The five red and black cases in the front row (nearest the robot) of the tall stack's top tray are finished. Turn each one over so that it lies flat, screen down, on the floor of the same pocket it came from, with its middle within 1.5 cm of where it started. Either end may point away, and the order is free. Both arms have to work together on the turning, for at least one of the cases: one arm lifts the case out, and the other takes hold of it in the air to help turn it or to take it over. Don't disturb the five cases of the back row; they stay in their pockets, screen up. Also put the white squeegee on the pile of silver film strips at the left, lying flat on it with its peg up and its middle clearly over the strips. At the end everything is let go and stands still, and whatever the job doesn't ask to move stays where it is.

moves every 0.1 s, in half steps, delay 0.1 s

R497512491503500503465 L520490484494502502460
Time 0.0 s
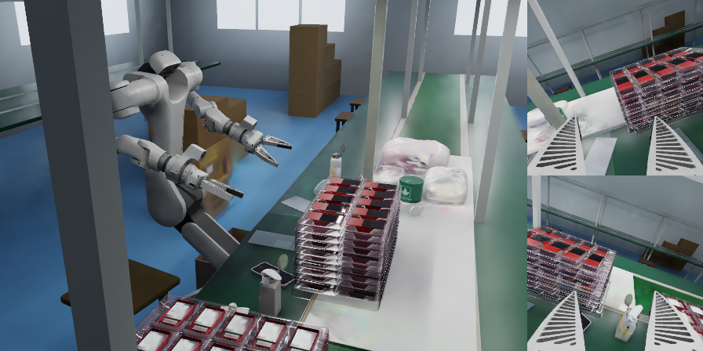C520 R484649616591530470480468407119e335617692 L522652737587534465455528415119e410592835

R493524481506500504465 L541482471491502503460
R493530475506502504483 L554470462488504502460
R493534475506502506500 L559464458485504501466
R493534475508502506500 L560464460485504501475
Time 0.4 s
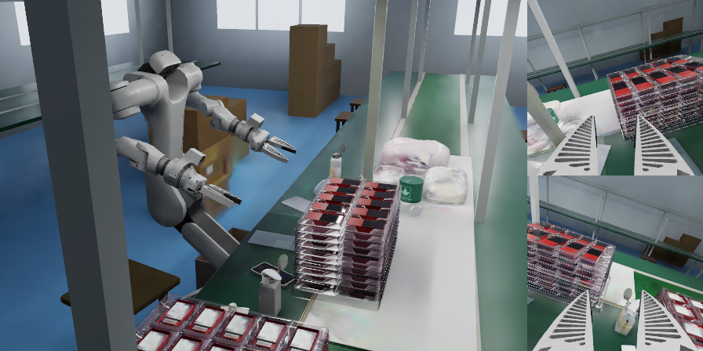C520 R482654613590534471481470406082e337621691 L529650731585535461453519414057e415598834

R495532474508502506500e510530473 L562464461487504500494
R493532475508500506500e508530468 L562464461487504500500
R494532477506500506500 L562466461487502500500
R495534474506500506500 L564470465491500505500
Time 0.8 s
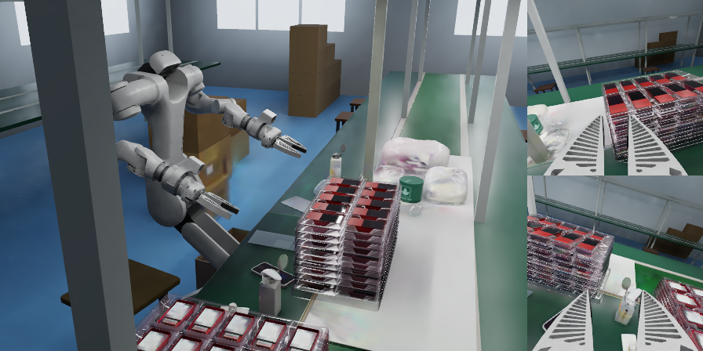C520 R481660607588539472481475405083e339626686 L540644722583533455450508414040e427607832

R494536472508500506500 L566468464494500508500
R496532476508502506500 L563466469496500506500
R494536472509502507500 L566470470499498509500e610482482
R490542467511500507500 L568476470503498516500e630456477
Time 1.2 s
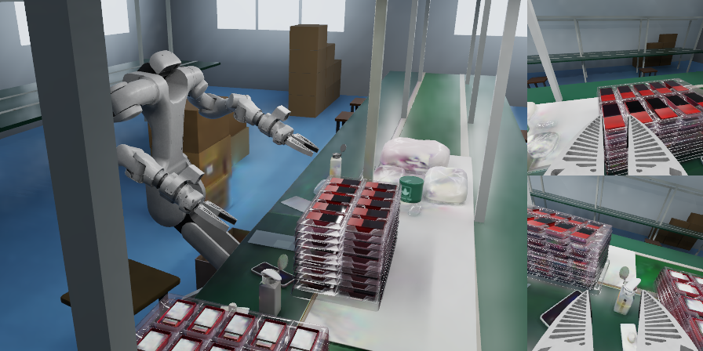C520 R478669601585546474482479404083e343633681 L551642714579539453450498414040e448609827

R491548463512502509500 L570468475508496516500
R491548463512502509500 L571464483509494514500
R494546464509500507500 L566462489510494511500
R494548464509500507500 L561462493510494511500
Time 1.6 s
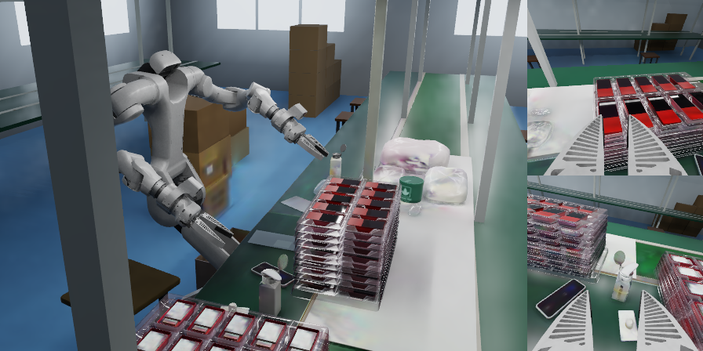C520 R476678595582552477482485403083e347639675 L559643709573554457452495413040e469600822

R492550467512502509500 L555462493508496510500
R492550467512502509500 L550462491507496508500e563412473
R494552470509500507500 L540470492507496508500e553398477
R494552470509500507500 L550452503506492504500
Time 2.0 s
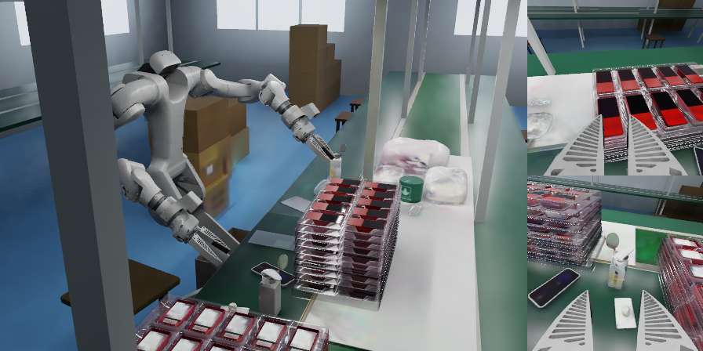C520 R474689588578559480482491402083e351643667 L564645706565566462453495412040e484589815

R494554472508502506500 L551444501503492501500
R495554474508502506500 L549444495503494501500
R498556482508500506500e511510471 L545460490505496507500
R500554483506500504500 L546460486506496511500
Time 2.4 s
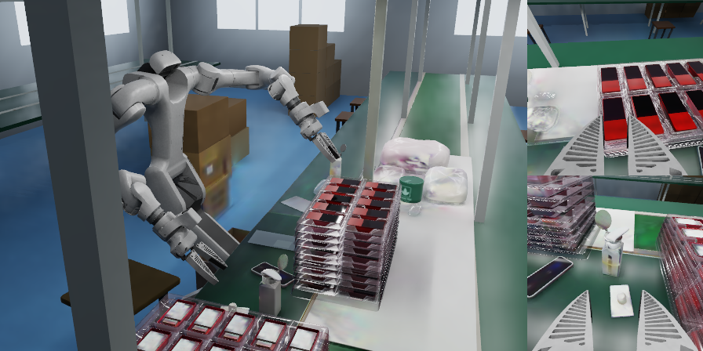C520 R471701583575564483481496402083e354646662 L570644706560573468457496410040e492573809

R500556483506500504500 L548468481510494516500
R503556484506500504500 L556468478512492521500
R506530492 L555468474512490521500
R506506498 L537500478513490525500
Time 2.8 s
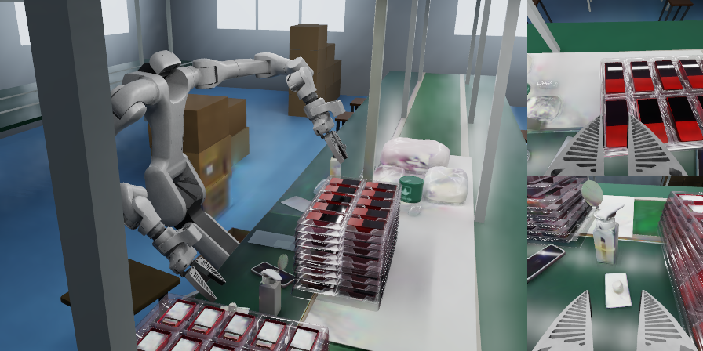C520 R470712580572568485480499402083e356647657 L578645705548585478463497407040e502559796

R506496500 L522512484505494509500
R504498501 L511520488500498494500
R504498501 L499532498498498494500e496492506
R504498501 L498528501499498496500e494482502
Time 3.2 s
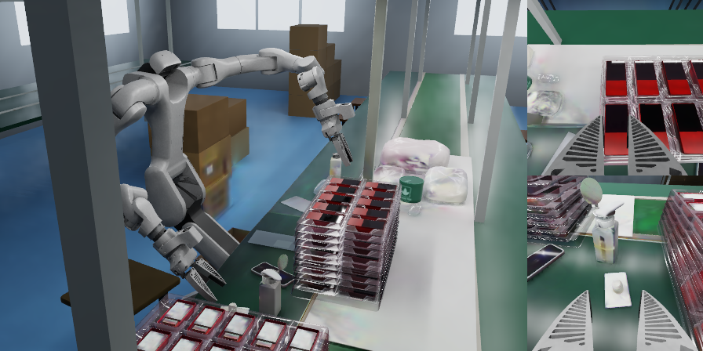C520 R470713580572568485481499402083e357648657 L581649702543589483467498406040e506554785

R504498501 L509502497497498492500
L506502494495500493500
L502512499
L501514502e497480492
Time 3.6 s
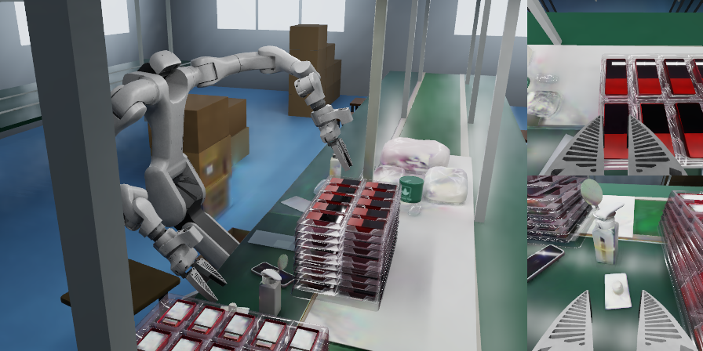C520 R471713580572568485481499402083e357648657 L581652702547586482467498405040e505552785

L500514500499498498500e496474489
L507492491497498492500
L505496490
L501504497
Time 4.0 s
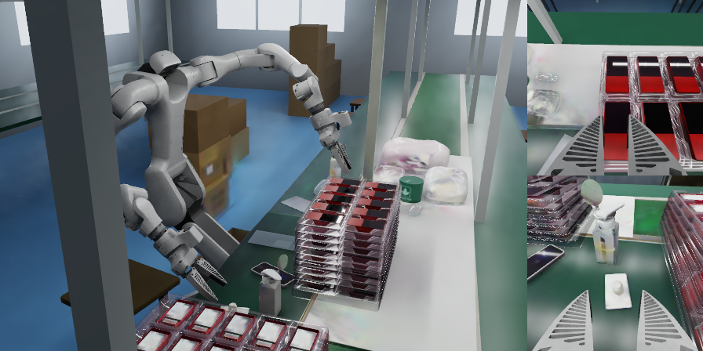C520 R471713580572568485481499402083e357648657 L581654702548586482468498405040e505550785

Le499490496
Le499490496
L502492495
L500494494
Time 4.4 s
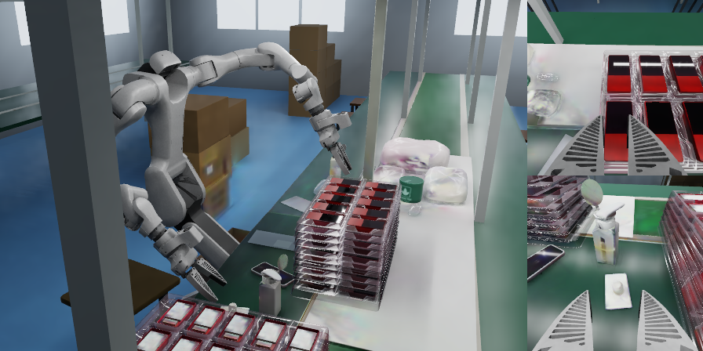C520 R471713580572567485481499402083e357648657 L582655703549586483469499405040e505550785

L500496494
hold
hold
hold
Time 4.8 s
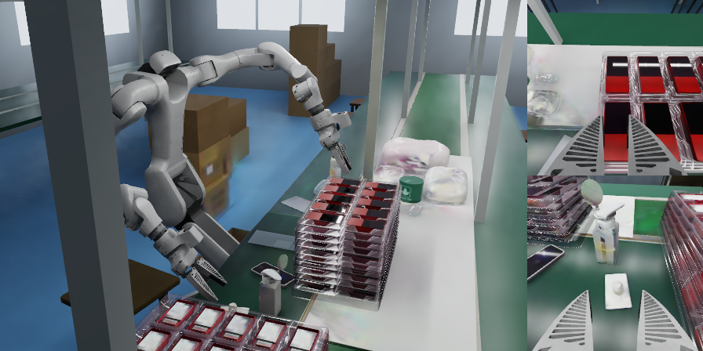C520 R471713580572567485481499402083e357648657 L581655702549586482468498405040e505549784

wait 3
R508508497499500496483
R516516497500500494483
R523526492499500492492
R529530486499502490500
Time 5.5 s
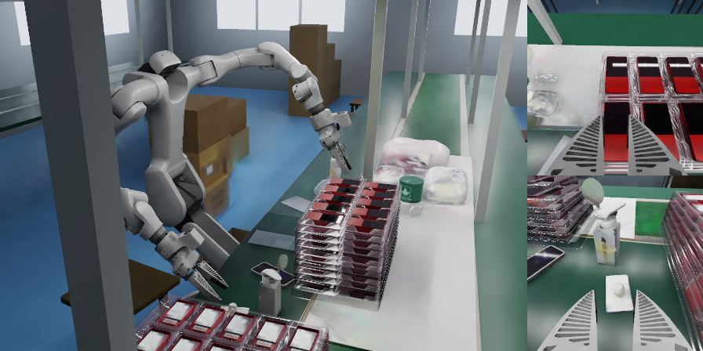C520 R473715580574565486482500402064e358648657 L581654702549586482468498405040e505549784

R531532487498502488500
R531532487496502489500
R529530487498502494489
R528526488499500498489
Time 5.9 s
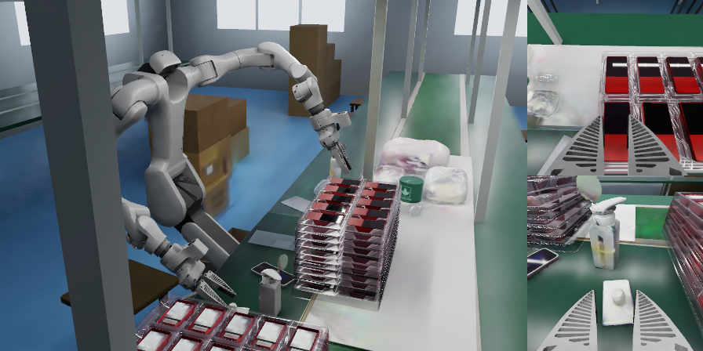C520 R480721578579560485481500402062e363650658 L581655702549586482468498405040e505549784

R524516489499500498490
R518510490
R508504493498502501482
R500502494498502501484
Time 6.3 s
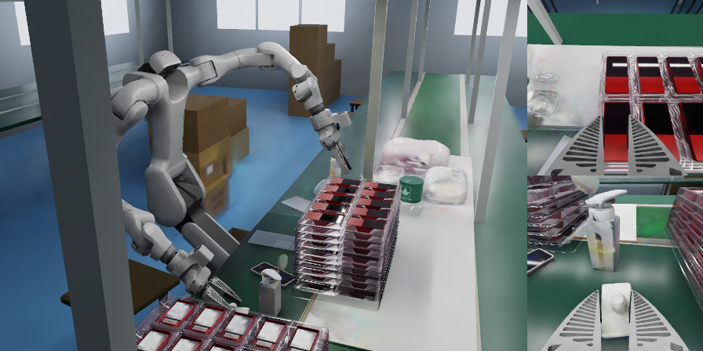C520 R484724577580559485481500402044e367652657 L581655702549586482468498405040e505549784

R499502496498500501494
R497502497
R497502497
R497500497
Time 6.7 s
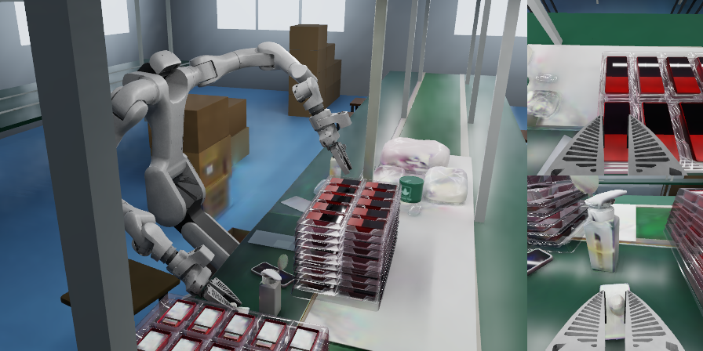C520 R484724577580559485481500402032e367652657 L581655702549586482468498405040e505549784

R497500499501500502487
R497502499501500502487
R499502498500502500493
R499500498500502500494
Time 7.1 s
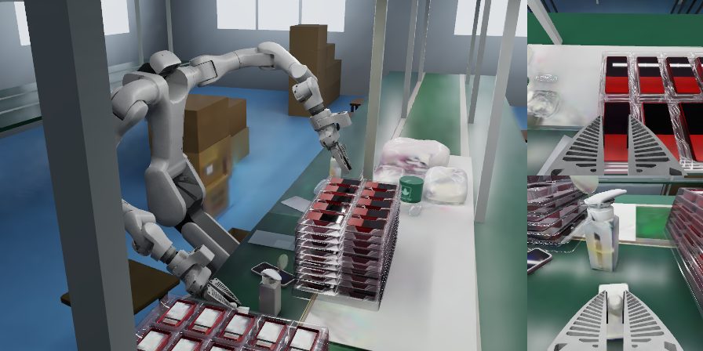C520 R484724576579559485481500402026e367652657 L581655702549586482468498405040e505549784

R499500498500500500494
R500492500500500500504
R500484500
R498464501
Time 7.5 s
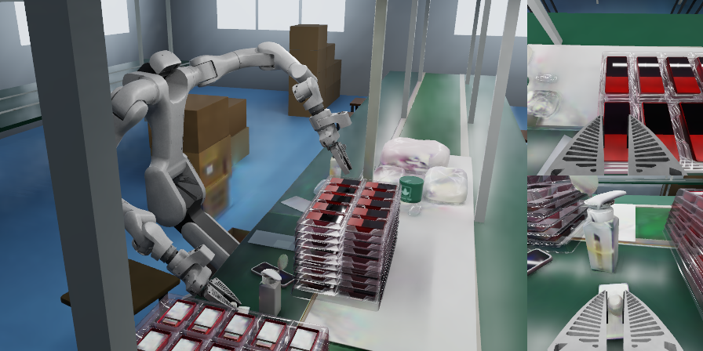C520 R484723576579559484481499402026e367652657 L581655702549586482468498405040e505549784

R496450499
R494468502
R495492504
R496502506
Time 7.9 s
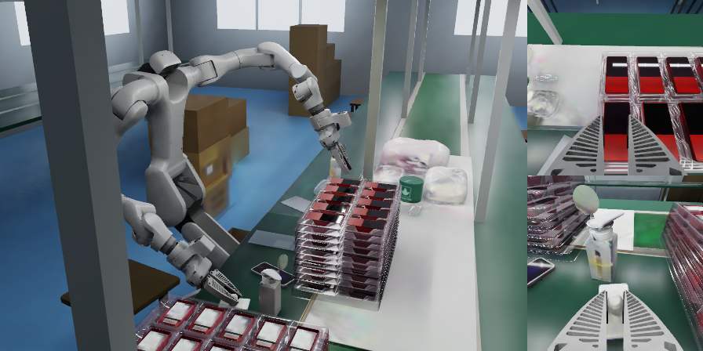C520 R485716575579559484481499402026e366652656 L581655702549586482468498405040e505549784

R498502505
R497502503
R497502503
hold
hold
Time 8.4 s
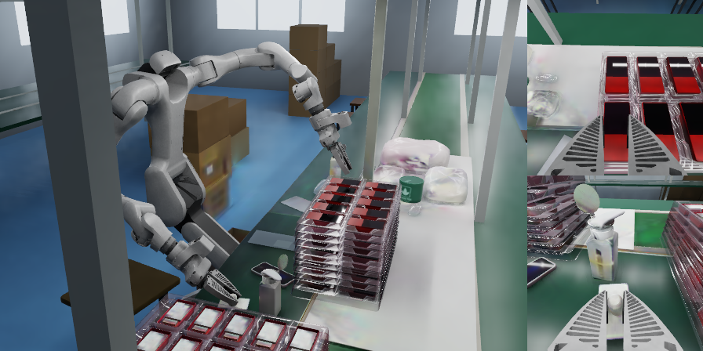C520 R484717576579559484481499402026e365651657 L581655702549586482468498405040e505549784

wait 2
R507482521500498500500
R515466541500494500500
R521464558500490500500
R520468563501490502500
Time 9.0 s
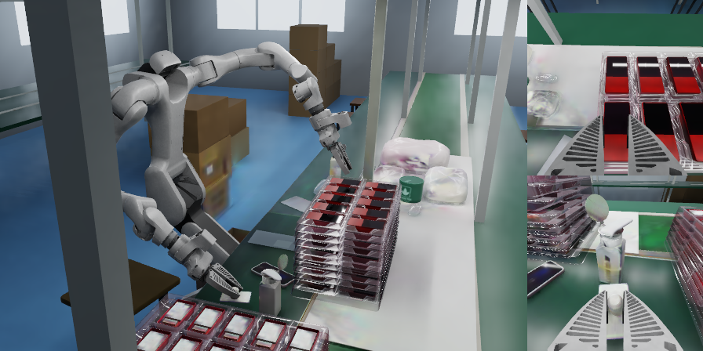C520 R486712581580559486484500401026e364651658 L581655702549586482468498405040e505549784

R521470565499488503500
R511482536498492501500
R512492538498492501500
R518494557498488501500
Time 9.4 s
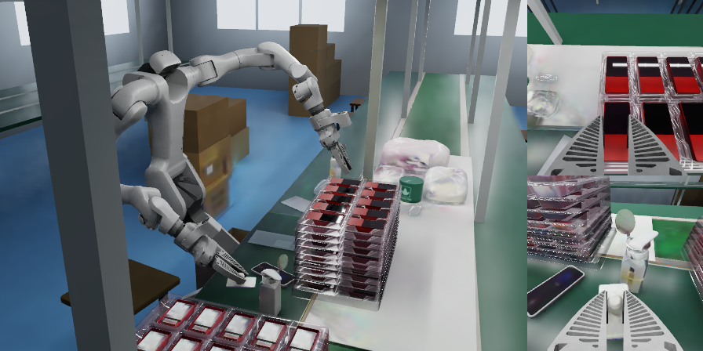C520 R490707593580559492491500400026e362650659 L581655702549586482468498405040e505549784

R522490569500484500500
R512496538498490501500
R512498540498490501500
R519498559498486501500
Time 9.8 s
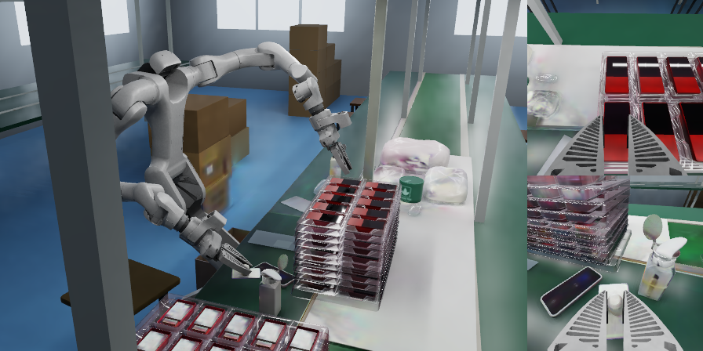C520 R493705603581559499498500400026e360649659 L581655702549586482468498405040e505549784

R522496569498484501500
R512498540498490501500
R512500540498490501500
R518500557498486501500
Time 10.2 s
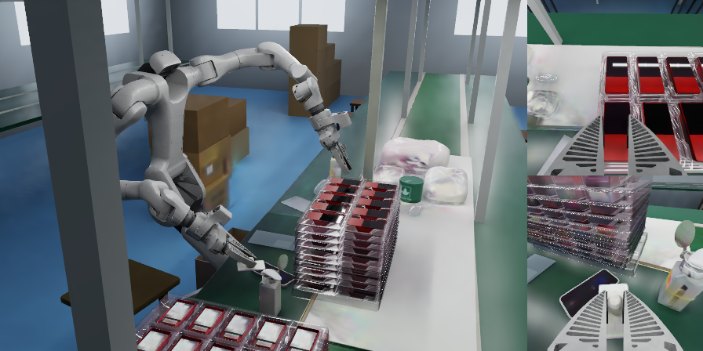C520 R497705614581559506507500400026e359649659 L581655702549586482468498405040e505549784

R522498569500484500500
R516498539498490501500
R518496538497490499500
R524496555497486499500
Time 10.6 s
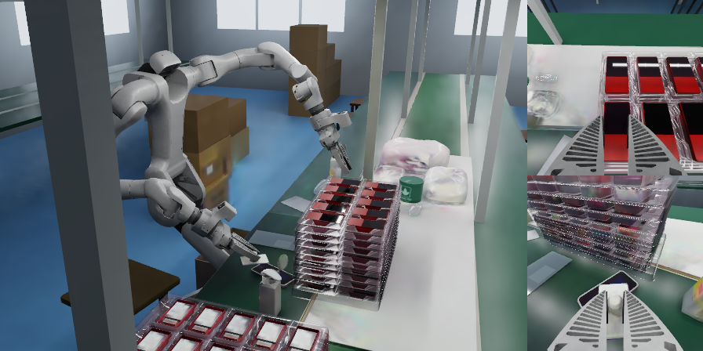C520 R499706626579559513516501401026e359649658 L581655702549586482468498405040e505549784

R530494566497482499500
R522492537497488499500
R519494536497490499500
R524496555497486499500
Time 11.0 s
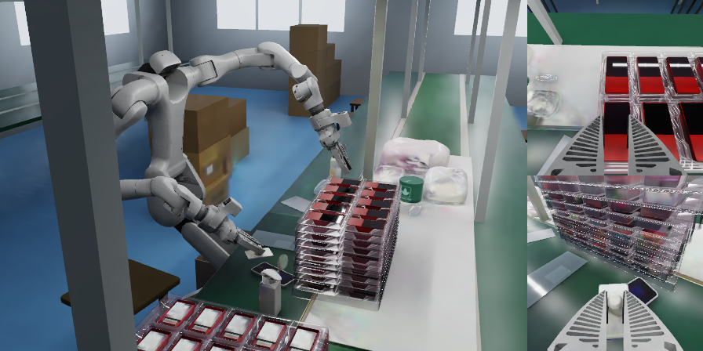C520 R503706638578560521526500403026e361650655 L581655702549586482468498405040e505549784

R528494566499484498500
R522496537497490499500
R522498537497490499500
R523498553497486499500
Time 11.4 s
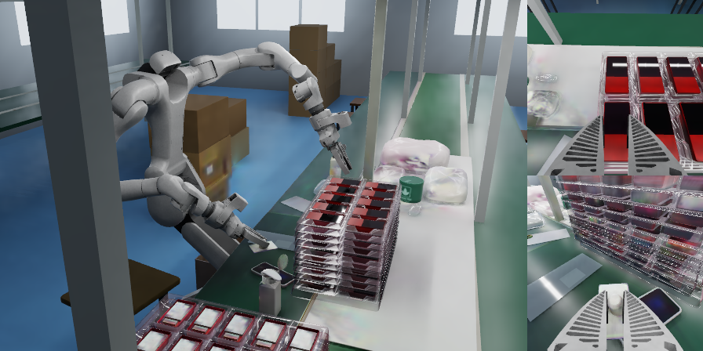C520 R506705649576559527534500406026e363650654 L581655702549586482468498405040e505549784

R527496565497484499500
R521496535497490499500
R521496535497490499500
R523500551497486499500
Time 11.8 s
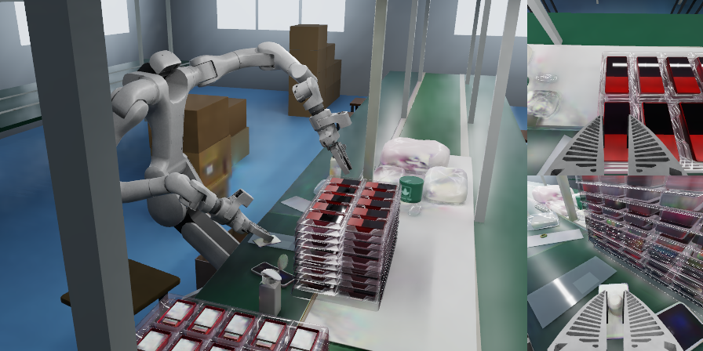C520 R510705660573559534542500409026e366652652 L581655702549586482468498405040e505549784

R527498565499484498500
R522496532497492499500
R523496534497490499500
R524498555497486499500
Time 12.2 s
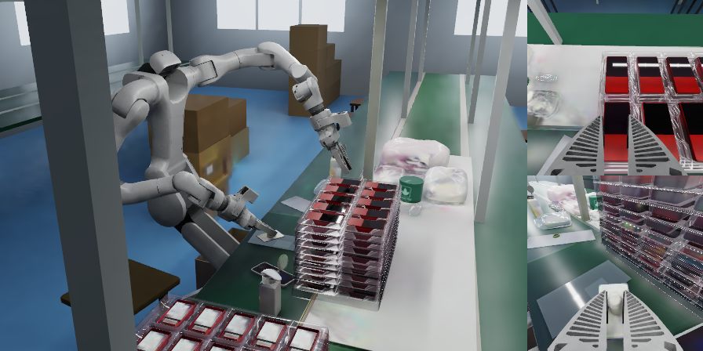C520 R513705671570559541550501413026e371653651 L581655702549586482468498405040e505549784

R528496562497484499500
R522494532497492499500
R524496532497492499500
R524498555497488499500
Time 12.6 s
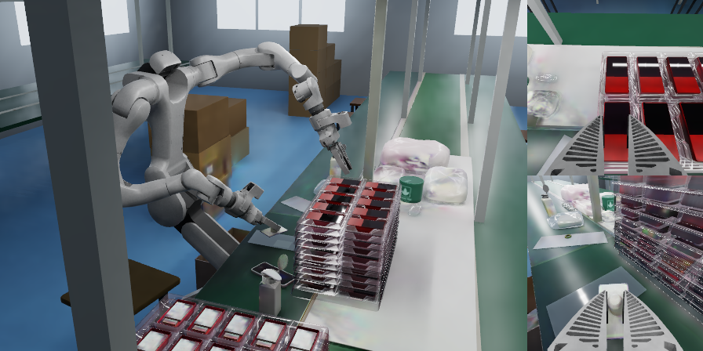C520 R516705682566559546557501418026e377655650 L581655702549586482468498405040e505549784

R529494564499486498500
R523494536499490496500
R525496536497490497500
R526496556497488499500
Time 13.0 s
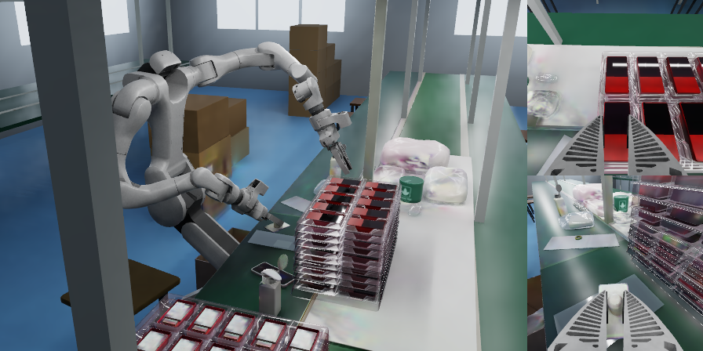C520 R519706693562559552564501423026e383656650 L581655702549586482468498405040e505549784

R532492565499486498500
R525492534499492496500
R525492536497492497500
R526494556497488497500
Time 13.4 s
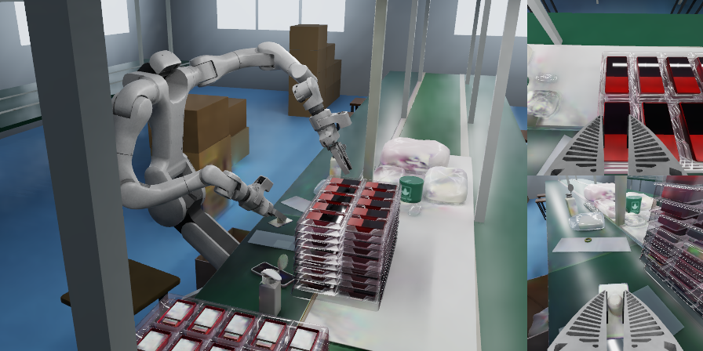C520 R522706704557559556570501428026e390657651 L581655702549586482468498405040e505549784

R530494568499486498500
R523494536499492498500
R524492538499492496500
R526496556499488496500
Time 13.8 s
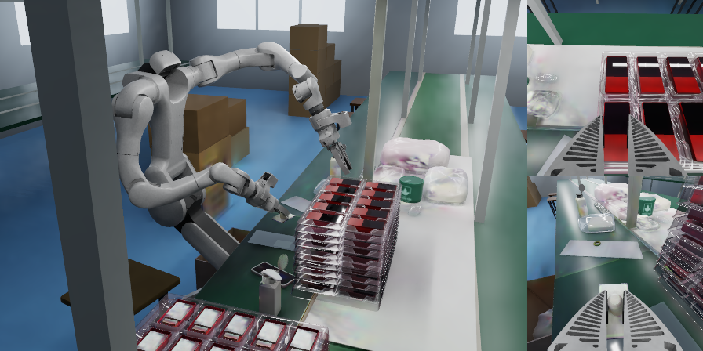C520 R525706715553559561575501434025e397657653 L581655702549586482468498405040e505549784

R529492570499486496500
R525490540499492496500
R524490543499492496500
R525496559499490496500
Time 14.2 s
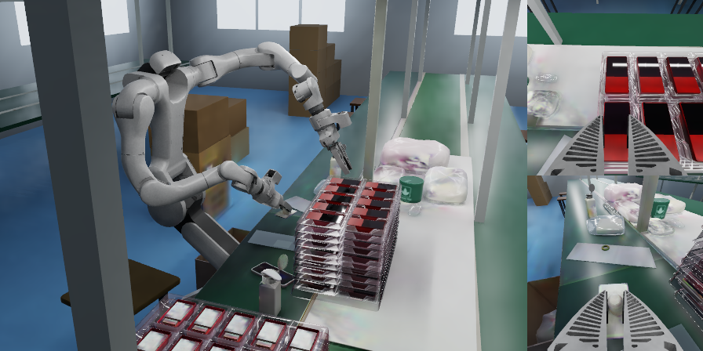C520 R527706726548559564579501439025e404656656 L581655702549586482468498405040e505549784

R527492571499488496500
R523490541499494496500
R524492543499496496500
R523498560499494496500
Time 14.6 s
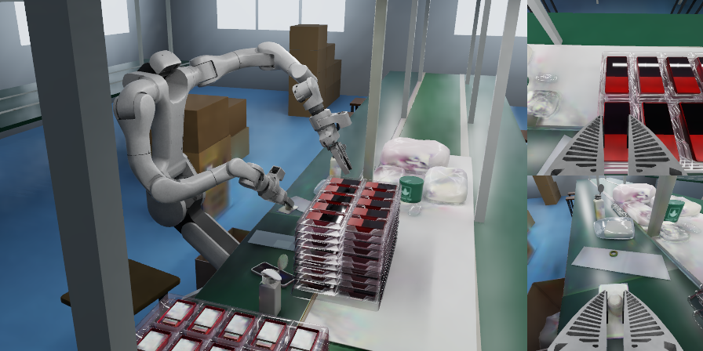C520 R530706737544559567583502444025e411655660 L581655702549586482468498405040e505549784

R525494572499492496500
R522492543499496496500
R520494544
R519500559
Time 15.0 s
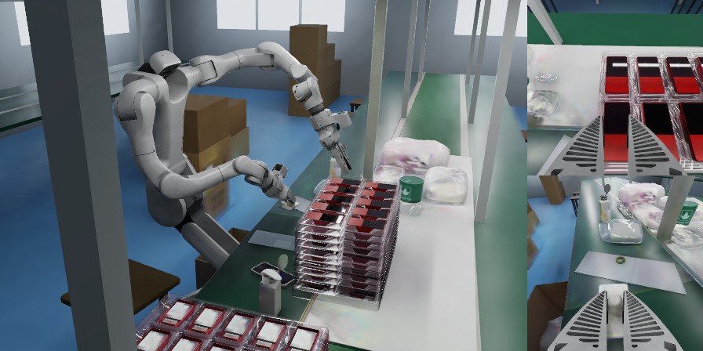C520 R532707748542559569585502447025e416653666 L581655702549586482468498405040e505549784

R518500574
R516494545
R514496546499502496500
R515504560498504494500
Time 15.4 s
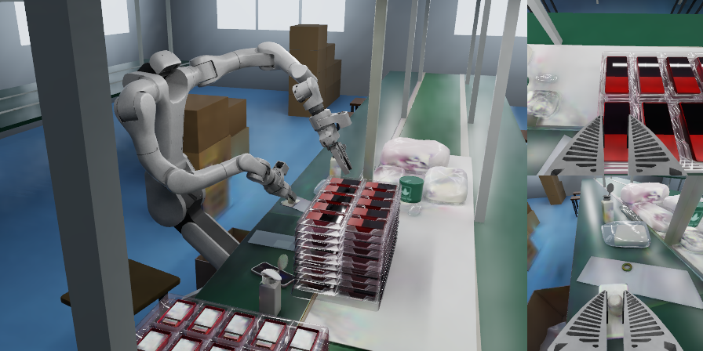C520 R534708759542560568584502446025e419650673 L581655702549586482468498405040e505549784

R510504577
R507500549
R509504548499502498500
R514512559499504496500
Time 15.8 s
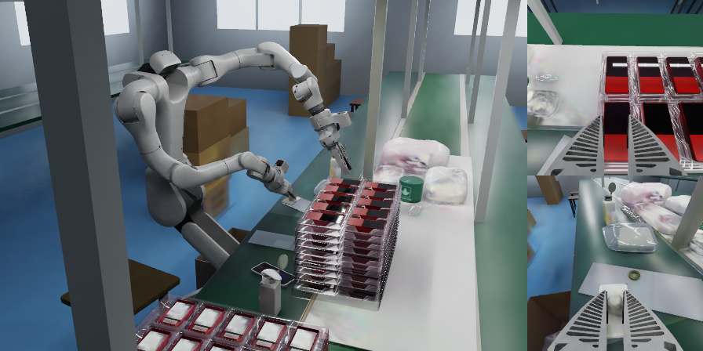C520 R535710770544559567583501445025e420647680 L581655702549586482468498405040e505549784

R510512569499504496500e523476530
R509502548e523484511
R515504531
R517510530
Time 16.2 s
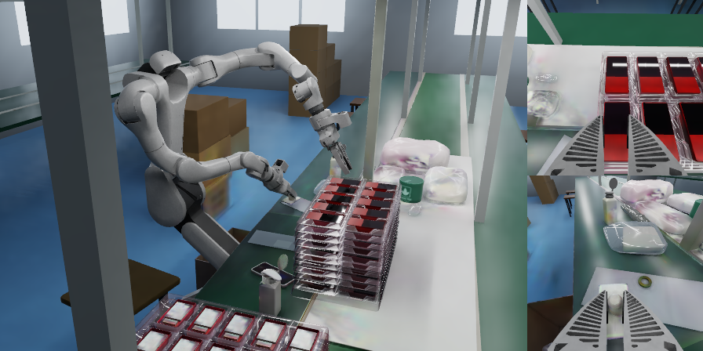C520 R535714781546560566582500442025e423644686 L581655702549586482468498405040e505549784

R510508533
R510502528501502497500
R511502524
R509500520e523492494
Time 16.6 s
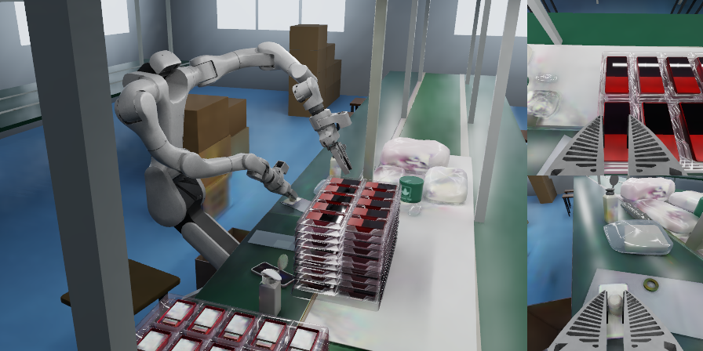C520 R536718786547560565581500442025e426640689 L581655702549586482468498405040e505549784

R511498513e523496488
R519500500496500495500
R514500504
R508496512
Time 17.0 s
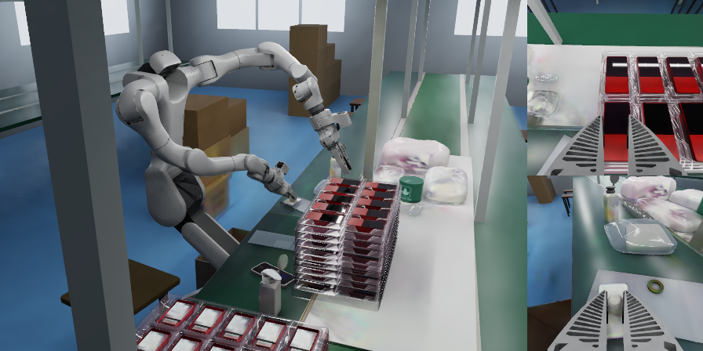C520 R537719788547560565581501441025e428639689 L581655702549586482468498405040e505549784

R508496512
R509496507e514496491
R508492506e512500487
R516494492
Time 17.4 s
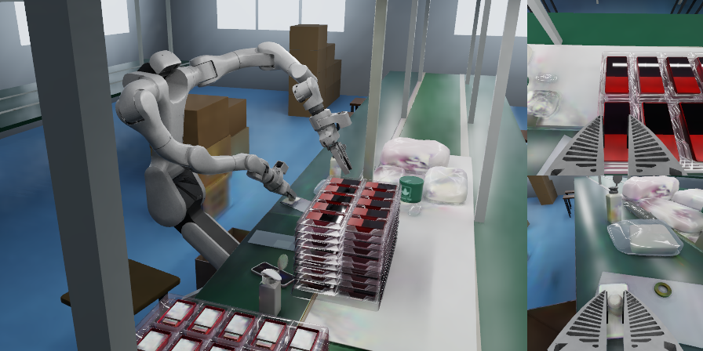C520 R536719791546560566581501442025e430637690 L581655702549586482468498405040e505549784

R513496493
R508496497
R508496499
R506496500
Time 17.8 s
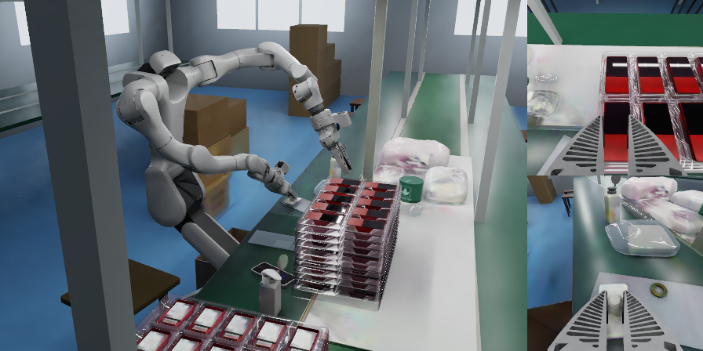C520 R537719790547560565581500442025e431637689 L581655702549586482468498405040e505549784

R504496499
R501496502
hold
hold
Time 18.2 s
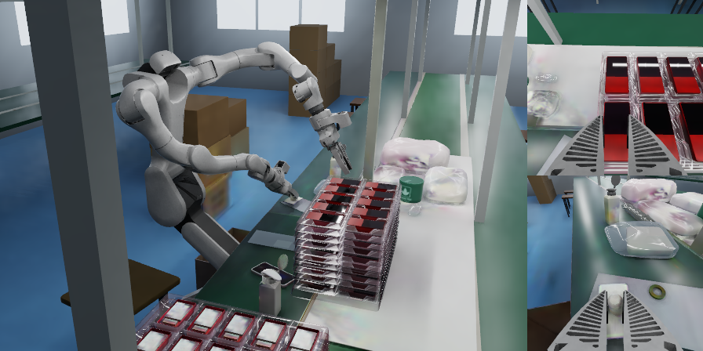C520 R538718790547559565581499442025e431637689 L581655702549586482468498405040e505549784

hold
R500510500
R500520500
R501518502
R501514502
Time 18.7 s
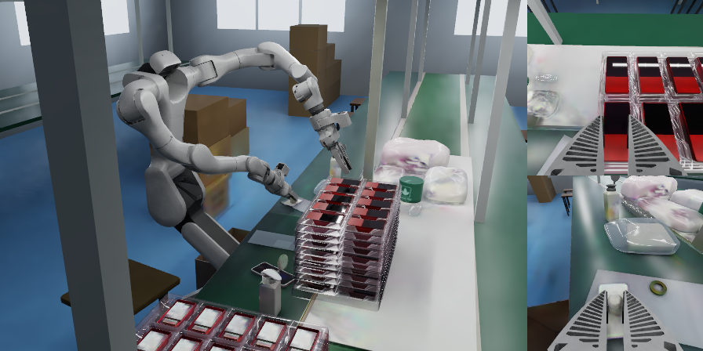C520 R537722790547560565581500441025e432636690 L581655702549586482468498405040e505549784

R504510501
R506508498
R506506494499500498516
R504504494500502500516
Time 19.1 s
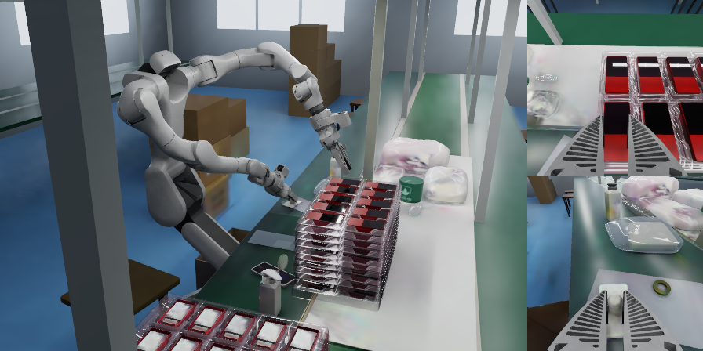C520 R537723791547559565581500442030e433635689 L581655702549586482468498405040e505549784

R503502497500502500511
hold
hold
hold
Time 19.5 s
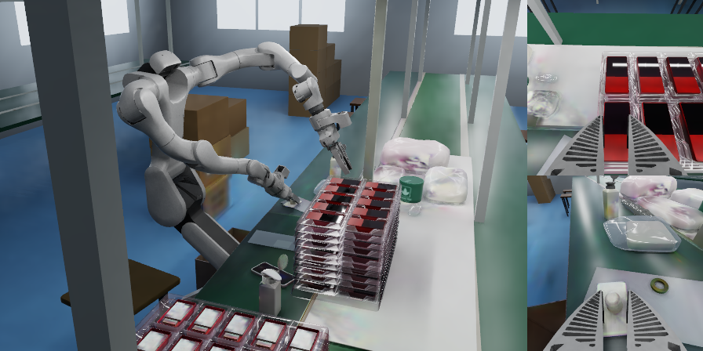C520 R538724790548559565581499441040e433636688 L581655702549586482468498405040e505549784

hold
R494494496
R492486490
R479478476
R471468466
R475460441503500516500
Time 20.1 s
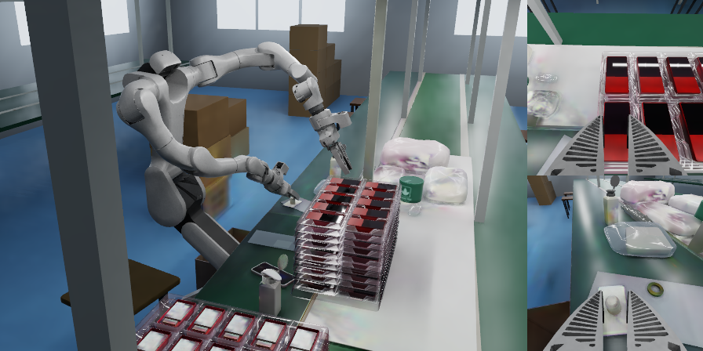C520 R537718788548558565581499441040e432640682 L581655702549586482468498405040e505549784

R484456419506500530500e524516424
R491450403508500533500e540502426
R502440397508500533500
R500440398508500533500
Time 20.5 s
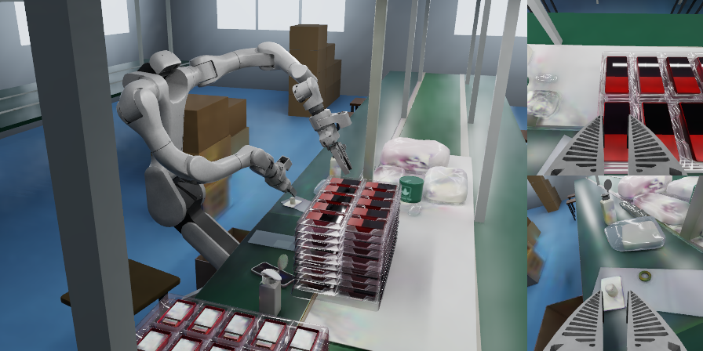C520 R533707774536562569579519442040e435644668 L581655702549586482468498405040e505549784

R497438401508498533500
R497438401508500535500
R499436401508500535500
R497438401508500533500
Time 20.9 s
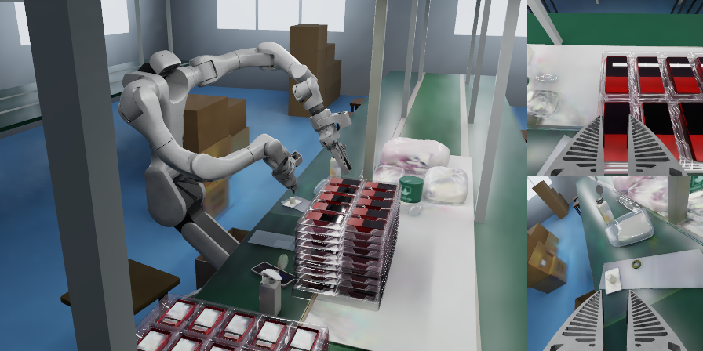C520 R531694755519563575571544445040e445639658 L581655702549586482468498405040e505549784

R501438400508502533500
R502444410506504530500
R505448418504506524500
R502442416507506525500e538442416
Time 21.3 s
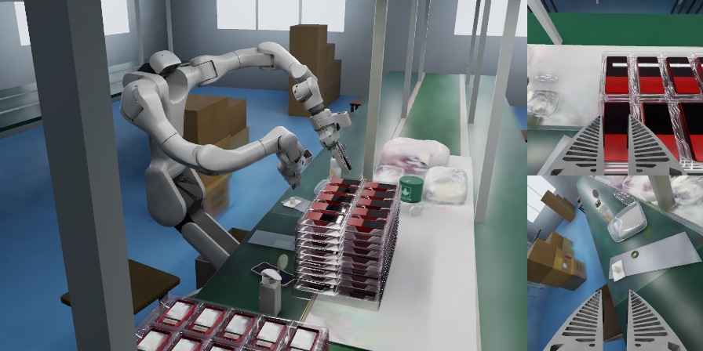C520 R529681739506561579558562448040e455629648 L581655702549586482468498405040e505549784

R510442397505508526500
R522434388504514522500
R516428395506514523500
R516434390504516522500
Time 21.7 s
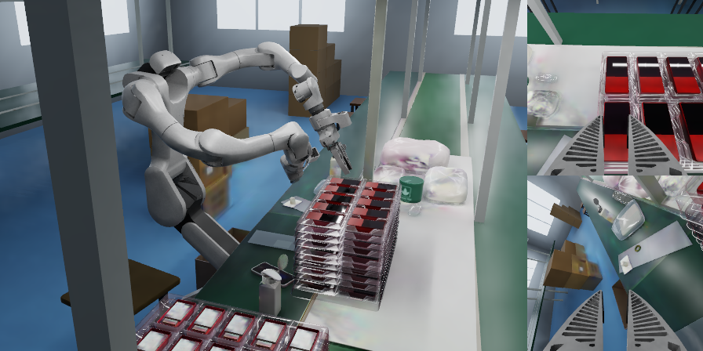C520 R528669723499555583542576450040e461617633 L581655702549586482468498405040e505549784

R518426394505516521500
R518426394503518520500
R519420398504520518500
R520420395503522516500
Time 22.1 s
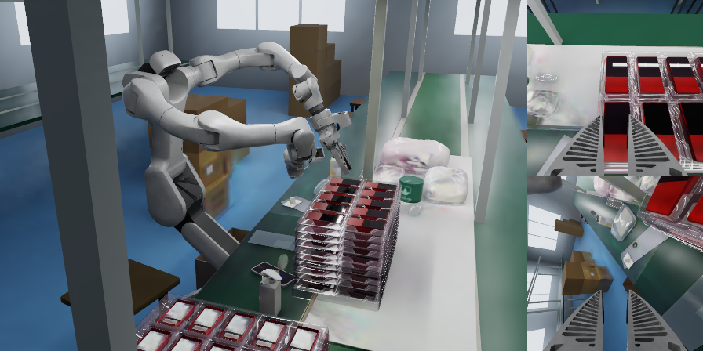C520 R529656704498551586523584451040e462603618 L581655702549586482468498405040e505549784

R517418398503522516500
R522416401505524515500
R528410405505524513500
R538416414505528507500
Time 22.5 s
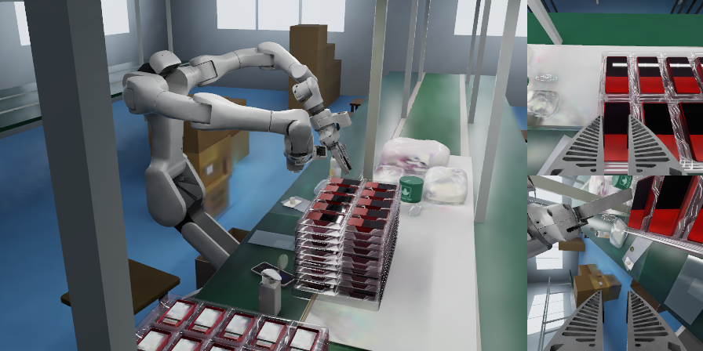C520 R531643685506547588502588453040e458587607 L581655702549586482468498405040e505549784

R549414428505532502500
R553448445501532497500
R559468462499532492500
R566484489498532484500
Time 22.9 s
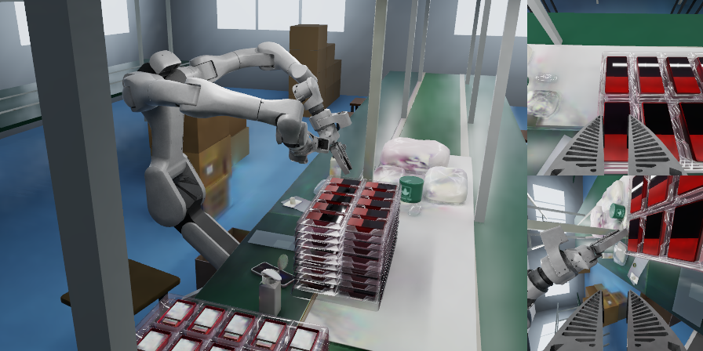C520 R541630673524544586491590456040e451576598 L581655702549586482468498405040e505549784

R570498505496530478500e437474454
R543498508497518484500
R539498509497516486500
R547504513498520484500
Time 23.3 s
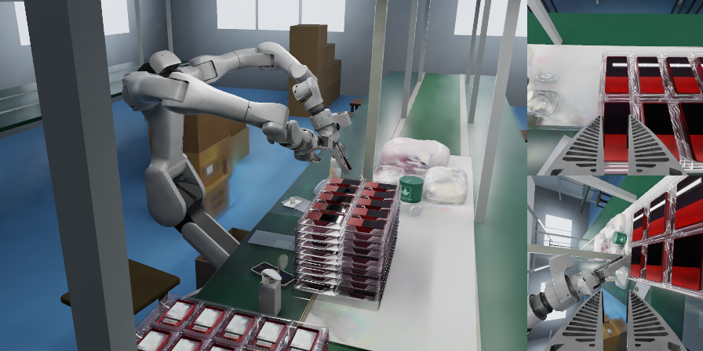C520 R553629673544542579493590456040e442572591 L581655702549586482468498405040e505549784

R543508514497518486500
R524504506499510492500
R517504507500508494500e489522493
R520506508499510492500e489526493
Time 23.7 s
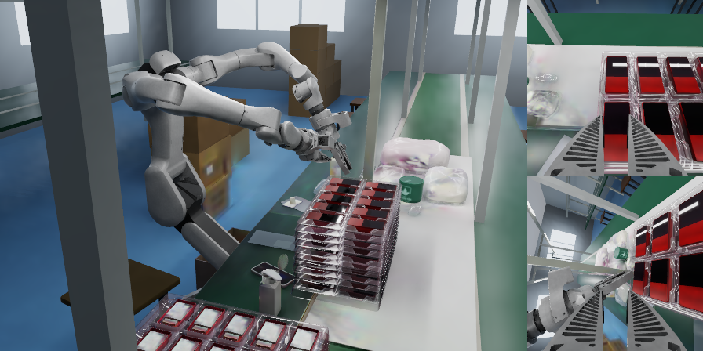C520 R561629675556539573497590456040e438573589 L581655702549586482468498405040e505549784

R518514509498508494500
R513514506499506496500
R511508507499506496500
R507508508499504496500
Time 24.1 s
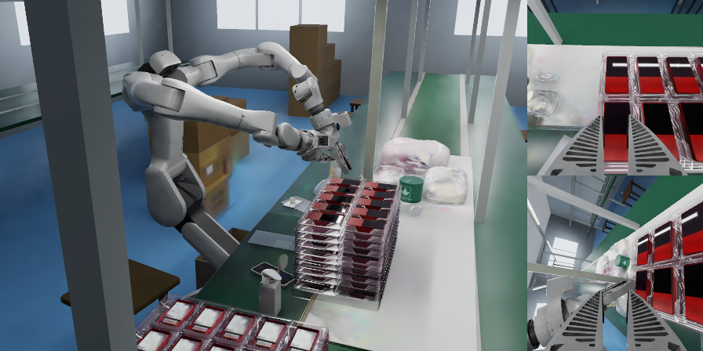C520 R566630676562536570498589455040e437576588 L581655702549586482468498405040e505549784

R508506506499504496500e497522499
R508506506499504496500e497524499
R506516504499504498500
R503514503
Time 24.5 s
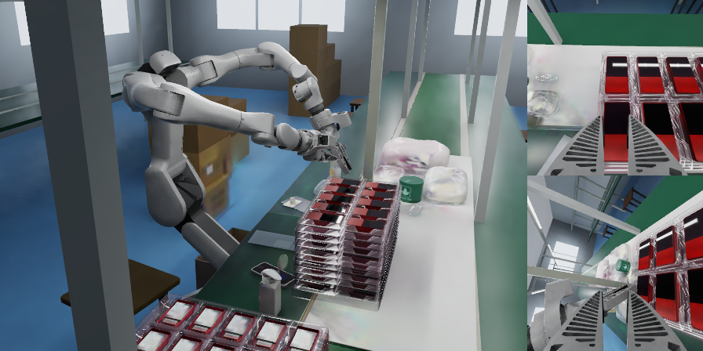C520 R568630677565535567499589455040e437578588 L581655702549586482468498405040e505549784

R501506504
R499504504
R499504503
R498504501
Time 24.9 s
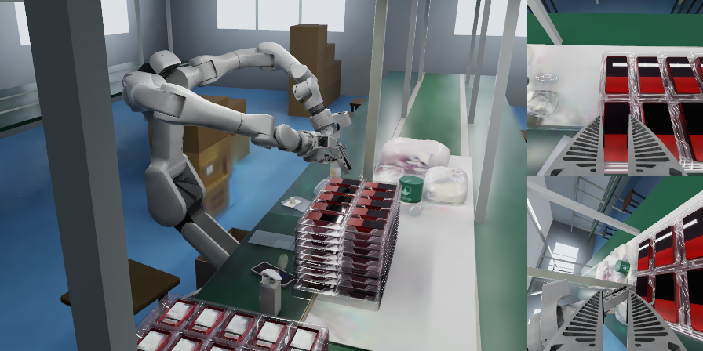C520 R568631677566535567499589455040e437579588 L581655702549586482468498405040e505549784

R498504501
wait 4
L500504500
L498510501
L497512499
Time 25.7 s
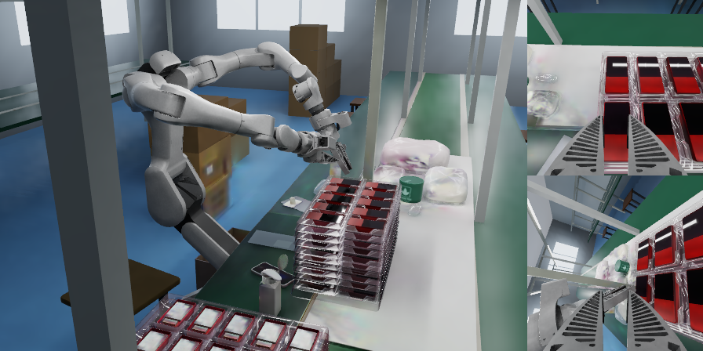C520 R568631677566535567499589455040e437579588 L582655702549585482469498405040e505549784

L497510499e500484487
L499510496e499480485
L503496490
L499504492
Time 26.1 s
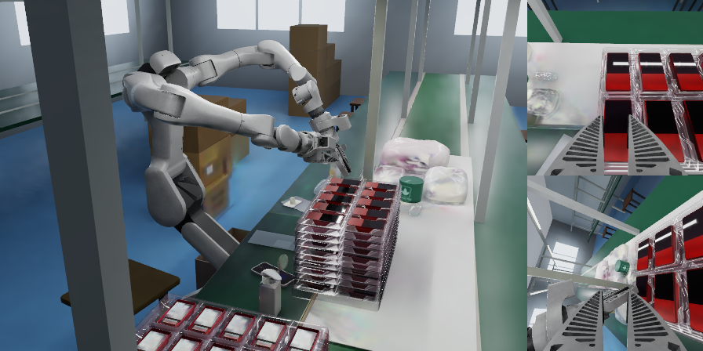C520 R568631677566535567499589455040e437579588 L581657702549586482469498405040e505548782

L497508497
L497510497e500488487
L497512497e499486485
L501502491
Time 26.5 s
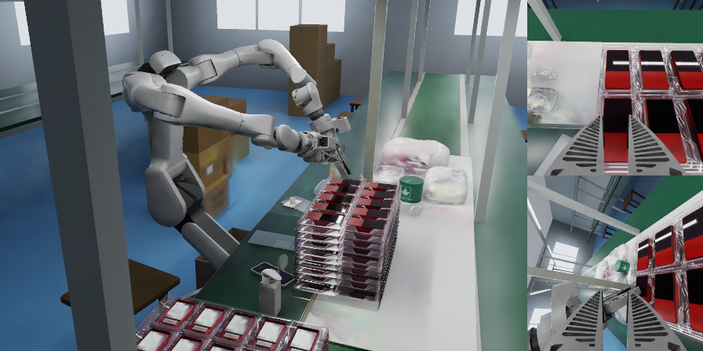C520 R568631677566535567499589455040e437579588 L581660702548586483469498405040e505547781

L499502492
L497508499
L497512499
L497514499e501490485
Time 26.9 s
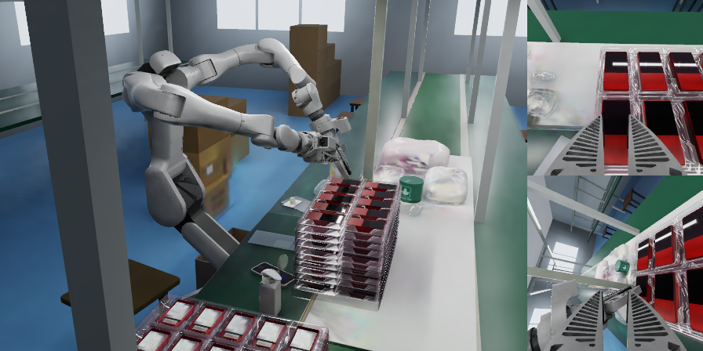C520 R568631677566535567499589455040e437579588 L581660701549585482469498405040e505546780

L497512499e498486484
L502498493
L502500493
L497506499
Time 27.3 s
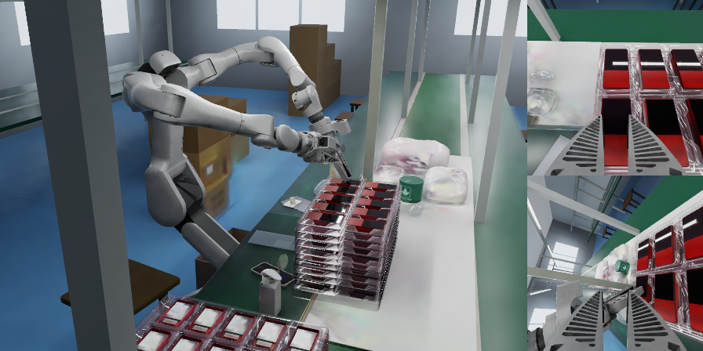C520 R568631677566535567499589455040e437579588 L581662701549585482469498405040e505545778

L497506499
L498508501
L498508501e498490488
L500506500e499488485
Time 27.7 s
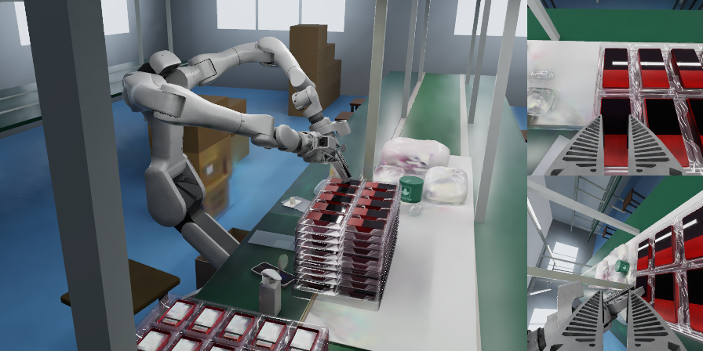C520 R568631677566535567499589455040e437579588 L581663701549586482469498405040e505545778

L501498496
L499502496
L497504499
L498506501
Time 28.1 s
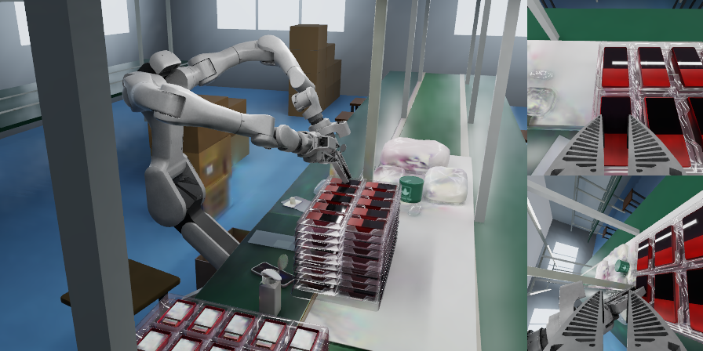C520 R568631677566535567499589455040e437579588 L581663701549585482468498405040e505544776

L500506500
L498506501
L500500500
hold
hold
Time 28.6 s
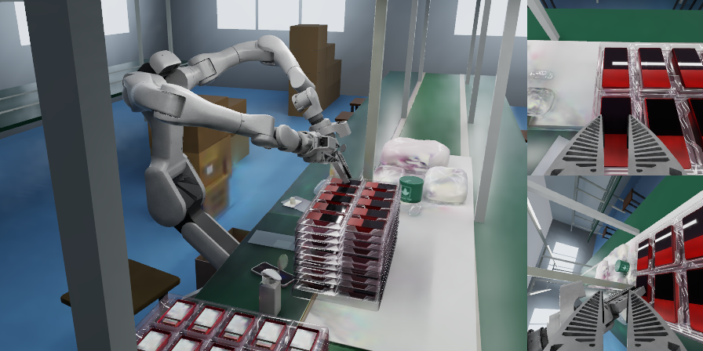C520 R568631677566535567499589455040e437579588 L582663701549585482469498405040e505544776

L496502499
L495504498
L494506494
L492506490
L492506488
L492504488
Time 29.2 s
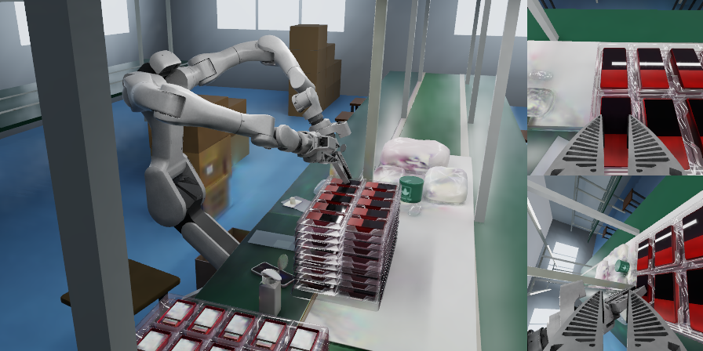C520 R568631677566535567499589455040e437579588 L581663700549585482468498405040e506544775

L489504487
L491506493
L494506494e499494490
L496500499e497488492
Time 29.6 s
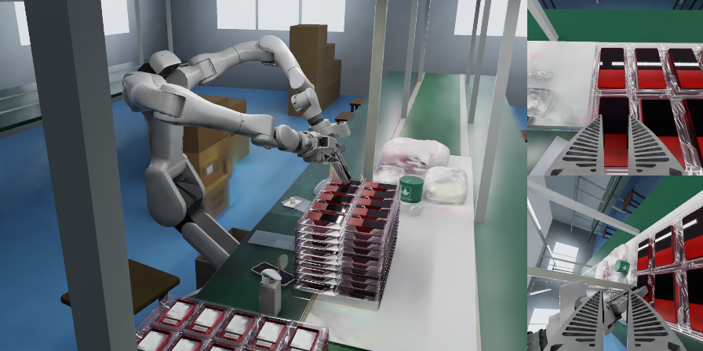C520 R568631677566535567499589455040e437579588 L581663699549585482469499405040e506543774

L498492501
L499488503500500500525
L501488504500500500524
L499494504500500500513
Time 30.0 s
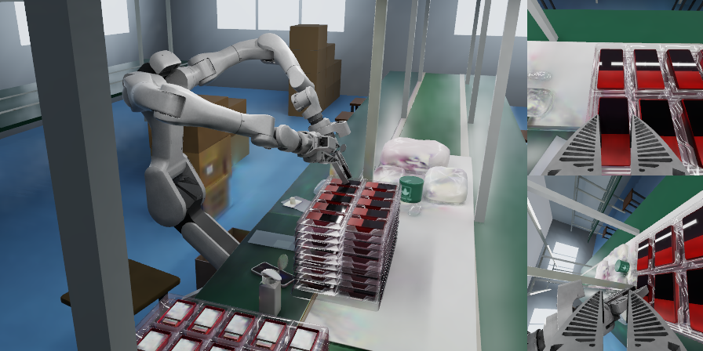C520 R568631677566535567499589455040e437579588 L581662698549585482468498405056e505542774

L499498504
hold
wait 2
L499504504
L500506506
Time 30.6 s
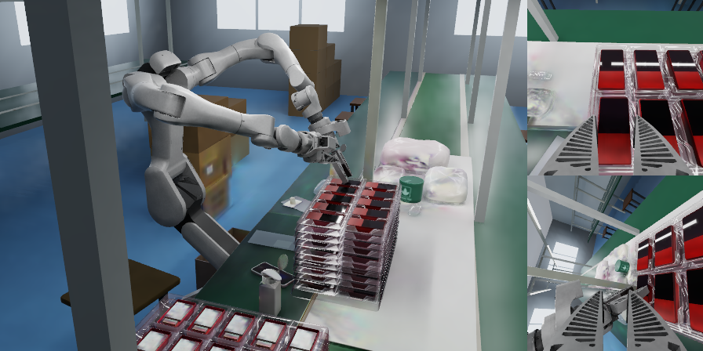C520 R568631677566535567499589455040e437579588 L580662699549585482469498405063e505541774

L501508504
L500510500
L499514498
L501514497
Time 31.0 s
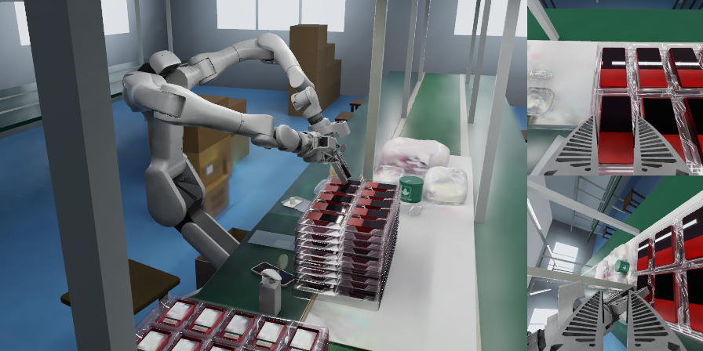C520 R568631677566535567499589455040e437579588 L580663700549585482469498405063e505542774

L502514499e502498487
L501512502e502498487
L503504501
L503502503
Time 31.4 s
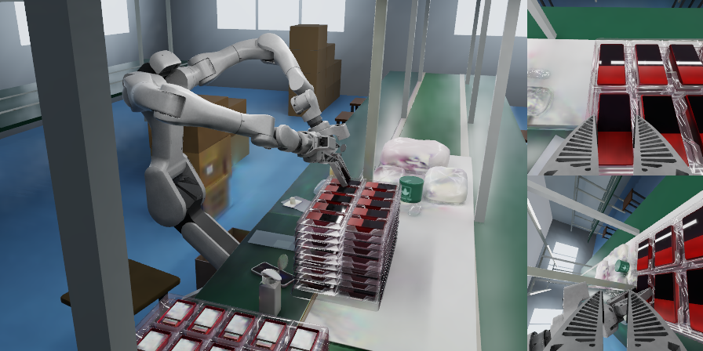C520 R568631677566535567499589455040e437579588 L580665699549585481468498405063e505542773

L503502503
L503502503
L503502503
L503502503501498502488
L503502503501498502488
L501502502500500500494
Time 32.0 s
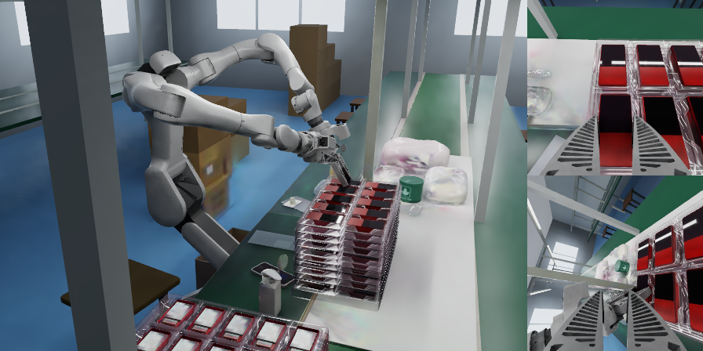C520 R568631677566535567499589455040e437579588 L581665700549586482469498405057e505542773

L500502500500500500495
L500502500500500500495
L500494500500500500505
L498488501
L500468500
L500452500
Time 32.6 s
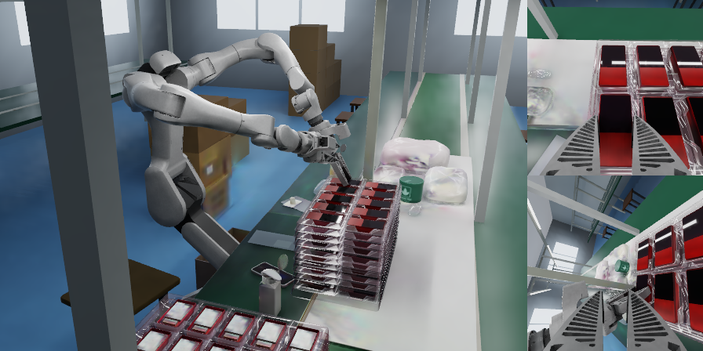C520 R568631677566535567499589455040e437579588 L580663700548586482469498405056e504541774

L496438495490508497500
L492430490480514497500
L487432492473518497500
L486434490473518497500e465516597
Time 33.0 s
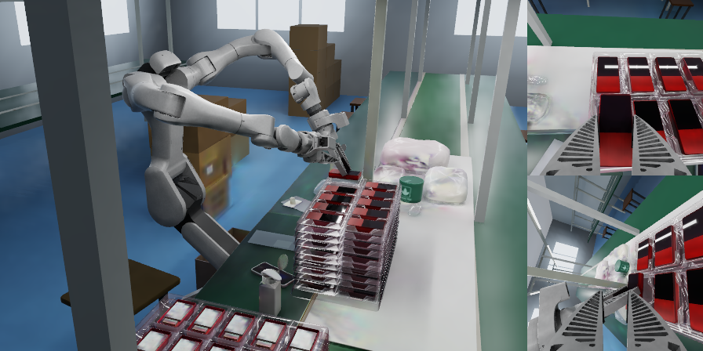C520 R568631677566535567499589455040e437579588 L579653699548583471462490408056e501538782

L480442490473518497500e465528593
L475454490471518497500
L471460489471518497500
L473458489473518497500
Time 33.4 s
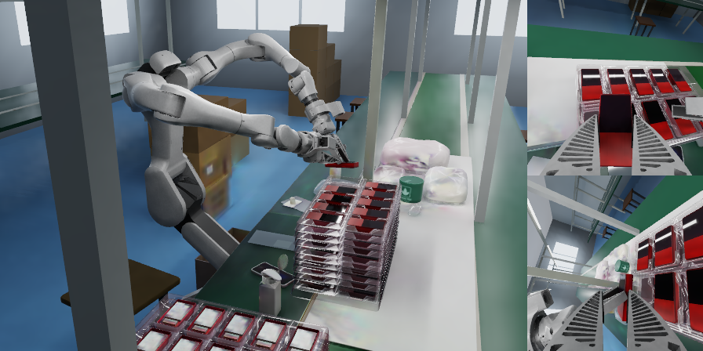C520 R568631677566535567499589455040e437579588 L575643696544574450449475418056e494543799

L473460489473518497500
L473460489473520497500
L483476493484510497500
L496492501
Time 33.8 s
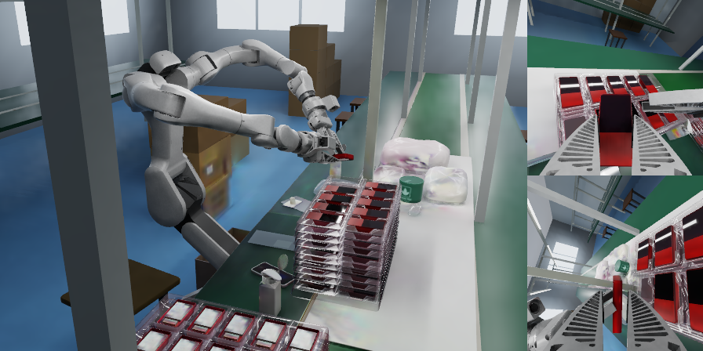C520 R568631677566535567499589455040e437579588 L569636694538563432438463431056e488549809

L500496500
L504494501
L504494499
L504496499
L502496499
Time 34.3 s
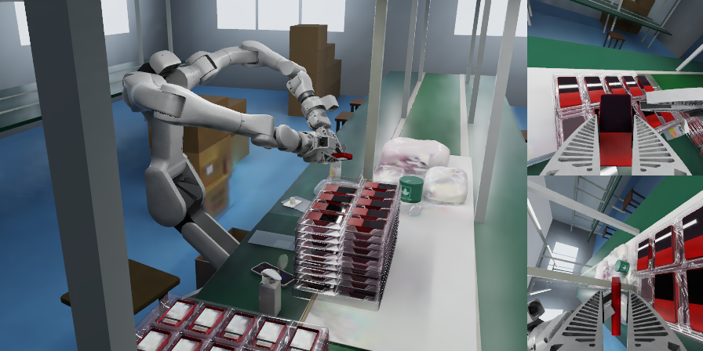C520 R568631677566535567499589455040e437579588 L568635694538562431438462431056e487550811

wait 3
R514508514
R527518529
R535520539
R534520541
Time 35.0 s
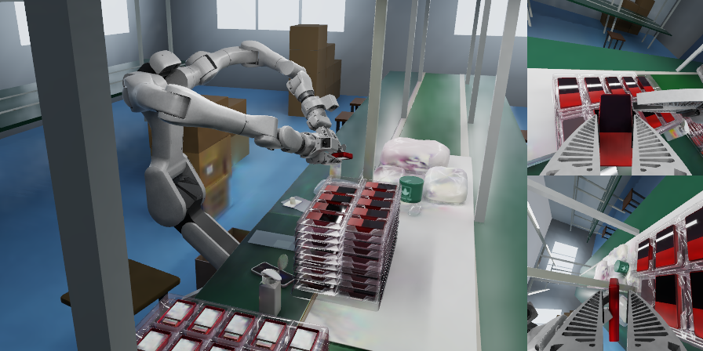C520 R572633680566536567499589454040e440580590 L569635694538562431438462431056e487550811

R526514531502500499486e524532519
R516510522502500499486e513534512 Le501484491
R503518509501502502481 Le501484491
R500508506501500502488 L502490495
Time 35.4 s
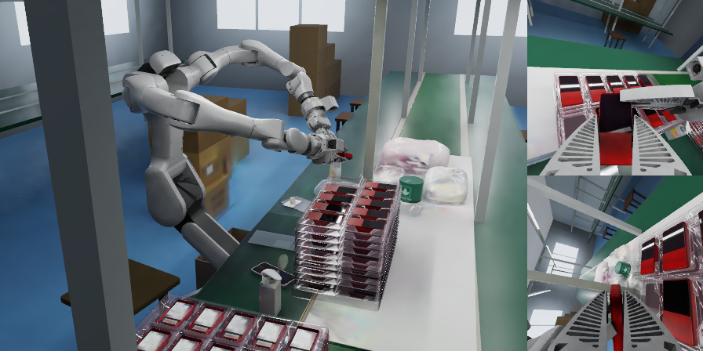C520 R577635685566534567499589455023e445585593 L569636695538562432438462431056e487549810

R499502503500500500492 L501496497
R495506504501498502493
R495504504501498502494
R495504504500498500504
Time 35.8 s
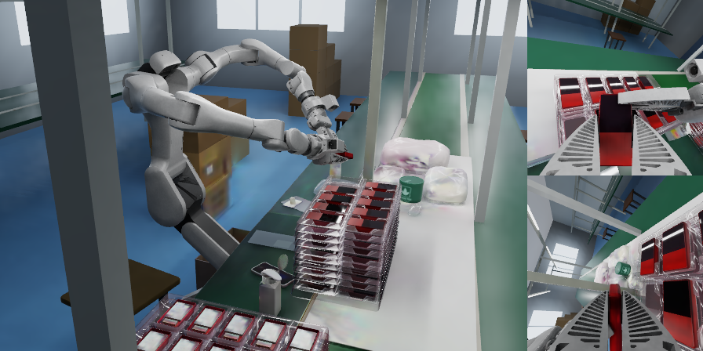C520 R577635685566534566499589455020e445585594 L569635694539562432438463431056e487548810

R494502502 L499500498498502501518
R496500499 L499498498498500501518
R496500501 L501498502500500500516
L501498508503500501507
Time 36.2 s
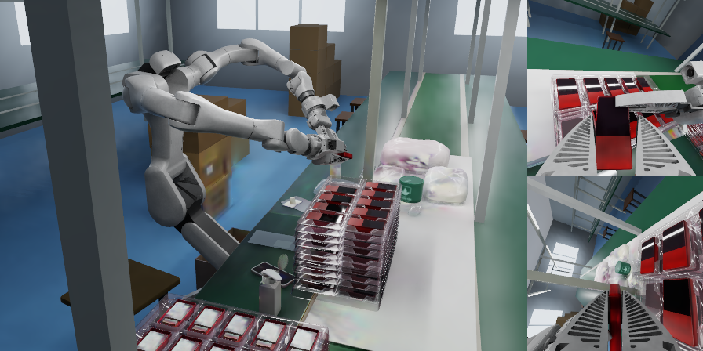C520 R577636686566534567499589455020e445585594 L569634693538561431438462432073e486548810

L500480517503500501507
L501464525500500500505
R499500498476488475500e496508499 L506460523e482482509
R499500498452474449500e495506498 L508466516e487476500
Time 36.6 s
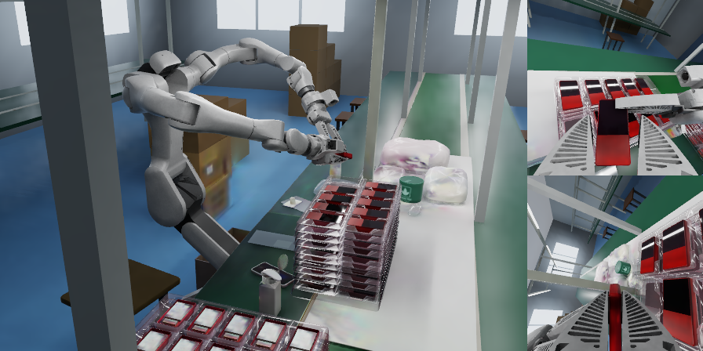C520 R576636686566535567504587451020e445585594 L568630696538562431438461432080e485547811

R504494499440466434500 L516464503
R506492498434462428500 L518476496
R507484502433462424500 L522490490
R508476506434460422500e495506498 L524494485
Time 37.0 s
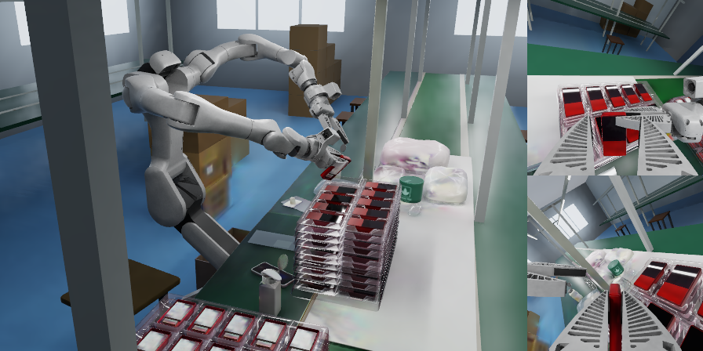C520 R575639685564536568552544427020e444585593 L572624696538561431438462432080e484542810

R506476506434460422500e495512498 L529494481
R504490501432460422500 L535492479
R499494503432458422500 L533494480
R506482504441464430500 L529496481
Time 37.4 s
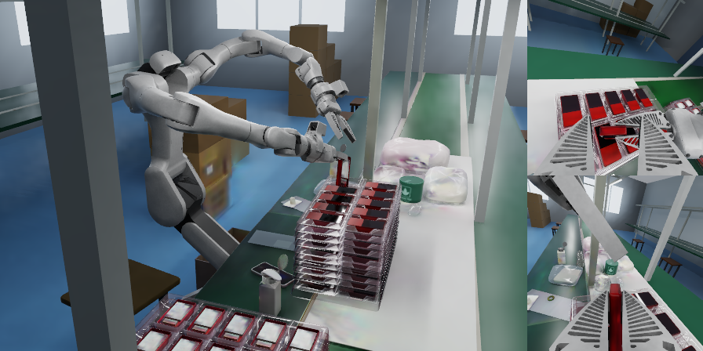C520 R575639686562535570578463450020e444585593 L579621692538561431438462432080e489538802

R508476506462476454500e503504501 L519500489
R506480504464478458500e501506502 L516500492
R504494499460476453500 L514498491
R502496499464478458500 L514498491
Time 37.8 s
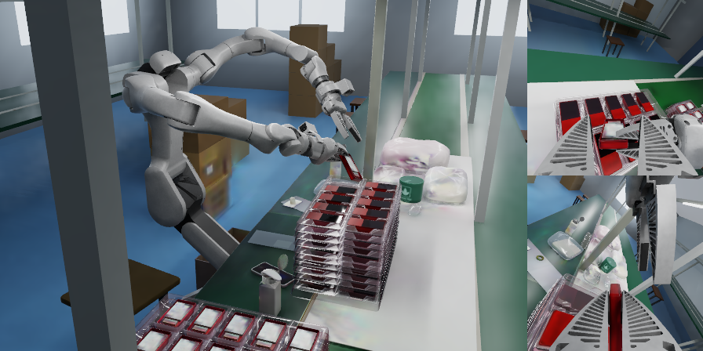C520 R576636686562536570567429477020e444585593 L582619689538561431438462432080e491536798

R501490504477486472500 L509502495
R504484505474484469500 L508502497
R501486504464478460500 L508502497
R503484503463476456500e503498501 L508500497
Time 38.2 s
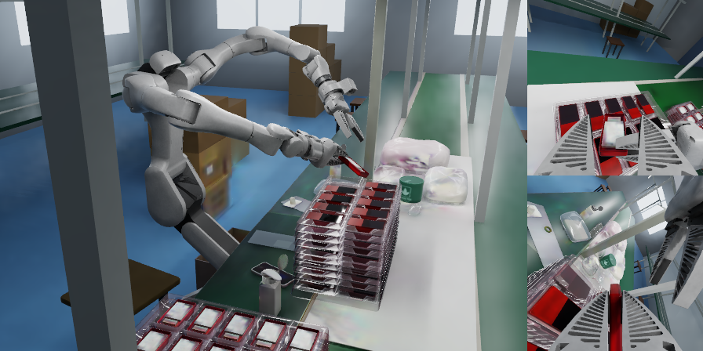C520 R575638686561537570548412504020e445584593 L584618688538561431438462432080e492535796

R503482503470480464500e503502501 L506502498
R501488504463476456500 L503500501
R501494502447468440500 L501500502
R503488503467480461500
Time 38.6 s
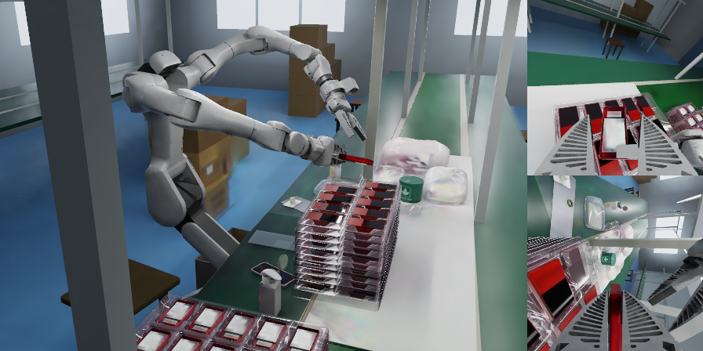C520 R575638686561538570514408538020e446583594 L586618687539561431438462432080e493535794

R506482504493496487500
R503488503 L499504503
R503490501 L499504503
R502492499
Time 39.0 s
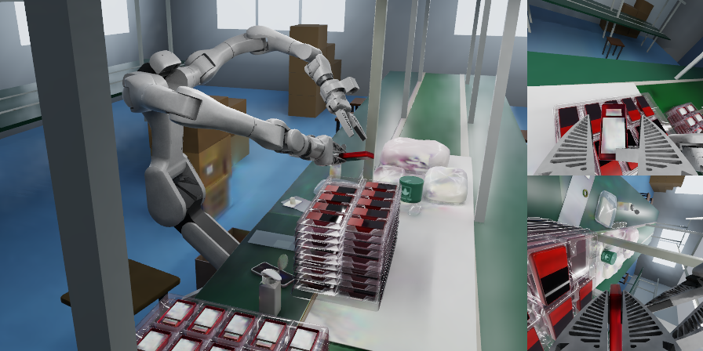C520 R575637686561538570502411546020e446582594 L586617687538561431438462432080e493535794

R502492499
R502494499
R502496499
hold
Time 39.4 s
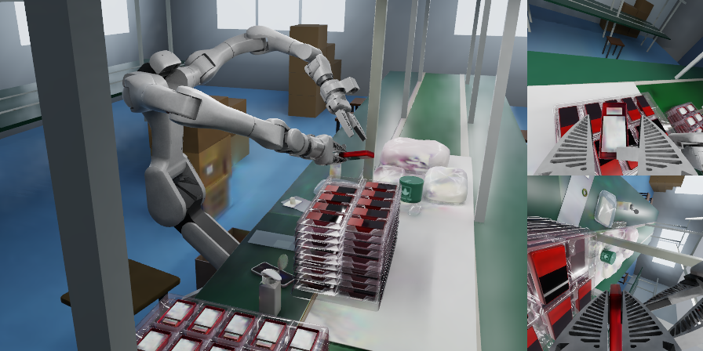C520 R575636686561537570501411546020e446582594 L586618687538561431438462432080e493535794

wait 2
L501512496
L502524493
L501534485
L499542479502502499500
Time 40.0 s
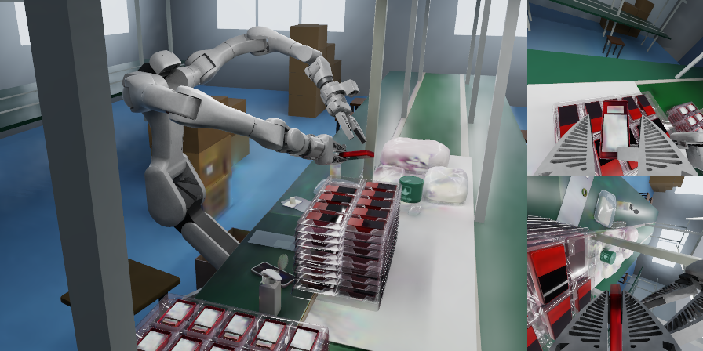C520 R575636686561537570501411546020e446582594 L586621686538561431438461432080e494536793

L499544479
L502538480
L502526487
L503516490e509516501
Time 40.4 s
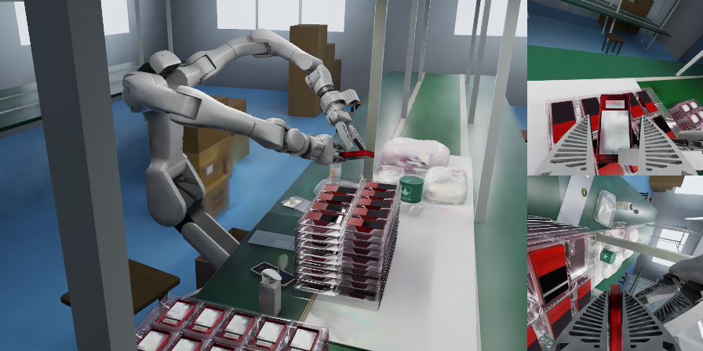C520 R575636686561537570501411546020e446582594 L585628683537562431437461432080e497538790

L502508495500498500487e506514504
L501510502500498500487
L499508504500500500494
hold
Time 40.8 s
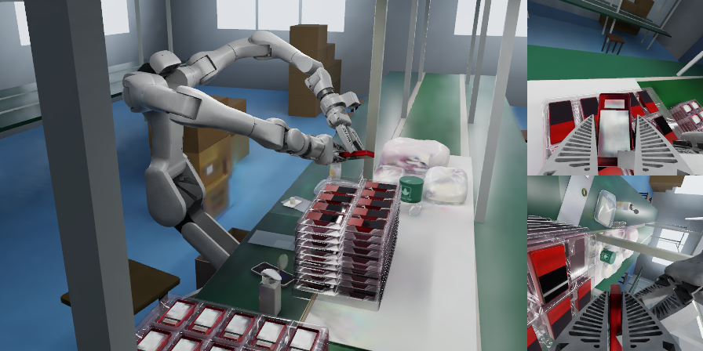C520 R575636686561537570501411546020e446582594 L585630681537562431438462432066e498540790

hold
hold
L503498501500500500484
L503498501500500500484
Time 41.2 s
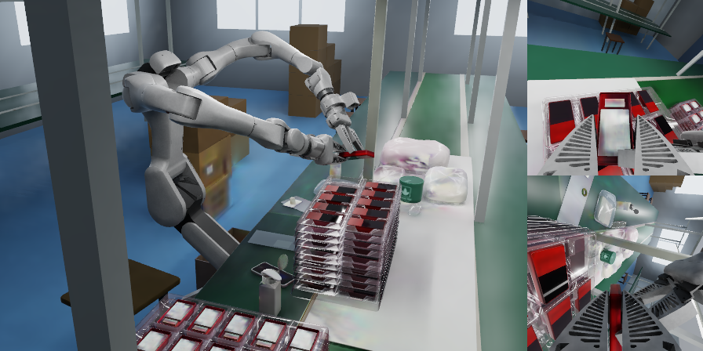C520 R575636686561537570501411546020e446582594 L585630682537562431437462432058e498540790

L500498500500500500493
L500500500500500500494
L500500500500500500494
L500500500500500500494
R500500500500500500515 L500500500500500500504
R500500500500500500515
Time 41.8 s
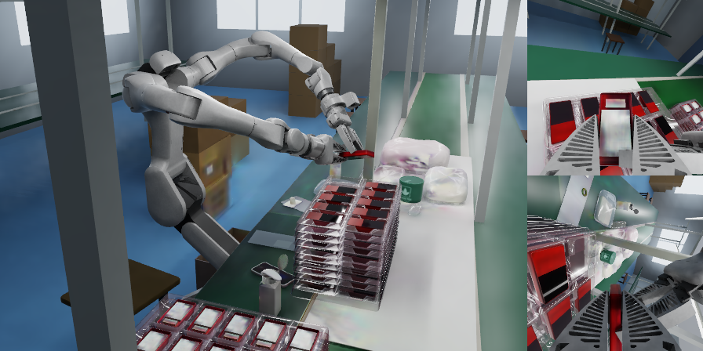C520 R575636686561537570501411546022e446582594 L585630682537562431437462432057e498540790

R497498499500500500511
R494498496
R479488478
R464482464
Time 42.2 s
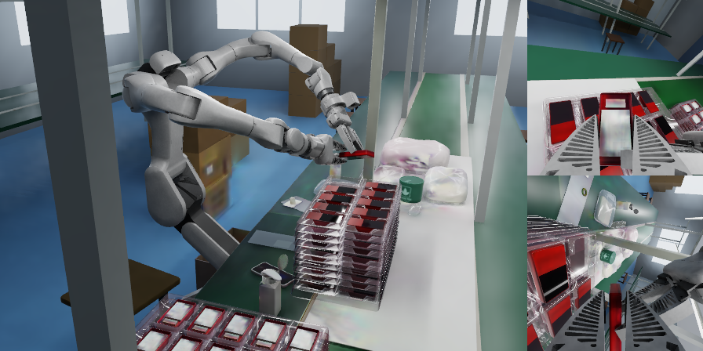C520 R574635685562537570501411546034e443581592 L585630682537562431437462432057e498540790

R459478449500500500510 L499510509506494500500
R458480443500500500510 L498522520513490500500
R470484458500500500505 L496516514508492499500
R476490456 L497518516510490499500
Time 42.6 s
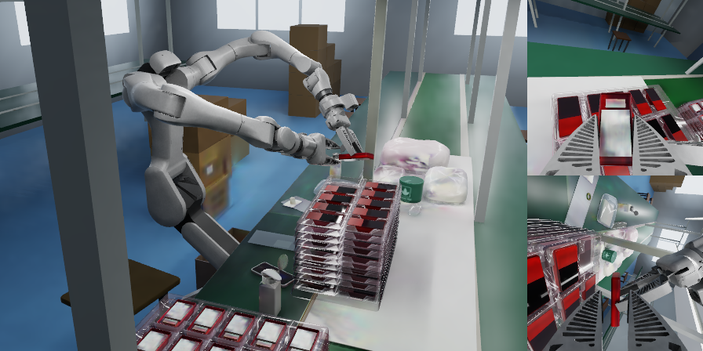C520 R567632676562537569501411546043e436579588 L585633684540565436440465428057e498539790

R473496442 L496526525515486499500
R475500435e465516485 L495528527515486501500
R479498435e468518488 L496534531519484500500
R476510438 L496542537523480498500
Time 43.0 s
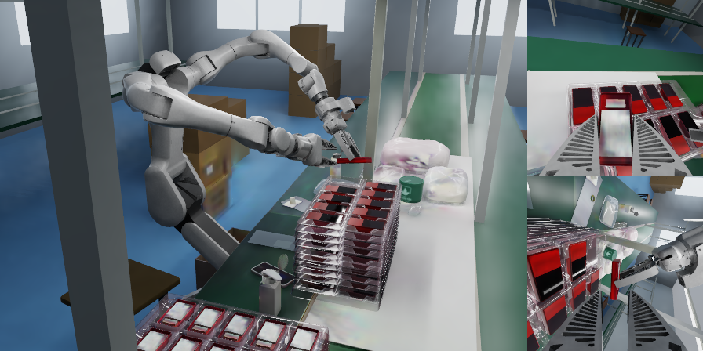C520 R563630665562537570500412547043e430579585 L585639690546572448448474419057e498538790

R483510464 L492544537523480500500
R492504490 L492542531521482499500e512508481
R494504502 L493532522516488498500e512512487
R496504501 L488536513511490502500
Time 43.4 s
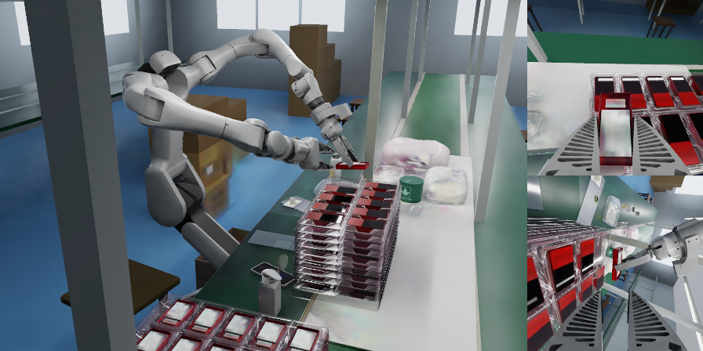C520 R561631658562537569501411546043e427581584 L585646697553578466460488409057e499538786

R497504503 L488532508509492501500
R495504504 L491526503506494500500
R497504503 L491522503504494501500
R497504503 L492518503504496501500
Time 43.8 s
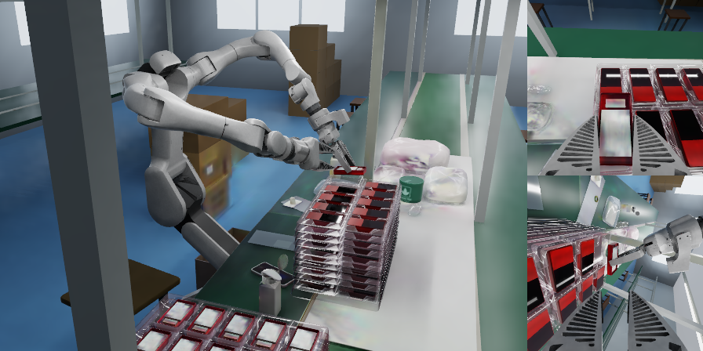C520 R561631658562537569501411546043e426581584 L583652699555579474465494407057e501539783

L492514503504496501500
L494514502
L494514502503498501500
L495512504504496501500
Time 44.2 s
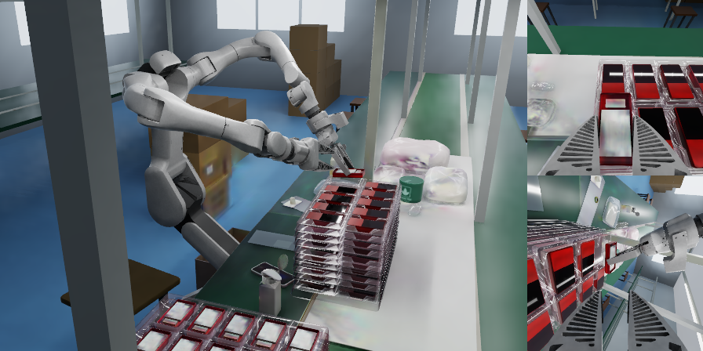C520 R561631658562537570501411546043e426581584 L582654700555580477467496406057e502540781

L495512504
L496508499
L497504499e500492489
Le500492489
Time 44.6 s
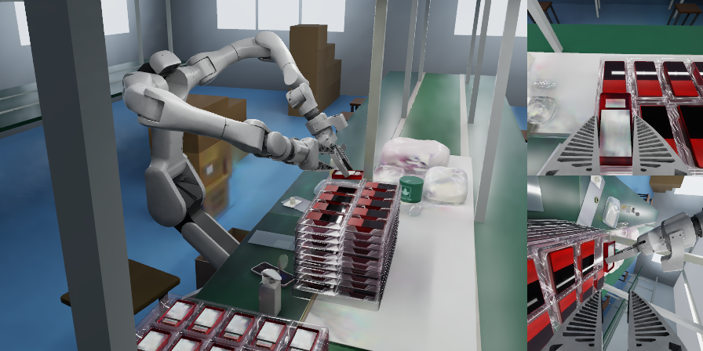C520 R560631658562537570501411546043e426581584 L582656701555581479468498405057e503540780

L501496496
L499496498
L499498498
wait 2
L497504499
L496510499
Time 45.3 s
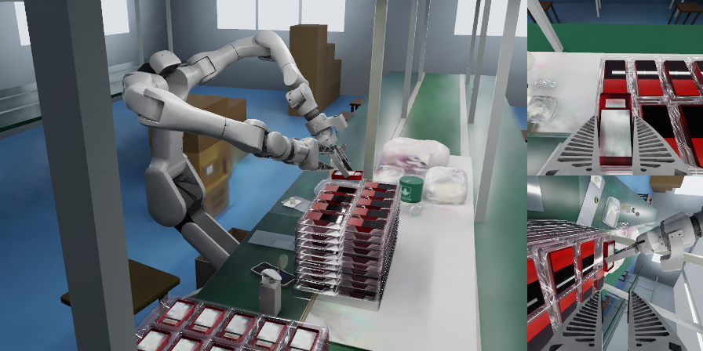C520 R560631658562537570501411546043e426581584 L582656700556581480468498405057e503539779

L492516501
L491518503
L492518503
L493518505e503498490
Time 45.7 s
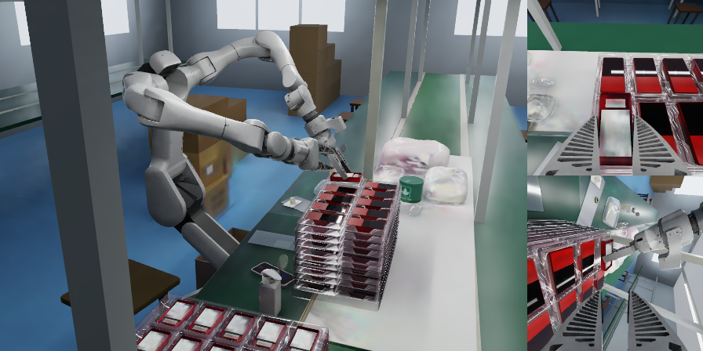C520 R560631658562537570501411546043e426581584 L580659700555581479468497405057e503540778

L493518505e502498489
L495510498
L497512497
L500518500
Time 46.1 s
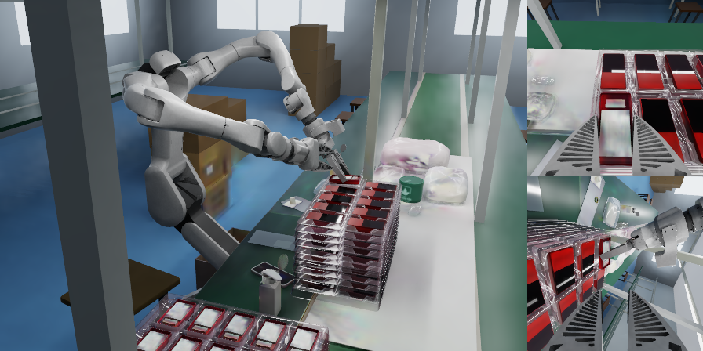C520 R560631658562537570501411546043e426581584 L579661700556581479469497405057e503540777

L500520500
L502518499
L501512497502500499514
L499508498502500499505
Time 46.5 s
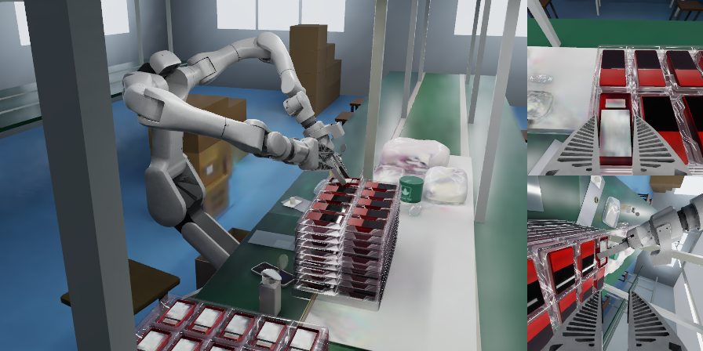C520 R560631658562537570501411546043e426581584 L579664700555581479469497405059e504541776

L500500500
L501494502
L501480502501500502500
L501466502501500504500e488472496
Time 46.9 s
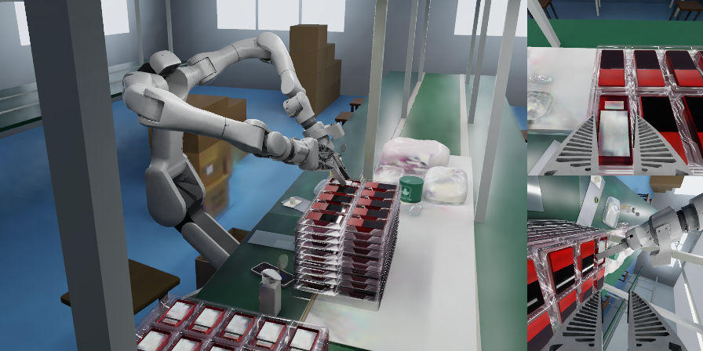C520 R560631658562537570501411546043e426581584 L579664699555581479468497405062e504541775

L501468496505500507513e490470482
L499474490506500511513
L490482465505502509507
L485486452504502505500
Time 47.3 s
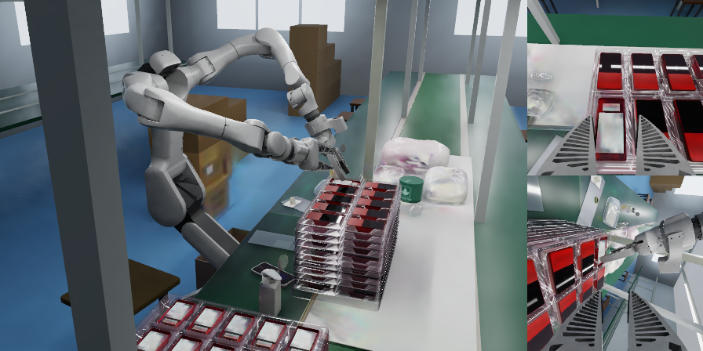C520 R560631658562537570501411546043e426581584 L578658697551584481469497405073e503536772

L484496461
L487502471
L490502472
L493500473
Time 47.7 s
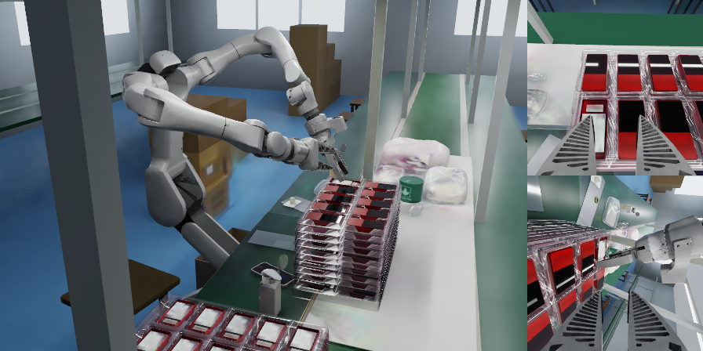C520 R560631658562537570501411546043e426581584 L576656688549585481468497405073e503535766

L493502481
L495502485
L496502489
L497502491
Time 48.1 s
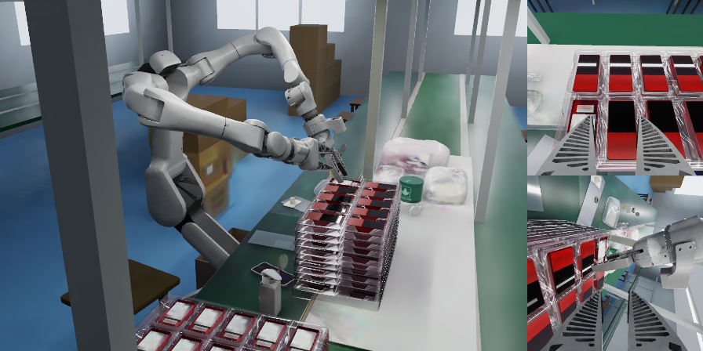C520 R560631658562537570501411546043e426581584 L574655683549585481468498405073e503535762

L497502492
L499502492
L499502492
L498502494
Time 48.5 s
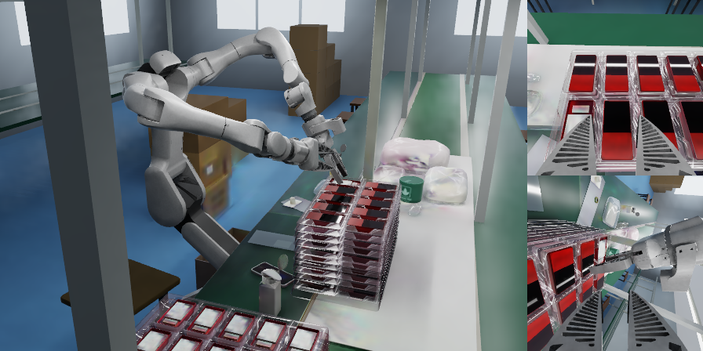C520 R560631658562537570501411546043e426581584 L573655681549585481468498405073e504535760

hold
hold
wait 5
L502512499
L501524497
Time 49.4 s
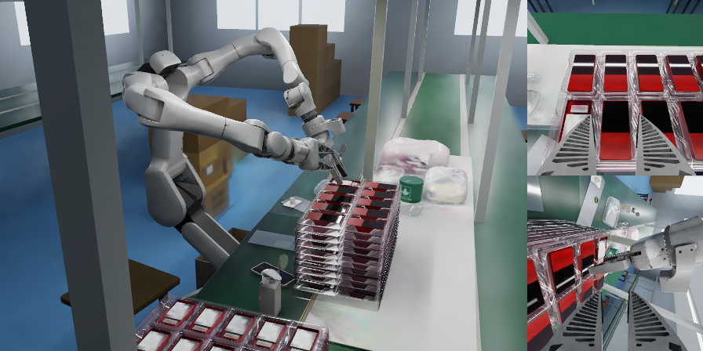C520 R560631658562537570501411546043e426581584 L573656681549585482469498405073e504536759

L500532500
L500534500
L500536500
L500536500
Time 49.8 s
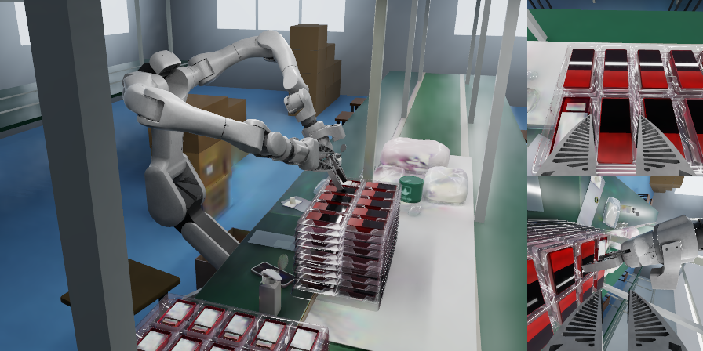C520 R560631658562537570501411546043e426581584 L573661681549585482469498405073e505539758

L500528500
L500520500
L500510500501500502493
L500504500501500502493
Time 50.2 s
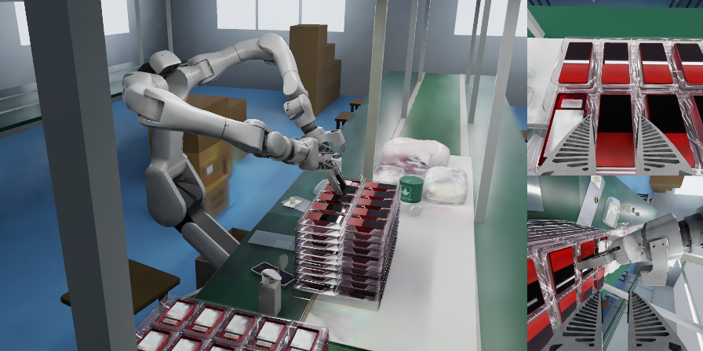C520 R560631658562537570501411546043e426581584 L574666681549585482469498405072e506541757

L498504501
L497504499
L497502499
hold
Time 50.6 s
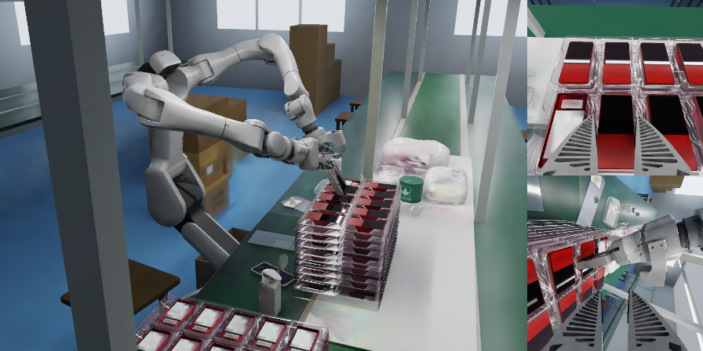C520 R560631658562537570501411546043e426581584 L574666681549586483469498405066e507541757

L498500501500500500485
L500500500500500500485
L500500500500500500492
L500500500500500500492
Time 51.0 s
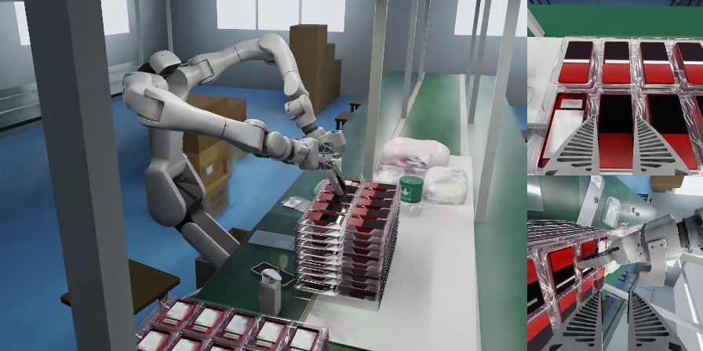C520 R560631658562537570501411546043e426581584 L574667681548586483469498405059e506541757

L500500500500500500493
L500492500
L500486500
L500468500
L500452500
L504436492490508497490
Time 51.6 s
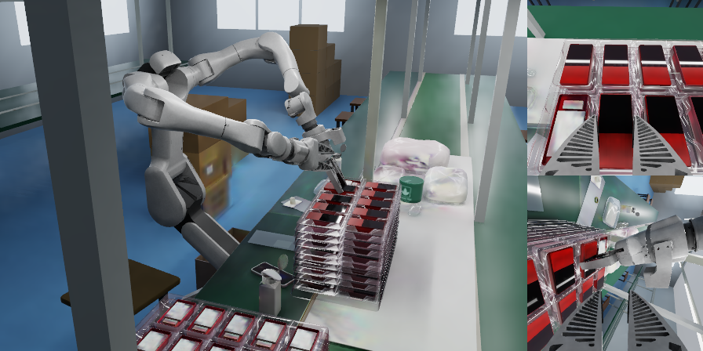C520 R560631658562537570501411546043e426581584 L573663681548586482469498405059e506539758

L507430483480516497490
L509428478475518496490
L510430475475518496490e490504580
L512434468473518497490e496516572
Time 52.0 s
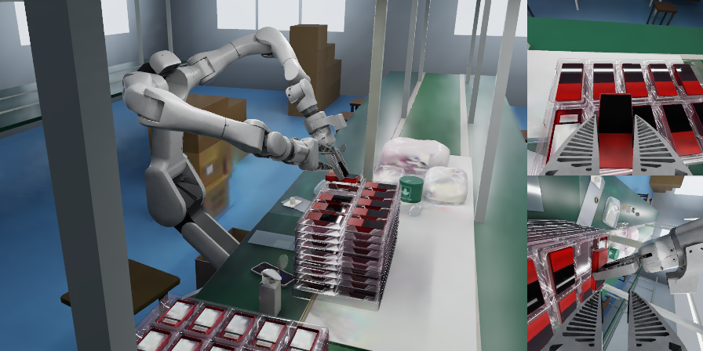C520 R560631658562537570501411546043e426581584 L574649676547581465458486410059e503536768

L509448467474516499490
L511454464473518497490
L514450457473518497490
L516452460473518497490
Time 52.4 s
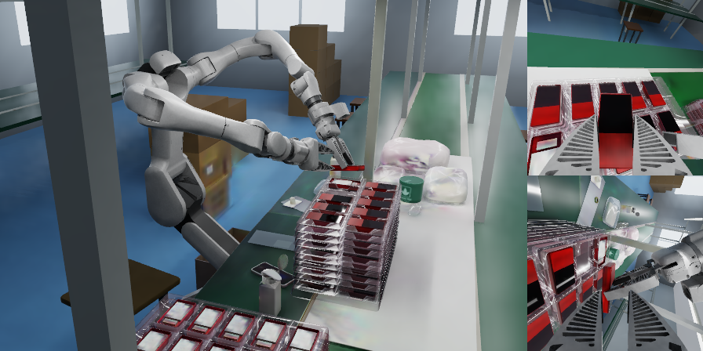C520 R560631658562537570501411546043e426581584 L576636666542570442444469423059e502538779

L515452459475518496490
L510476480487510498490
L505496496e503514509
Le503512508
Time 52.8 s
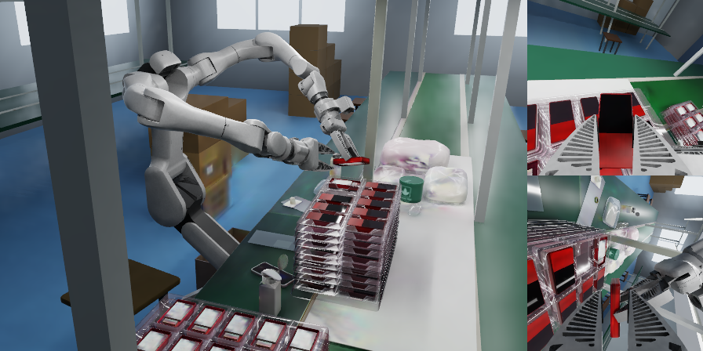C520 R560631658562537570501411546043e426581584 L577629660537562431437462432059e503541781

L503506508
L505506507
L504502505
hold
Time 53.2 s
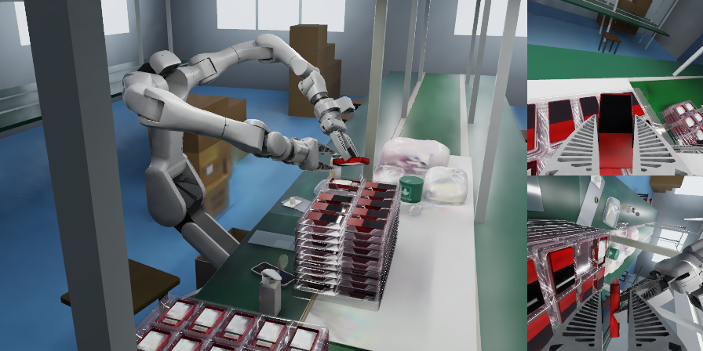C520 R560631658562537570501411546043e426581584 L577630661537562431438461432059e503542782

hold
hold
hold
R515508512
R528514524501500502500
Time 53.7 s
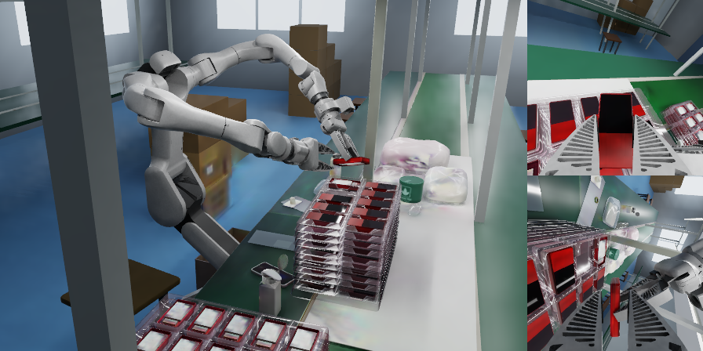C520 R561632659561537570501411546043e427581584 L578630661537562431438462432059e503542782

R535516534
R537516538
R530514530501500502483
R522510520501500502483
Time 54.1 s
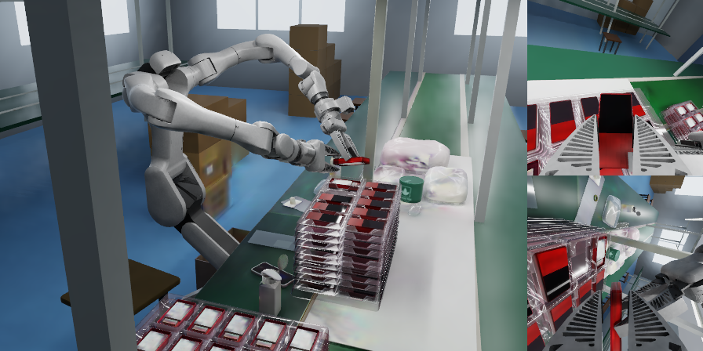C520 R566635665561538570502411546039e433582586 L578630661538562431438462432059e503542782

R512504509500502500480
R503500503502502499489
R504500499502502499493
R504500499500500500493
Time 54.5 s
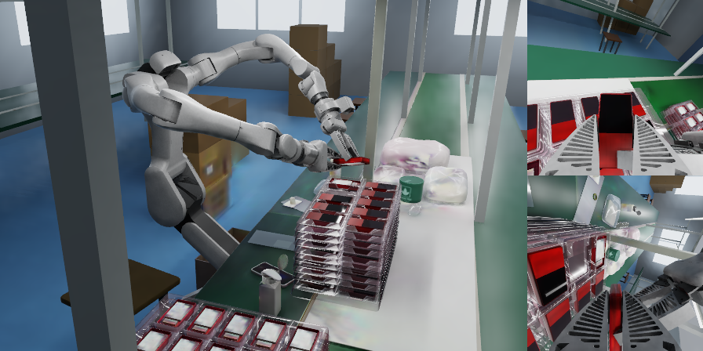C520 R568636667561538570502411546021e436583588 L578630662538562431438462432059e503542782

R504498499500500500493
R502498495 L499500498498500501515
R500496494 L499500498498500501515
R501496496 L500496500500500500517
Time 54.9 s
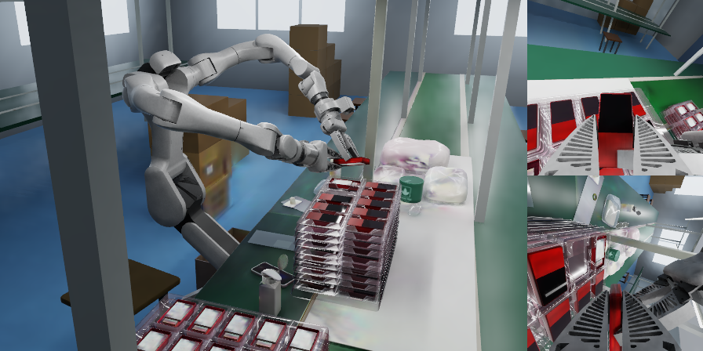C520 R568636667561537570502411546021e436583588 L578630662538562431438462432066e503542782

L501492502500500500508
L502474512500500500508
L499458522500500500505
R500498500524514525490 L499452526
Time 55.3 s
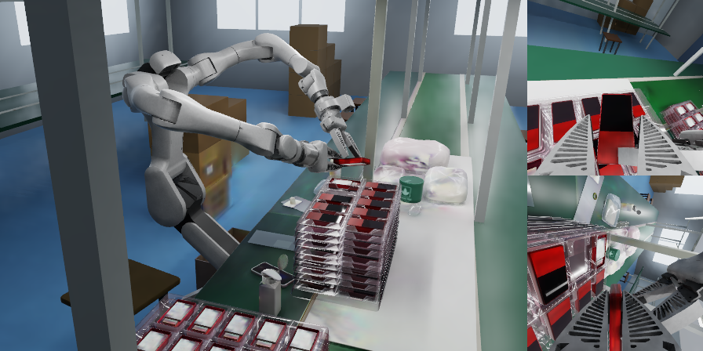C520 R568636666561537570502411546021e436583588 L578627663538562431438462432080e502541784

R500498500548528551490 L496456525
R497506499560534568504e491530499 L490474520
R497510497563536569500e487534498 L484488521e489508529
R495514498541522545500 L488498513e495512521
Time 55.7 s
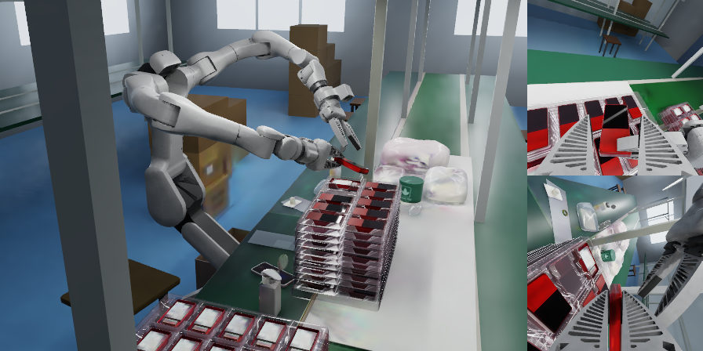C520 R569633667562535571541409509020e435585587 L577620667538561431437462432080e499539788

R496518495541524549500 L485510516
R501504497560536566490 L475516524
R499510498567540576490 L468514528
R497514497568540578504e487520498 L468512530
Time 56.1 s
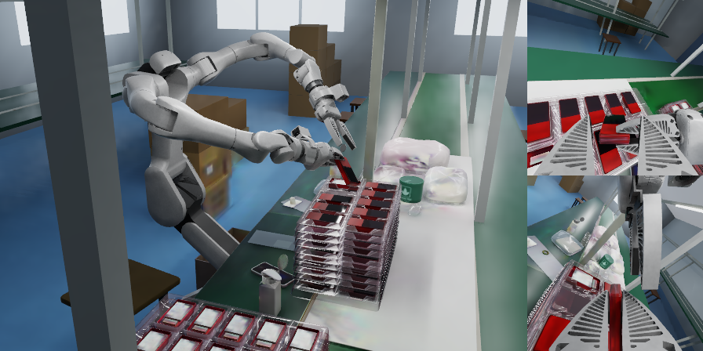C520 R569634667563533571571439465020e432588587 L572621670537562431437462432080e497541794

R497512497567538576500e491522499 L470508528
R489528498562534572500 L475506524
R489526500538522548490 L485502516
R494512500536520542490 L488502515
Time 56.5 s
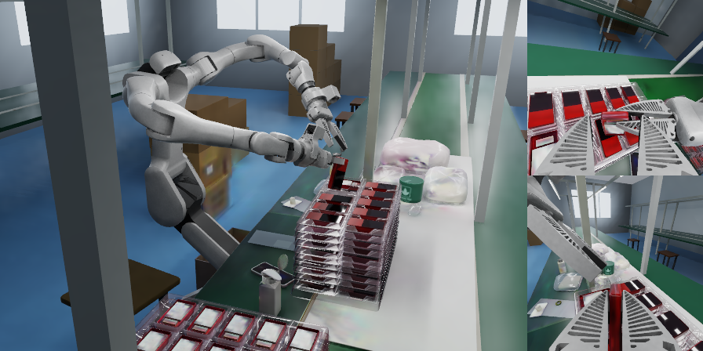C520 R569634666564532570573502432021e431590587 L566623675537562431437462432080e493543801

R497508499543524548504 L488504515
R499510496538522546500 L488506513
R497510499523514530500e503514503 L491504510
R498508501526516531490e501518504 L494504508
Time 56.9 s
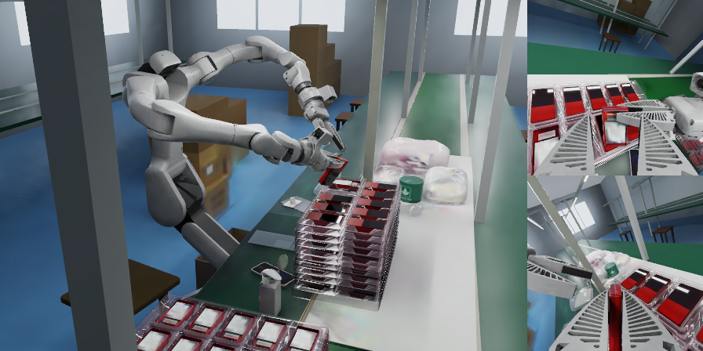C520 R569634666565533569556540428020e432590587 L564623677537562431438461432080e491544804

R494518500536522542490 L494504508
R493518498540522547504 L493504509
R496508499532516535500 L494504508
R496508501539522544500 L496502508
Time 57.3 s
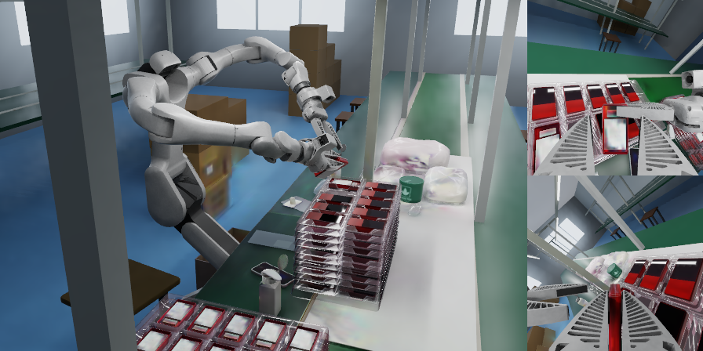C520 R569634665566533567531570435020e433592588 L563623678538561431438461432080e490545805

R497508503556530561490 L494500508
R495510504533516539490 L496500508
R495510504508502510504e499516504 L498502505
R496502506e497514503 L499504503
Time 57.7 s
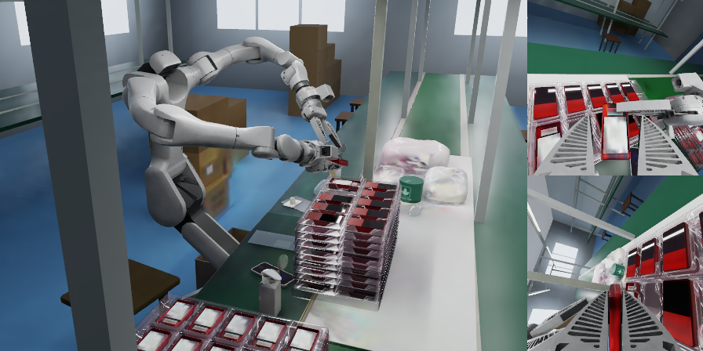C520 R570634665566534566500589454020e434593588 L562623679538561431438461432080e489545806

R492512503 L499504503
R492512501 L499504503
R494508500499500503490 L499504503
R496504501 L499504503
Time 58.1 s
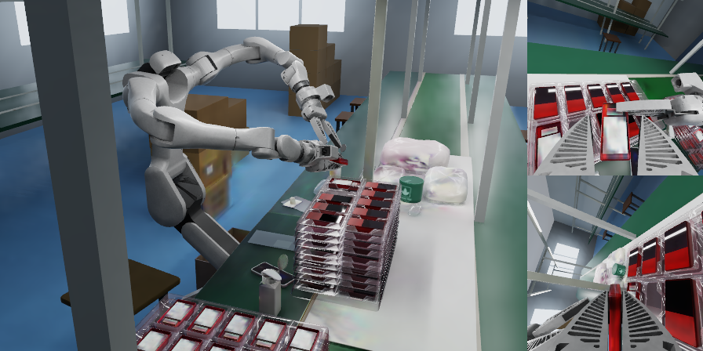C520 R569635666566534567500589455021e433595589 L562623679538561431438461432080e489545806

R499502503500500500504
hold
hold
R500498500500500500490
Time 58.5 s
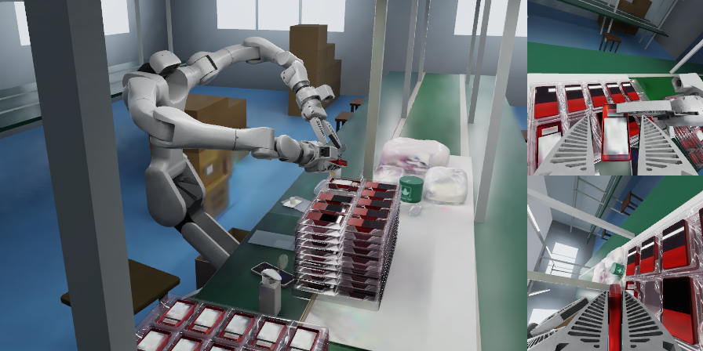C520 R569636666566535567499589454021e433595588 L562623680538562431438462432080e489545806

L496514495
R502498499500500500504 L492528490500498500500
L493540481
L498546475499498503500
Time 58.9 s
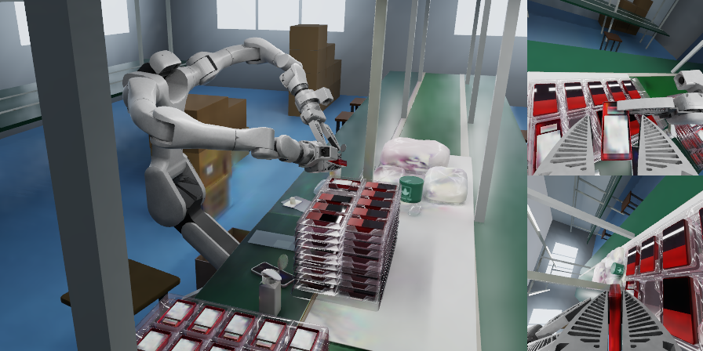C520 R569636666566535567499589454021e433595588 L561627679538562431438462431080e490546806

R500498500500500500490 L498544477
L499538479
R500498500500500500504 L501526485
L500518489
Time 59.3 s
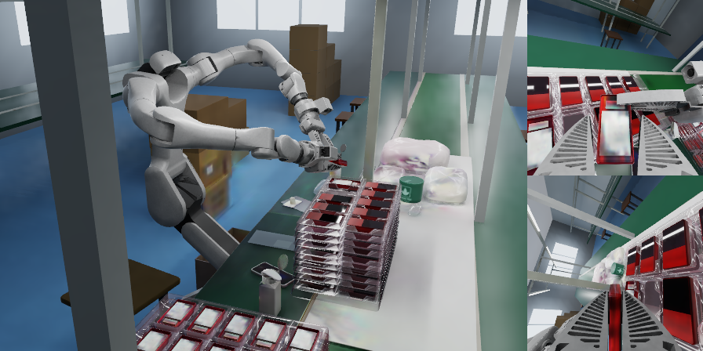C520 R569636666566535567499589454020e433595588 L560634675538562431439461431080e494548802

L502508495499498498487
R500500500500500500490 L503502497499498498487
L501500497500500500494
R500500500500500500504
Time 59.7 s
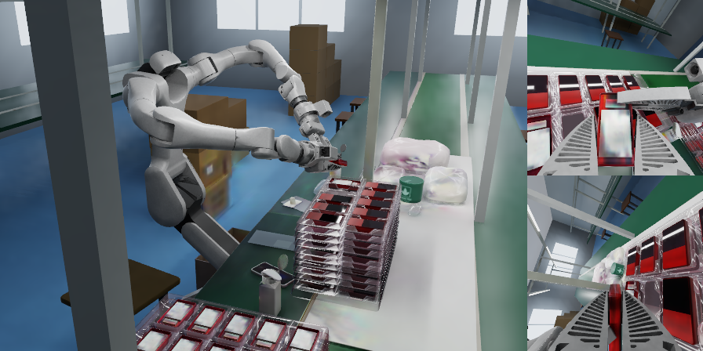C520 R569636666566535567499589454021e433595588 L560636674539562432439461431066e495548801

hold
R500500500500500500490
L501500497500500500484
R500500500500500500504 L502500499500500500484
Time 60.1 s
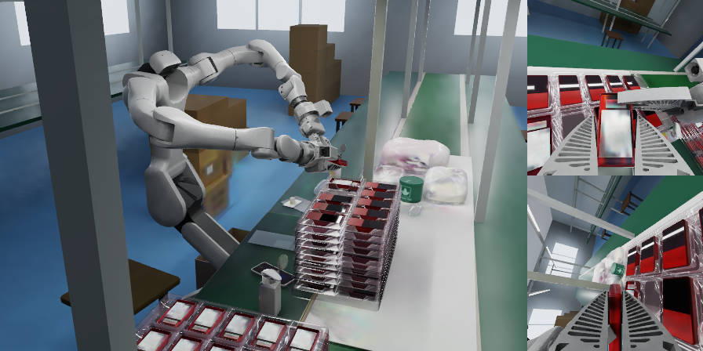C520 R569636666566535567499589454021e433595588 L561636674539562432439462431062e495548801

L500500500498500501493
L500500500498500501493
R500500500500500500490 L500500500500500500493
R500498500500500500515
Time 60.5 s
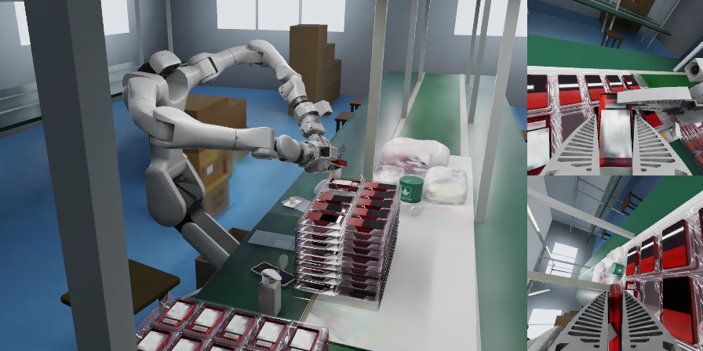C520 R569636666566535567499589454021e433595588 L560636674538562432439461431058e495548801

R500498500500500500515
R497498497500500500512
R496496495
R480488480
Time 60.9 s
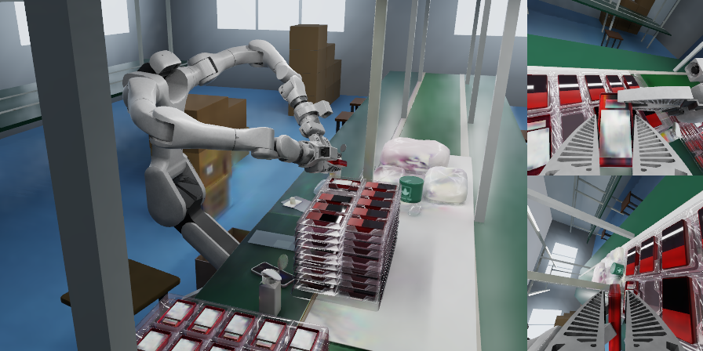C520 R569636665566535566499589454034e432595588 L560636674538562432439461431058e495548801

R466478463
R466476459500500500509 L510508503506494500490
R471478466502500499509 L522516507513490500490
R475482473502500499506 L533524509519484500504
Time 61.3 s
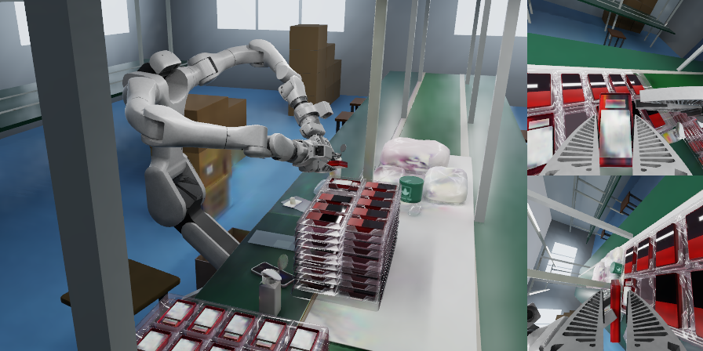C520 R563633659566535567499589454040e427593586 L562638675540564435441464428058e496548799

R479484476 L540530511523480498500
R489488487 L539534509525480498490
R496492495 L538534510525480499490
R498496501 L535536509525480499504
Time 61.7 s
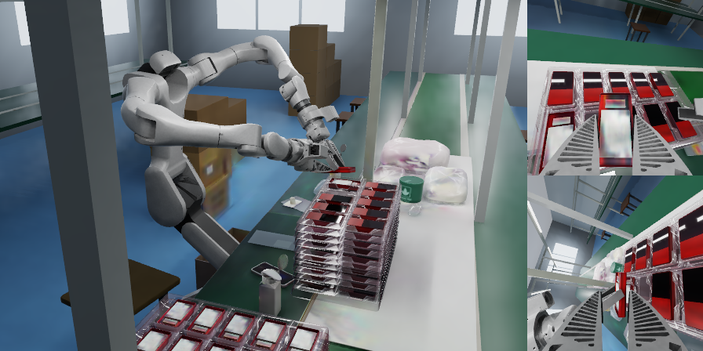C520 R560631655566535567499589454044e424592584 L570644678549573453452477415058e501544788

R499496503 L530534506523484498500
R499496503 L518526502516490498500
R500496500 L504524501511492500490
L498524501508492499490
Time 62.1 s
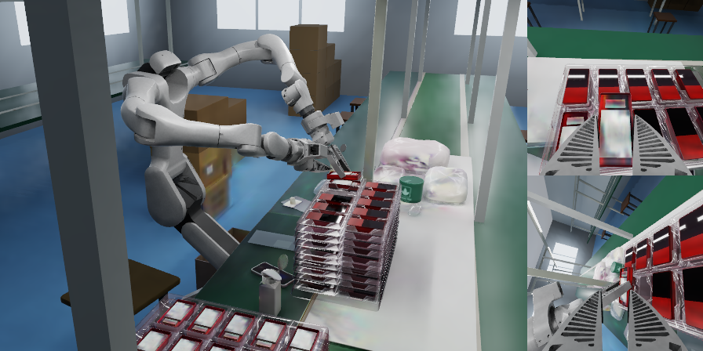C520 R559631655566535567499589454044e424592584 L575650680553579469462490408058e505542775

L498522501506494500504
L496520501506494500500
L499516503504494501500e499486466
L497512499504496501490e496480465
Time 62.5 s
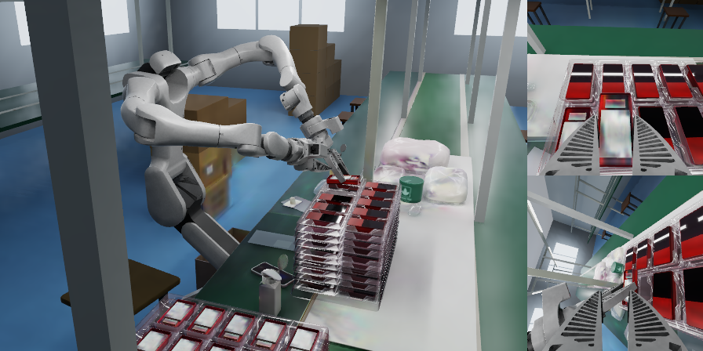C520 R559631656566535567499589454044e424592584 L575655680554580476466495406058e506543770

L504500494
L503502497502498499504
L501512504504496501500
L499510503e493484469
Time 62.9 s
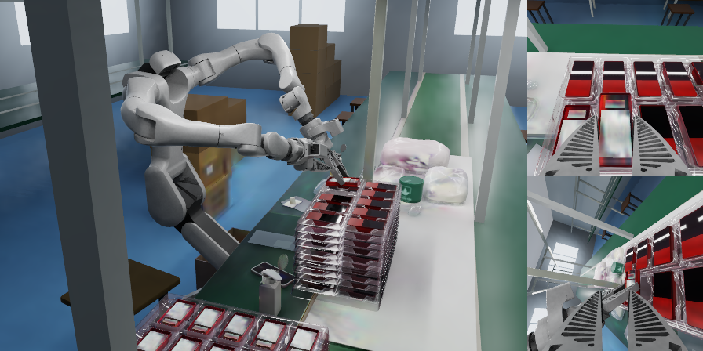C520 R559630656566535567499589455044e424592584 L575657680555581479468497405058e506540765

L498506501502498499490e494482477
L504490494
L500494494497500499504
L501498496
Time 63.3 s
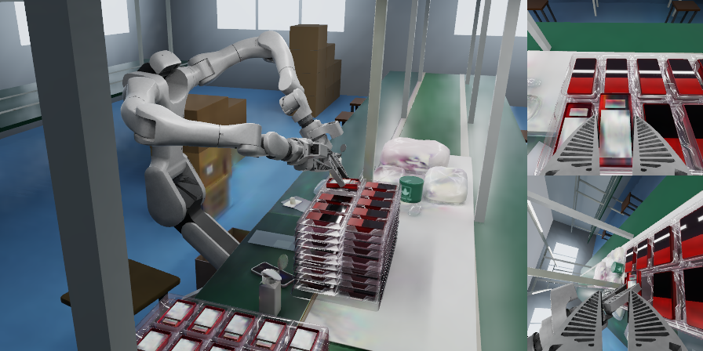C520 R559630656566535567499589455044e424592584 L575658681555581480469498405058e505539762

L501498497
L502498499500500500490
hold
R499504492494502500530 L499502498500500500505
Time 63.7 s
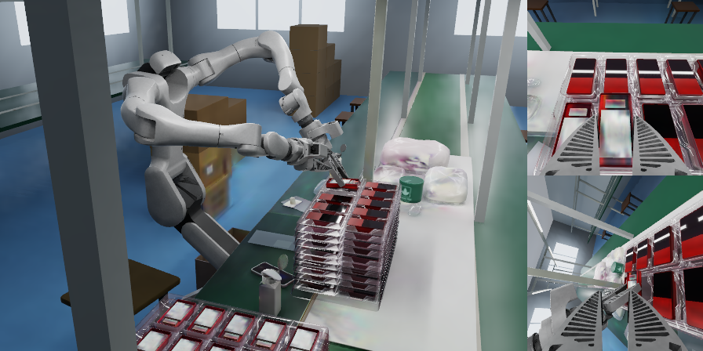C520 R559630656566535567499589455044e424592584 L575658681555581480469498405058e505539762

R497506486488502502530 L497504499
R498510475482504504516 L494510500
R499512468479504505500 L492514503e495492487
R497512467477504506500 L491518503e495490485
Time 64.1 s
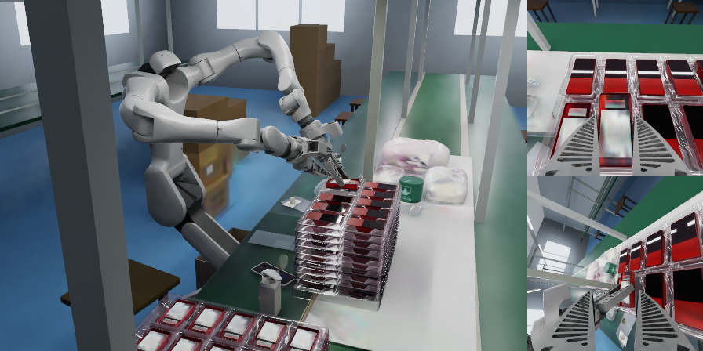C520 R559632652566542562496584447073e423590583 L574659681555581480469498405058e505539762

R496514470477504508500 L492510501
R494514470477504508500 L494512500
R494514470477504506500 L494516502
R494514472477504506500 L496520501
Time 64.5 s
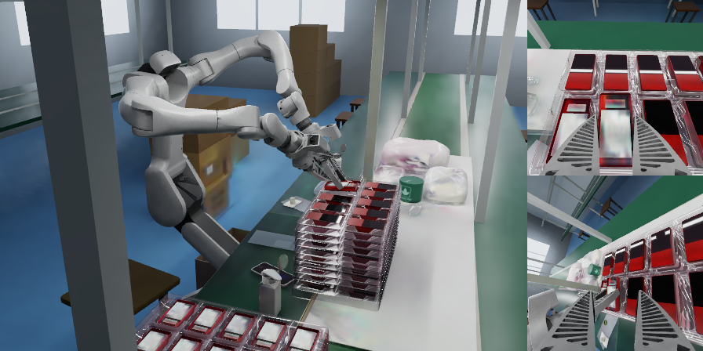C520 R558635645565555552490574434073e423586583 L573661681556581480469498405058e505538760

R496514470477504506500 L498522501
R499512468479504505500 L500520500e500500483
R497512469479504505500 L503518501e498498482
R496514470477504506500 L502506499500502500514
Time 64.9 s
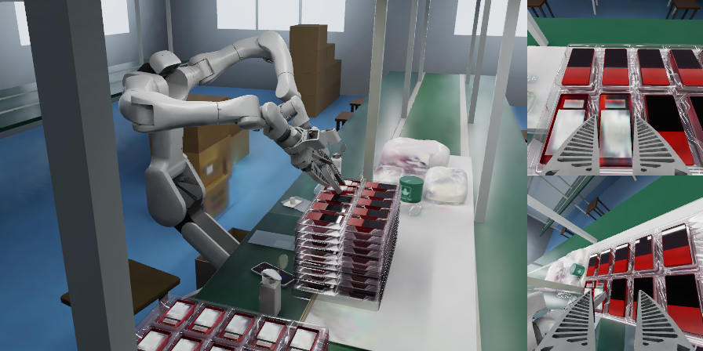C520 R557638638564565541485562423073e424583583 L573665681555581480469498405058e506539758

R498514471477504506500 L502502499500500500510
R500514470477504506500e517498507 L501496502500500500511
R498514471477504506500e519500506 L499492503500500500505
R493524475479504507500 L501478502503500501505
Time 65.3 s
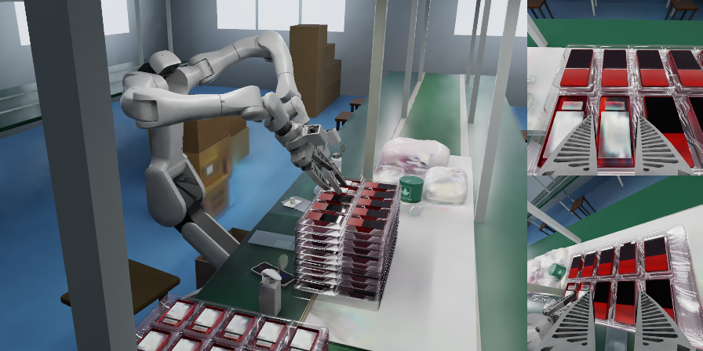C520 R557639631562574527480548415073e427581584 L573664680556581479468497405070e505539757

R493530475477504508500 L499468503503500503500
R496524472477504508500 L501456502494502506473
R501520472477504506500 L501454504484504510472
R501522472477504506500 L501442504475504513488
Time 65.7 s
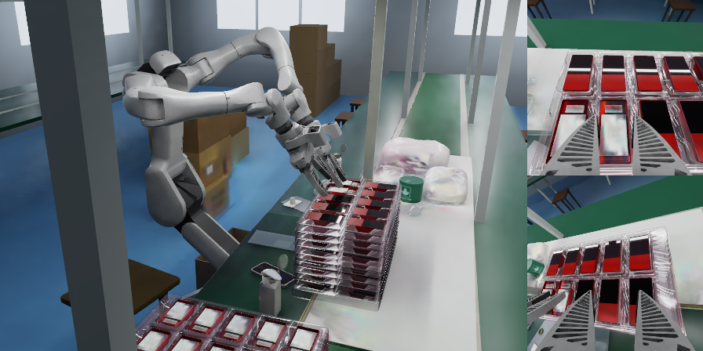C520 R555644626558580514475534409073e430580585 L573657680553582476467494406049e503535762

R499524475477504506500 L499432503469506515500
R501530478477504506500 L494438494467506516500e486514598
R500536483476504504500 L491446486467506516500e492528584
R501548491474504505500e529484515 L484466480466506518500
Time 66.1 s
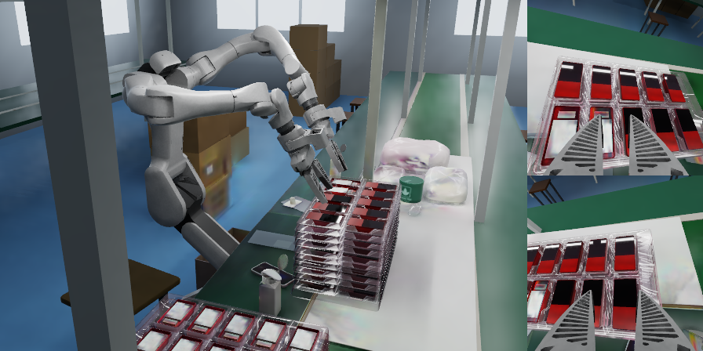C520 R554650620554584497471516406073e435579587 L572642677541578453464467413044e500535779

R499560498477504506500e535482520 L480474473468508518500
R511536500480502503500 L478478463468508518500
R511528500484502502500 L474482458468508518500
R504522499490502501500 L471488455468508518500e512546521
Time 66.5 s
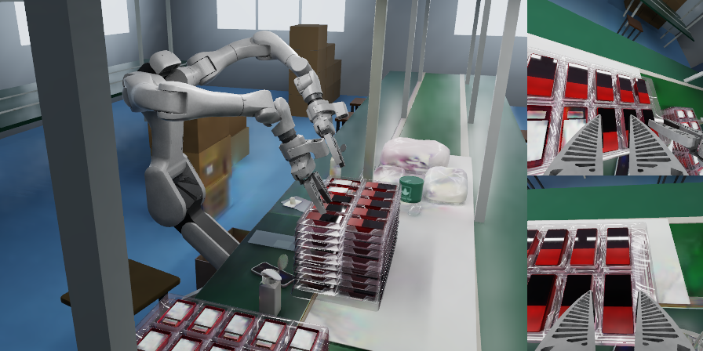C520 R554659620551585486469503405073e440577589 L569637670531570435464446424044e500540786

R499514498e508474504 L471488453468508518500e514550516
R499508496e503462501 L470500458469506520500
R510486499 L471502459471506519500
R511488500 L481504475483504512500
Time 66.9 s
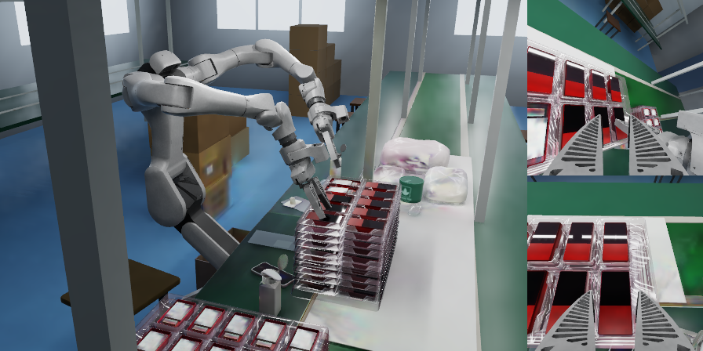C520 R553663619549585483468499405073e442574591 L563632660519555418467425442044e503548789

L484504478486504509500
R497506497e501464504 L481494471482506510500
R497504497e502456506 L482500474484504510500
R513478502 L484502480488504508500e508530499
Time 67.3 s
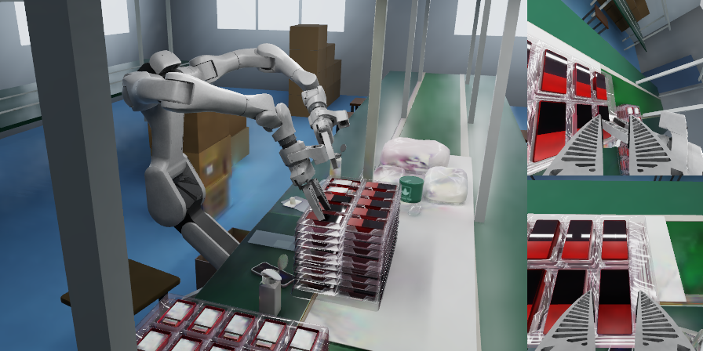C520 R553663619549586483468499405073e442571591 L561631654514545412471417453044e505552787

R503494501 L489502487493502505500e507526502
R497506497 L490512495496502506500
R497504497e502460506 L492508494496502506500
Re503456508 L493502492493502505500
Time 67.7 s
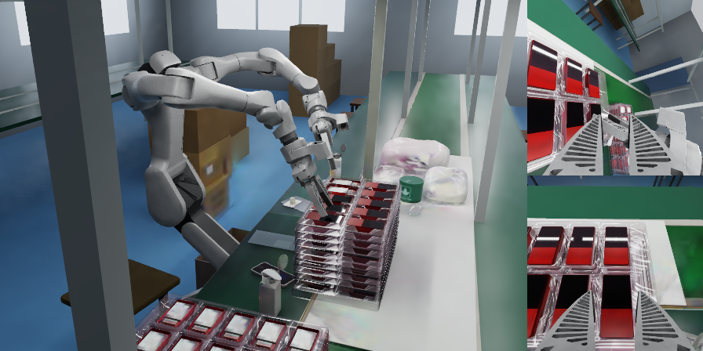C520 R554663619549585483468499405073e443568592 L559630651511540409473413459044e506556787

R510484499 L490502489493502505500
L492504490495502504500
R496506495 L492502490495502504500
R497506497e503466508 L493502492
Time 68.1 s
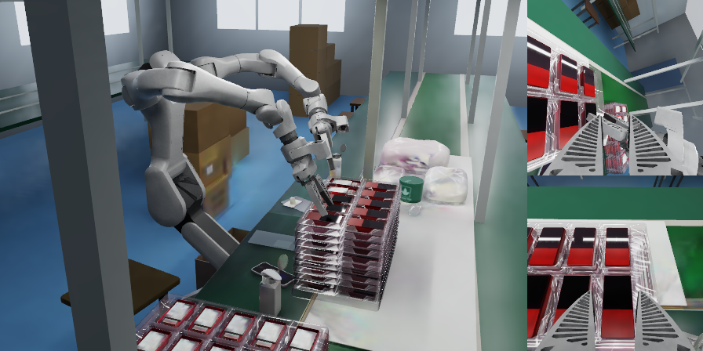C520 R554661619550585483468499405073e443564592 L558630650509536407474411463044e507558786

Re503468508 L494502496
R506488500
hold
R497504497
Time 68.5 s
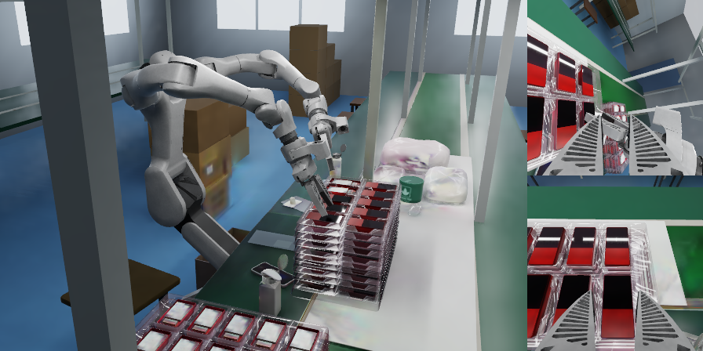C520 R555661620550585483468500405073e443561593 L557630649508535407475410464044e507558785

R497504497
hold
hold
hold
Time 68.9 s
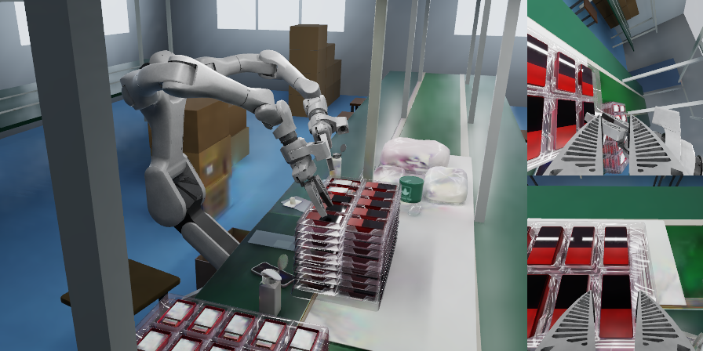C520 R554662619550585483468499405073e443561593 L557630649508535407475410464044e507558785

hold
hold
R497512499
R497522499
R497532499
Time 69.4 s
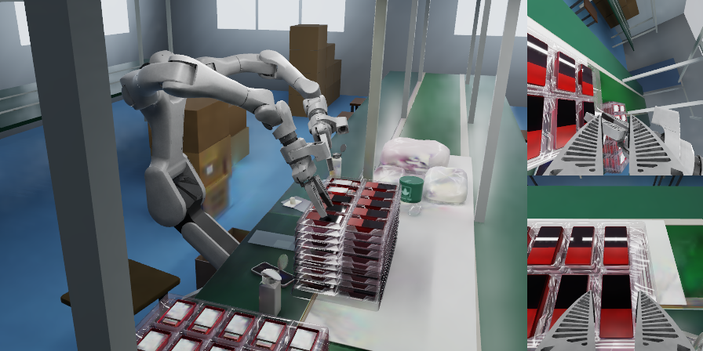C520 R554662619550585483468500405073e443561593 L557630649508535407475410464044e507558785

R497540499
R496534499e508500506
R497526499e506494506
R504506501500500500492
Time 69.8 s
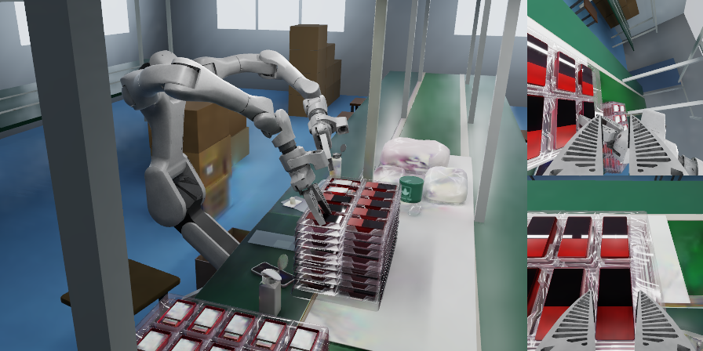C520 R553669619550585483468500405073e444562593 L557630649508535407475410464044e507558785

R504498501500500500492
hold
hold
hold
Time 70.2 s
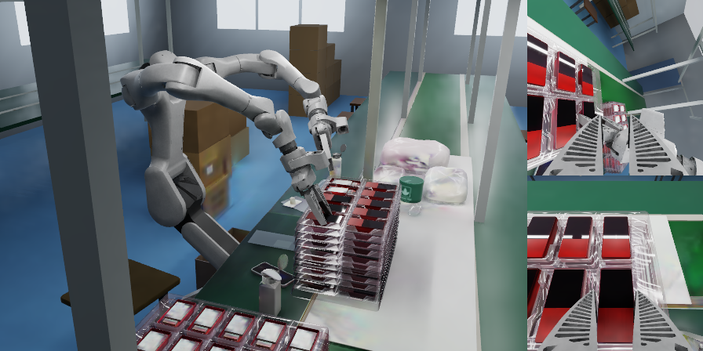C520 R554669619550585483468500405065e445562594 L557630649508535407475410464044e507558785

hold
R497500499500500500485
R497500499500500500485
R498500501500500500492
R500500500500500500492
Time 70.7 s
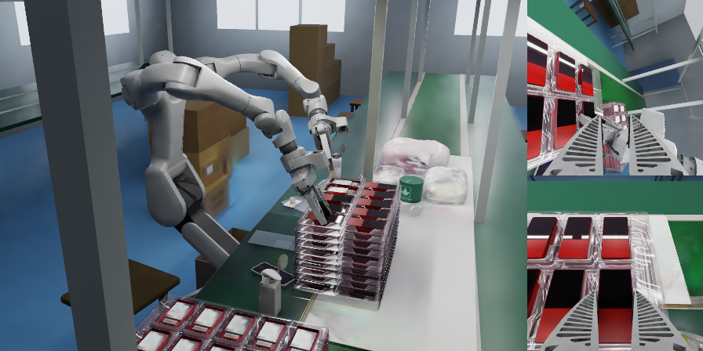C520 R554669619550585483468500405059e445561594 L557630649508535407475410464044e507558785

R500502500500500500492
R500494500
R500486500
R500468500
R500452500
R503438508507492491490
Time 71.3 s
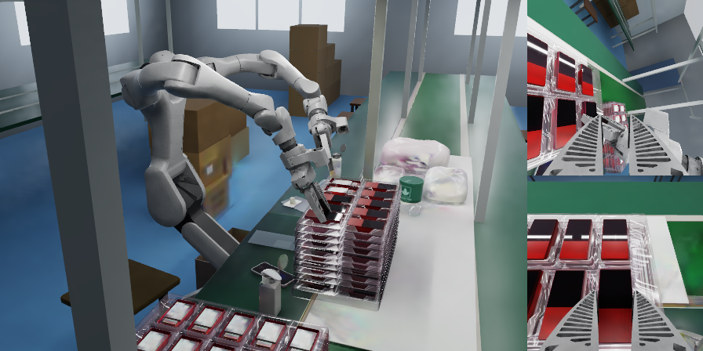C520 R554664619549585483468500405059e442560593 L557630649508535407475410464044e507558785

R500432513514486485490
R496434514517484481490
R495436517518482479490
R495444521518482479490
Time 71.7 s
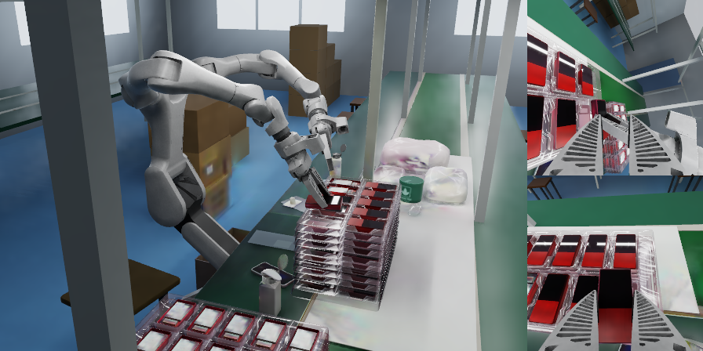C520 R553653623559581497478512403059e432558588 L557630649508535407475410464044e507558785

R494452524519482481490
R491458529519482481490
R489462529519482481490
R489462529519482481490
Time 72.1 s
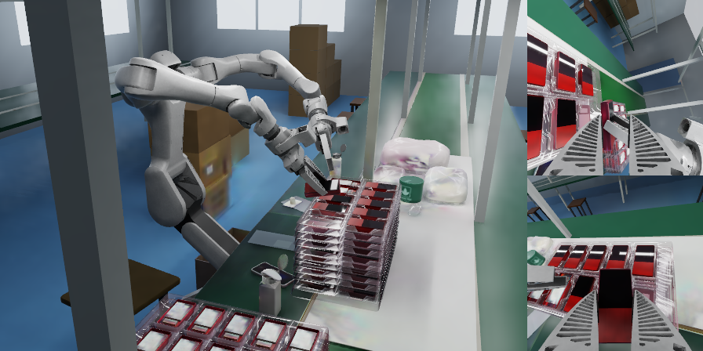C520 R552644629569571516495527404059e419562583 L557630649508535407475410464044e507558785

R491464529519482481490
R495478515511490488490
R496496501
hold
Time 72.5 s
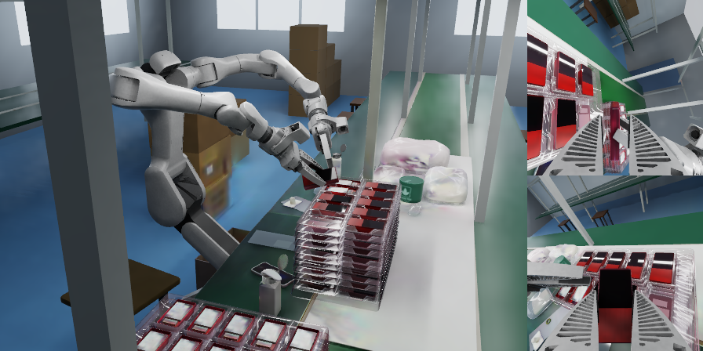C520 R551638634574561529507536407058e410567581 L557630649508535407475410464044e507558785

hold
hold
hold
L502508482
L504518463
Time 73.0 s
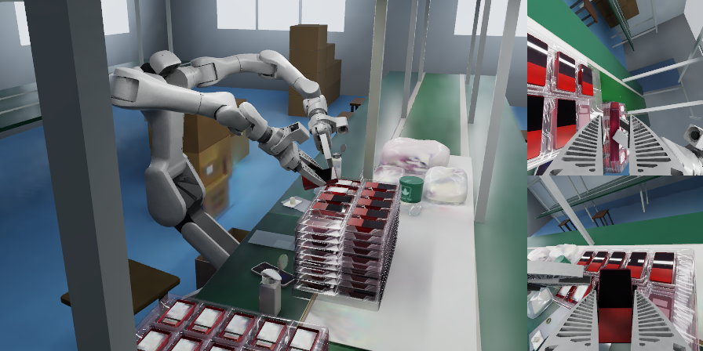C520 R551638634574561529507536407058e410567581 L557630648508535407475410464044e508559784

L504522452498500501496
L503520448
L503516461500500500484
L501510474500500500487e506522487
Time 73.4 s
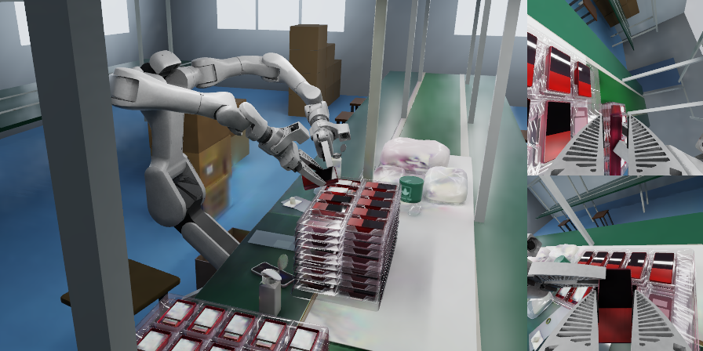C520 R551638634574561529507535407058e410567581 L558634640507535407476410464036e510561778

L504504488500498500482e503518501
Re503490501 L500510500500498500488
Re503490501 L498504501500500500493
R502494499 L502498499500500500493
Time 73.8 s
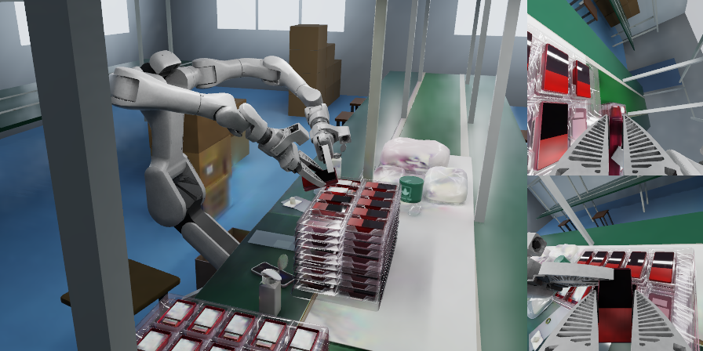C520 R550639634574561529507536407058e410567581 L558635637508535407476410464021e511563776

R502494499 L502498499500500500493
R502494499500500500515 L503498501
R500496500500500500515 L501498504
R499494498500500500516 L501498504
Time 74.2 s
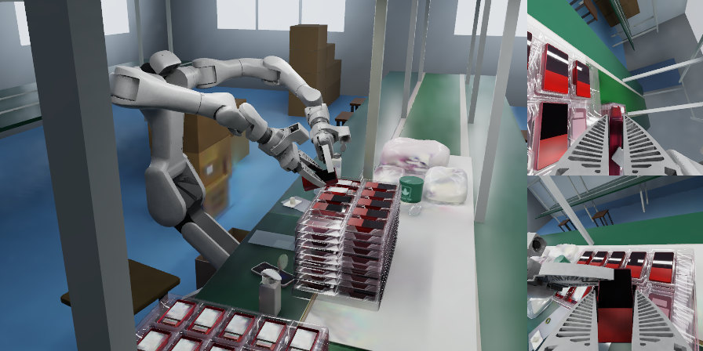C520 R551638634574561529507535407065e410566581 L558635637508535407476410464021e511563776

R497494497500500500507
R492476490500500500507
R488460483501500502505
R488452479 L498500501502514463490
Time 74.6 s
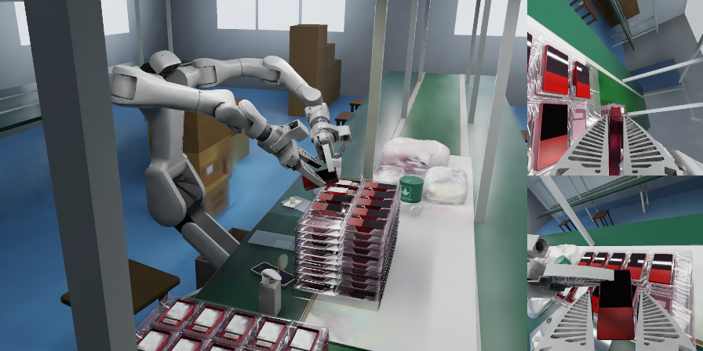C520 R549634633573562529507536407080e409565581 L558634637508535407476410464021e511563777

R495450479 L500500500504528428490
R505464485 L504494499504534409504e496510514
R516476490 L503490497505538401500e498516518
R526484495 L499498498504540397500
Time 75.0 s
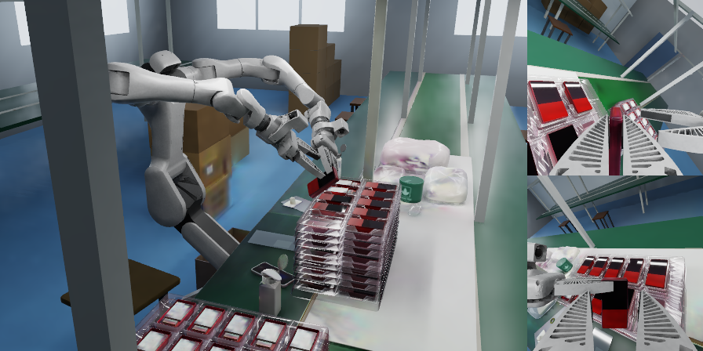C520 R549627630573561529507536407080e408563581 L558635638507535407428437471021e511563778

R531488497 L497500499505542394490
R535494498 L494492496505542394490
R540494499 L495484493504542397504e500516506
R540494499 L497486492503540401500e500522506
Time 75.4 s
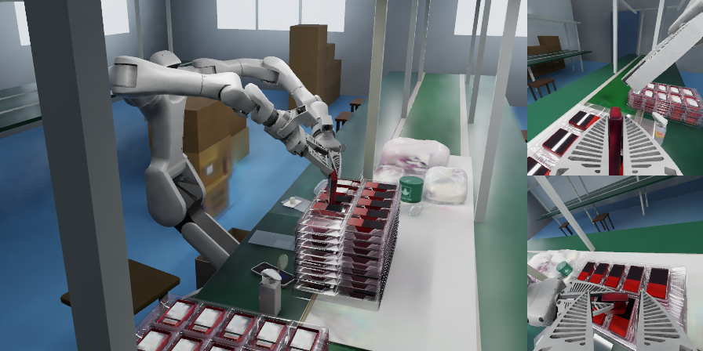C520 R556623629574561529507536407080e413560582 L558635638505536407400507497021e511565779

R534498499 L500500500504536409500
R521504499 L498502501502524440500
R515504499 L497494497501522444500
R515502499 L497494497503526437500
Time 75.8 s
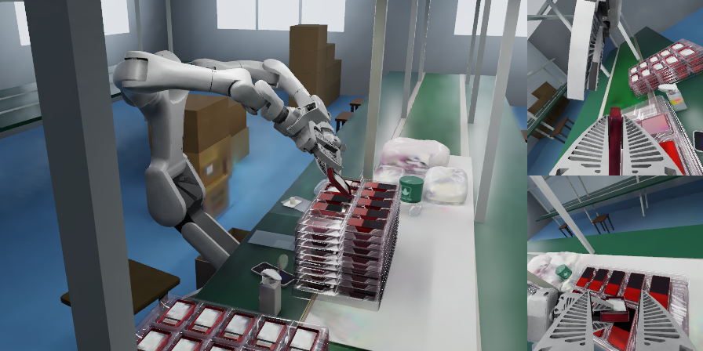C520 R563621628574561529507535407080e419557584 L558635638505536407422560519021e511567779

R515502499 L497492497501524444500
R509504501 L499494496500516464500e501510502
R507504502 L497496497500516460500e501510502
R507504502 L494506500503520448500
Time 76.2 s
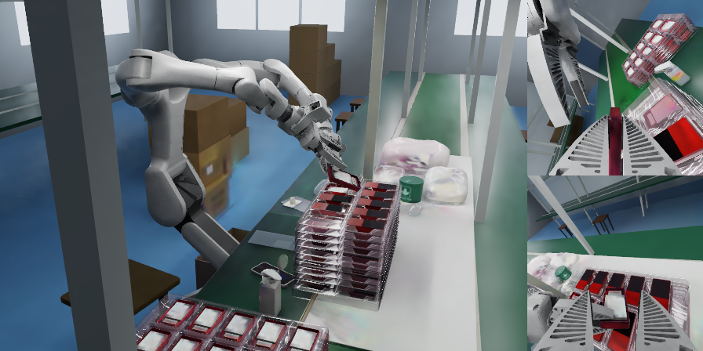C520 R565620628574561529507535407080e422556584 L558634637504536407453583530021e511567778

R506504500 L496504499503524444500
R504504501 L497496499503520454500
R504502499 L495496498505524441500
R502500499 L495496498505532420500e498500507
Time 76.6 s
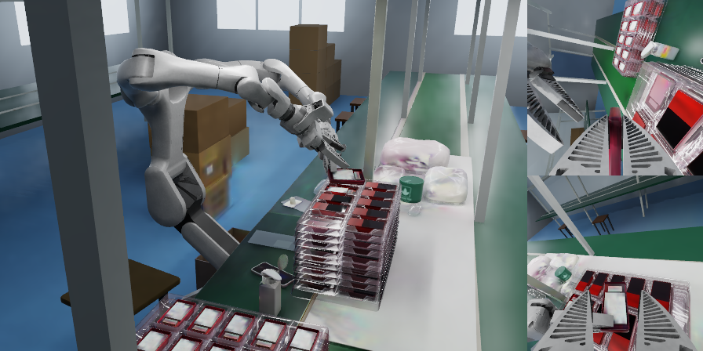C520 R567619628574561529507535407080e423555585 L558636638504538407501593538021e511566777

L496494495502520451500e498506507
R498506501 L497500499499504490500
R498506501 L496506501
R498504501
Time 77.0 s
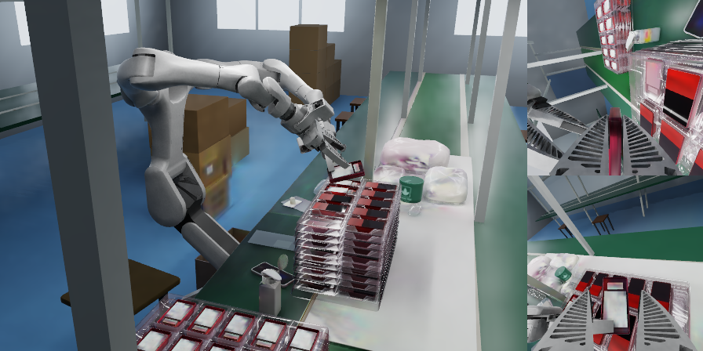C520 R567619628574561529507535407080e424555585 L558634638505537407524590537021e511566778

R497504499
R497504499
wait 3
R504514505
R508528510
R514538514
R515546518
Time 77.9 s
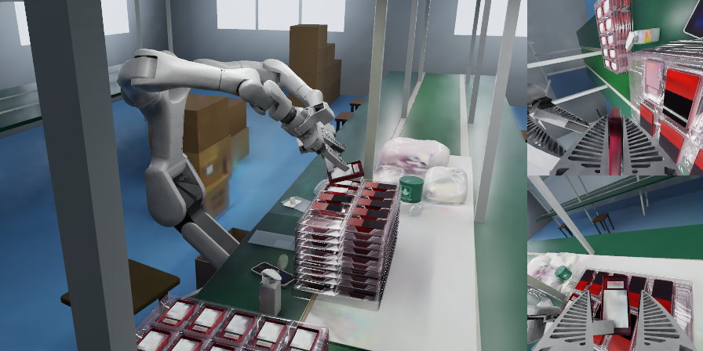C520 R568623629573561529507536407080e425556585 L558635638504537407524590537021e511566778

R514544516
R511540513
R509528507
R506520504
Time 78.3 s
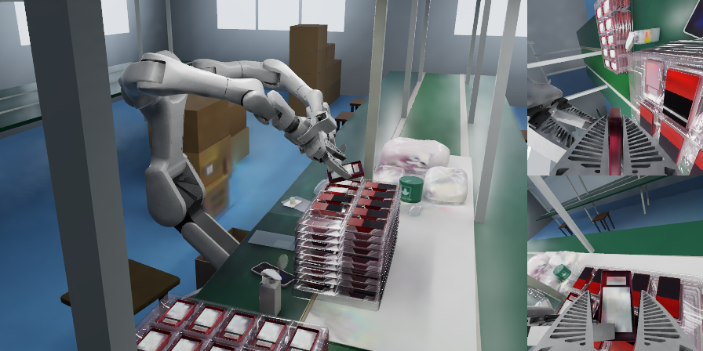C520 R570630633573561530507537407080e428559586 L558635638504537407524590537021e511566778

R504510501497502499487e504514499
R504504499497502499487e501512497
R502502499500500500494
R501502497
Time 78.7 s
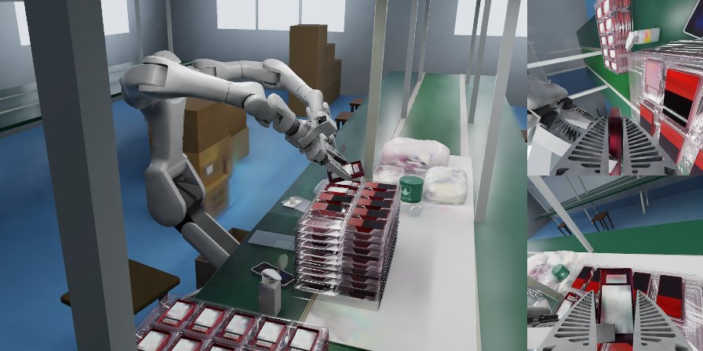C520 R571632634573561529506536407066e429561586 L558635638504537407524590537021e511566778

R501498497
hold
R502498499497500499484
R502498499500500500484
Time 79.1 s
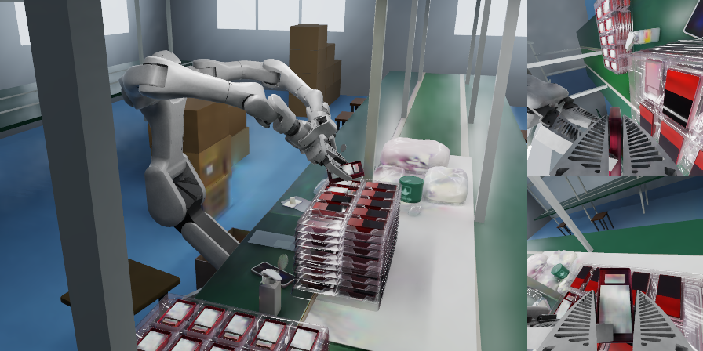C520 R571633633573562529506536407063e429561586 L558635638504537407524590537021e511566778

R502498499500500500491
R502498499500500500492
R502498499500500500492
L500500500500500500515
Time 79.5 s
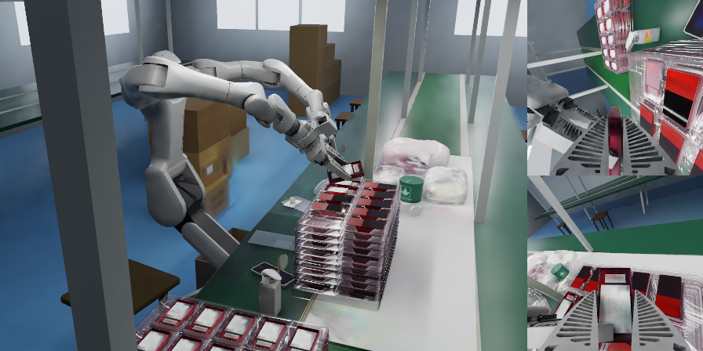C520 R571632633573562529507536407059e429561586 L558635638505537407524590537021e511566778

L500500500500502500515
L499498504500502500512
L498498507
L497488529
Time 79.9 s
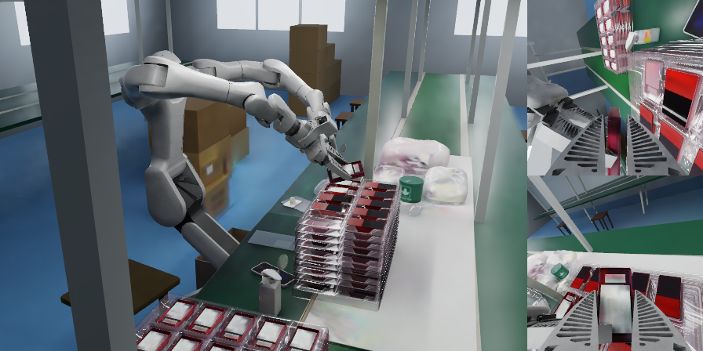C520 R571632633573562529507536407059e429561586 L558635638504537407524590537035e511566779

L495478551
R491512493495506504490 L500476566500500500510
R484522485491510505490 L506478570500500500510
R488514489493508505490 L505484551500500500505
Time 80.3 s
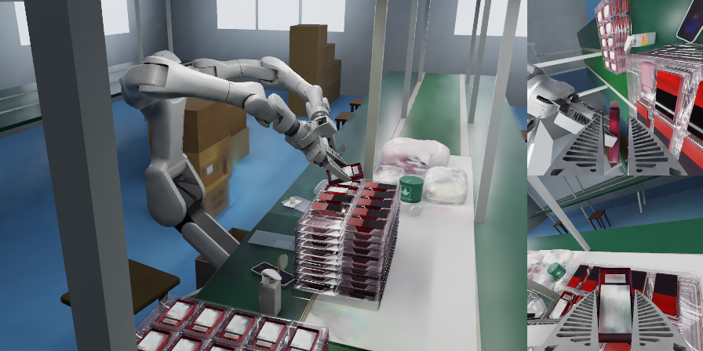C520 R570634632573564526504533406059e429561586 L558632648504537407524590537042e508564786

R488518483491510505490 L512490551e484504533
R483526476488514508490 L518496562e484508533
R479530478486514509490 L523504570
R477534472483516512490 L523504566
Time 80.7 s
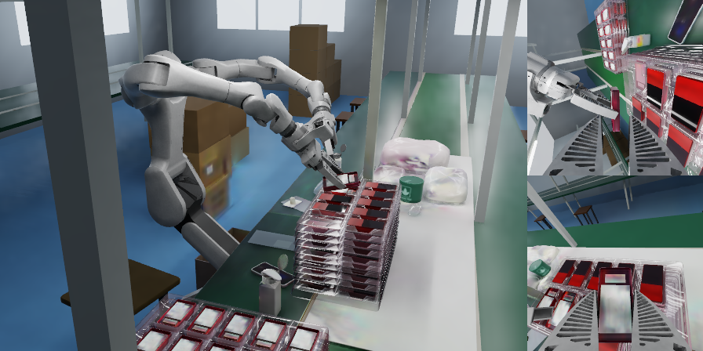C520 R566640628571569515494526404059e429560586 L560630659504537407525589537044e505564792

R472544468481520513490 L524498562
R472546470481520513490e520506508 L515498537
R473544478483518512490e522510509 L507496513
R478540487489512510490
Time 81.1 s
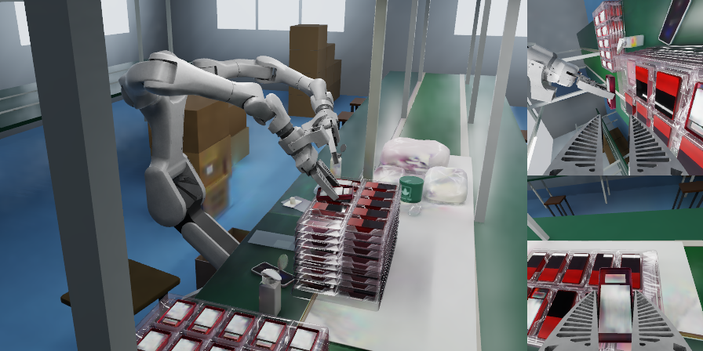C520 R561648620565576496479512403059e433559588 L564631669504538407524590537044e503565795

R483536495492508507490
R486530496494508506490
R485530499496508506490
R489526498495506504490
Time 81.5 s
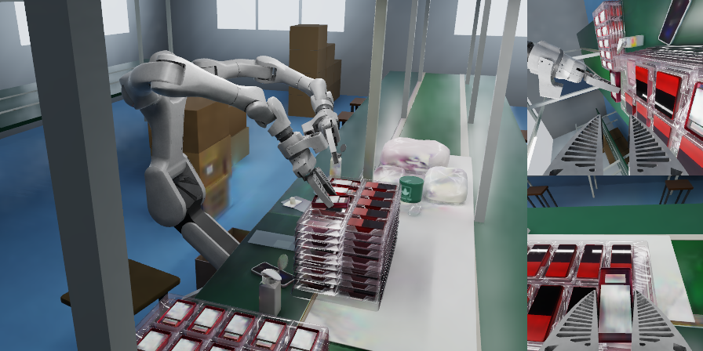C520 R558654619560579486472505404059e437560589 L564631669504538407524590537044e503565795

R489524500495504504490
R489520500497504503490
R491518499499504503490
R490518497499504503490e512484511
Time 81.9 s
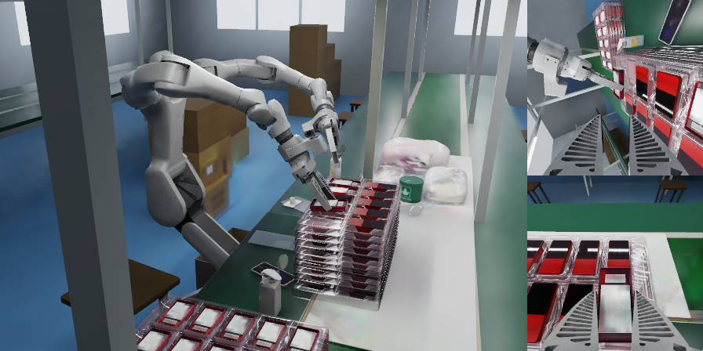C520 R557656619559579483471502404059e439560591 L564630669504537407524590537044e503564795

R490518497498504505490e513480512
R500502500496504501490
R504498499
hold
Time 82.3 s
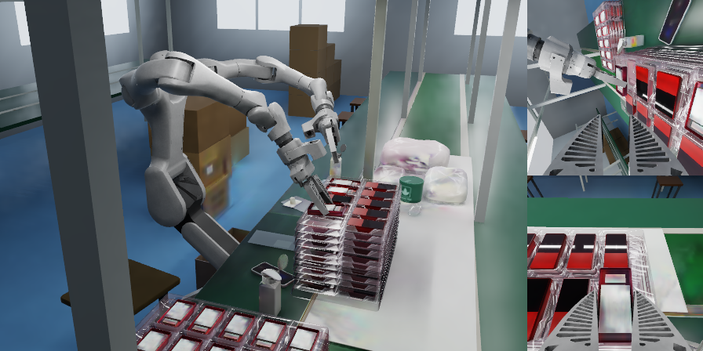C520 R555660618557580481468500405059e441558592 L564630669504537407524590537044e503564795

Re501490504
Re501490504
R501496497
hold
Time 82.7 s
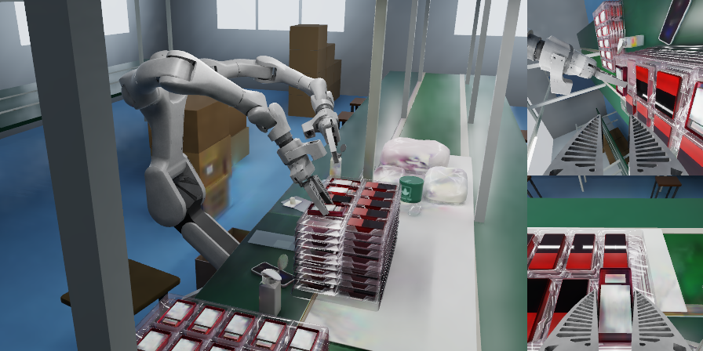C520 R555660618556580480468499405059e441557593 L564630669504537407524590537044e503564795

hold
hold
hold
R496506501
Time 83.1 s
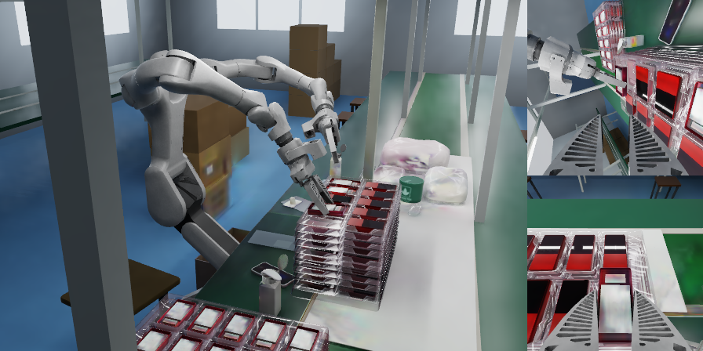C520 R555660618557580480468500405059e441557593 L564630669504537407524590537044e503564795

R494512502
R494516502
R492518501
R490520501e501494502
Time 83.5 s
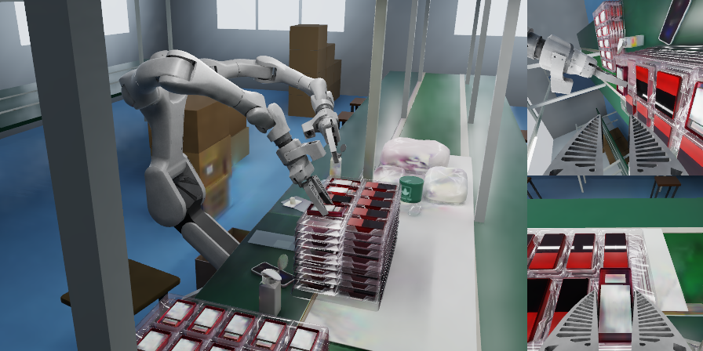C520 R555661619557580480467500406059e441557593 L564630669504537407524590537044e503564795

R490520501e501492504
R497510503
R499510503
R500516500
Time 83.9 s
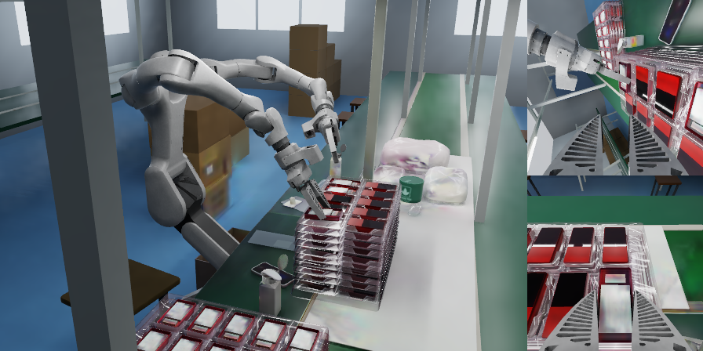C520 R553664619557580480467500405059e441557593 L564630669504537407524590537044e503564795

R500522500
R499522498
R501520497
R499514498500498500514e506496504
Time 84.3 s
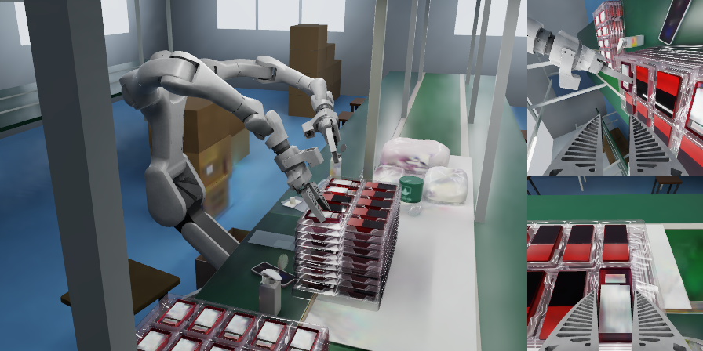C520 R553667619557580480467500405059e442558593 L564630669504537407524590537044e503564795

R499510498500498500509e503492503
R501498497498498501505
R503496501
hold
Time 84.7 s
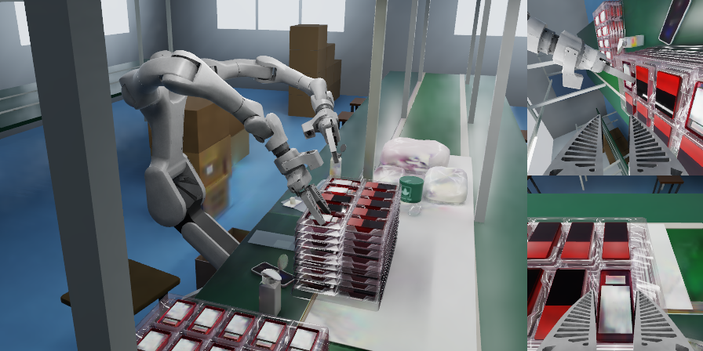C520 R553668619557580481468500405067e442557594 L564630669504537407524590537044e503564795

hold
R499496498500500500504
R500492500
R500476500501500502505
R498464501
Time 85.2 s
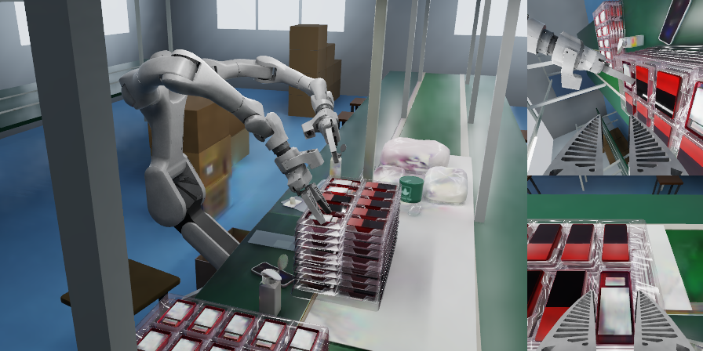C520 R553667619556580481468500405070e443556594 L564630669504537407524590537044e503564795

R506460506503500508500
R507470513504502511500
R519476536501500508500
R523484551500500506500
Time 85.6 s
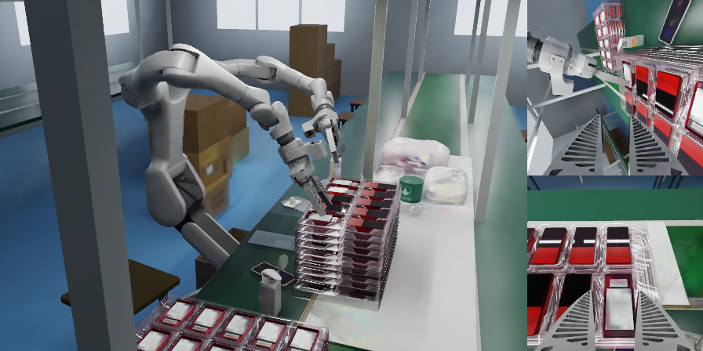C520 R554661622552584483467501405072e444553596 L564630669504537407524590537044e503564795

R517494549
R510504541
R509504537
R511502532
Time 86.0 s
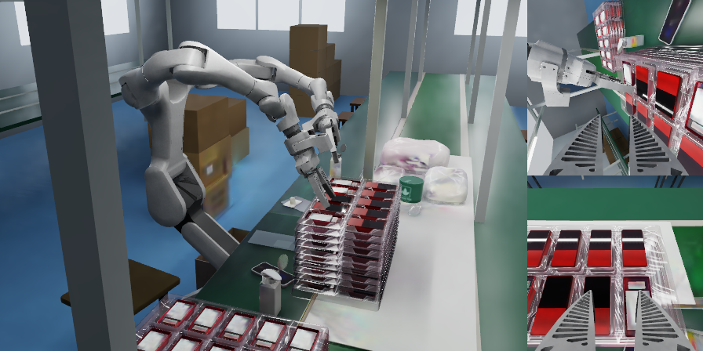C520 R558658631550585483468500405072e450552601 L564630669504537407524590537044e503564795

R511502524
R507502521e513514508
R506504517e510514505
R504506511
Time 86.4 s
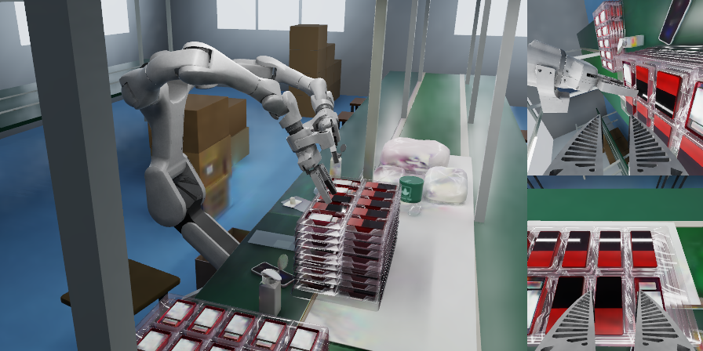C520 R560658636550585483468500405072e453553604 L564630669504537407524590537044e503564795

R503504509
R504502511
R504504511
R504504511
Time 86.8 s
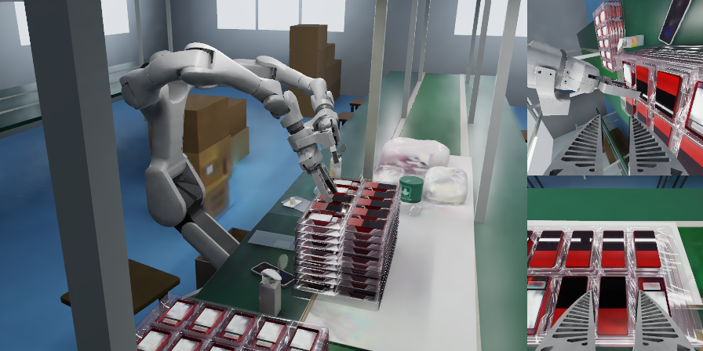C520 R561658638550585483468500405072e455554605 L564630669504537407524590537044e503564795

R500504506
hold
hold
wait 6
R500514500
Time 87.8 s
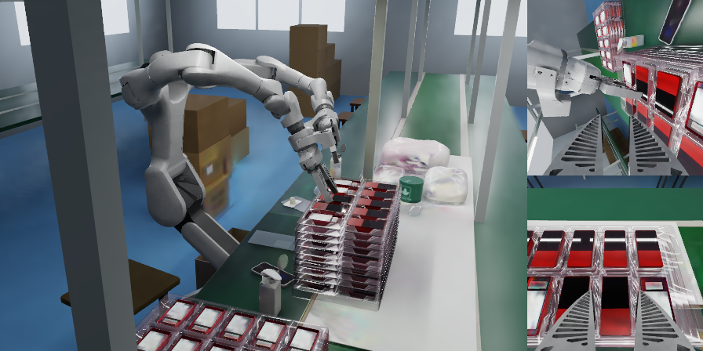C520 R561658639550585483468500405072e455554606 L564630669504537407524590537044e503564795

R501528502
R498534501
R499536498
R499534498
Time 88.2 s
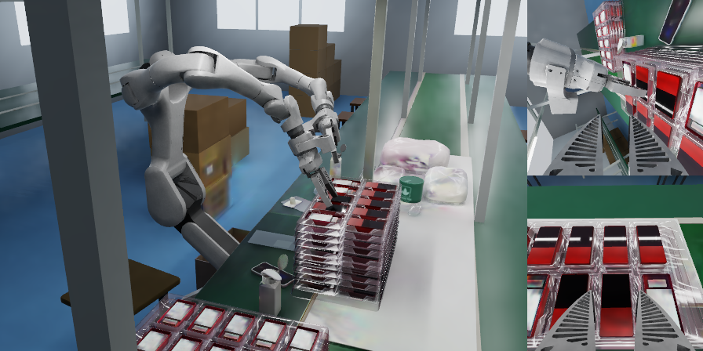C520 R561663639550585483467500406072e456556606 L564630669504537407524590537044e503564795

R500536500
R501528497
R501522497
R503510497500498500492
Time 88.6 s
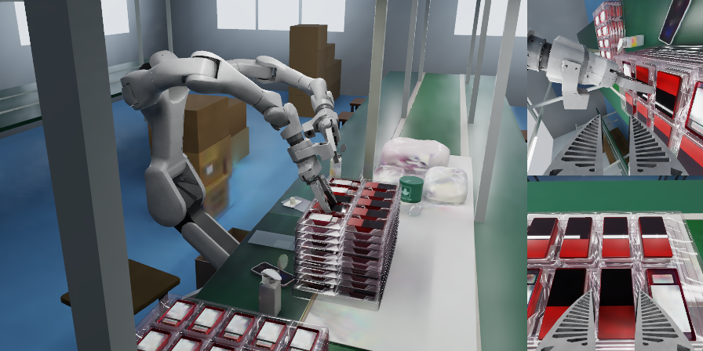C520 R560669640550585483467500406072e457559606 L564630669504537407524590537044e503564795

R503504497500498500492
R501502496
R499502496
R499502496
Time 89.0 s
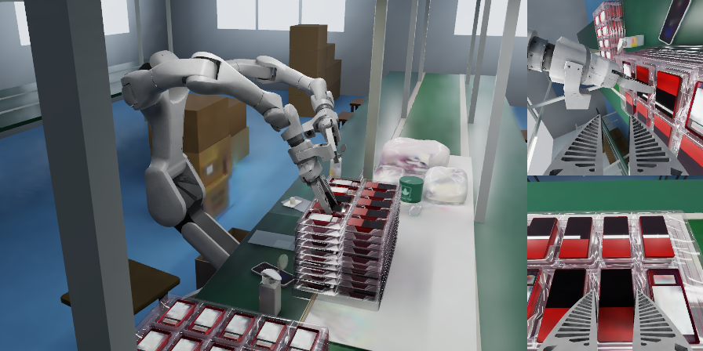C520 R561669640550585483467501406064e457560606 L564630669504537407524590537044e503564795

hold
R500500500498500501486
R500500500498500501486
R500500500500500500491
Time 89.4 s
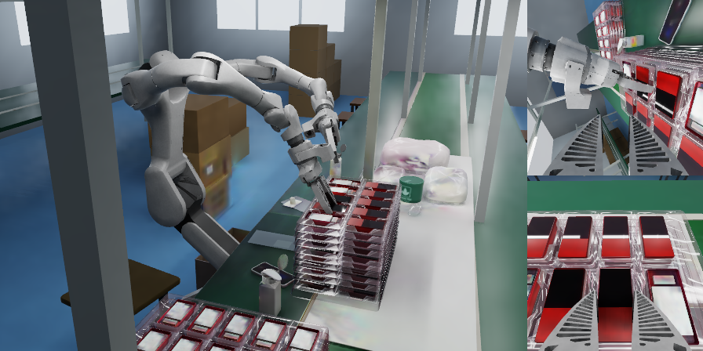C520 R561669639550585483468500405059e457560606 L564630669504537407524590537044e503564795

R499500498500500500492
R499500498500500500492
R500494500
R500486500
R500466500
R502448499
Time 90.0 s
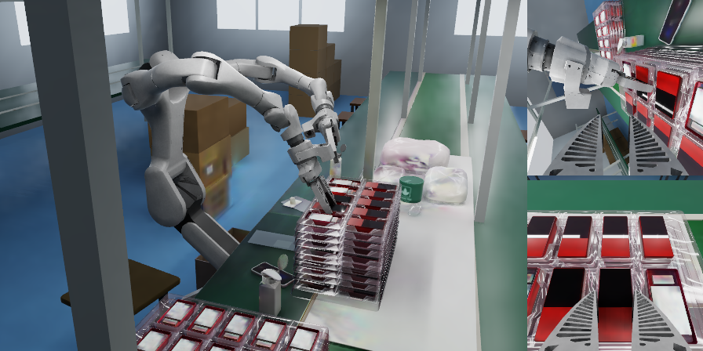C520 R560669639549585483468500405059e457559606 L564630669504537407524590537044e503564795

R513430508507494491490
R520424514514486485490
R527420516518482479490e446498449
R529420517518482479490e447508451
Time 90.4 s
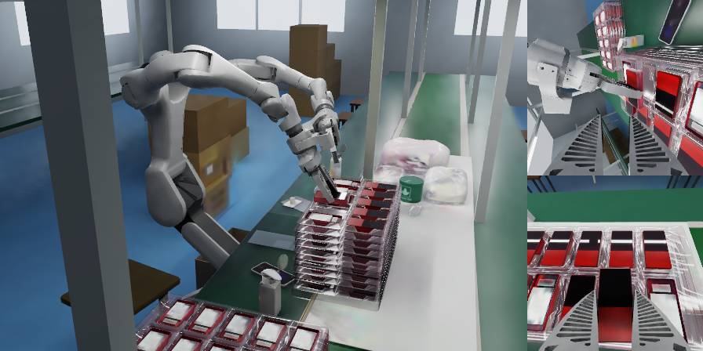C520 R563657641556583492475507403059e451555602 L564630669504537407524590537044e503564795

R530432519519484481490
R533440522519482481490
R539436526520482480490
R542438528520482480490
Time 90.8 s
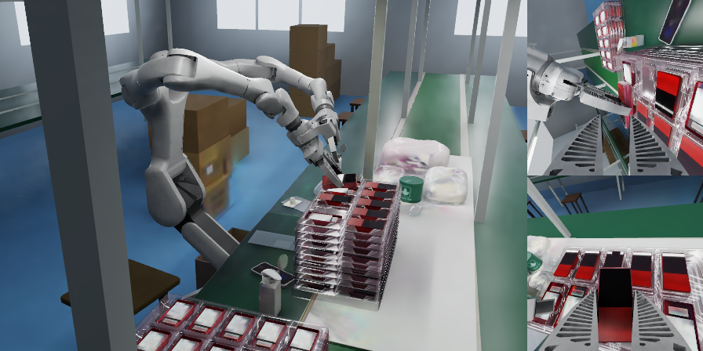C520 R569644647566574511490523403059e444557594 L564630669504537407524590537044e503564795

R544440527518482479490
R541448526519482481490e488532485
R524470515511490490490e495526491
R506498498
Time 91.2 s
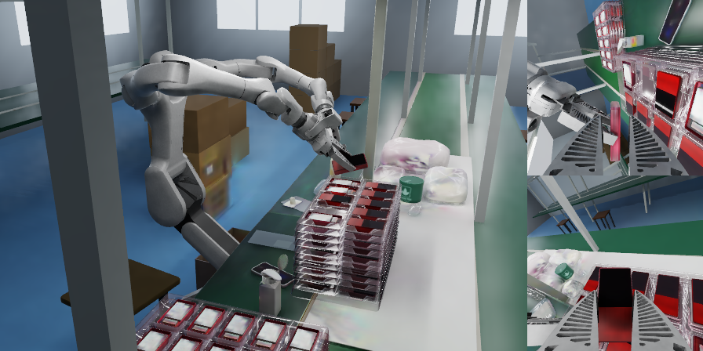C520 R578632653573562528507535406059e441560592 L564630669504537407524590537044e503564795

hold
R502496499
R502496499
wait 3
L502508480
L503516461501498502500
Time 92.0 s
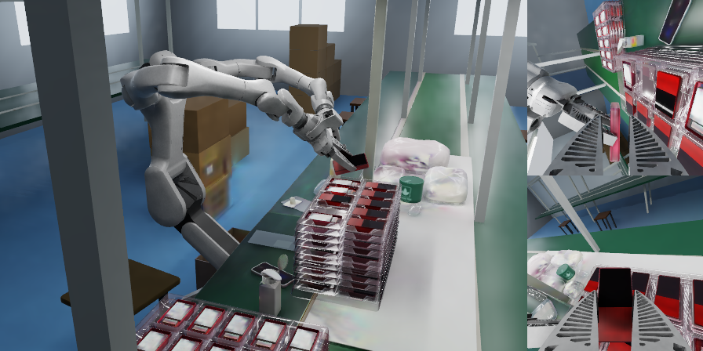C520 R578632653573562529507535407059e440562591 L564630668504537407524590537044e504565795

L503520450
L503524450
L504520463500500500483
L503514473500500500483
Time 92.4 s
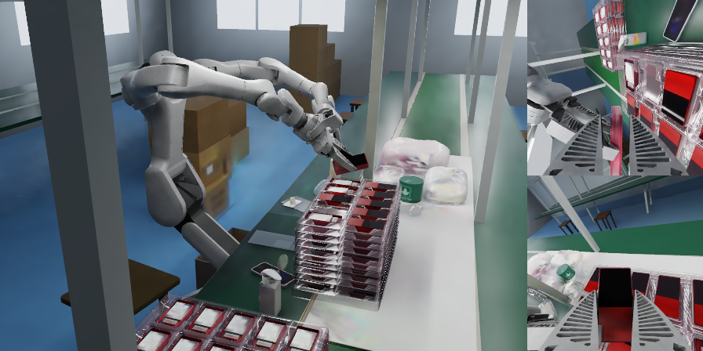C520 R578632653573562529507535407059e440562591 L564633660504538407524590537039e506566790

L502508487500500500480
L502502493500498500489
L504500499500498500493
L502500499498500501494
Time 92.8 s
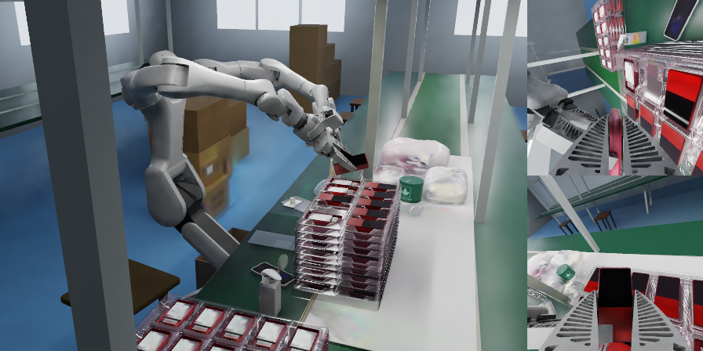C520 R578632653573561529507535407059e440562591 L564635657504538408524590538021e508567788

L502500499498500501494
R499500503500500500514 L501502502500498500504
R498500501500500500514 L501500504
R497498499500500500516
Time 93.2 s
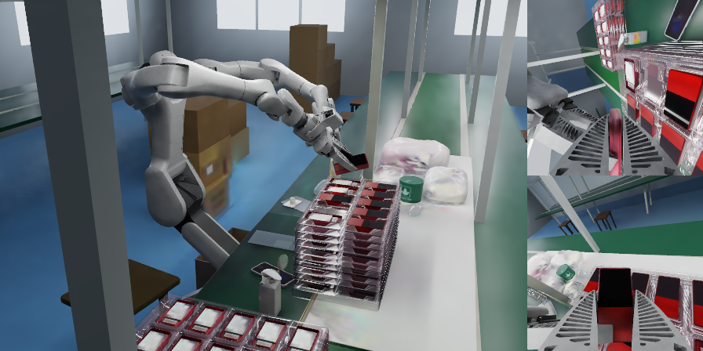C520 R578632653573561529507535407065e440562591 L564635657504537407524590537021e507567788

R499494496500500500507
R492474490500500500507
R488454483499500498505
R486444479 L500500500498488535500
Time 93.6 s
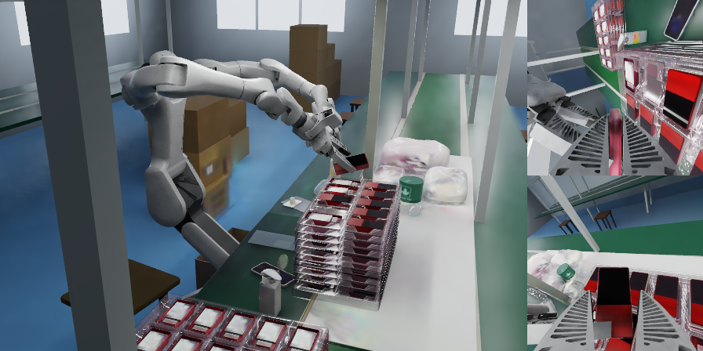C520 R577630652573562529507535407079e439561591 L565635658505537407523590537021e507567788

R486446479 L500500500495474570500
R483464487 L496508501496470584500e501522504
R487480494 L494510502499480556500e498522507
R484490497e487508492 L496514506497478558500
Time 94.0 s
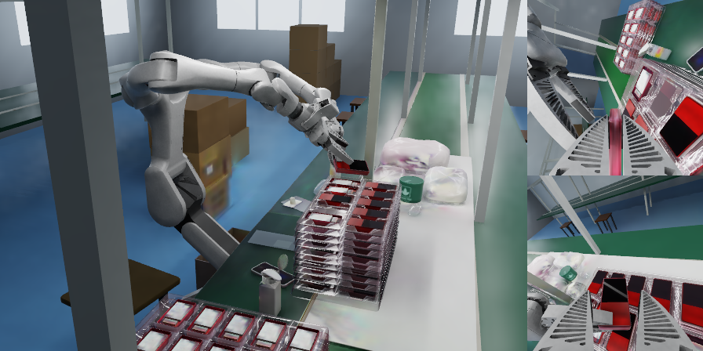C520 R574623649574561529508535407080e435558589 L565633657504536407476591534021e508569788

R490494495e491510493 L497510503497482546500
R480506497 L499510503498478560500
R467514497 L499506503495466589500
R461510497 L499510504496460603500
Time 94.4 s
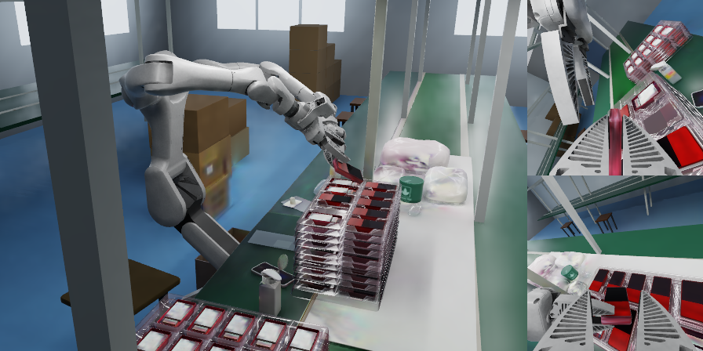C520 R570622649573561530508536407080e432560587 L564633657504534406434571523021e507570790

R461504493 L499510504496460603500e489508523
R462502494 L499510504495462599500e490510519
R468500494 L494524506497466592500
R481498494 L494524506501478561500
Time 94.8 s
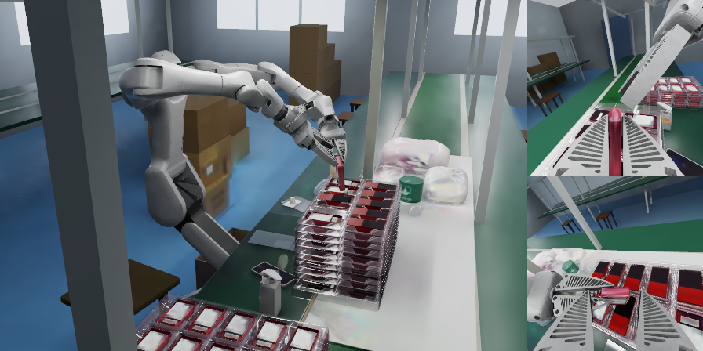C520 R561625650573562530508536407080e425562584 L565632657506533406400507496021e505570793

R485496493 L497508503499480556500
R485498493 L503502501496476561500
R485498495e483514493 L503506501499478556500
R492496494e490514495 L503506501500486536500e500510500
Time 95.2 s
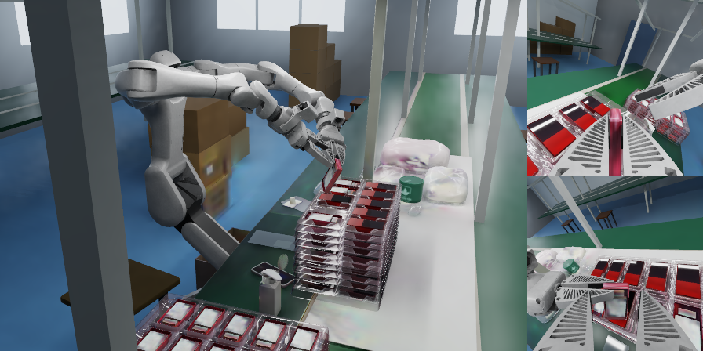C520 R557625650573561530508536407080e422563583 L564634657506533406409462481021e505570793

R490504497 L503504501500484540500e500512500
R488508496 L499516504499478556500
R489504498 L498518505500478559500
R490504497 L501508502499484545500
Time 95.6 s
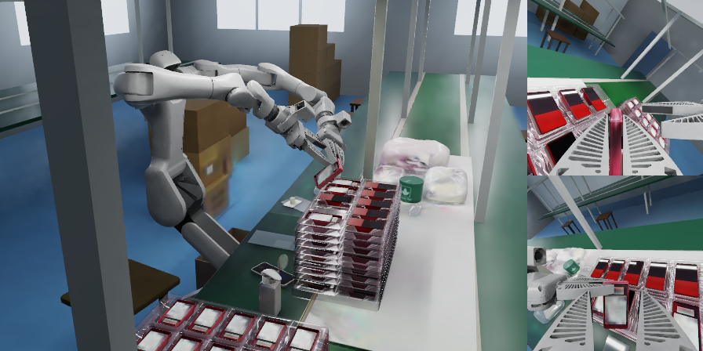C520 R555625649574561529508536407080e419565582 L565633657507533406435430470021e506571792

R492500496 L501508502499478558500
R494498494 L503506501497468580500
R495498493 L498510501499482551500e503520497
R498498494 L497514503502496512500e502518499
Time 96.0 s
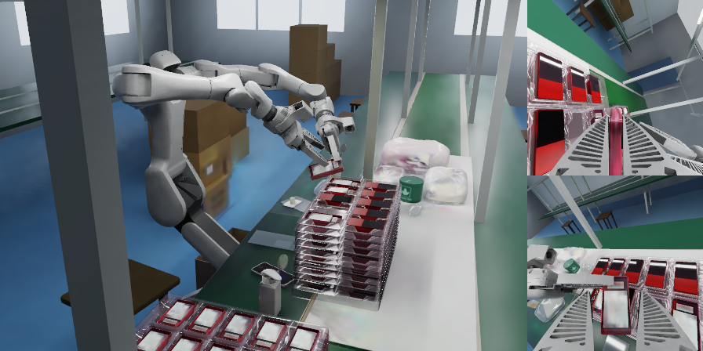C520 R554625649574561530508536407080e418565582 L565632657509534406471411465021e506572791

R499498496 L494516502
L499514503
L505508502
L503506503
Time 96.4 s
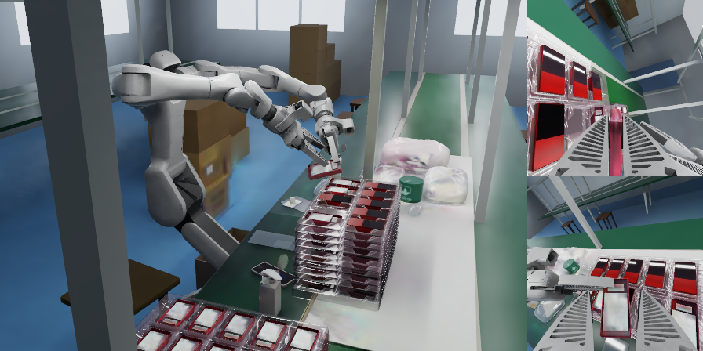C520 R554625649574561529508536407080e418565582 L564633657508534406475410465021e506573791

L503504501
L503504501
hold
hold
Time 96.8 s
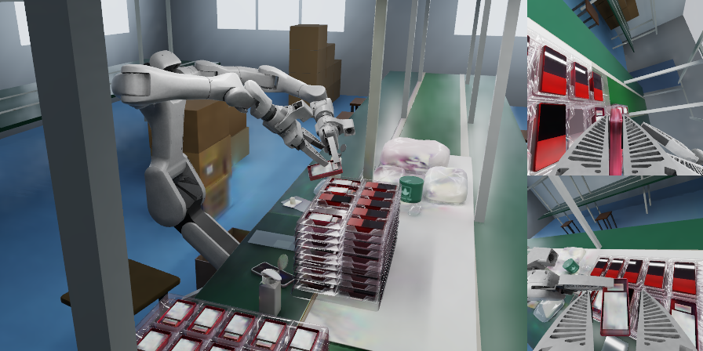C520 R554625649574561529507535407080e418565582 L565634657508534406475410465021e506573791

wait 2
R502514506
R501528510
R508542516
R511548519503502501500
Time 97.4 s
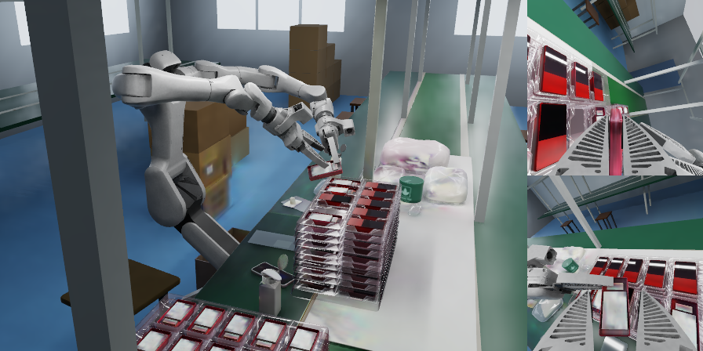C520 R554627650574561529508535407080e419566582 L565634657508535407475410464021e506573791

R512546521
R510542518
R507532513
R505524509
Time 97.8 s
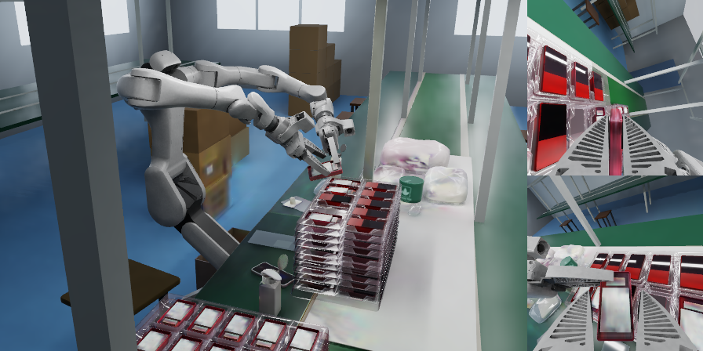C520 R556635653574561529507535407080e422568583 L565634657508535407475410464021e506573791

R506512504501500502487
R503506501501500502487
R501504502502500499494e500514500
R499504504e499514498
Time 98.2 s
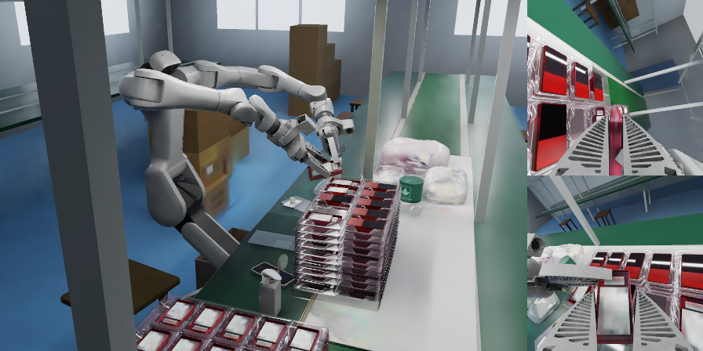C520 R557636653574561529507535407066e424569583 L565634657508535407475410464021e506573791

R497508503
R499506503
R498504501501500502484
R500502500500500500484
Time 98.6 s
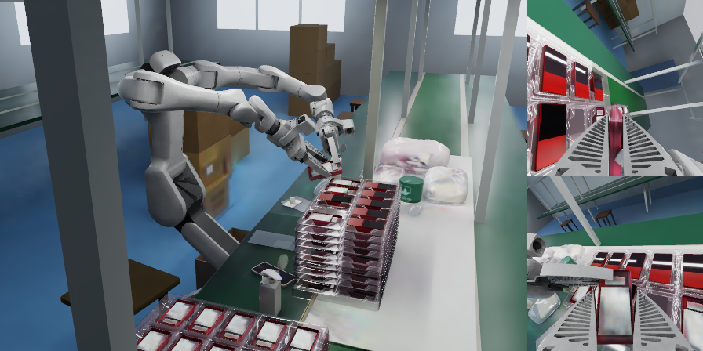C520 R557637654574561529507536407062e423570583 L565634657508535407475410464021e506573791

R501500502500500500492
R500500500500502500493
R502498499500502500493
hold
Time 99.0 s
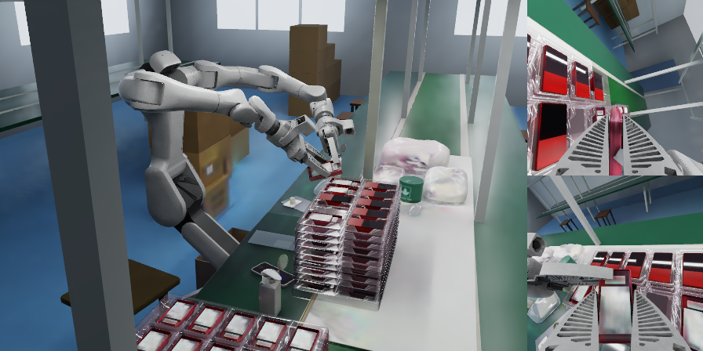C520 R557637654574561529507535407058e424570583 L565634657508535407475410464021e506573791

L500498500500500500515
L500498500500500500515
L499498503500502500512
L498496507
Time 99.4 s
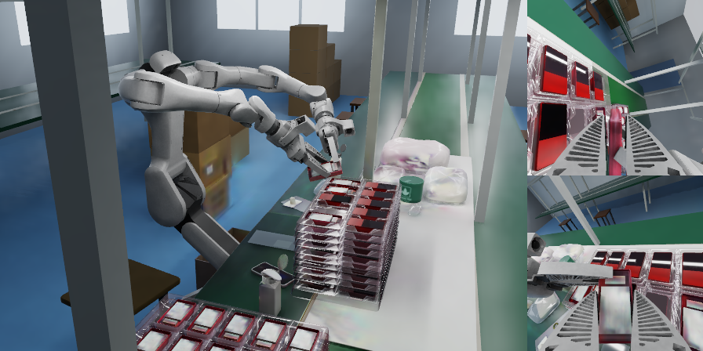C520 R557638654574561528507535407058e424570583 L565634658508535407475410464034e506573792

L496488529
L495478551
R506508492497504503490 L500476566500500500510
R509516484492508507490 L504478571500500500510
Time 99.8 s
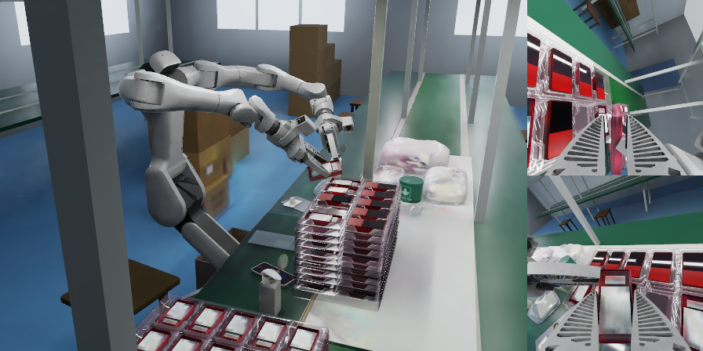C520 R557638653574562528506535407057e424570583 L565632665508535407475410464037e504572795

R509512488491508505490 L504484552500500500506
R511514488491508505504 L512492551
R514520480488512508500 L520498563
R515522478486514509490 L525500570e491508512
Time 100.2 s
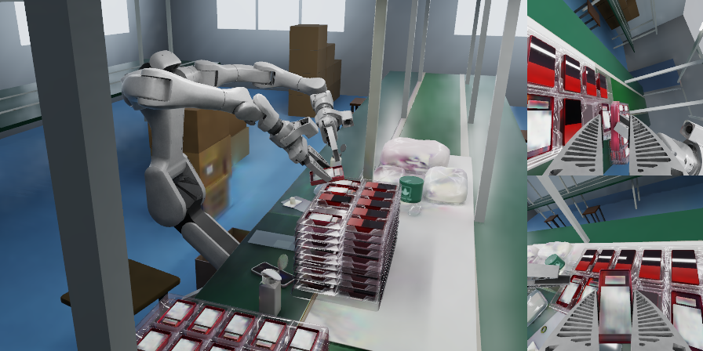C520 R559642649571568517496528404057e431567586 L567630678508535407475410464044e501571800

R517528477483516512490 L523498564e493510509
R519536470480518516490 L516514564
R520538472479518514504 L508512540
R516536479483516512500 L502500512
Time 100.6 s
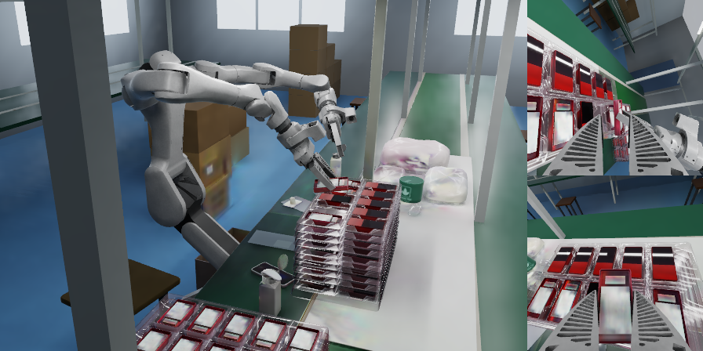C520 R562649641565576498480514403057e441565591 L571630689508535407475410464044e500571801

R511528490488512508490
R505524496491508505490
R497526499494506506504
R496524499494506506500e523476524
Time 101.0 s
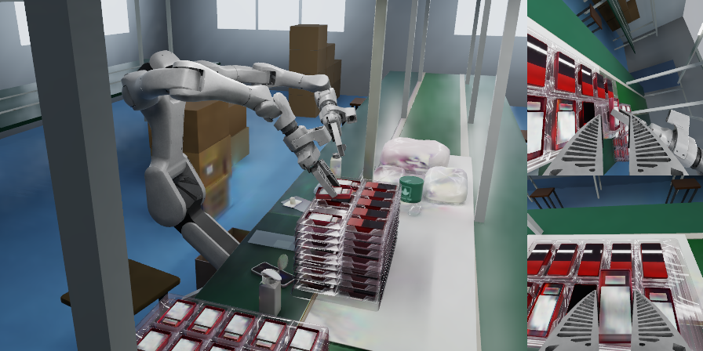C520 R564654639561578489473507404057e448564596 L571630689508535407475410464044e500571802

R497520499495504504490e519468525
R506502500494502500490
R506498500496502499504
R501506497496504501500
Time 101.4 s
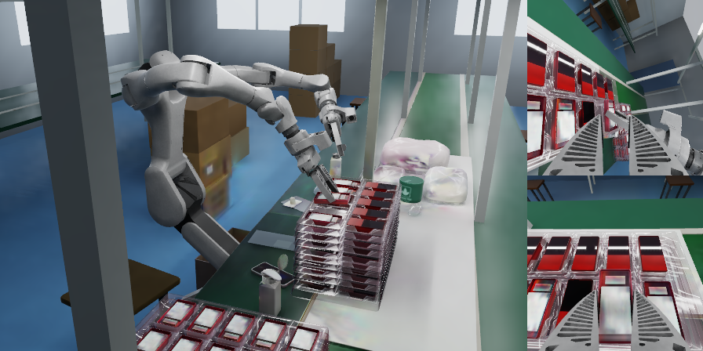C520 R563658640558580484470503405057e452561600 L571630689508535407475410464044e500571802

R499510496496504501490e511474519
R497512497496502501490e512470521
R506494500496500499504
R506492500
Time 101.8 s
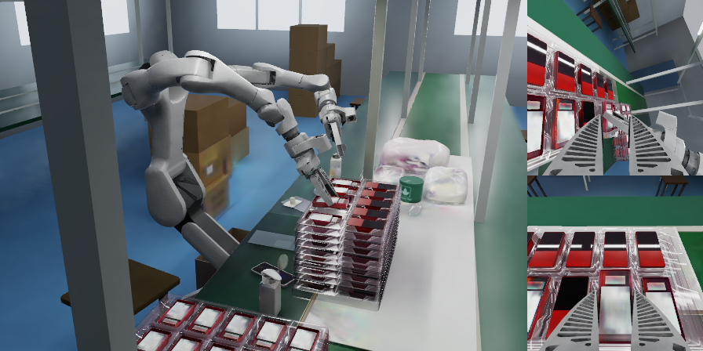C520 R562661639556580481468500405057e454558603 L571630689508535407475410464044e500571802

R503496497500500500490
R501496496
R501496496499500498504
R501498497
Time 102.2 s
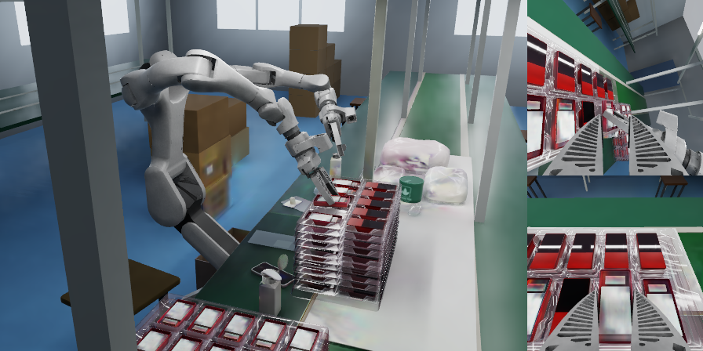C520 R562660639556580481468500405057e455558604 L571630689508535407475410464044e500571802

R501498497500500500490
R504496499
R502498499500500500504
hold
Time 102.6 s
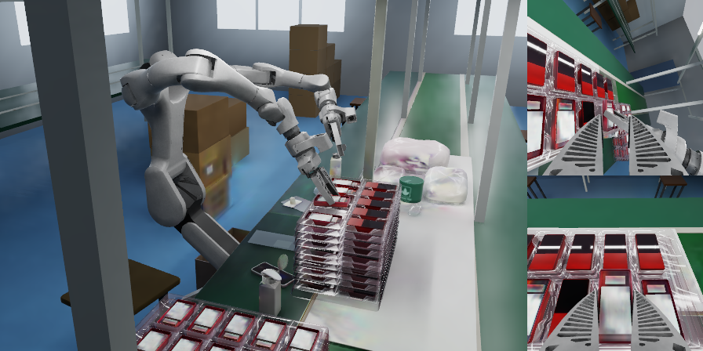C520 R562660639556580481467500405057e454558603 L571630689508535407475410464044e500571802

R501500502500500500490
R499502503500500500505
R498504501
R496510501
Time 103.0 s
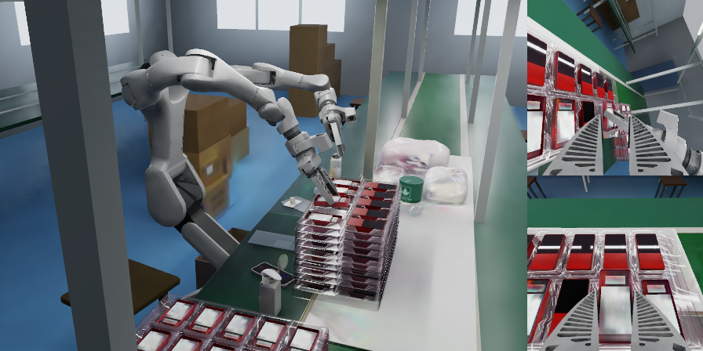C520 R562660639556580481468500405057e454557604 L571630689508535407475410464044e500571802

R492514503e503488508
R492518501e503488508
R495510504
R495510504
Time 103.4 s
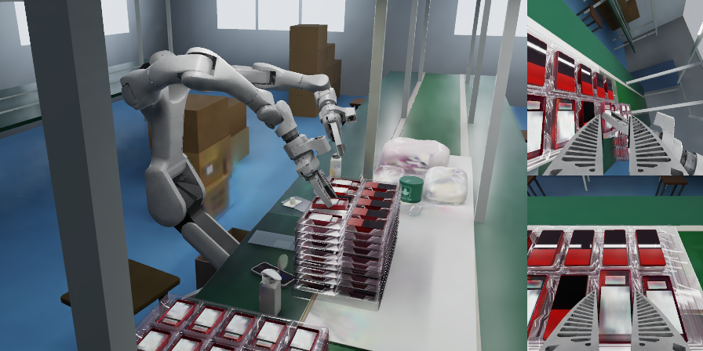C520 R561663639556580481468500405057e455556604 L571630689508535407475410464044e500571802

R494514502
R498518501
R500524500
R500524500e507502508
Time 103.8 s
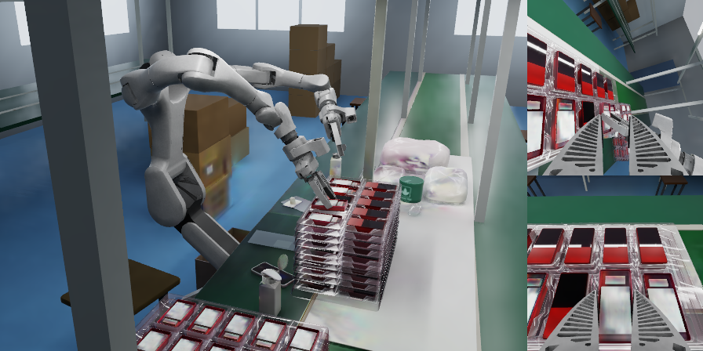C520 R561664640557580481468500405057e455557604 L571630689508535407475410464044e500571802

R501522497e507500508
R502510499500500500514
R500504500500500500510
R499502498500500500506
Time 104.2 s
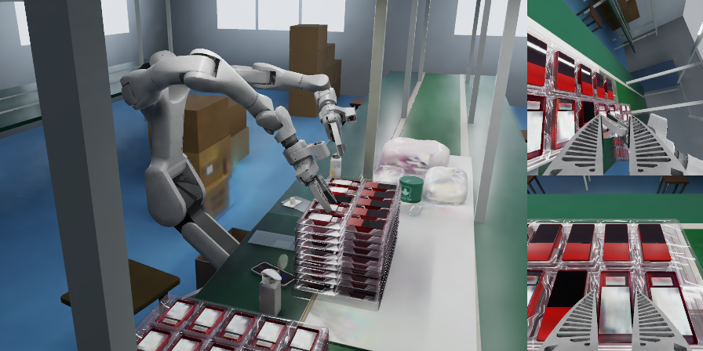C520 R561667640557580481468500405064e456557605 L571630689508535407475410464044e500571802

hold
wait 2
R499496498500500500505
R500490500500500500505
R500476500501500502505
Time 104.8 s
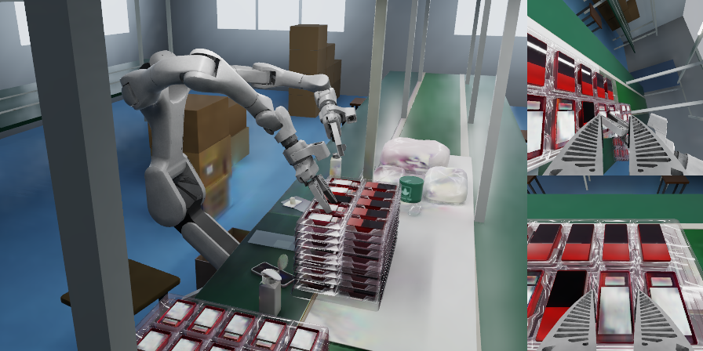C520 R561667639557580481468500405070e456557605 L571630689508535407475410464044e500571802

R498464501
R505462509503500508500
R505470515505502513500
R516478539501500510500
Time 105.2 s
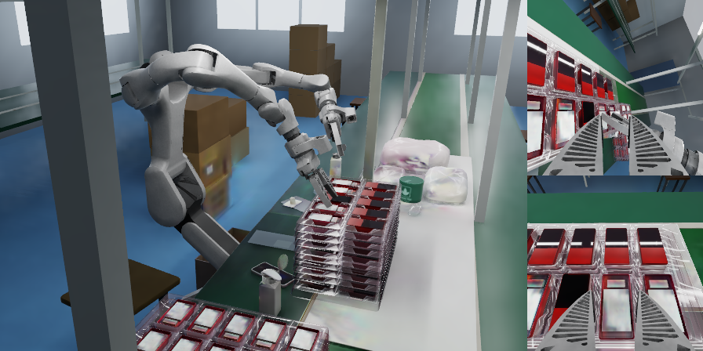C520 R561662640553583482467501405073e456554607 L571630689508535407475410464044e500571802

R519486555
R512498553499498504500e529522528
R507506544e523528522
R506512536
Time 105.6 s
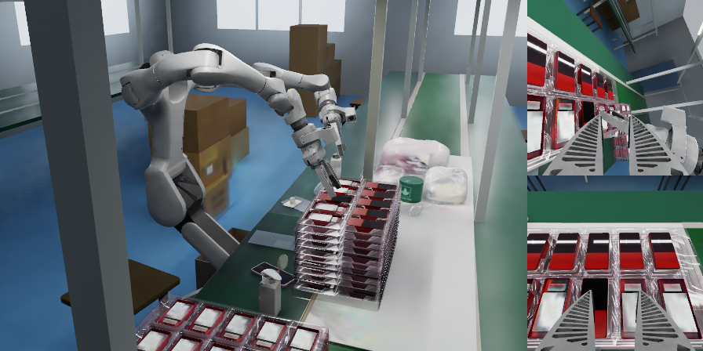C520 R565657649551584482467500406073e461555613 L571630689508535407475410464044e500571802

R506510534
R503506531
R501506525
R499506522
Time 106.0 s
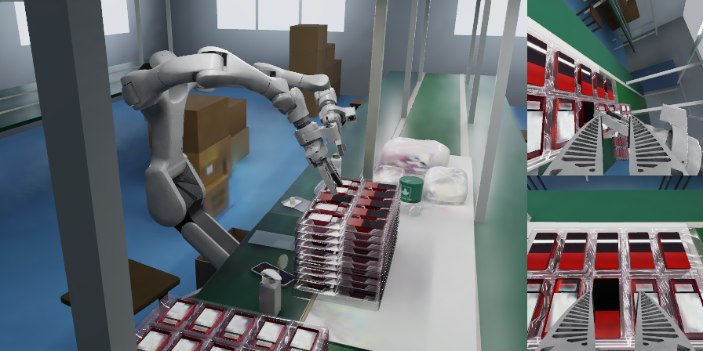C520 R568658655551584482467500405073e464557617 L571630689508535407475410464044e500571802

R498506518
R499506515
R499506515
R499506515
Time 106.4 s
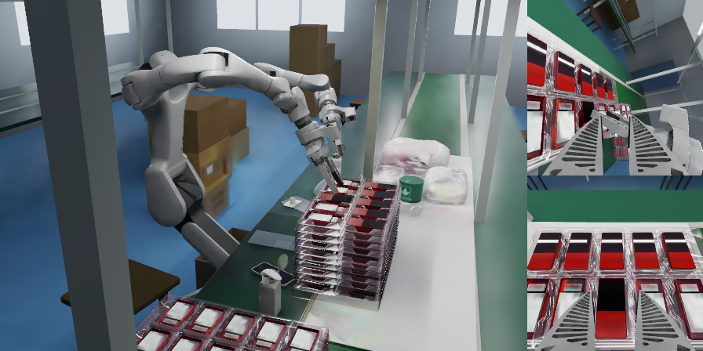C520 R568658657551584482467500405073e465558619 L571630689508535407475410464044e500571802

R497506516
R495506510
R494506506
R495506504
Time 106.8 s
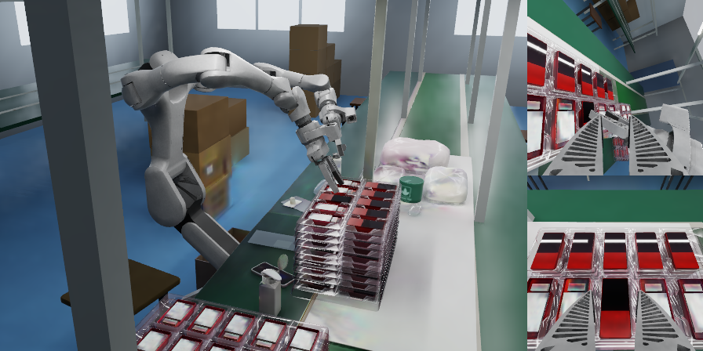C520 R569657659551584482468500405073e466558620 L571630689508535407475410464044e500571802

R495506504
R495506504
R495504504
R496502501
hold
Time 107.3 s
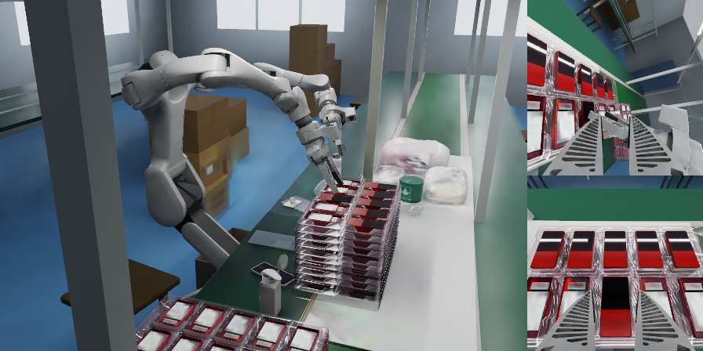C520 R568658659550585482468499405073e466559620 L571630689508535407475410464044e500571802

hold
R498514501
R496524501
R498530501
R504532499
R504534499
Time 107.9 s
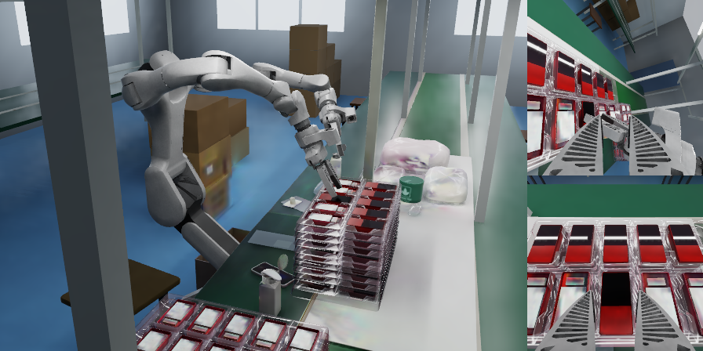C520 R567663660549585483468500405073e466561620 L571630689508535407475410464044e500571802

R505534496e502530495
R504526494e502526493
R502518495
R506506494499500498492
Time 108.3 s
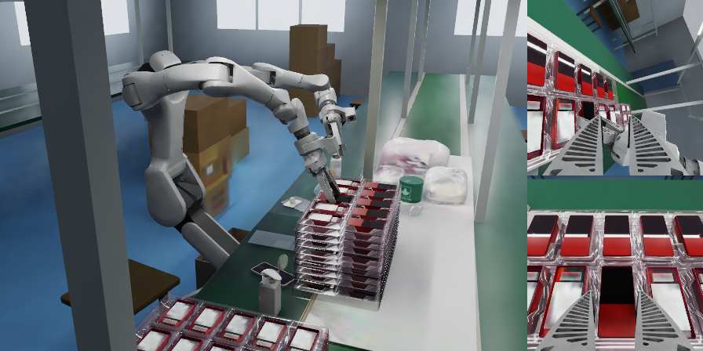C520 R567669660549585483468499405073e467565620 L571630689508535407475410464044e500571802

R507500495499500498492
R507498495
R505500496
R505498496
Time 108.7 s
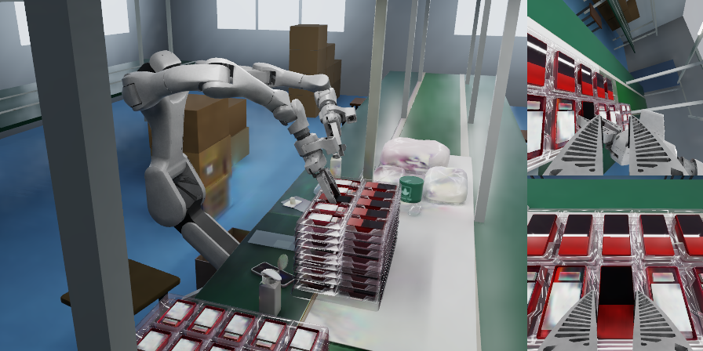C520 R567669660549585483468499405065e467566620 L571630689508535407475410464044e500571802

R505498496
R505498496499500498485
R503500497500500500485
R501500497500500500491
R499500498500500500491
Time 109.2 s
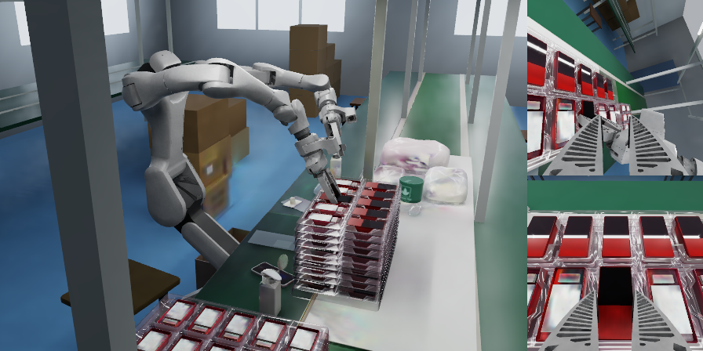C520 R568669660550585483468500405059e467566620 L571630689508535407475410464044e500571802

R498502501500500500492
R500494500
R500486500
R500466500
R502446499
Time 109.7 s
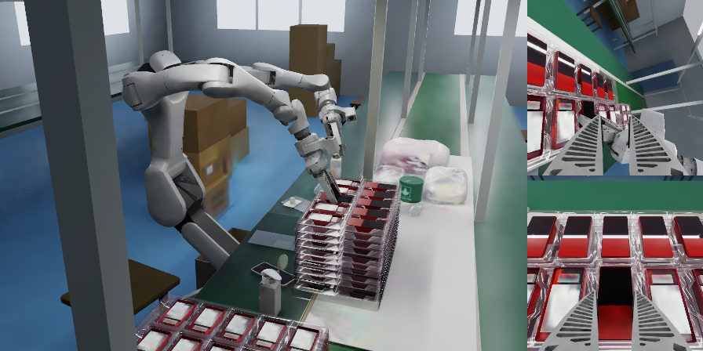C520 R568668659550585483468500405059e467565619 L571630689508535407475410464044e500571802

R501434508508492493490
R498430513514486485490
R499428515517484481490
R502428516518482479490
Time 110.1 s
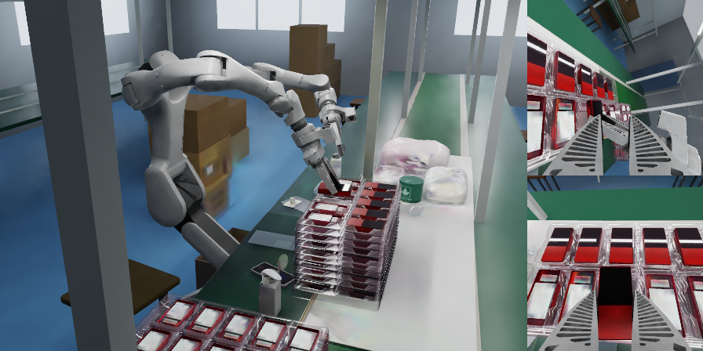C520 R567658662555583492475507403059e462559612 L571630689508535407475410464044e500571802

R498436520520482478490e444496433
R494446519520484480490e444510437
R494452525520484480490
R493456528519482481490
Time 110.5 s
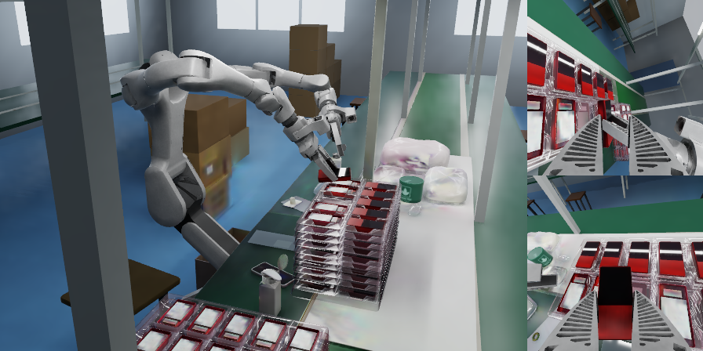C520 R566645669568572514493525403059e450559599 L571630689508535407475410464044e500571802

R491460529519482481490
R492460526519484481490
R496474512511492488490
R498494501
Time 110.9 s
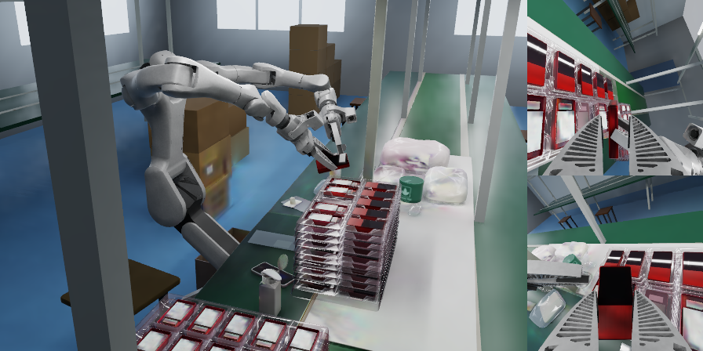C520 R565639674573562528507534406059e443561593 L571630689508535407475410464044e500571802

hold
hold
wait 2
L503508480
L509516461
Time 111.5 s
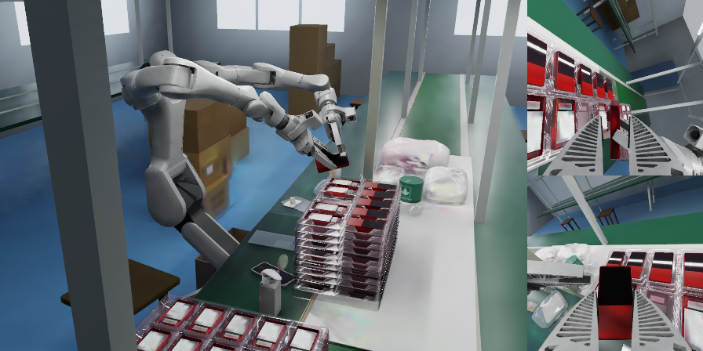C520 R565638674574561529507535407059e442562592 L571630688508535407475410464044e500572801

L509520448498500501496
L507522447
L503518461501500502484
L503512473502500499487
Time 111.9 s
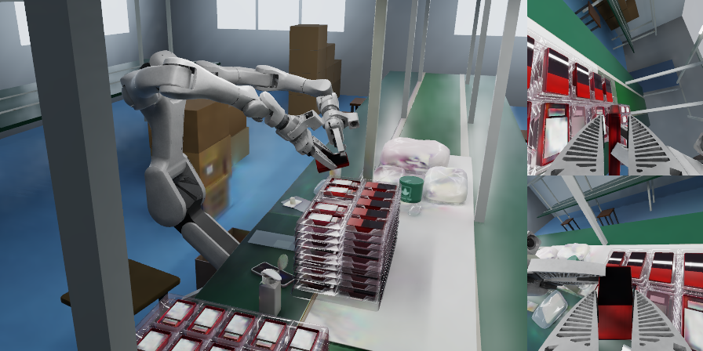C520 R565638674574561529507535407059e442562592 L572633679507534406475410465033e503574796

L504506486502498499482
L502504495500498500488
L499502496498500501493
L499500498500500500494
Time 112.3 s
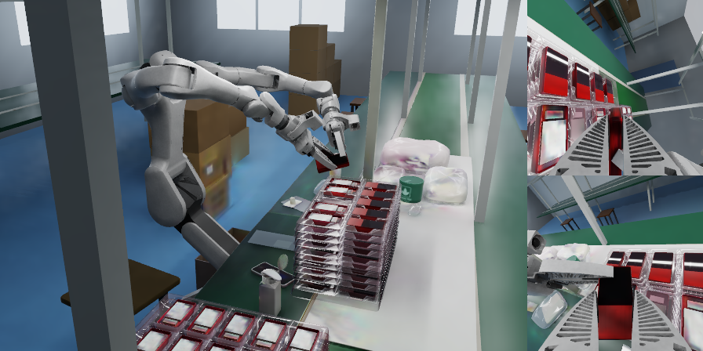C520 R565638674574561529507535407059e441562592 L573634677508535407475410464021e504574795

L499500498500500500494
R500498500500500500514 L500500500500500500504
R500498500500500500514 L498498501
R499496498500500500516
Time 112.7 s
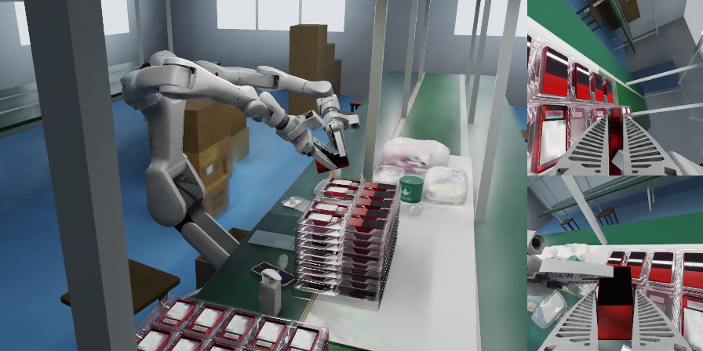C520 R565638674574561529507535407070e441562592 L573634677508535407475410464021e504574795

R499492496500500500507
R492472490500500500507
R486454484500500500505
R493444481 L501500502502514465500
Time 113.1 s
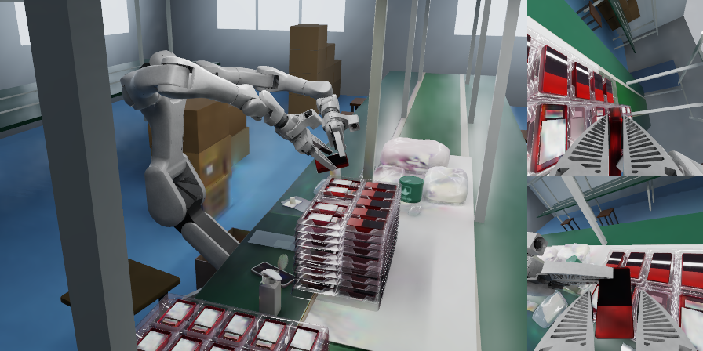C520 R563636673574561529507535407079e440561591 L572634677508535407475410464021e504574796

R501442478 L501500502505528430500
R511456483 L501492497503536408500
R519470489e503500501 L499494496502538399500e480524528
R526480495e513506506 L499492496504540397500e482530526
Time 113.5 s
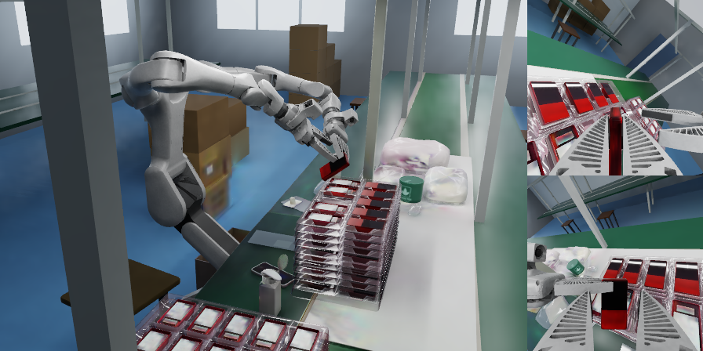C520 R565625670574560529508535407080e438558590 L573633678507534406420445474021e502575799

R528492494 L493506498505540401500
R535494496 L491506499505542401500
R539490501 L493496498504542399500
R537490502 L495498498504540399500
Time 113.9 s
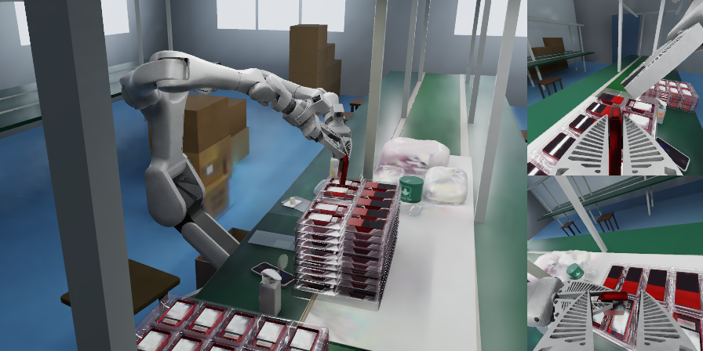C520 R571623668574561528507535407080e441558592 L573634678505535406400507497021e500580801

R533490503 L493500498504536409500e503532490
R520494503 L495498498502524440500e504528492
R516496503 L495508498502524446500
R514496504 L497508499506526439500
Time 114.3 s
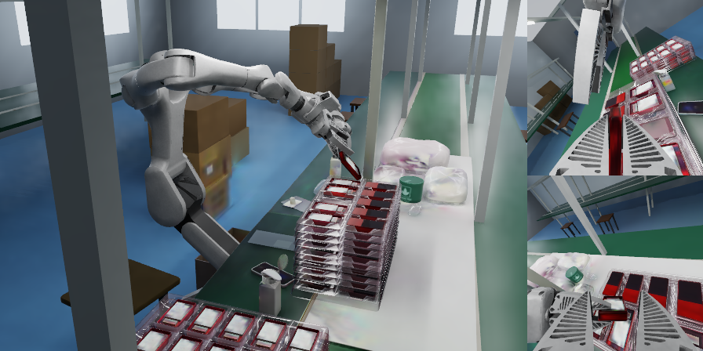C520 R578621668574561528507535406080e445557595 L573634678504535407422560519021e500584800

R514496504e513510506 L496496495503524442500
R508498504e508510504 L496494495499516462500
R506504498 L497496497500516460500
R508502497 L499500498504520446500
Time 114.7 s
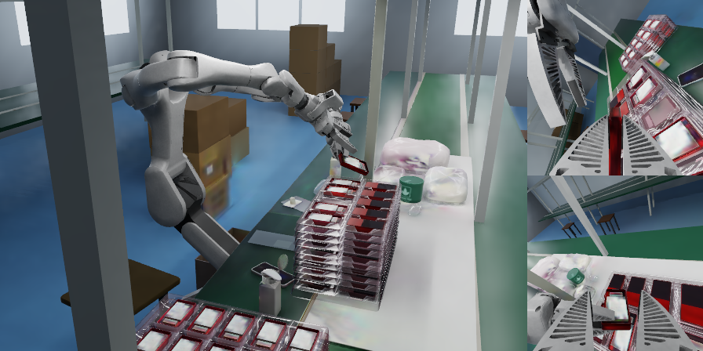C520 R580620669574561529507536407080e447558597 L573635678504536407453583530021e502585797

R508500499 L496498499503524442500
R505498502 L495498498501520455500
R503496501 L495500498503526444500
R501494502 L497500497505532420500
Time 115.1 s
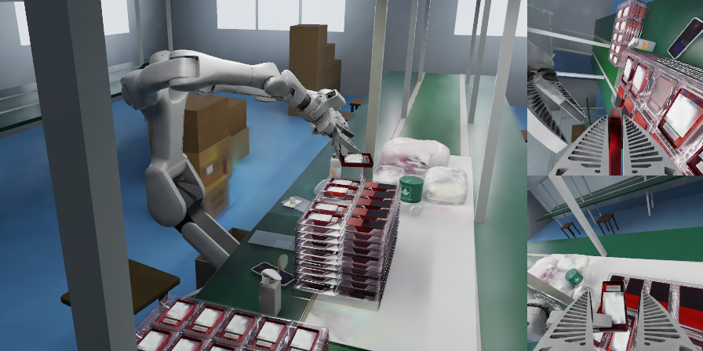C520 R582620668574561528507535407080e448558597 L573635678505537407493593537021e503585796

R501494502 L493500498503524444500e494512506
R499496503 L489502498502516470500e495512504
R499496503 L488508496501506496500
R499496504 L493508498
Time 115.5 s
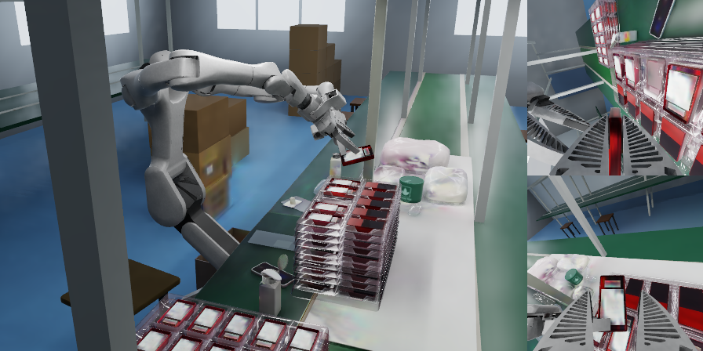C520 R582620667574561528507535407080e448558597 L573634678505537407525589537021e503586796

R499496504
R499496503
hold
hold
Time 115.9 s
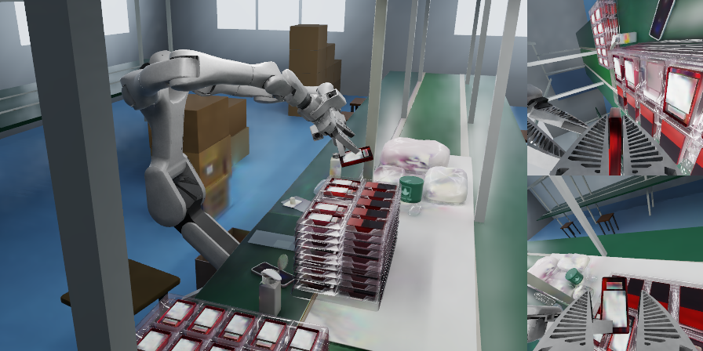C520 R582620668574561528507535407080e448558598 L572635678504537407525590537021e503587796

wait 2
R505508507
R509518514
R512534517
R513548519
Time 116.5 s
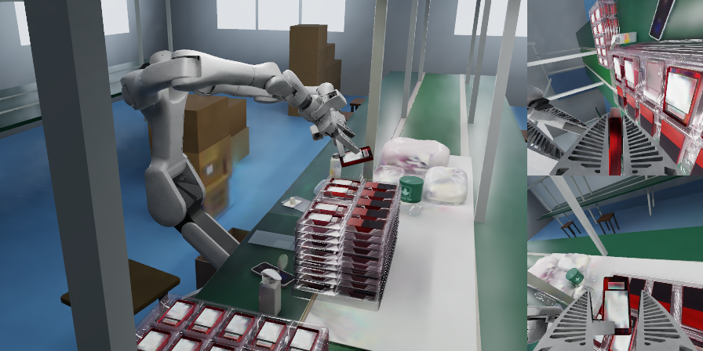C520 R583621670574561529507535407080e449558599 L572635678504537407524590537021e503587796

R512550517
R511548513
R509536507e510530505
R505528502e507526502 Le501486502
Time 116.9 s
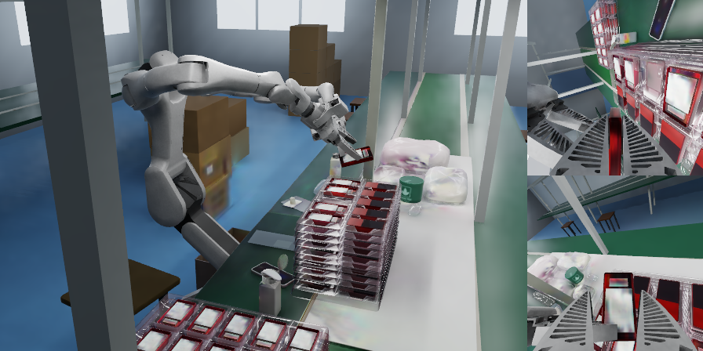C520 R585628673574561529507536407080e452562600 L572635678504537407524590537021e503587796

R502520499501502502487 Le501486502
R501516496500502500487 L509486501
R501508496500500500494 L504492499
R501508496 L500504500
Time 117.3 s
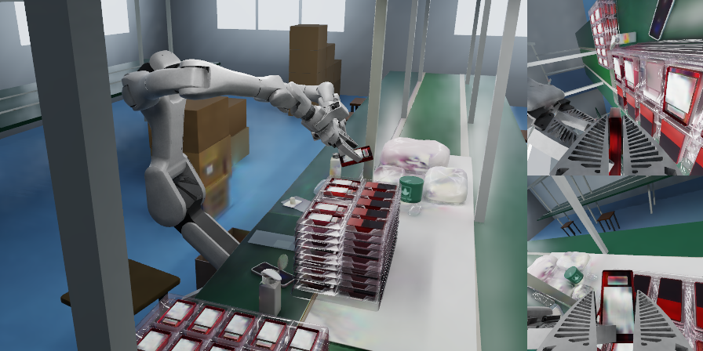C520 R586630674574561529507536407066e453564601 L572634678504538407525589537021e503585796

R501508496
R499508498
R499506498498500501483
R499504498500500500483
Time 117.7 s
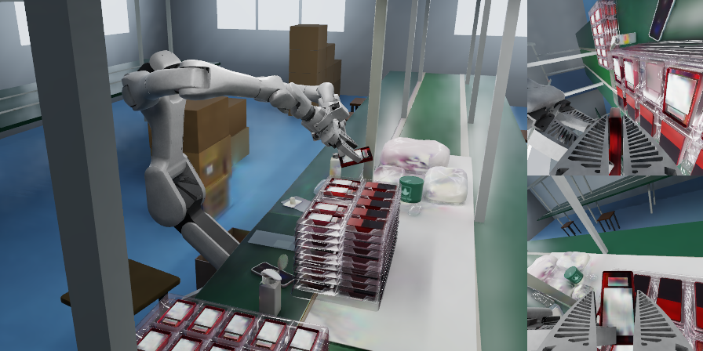C520 R586630673574561529507536407062e453565601 L572635678504538407525589537021e503585796

R499502503500500500492
R499502503500500500494
R499500503500500500494
R499500503500500500494
R499500503500500500504 L500500500500500500515
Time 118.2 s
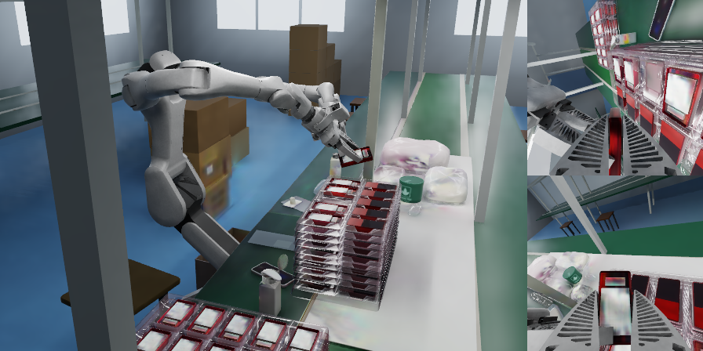C520 R586631673574561529506536407056e453565600 L572635678504538407525589537021e503585796

L500500500500500500515
L499498503500500500512
L498498507
L498490530
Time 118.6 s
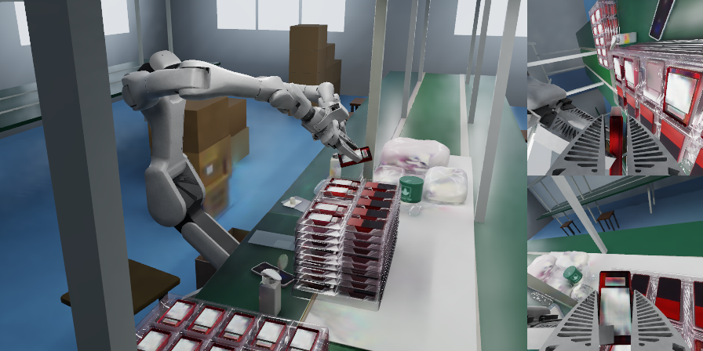C520 R586631673574561529507536407056e453565601 L572635678504537407524590537035e503585796

L495482551
R492512490495506504500 L493482553500500500510
R483526483490510508500 L495486546502500499510
R472540476485516512500 L494490538502502499505e491476516
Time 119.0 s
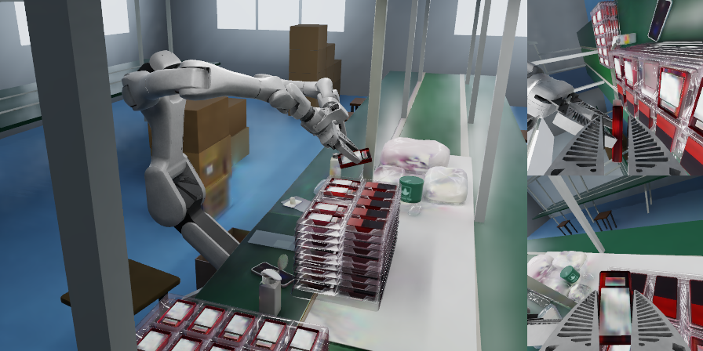C520 R584634671573564524502533406056e454565601 L572631688505537407524590537044e500582800

R470544468481520513500 L492490532e492476513
R468548469480520516500 L499490522
R468548469480520516500 L499496509
R469546473479520514500 L495506504
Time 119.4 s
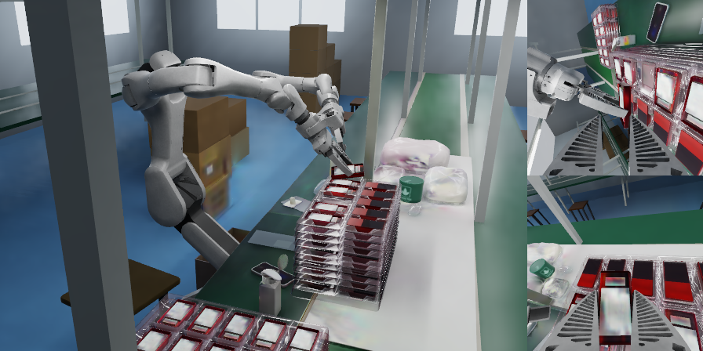C520 R578644665568573506487521403056e457564604 L572629691505537407525590537044e499579802

R473542478483516512500 L495506504
R478534487488512508500 L496506501
R483532489490510508500 L496506501
R485532495492508507500e516484528 L496504501e499486503
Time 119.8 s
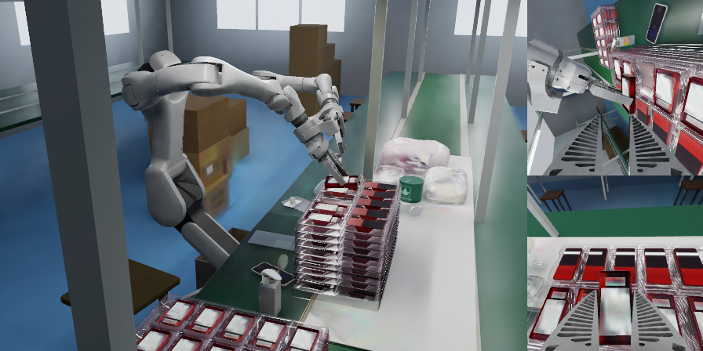C520 R573651660563577491476508403056e461563610 L572629692504537407525590537044e499579802

R489528498494506506500e514480527 Le499486503
R498508501494504502500 L508486499
R500504500496504501500 L503494497
R496508495496504501500 L498506501
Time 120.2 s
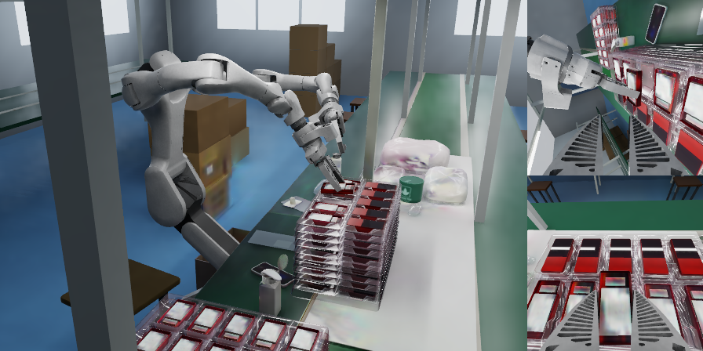C520 R570657660559580485471503404056e464562614 L572629692504537407525589537044e499578802

R496510495496504501500e505484515 L498506501
R494514496e506482517
R502500499498502501500
R502500499498504501500
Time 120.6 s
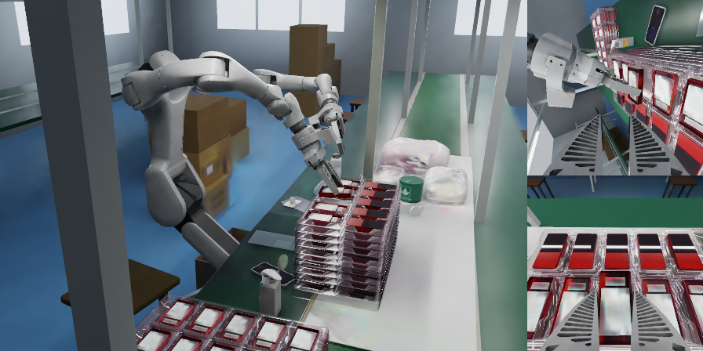C520 R569660660557580483469501405056e465560617 L571630692504538407525589537044e499578802

Le499486503
Le499488503
R499502496 L504488499
R499502496
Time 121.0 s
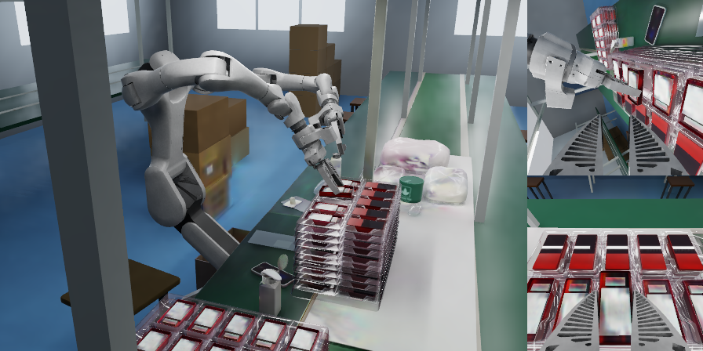C520 R569659660557580481469500405056e465560618 L572629692504537407525589537044e500576802

R499502496 L496510501
L498508501
hold
hold
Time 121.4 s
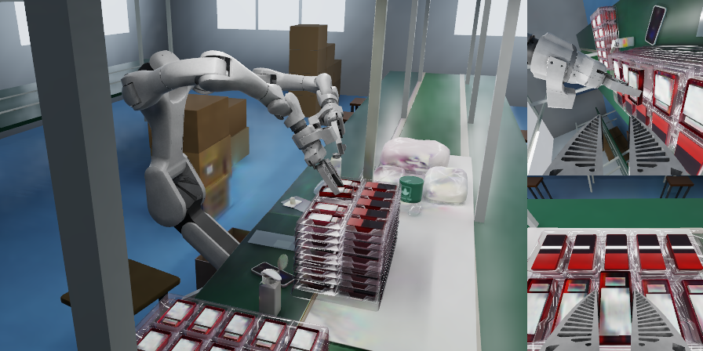C520 R569660659557580481468500405056e465560618 L571630692504538407525589537044e500576802

hold
hold
R499500498498500501506
R501500497
R500506500
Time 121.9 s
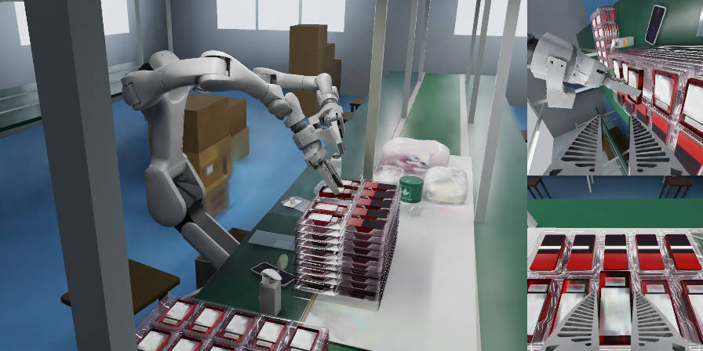C520 R569660659557580481468500405056e465560618 L572630692504538407525589537044e500576802

R494512502
R493514505
R494514506
R495514504
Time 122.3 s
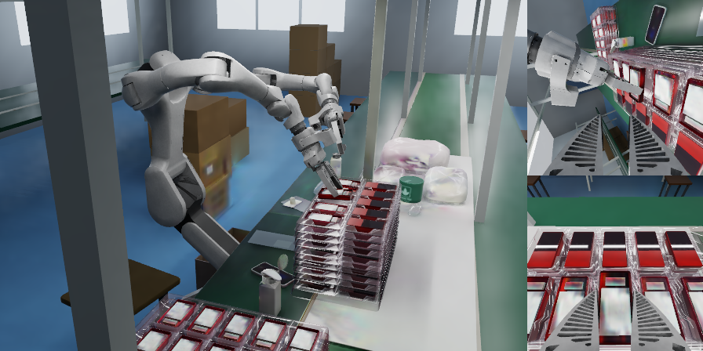C520 R568662659556580480467500406056e466561618 L572630692504538407525589537044e500576802

R497512503e502494506
R499514504e503494508
R502512506
R504510505
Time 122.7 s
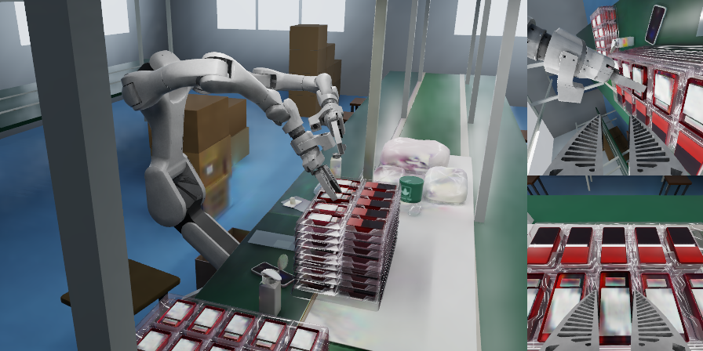C520 R568665659556580480467499405056e466561618 L572630692504538407525589537044e500576802

R503512503
R503508503500500500514
R503502503500500500511
R503500501499500498506
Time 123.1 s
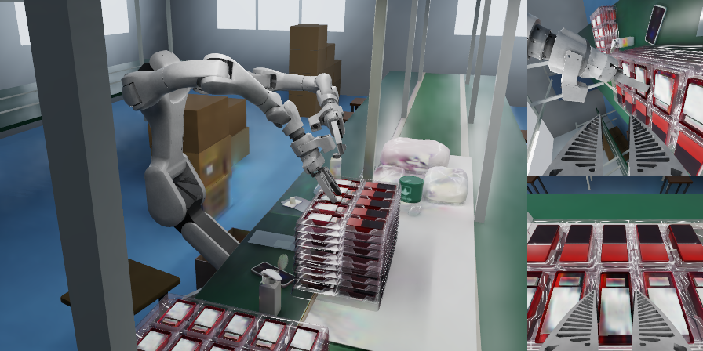C520 R568667659556580480467499405063e466562619 L572630692504538407525589537044e500576802

hold
hold
hold
R501494502500498500505
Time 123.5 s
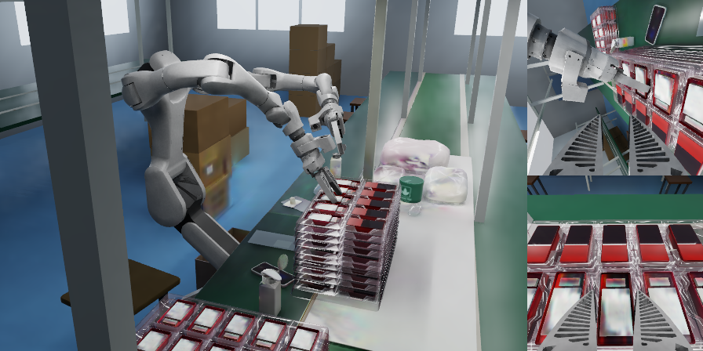C520 R568667659557580480467500406066e466562619 L572630692504538407525589537044e500576802

R501488502500498500505
R503472501501498502505
R503456501501500504500
R499440498
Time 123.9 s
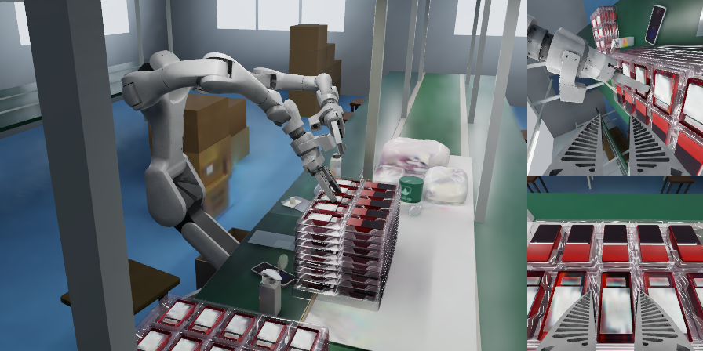C520 R568665660555581481468499405072e466561619 L572630692504538407525589537044e500576802

R492432494
R461428480
R435428466
R459450474
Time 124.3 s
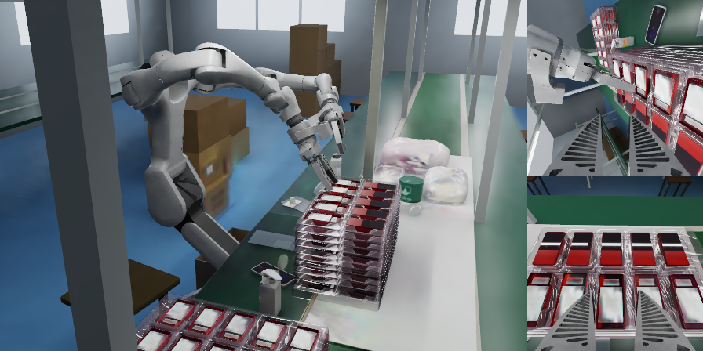C520 R562654657554582481468499405072e462554615 L572630692504538407525589537044e500576802

R491474486
R502490495
R501494497
R501494497
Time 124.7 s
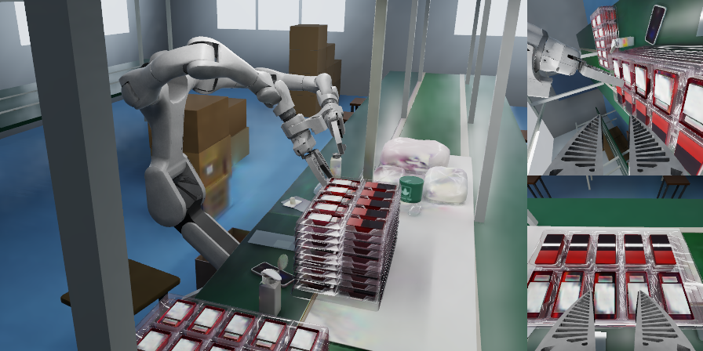C520 R558650655555581481468499405072e458550612 L572630692504538407525589537044e500576802

R501496497
R501496497
hold
hold
hold
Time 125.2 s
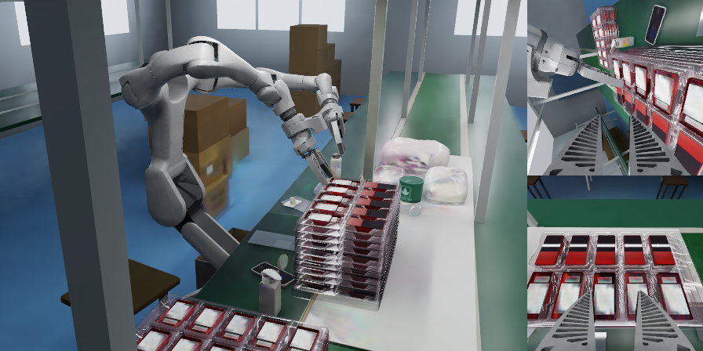C520 R559649655555581481468499405072e458549612 L572630692504538407525589537044e500576802

hold
hold
hold
hold
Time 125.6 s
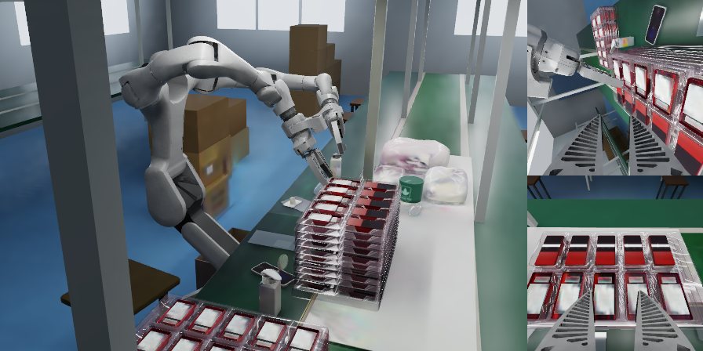C520 R559649655555581481468499405072e458549612 L572630692504538407525589537044e500576802

hold
hold
hold
hold
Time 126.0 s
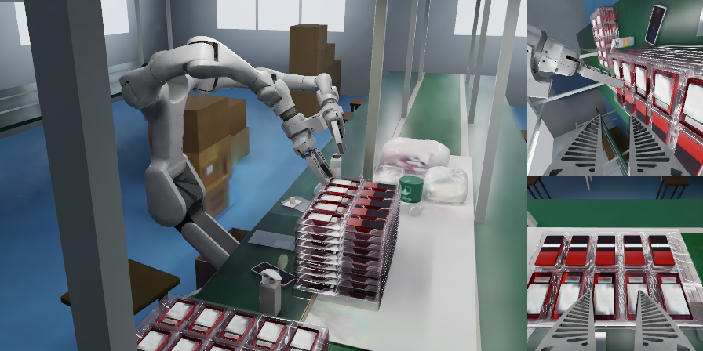C520 R559649655555581481468499405072e458549612 L572630692504538407525589537044e500576802

hold
hold
hold
hold
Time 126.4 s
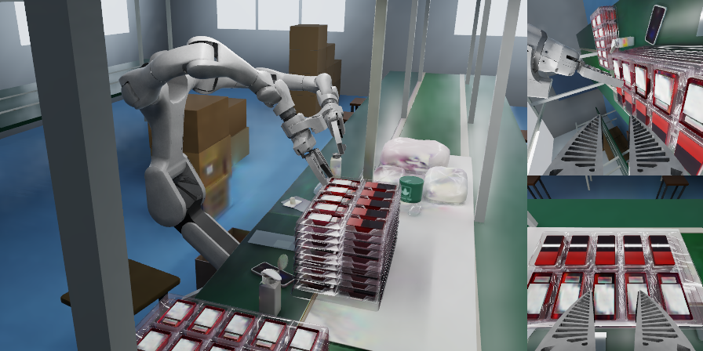C520 R559649655555581481468499405072e458549612 L572630692504538407525589537044e500576802

done
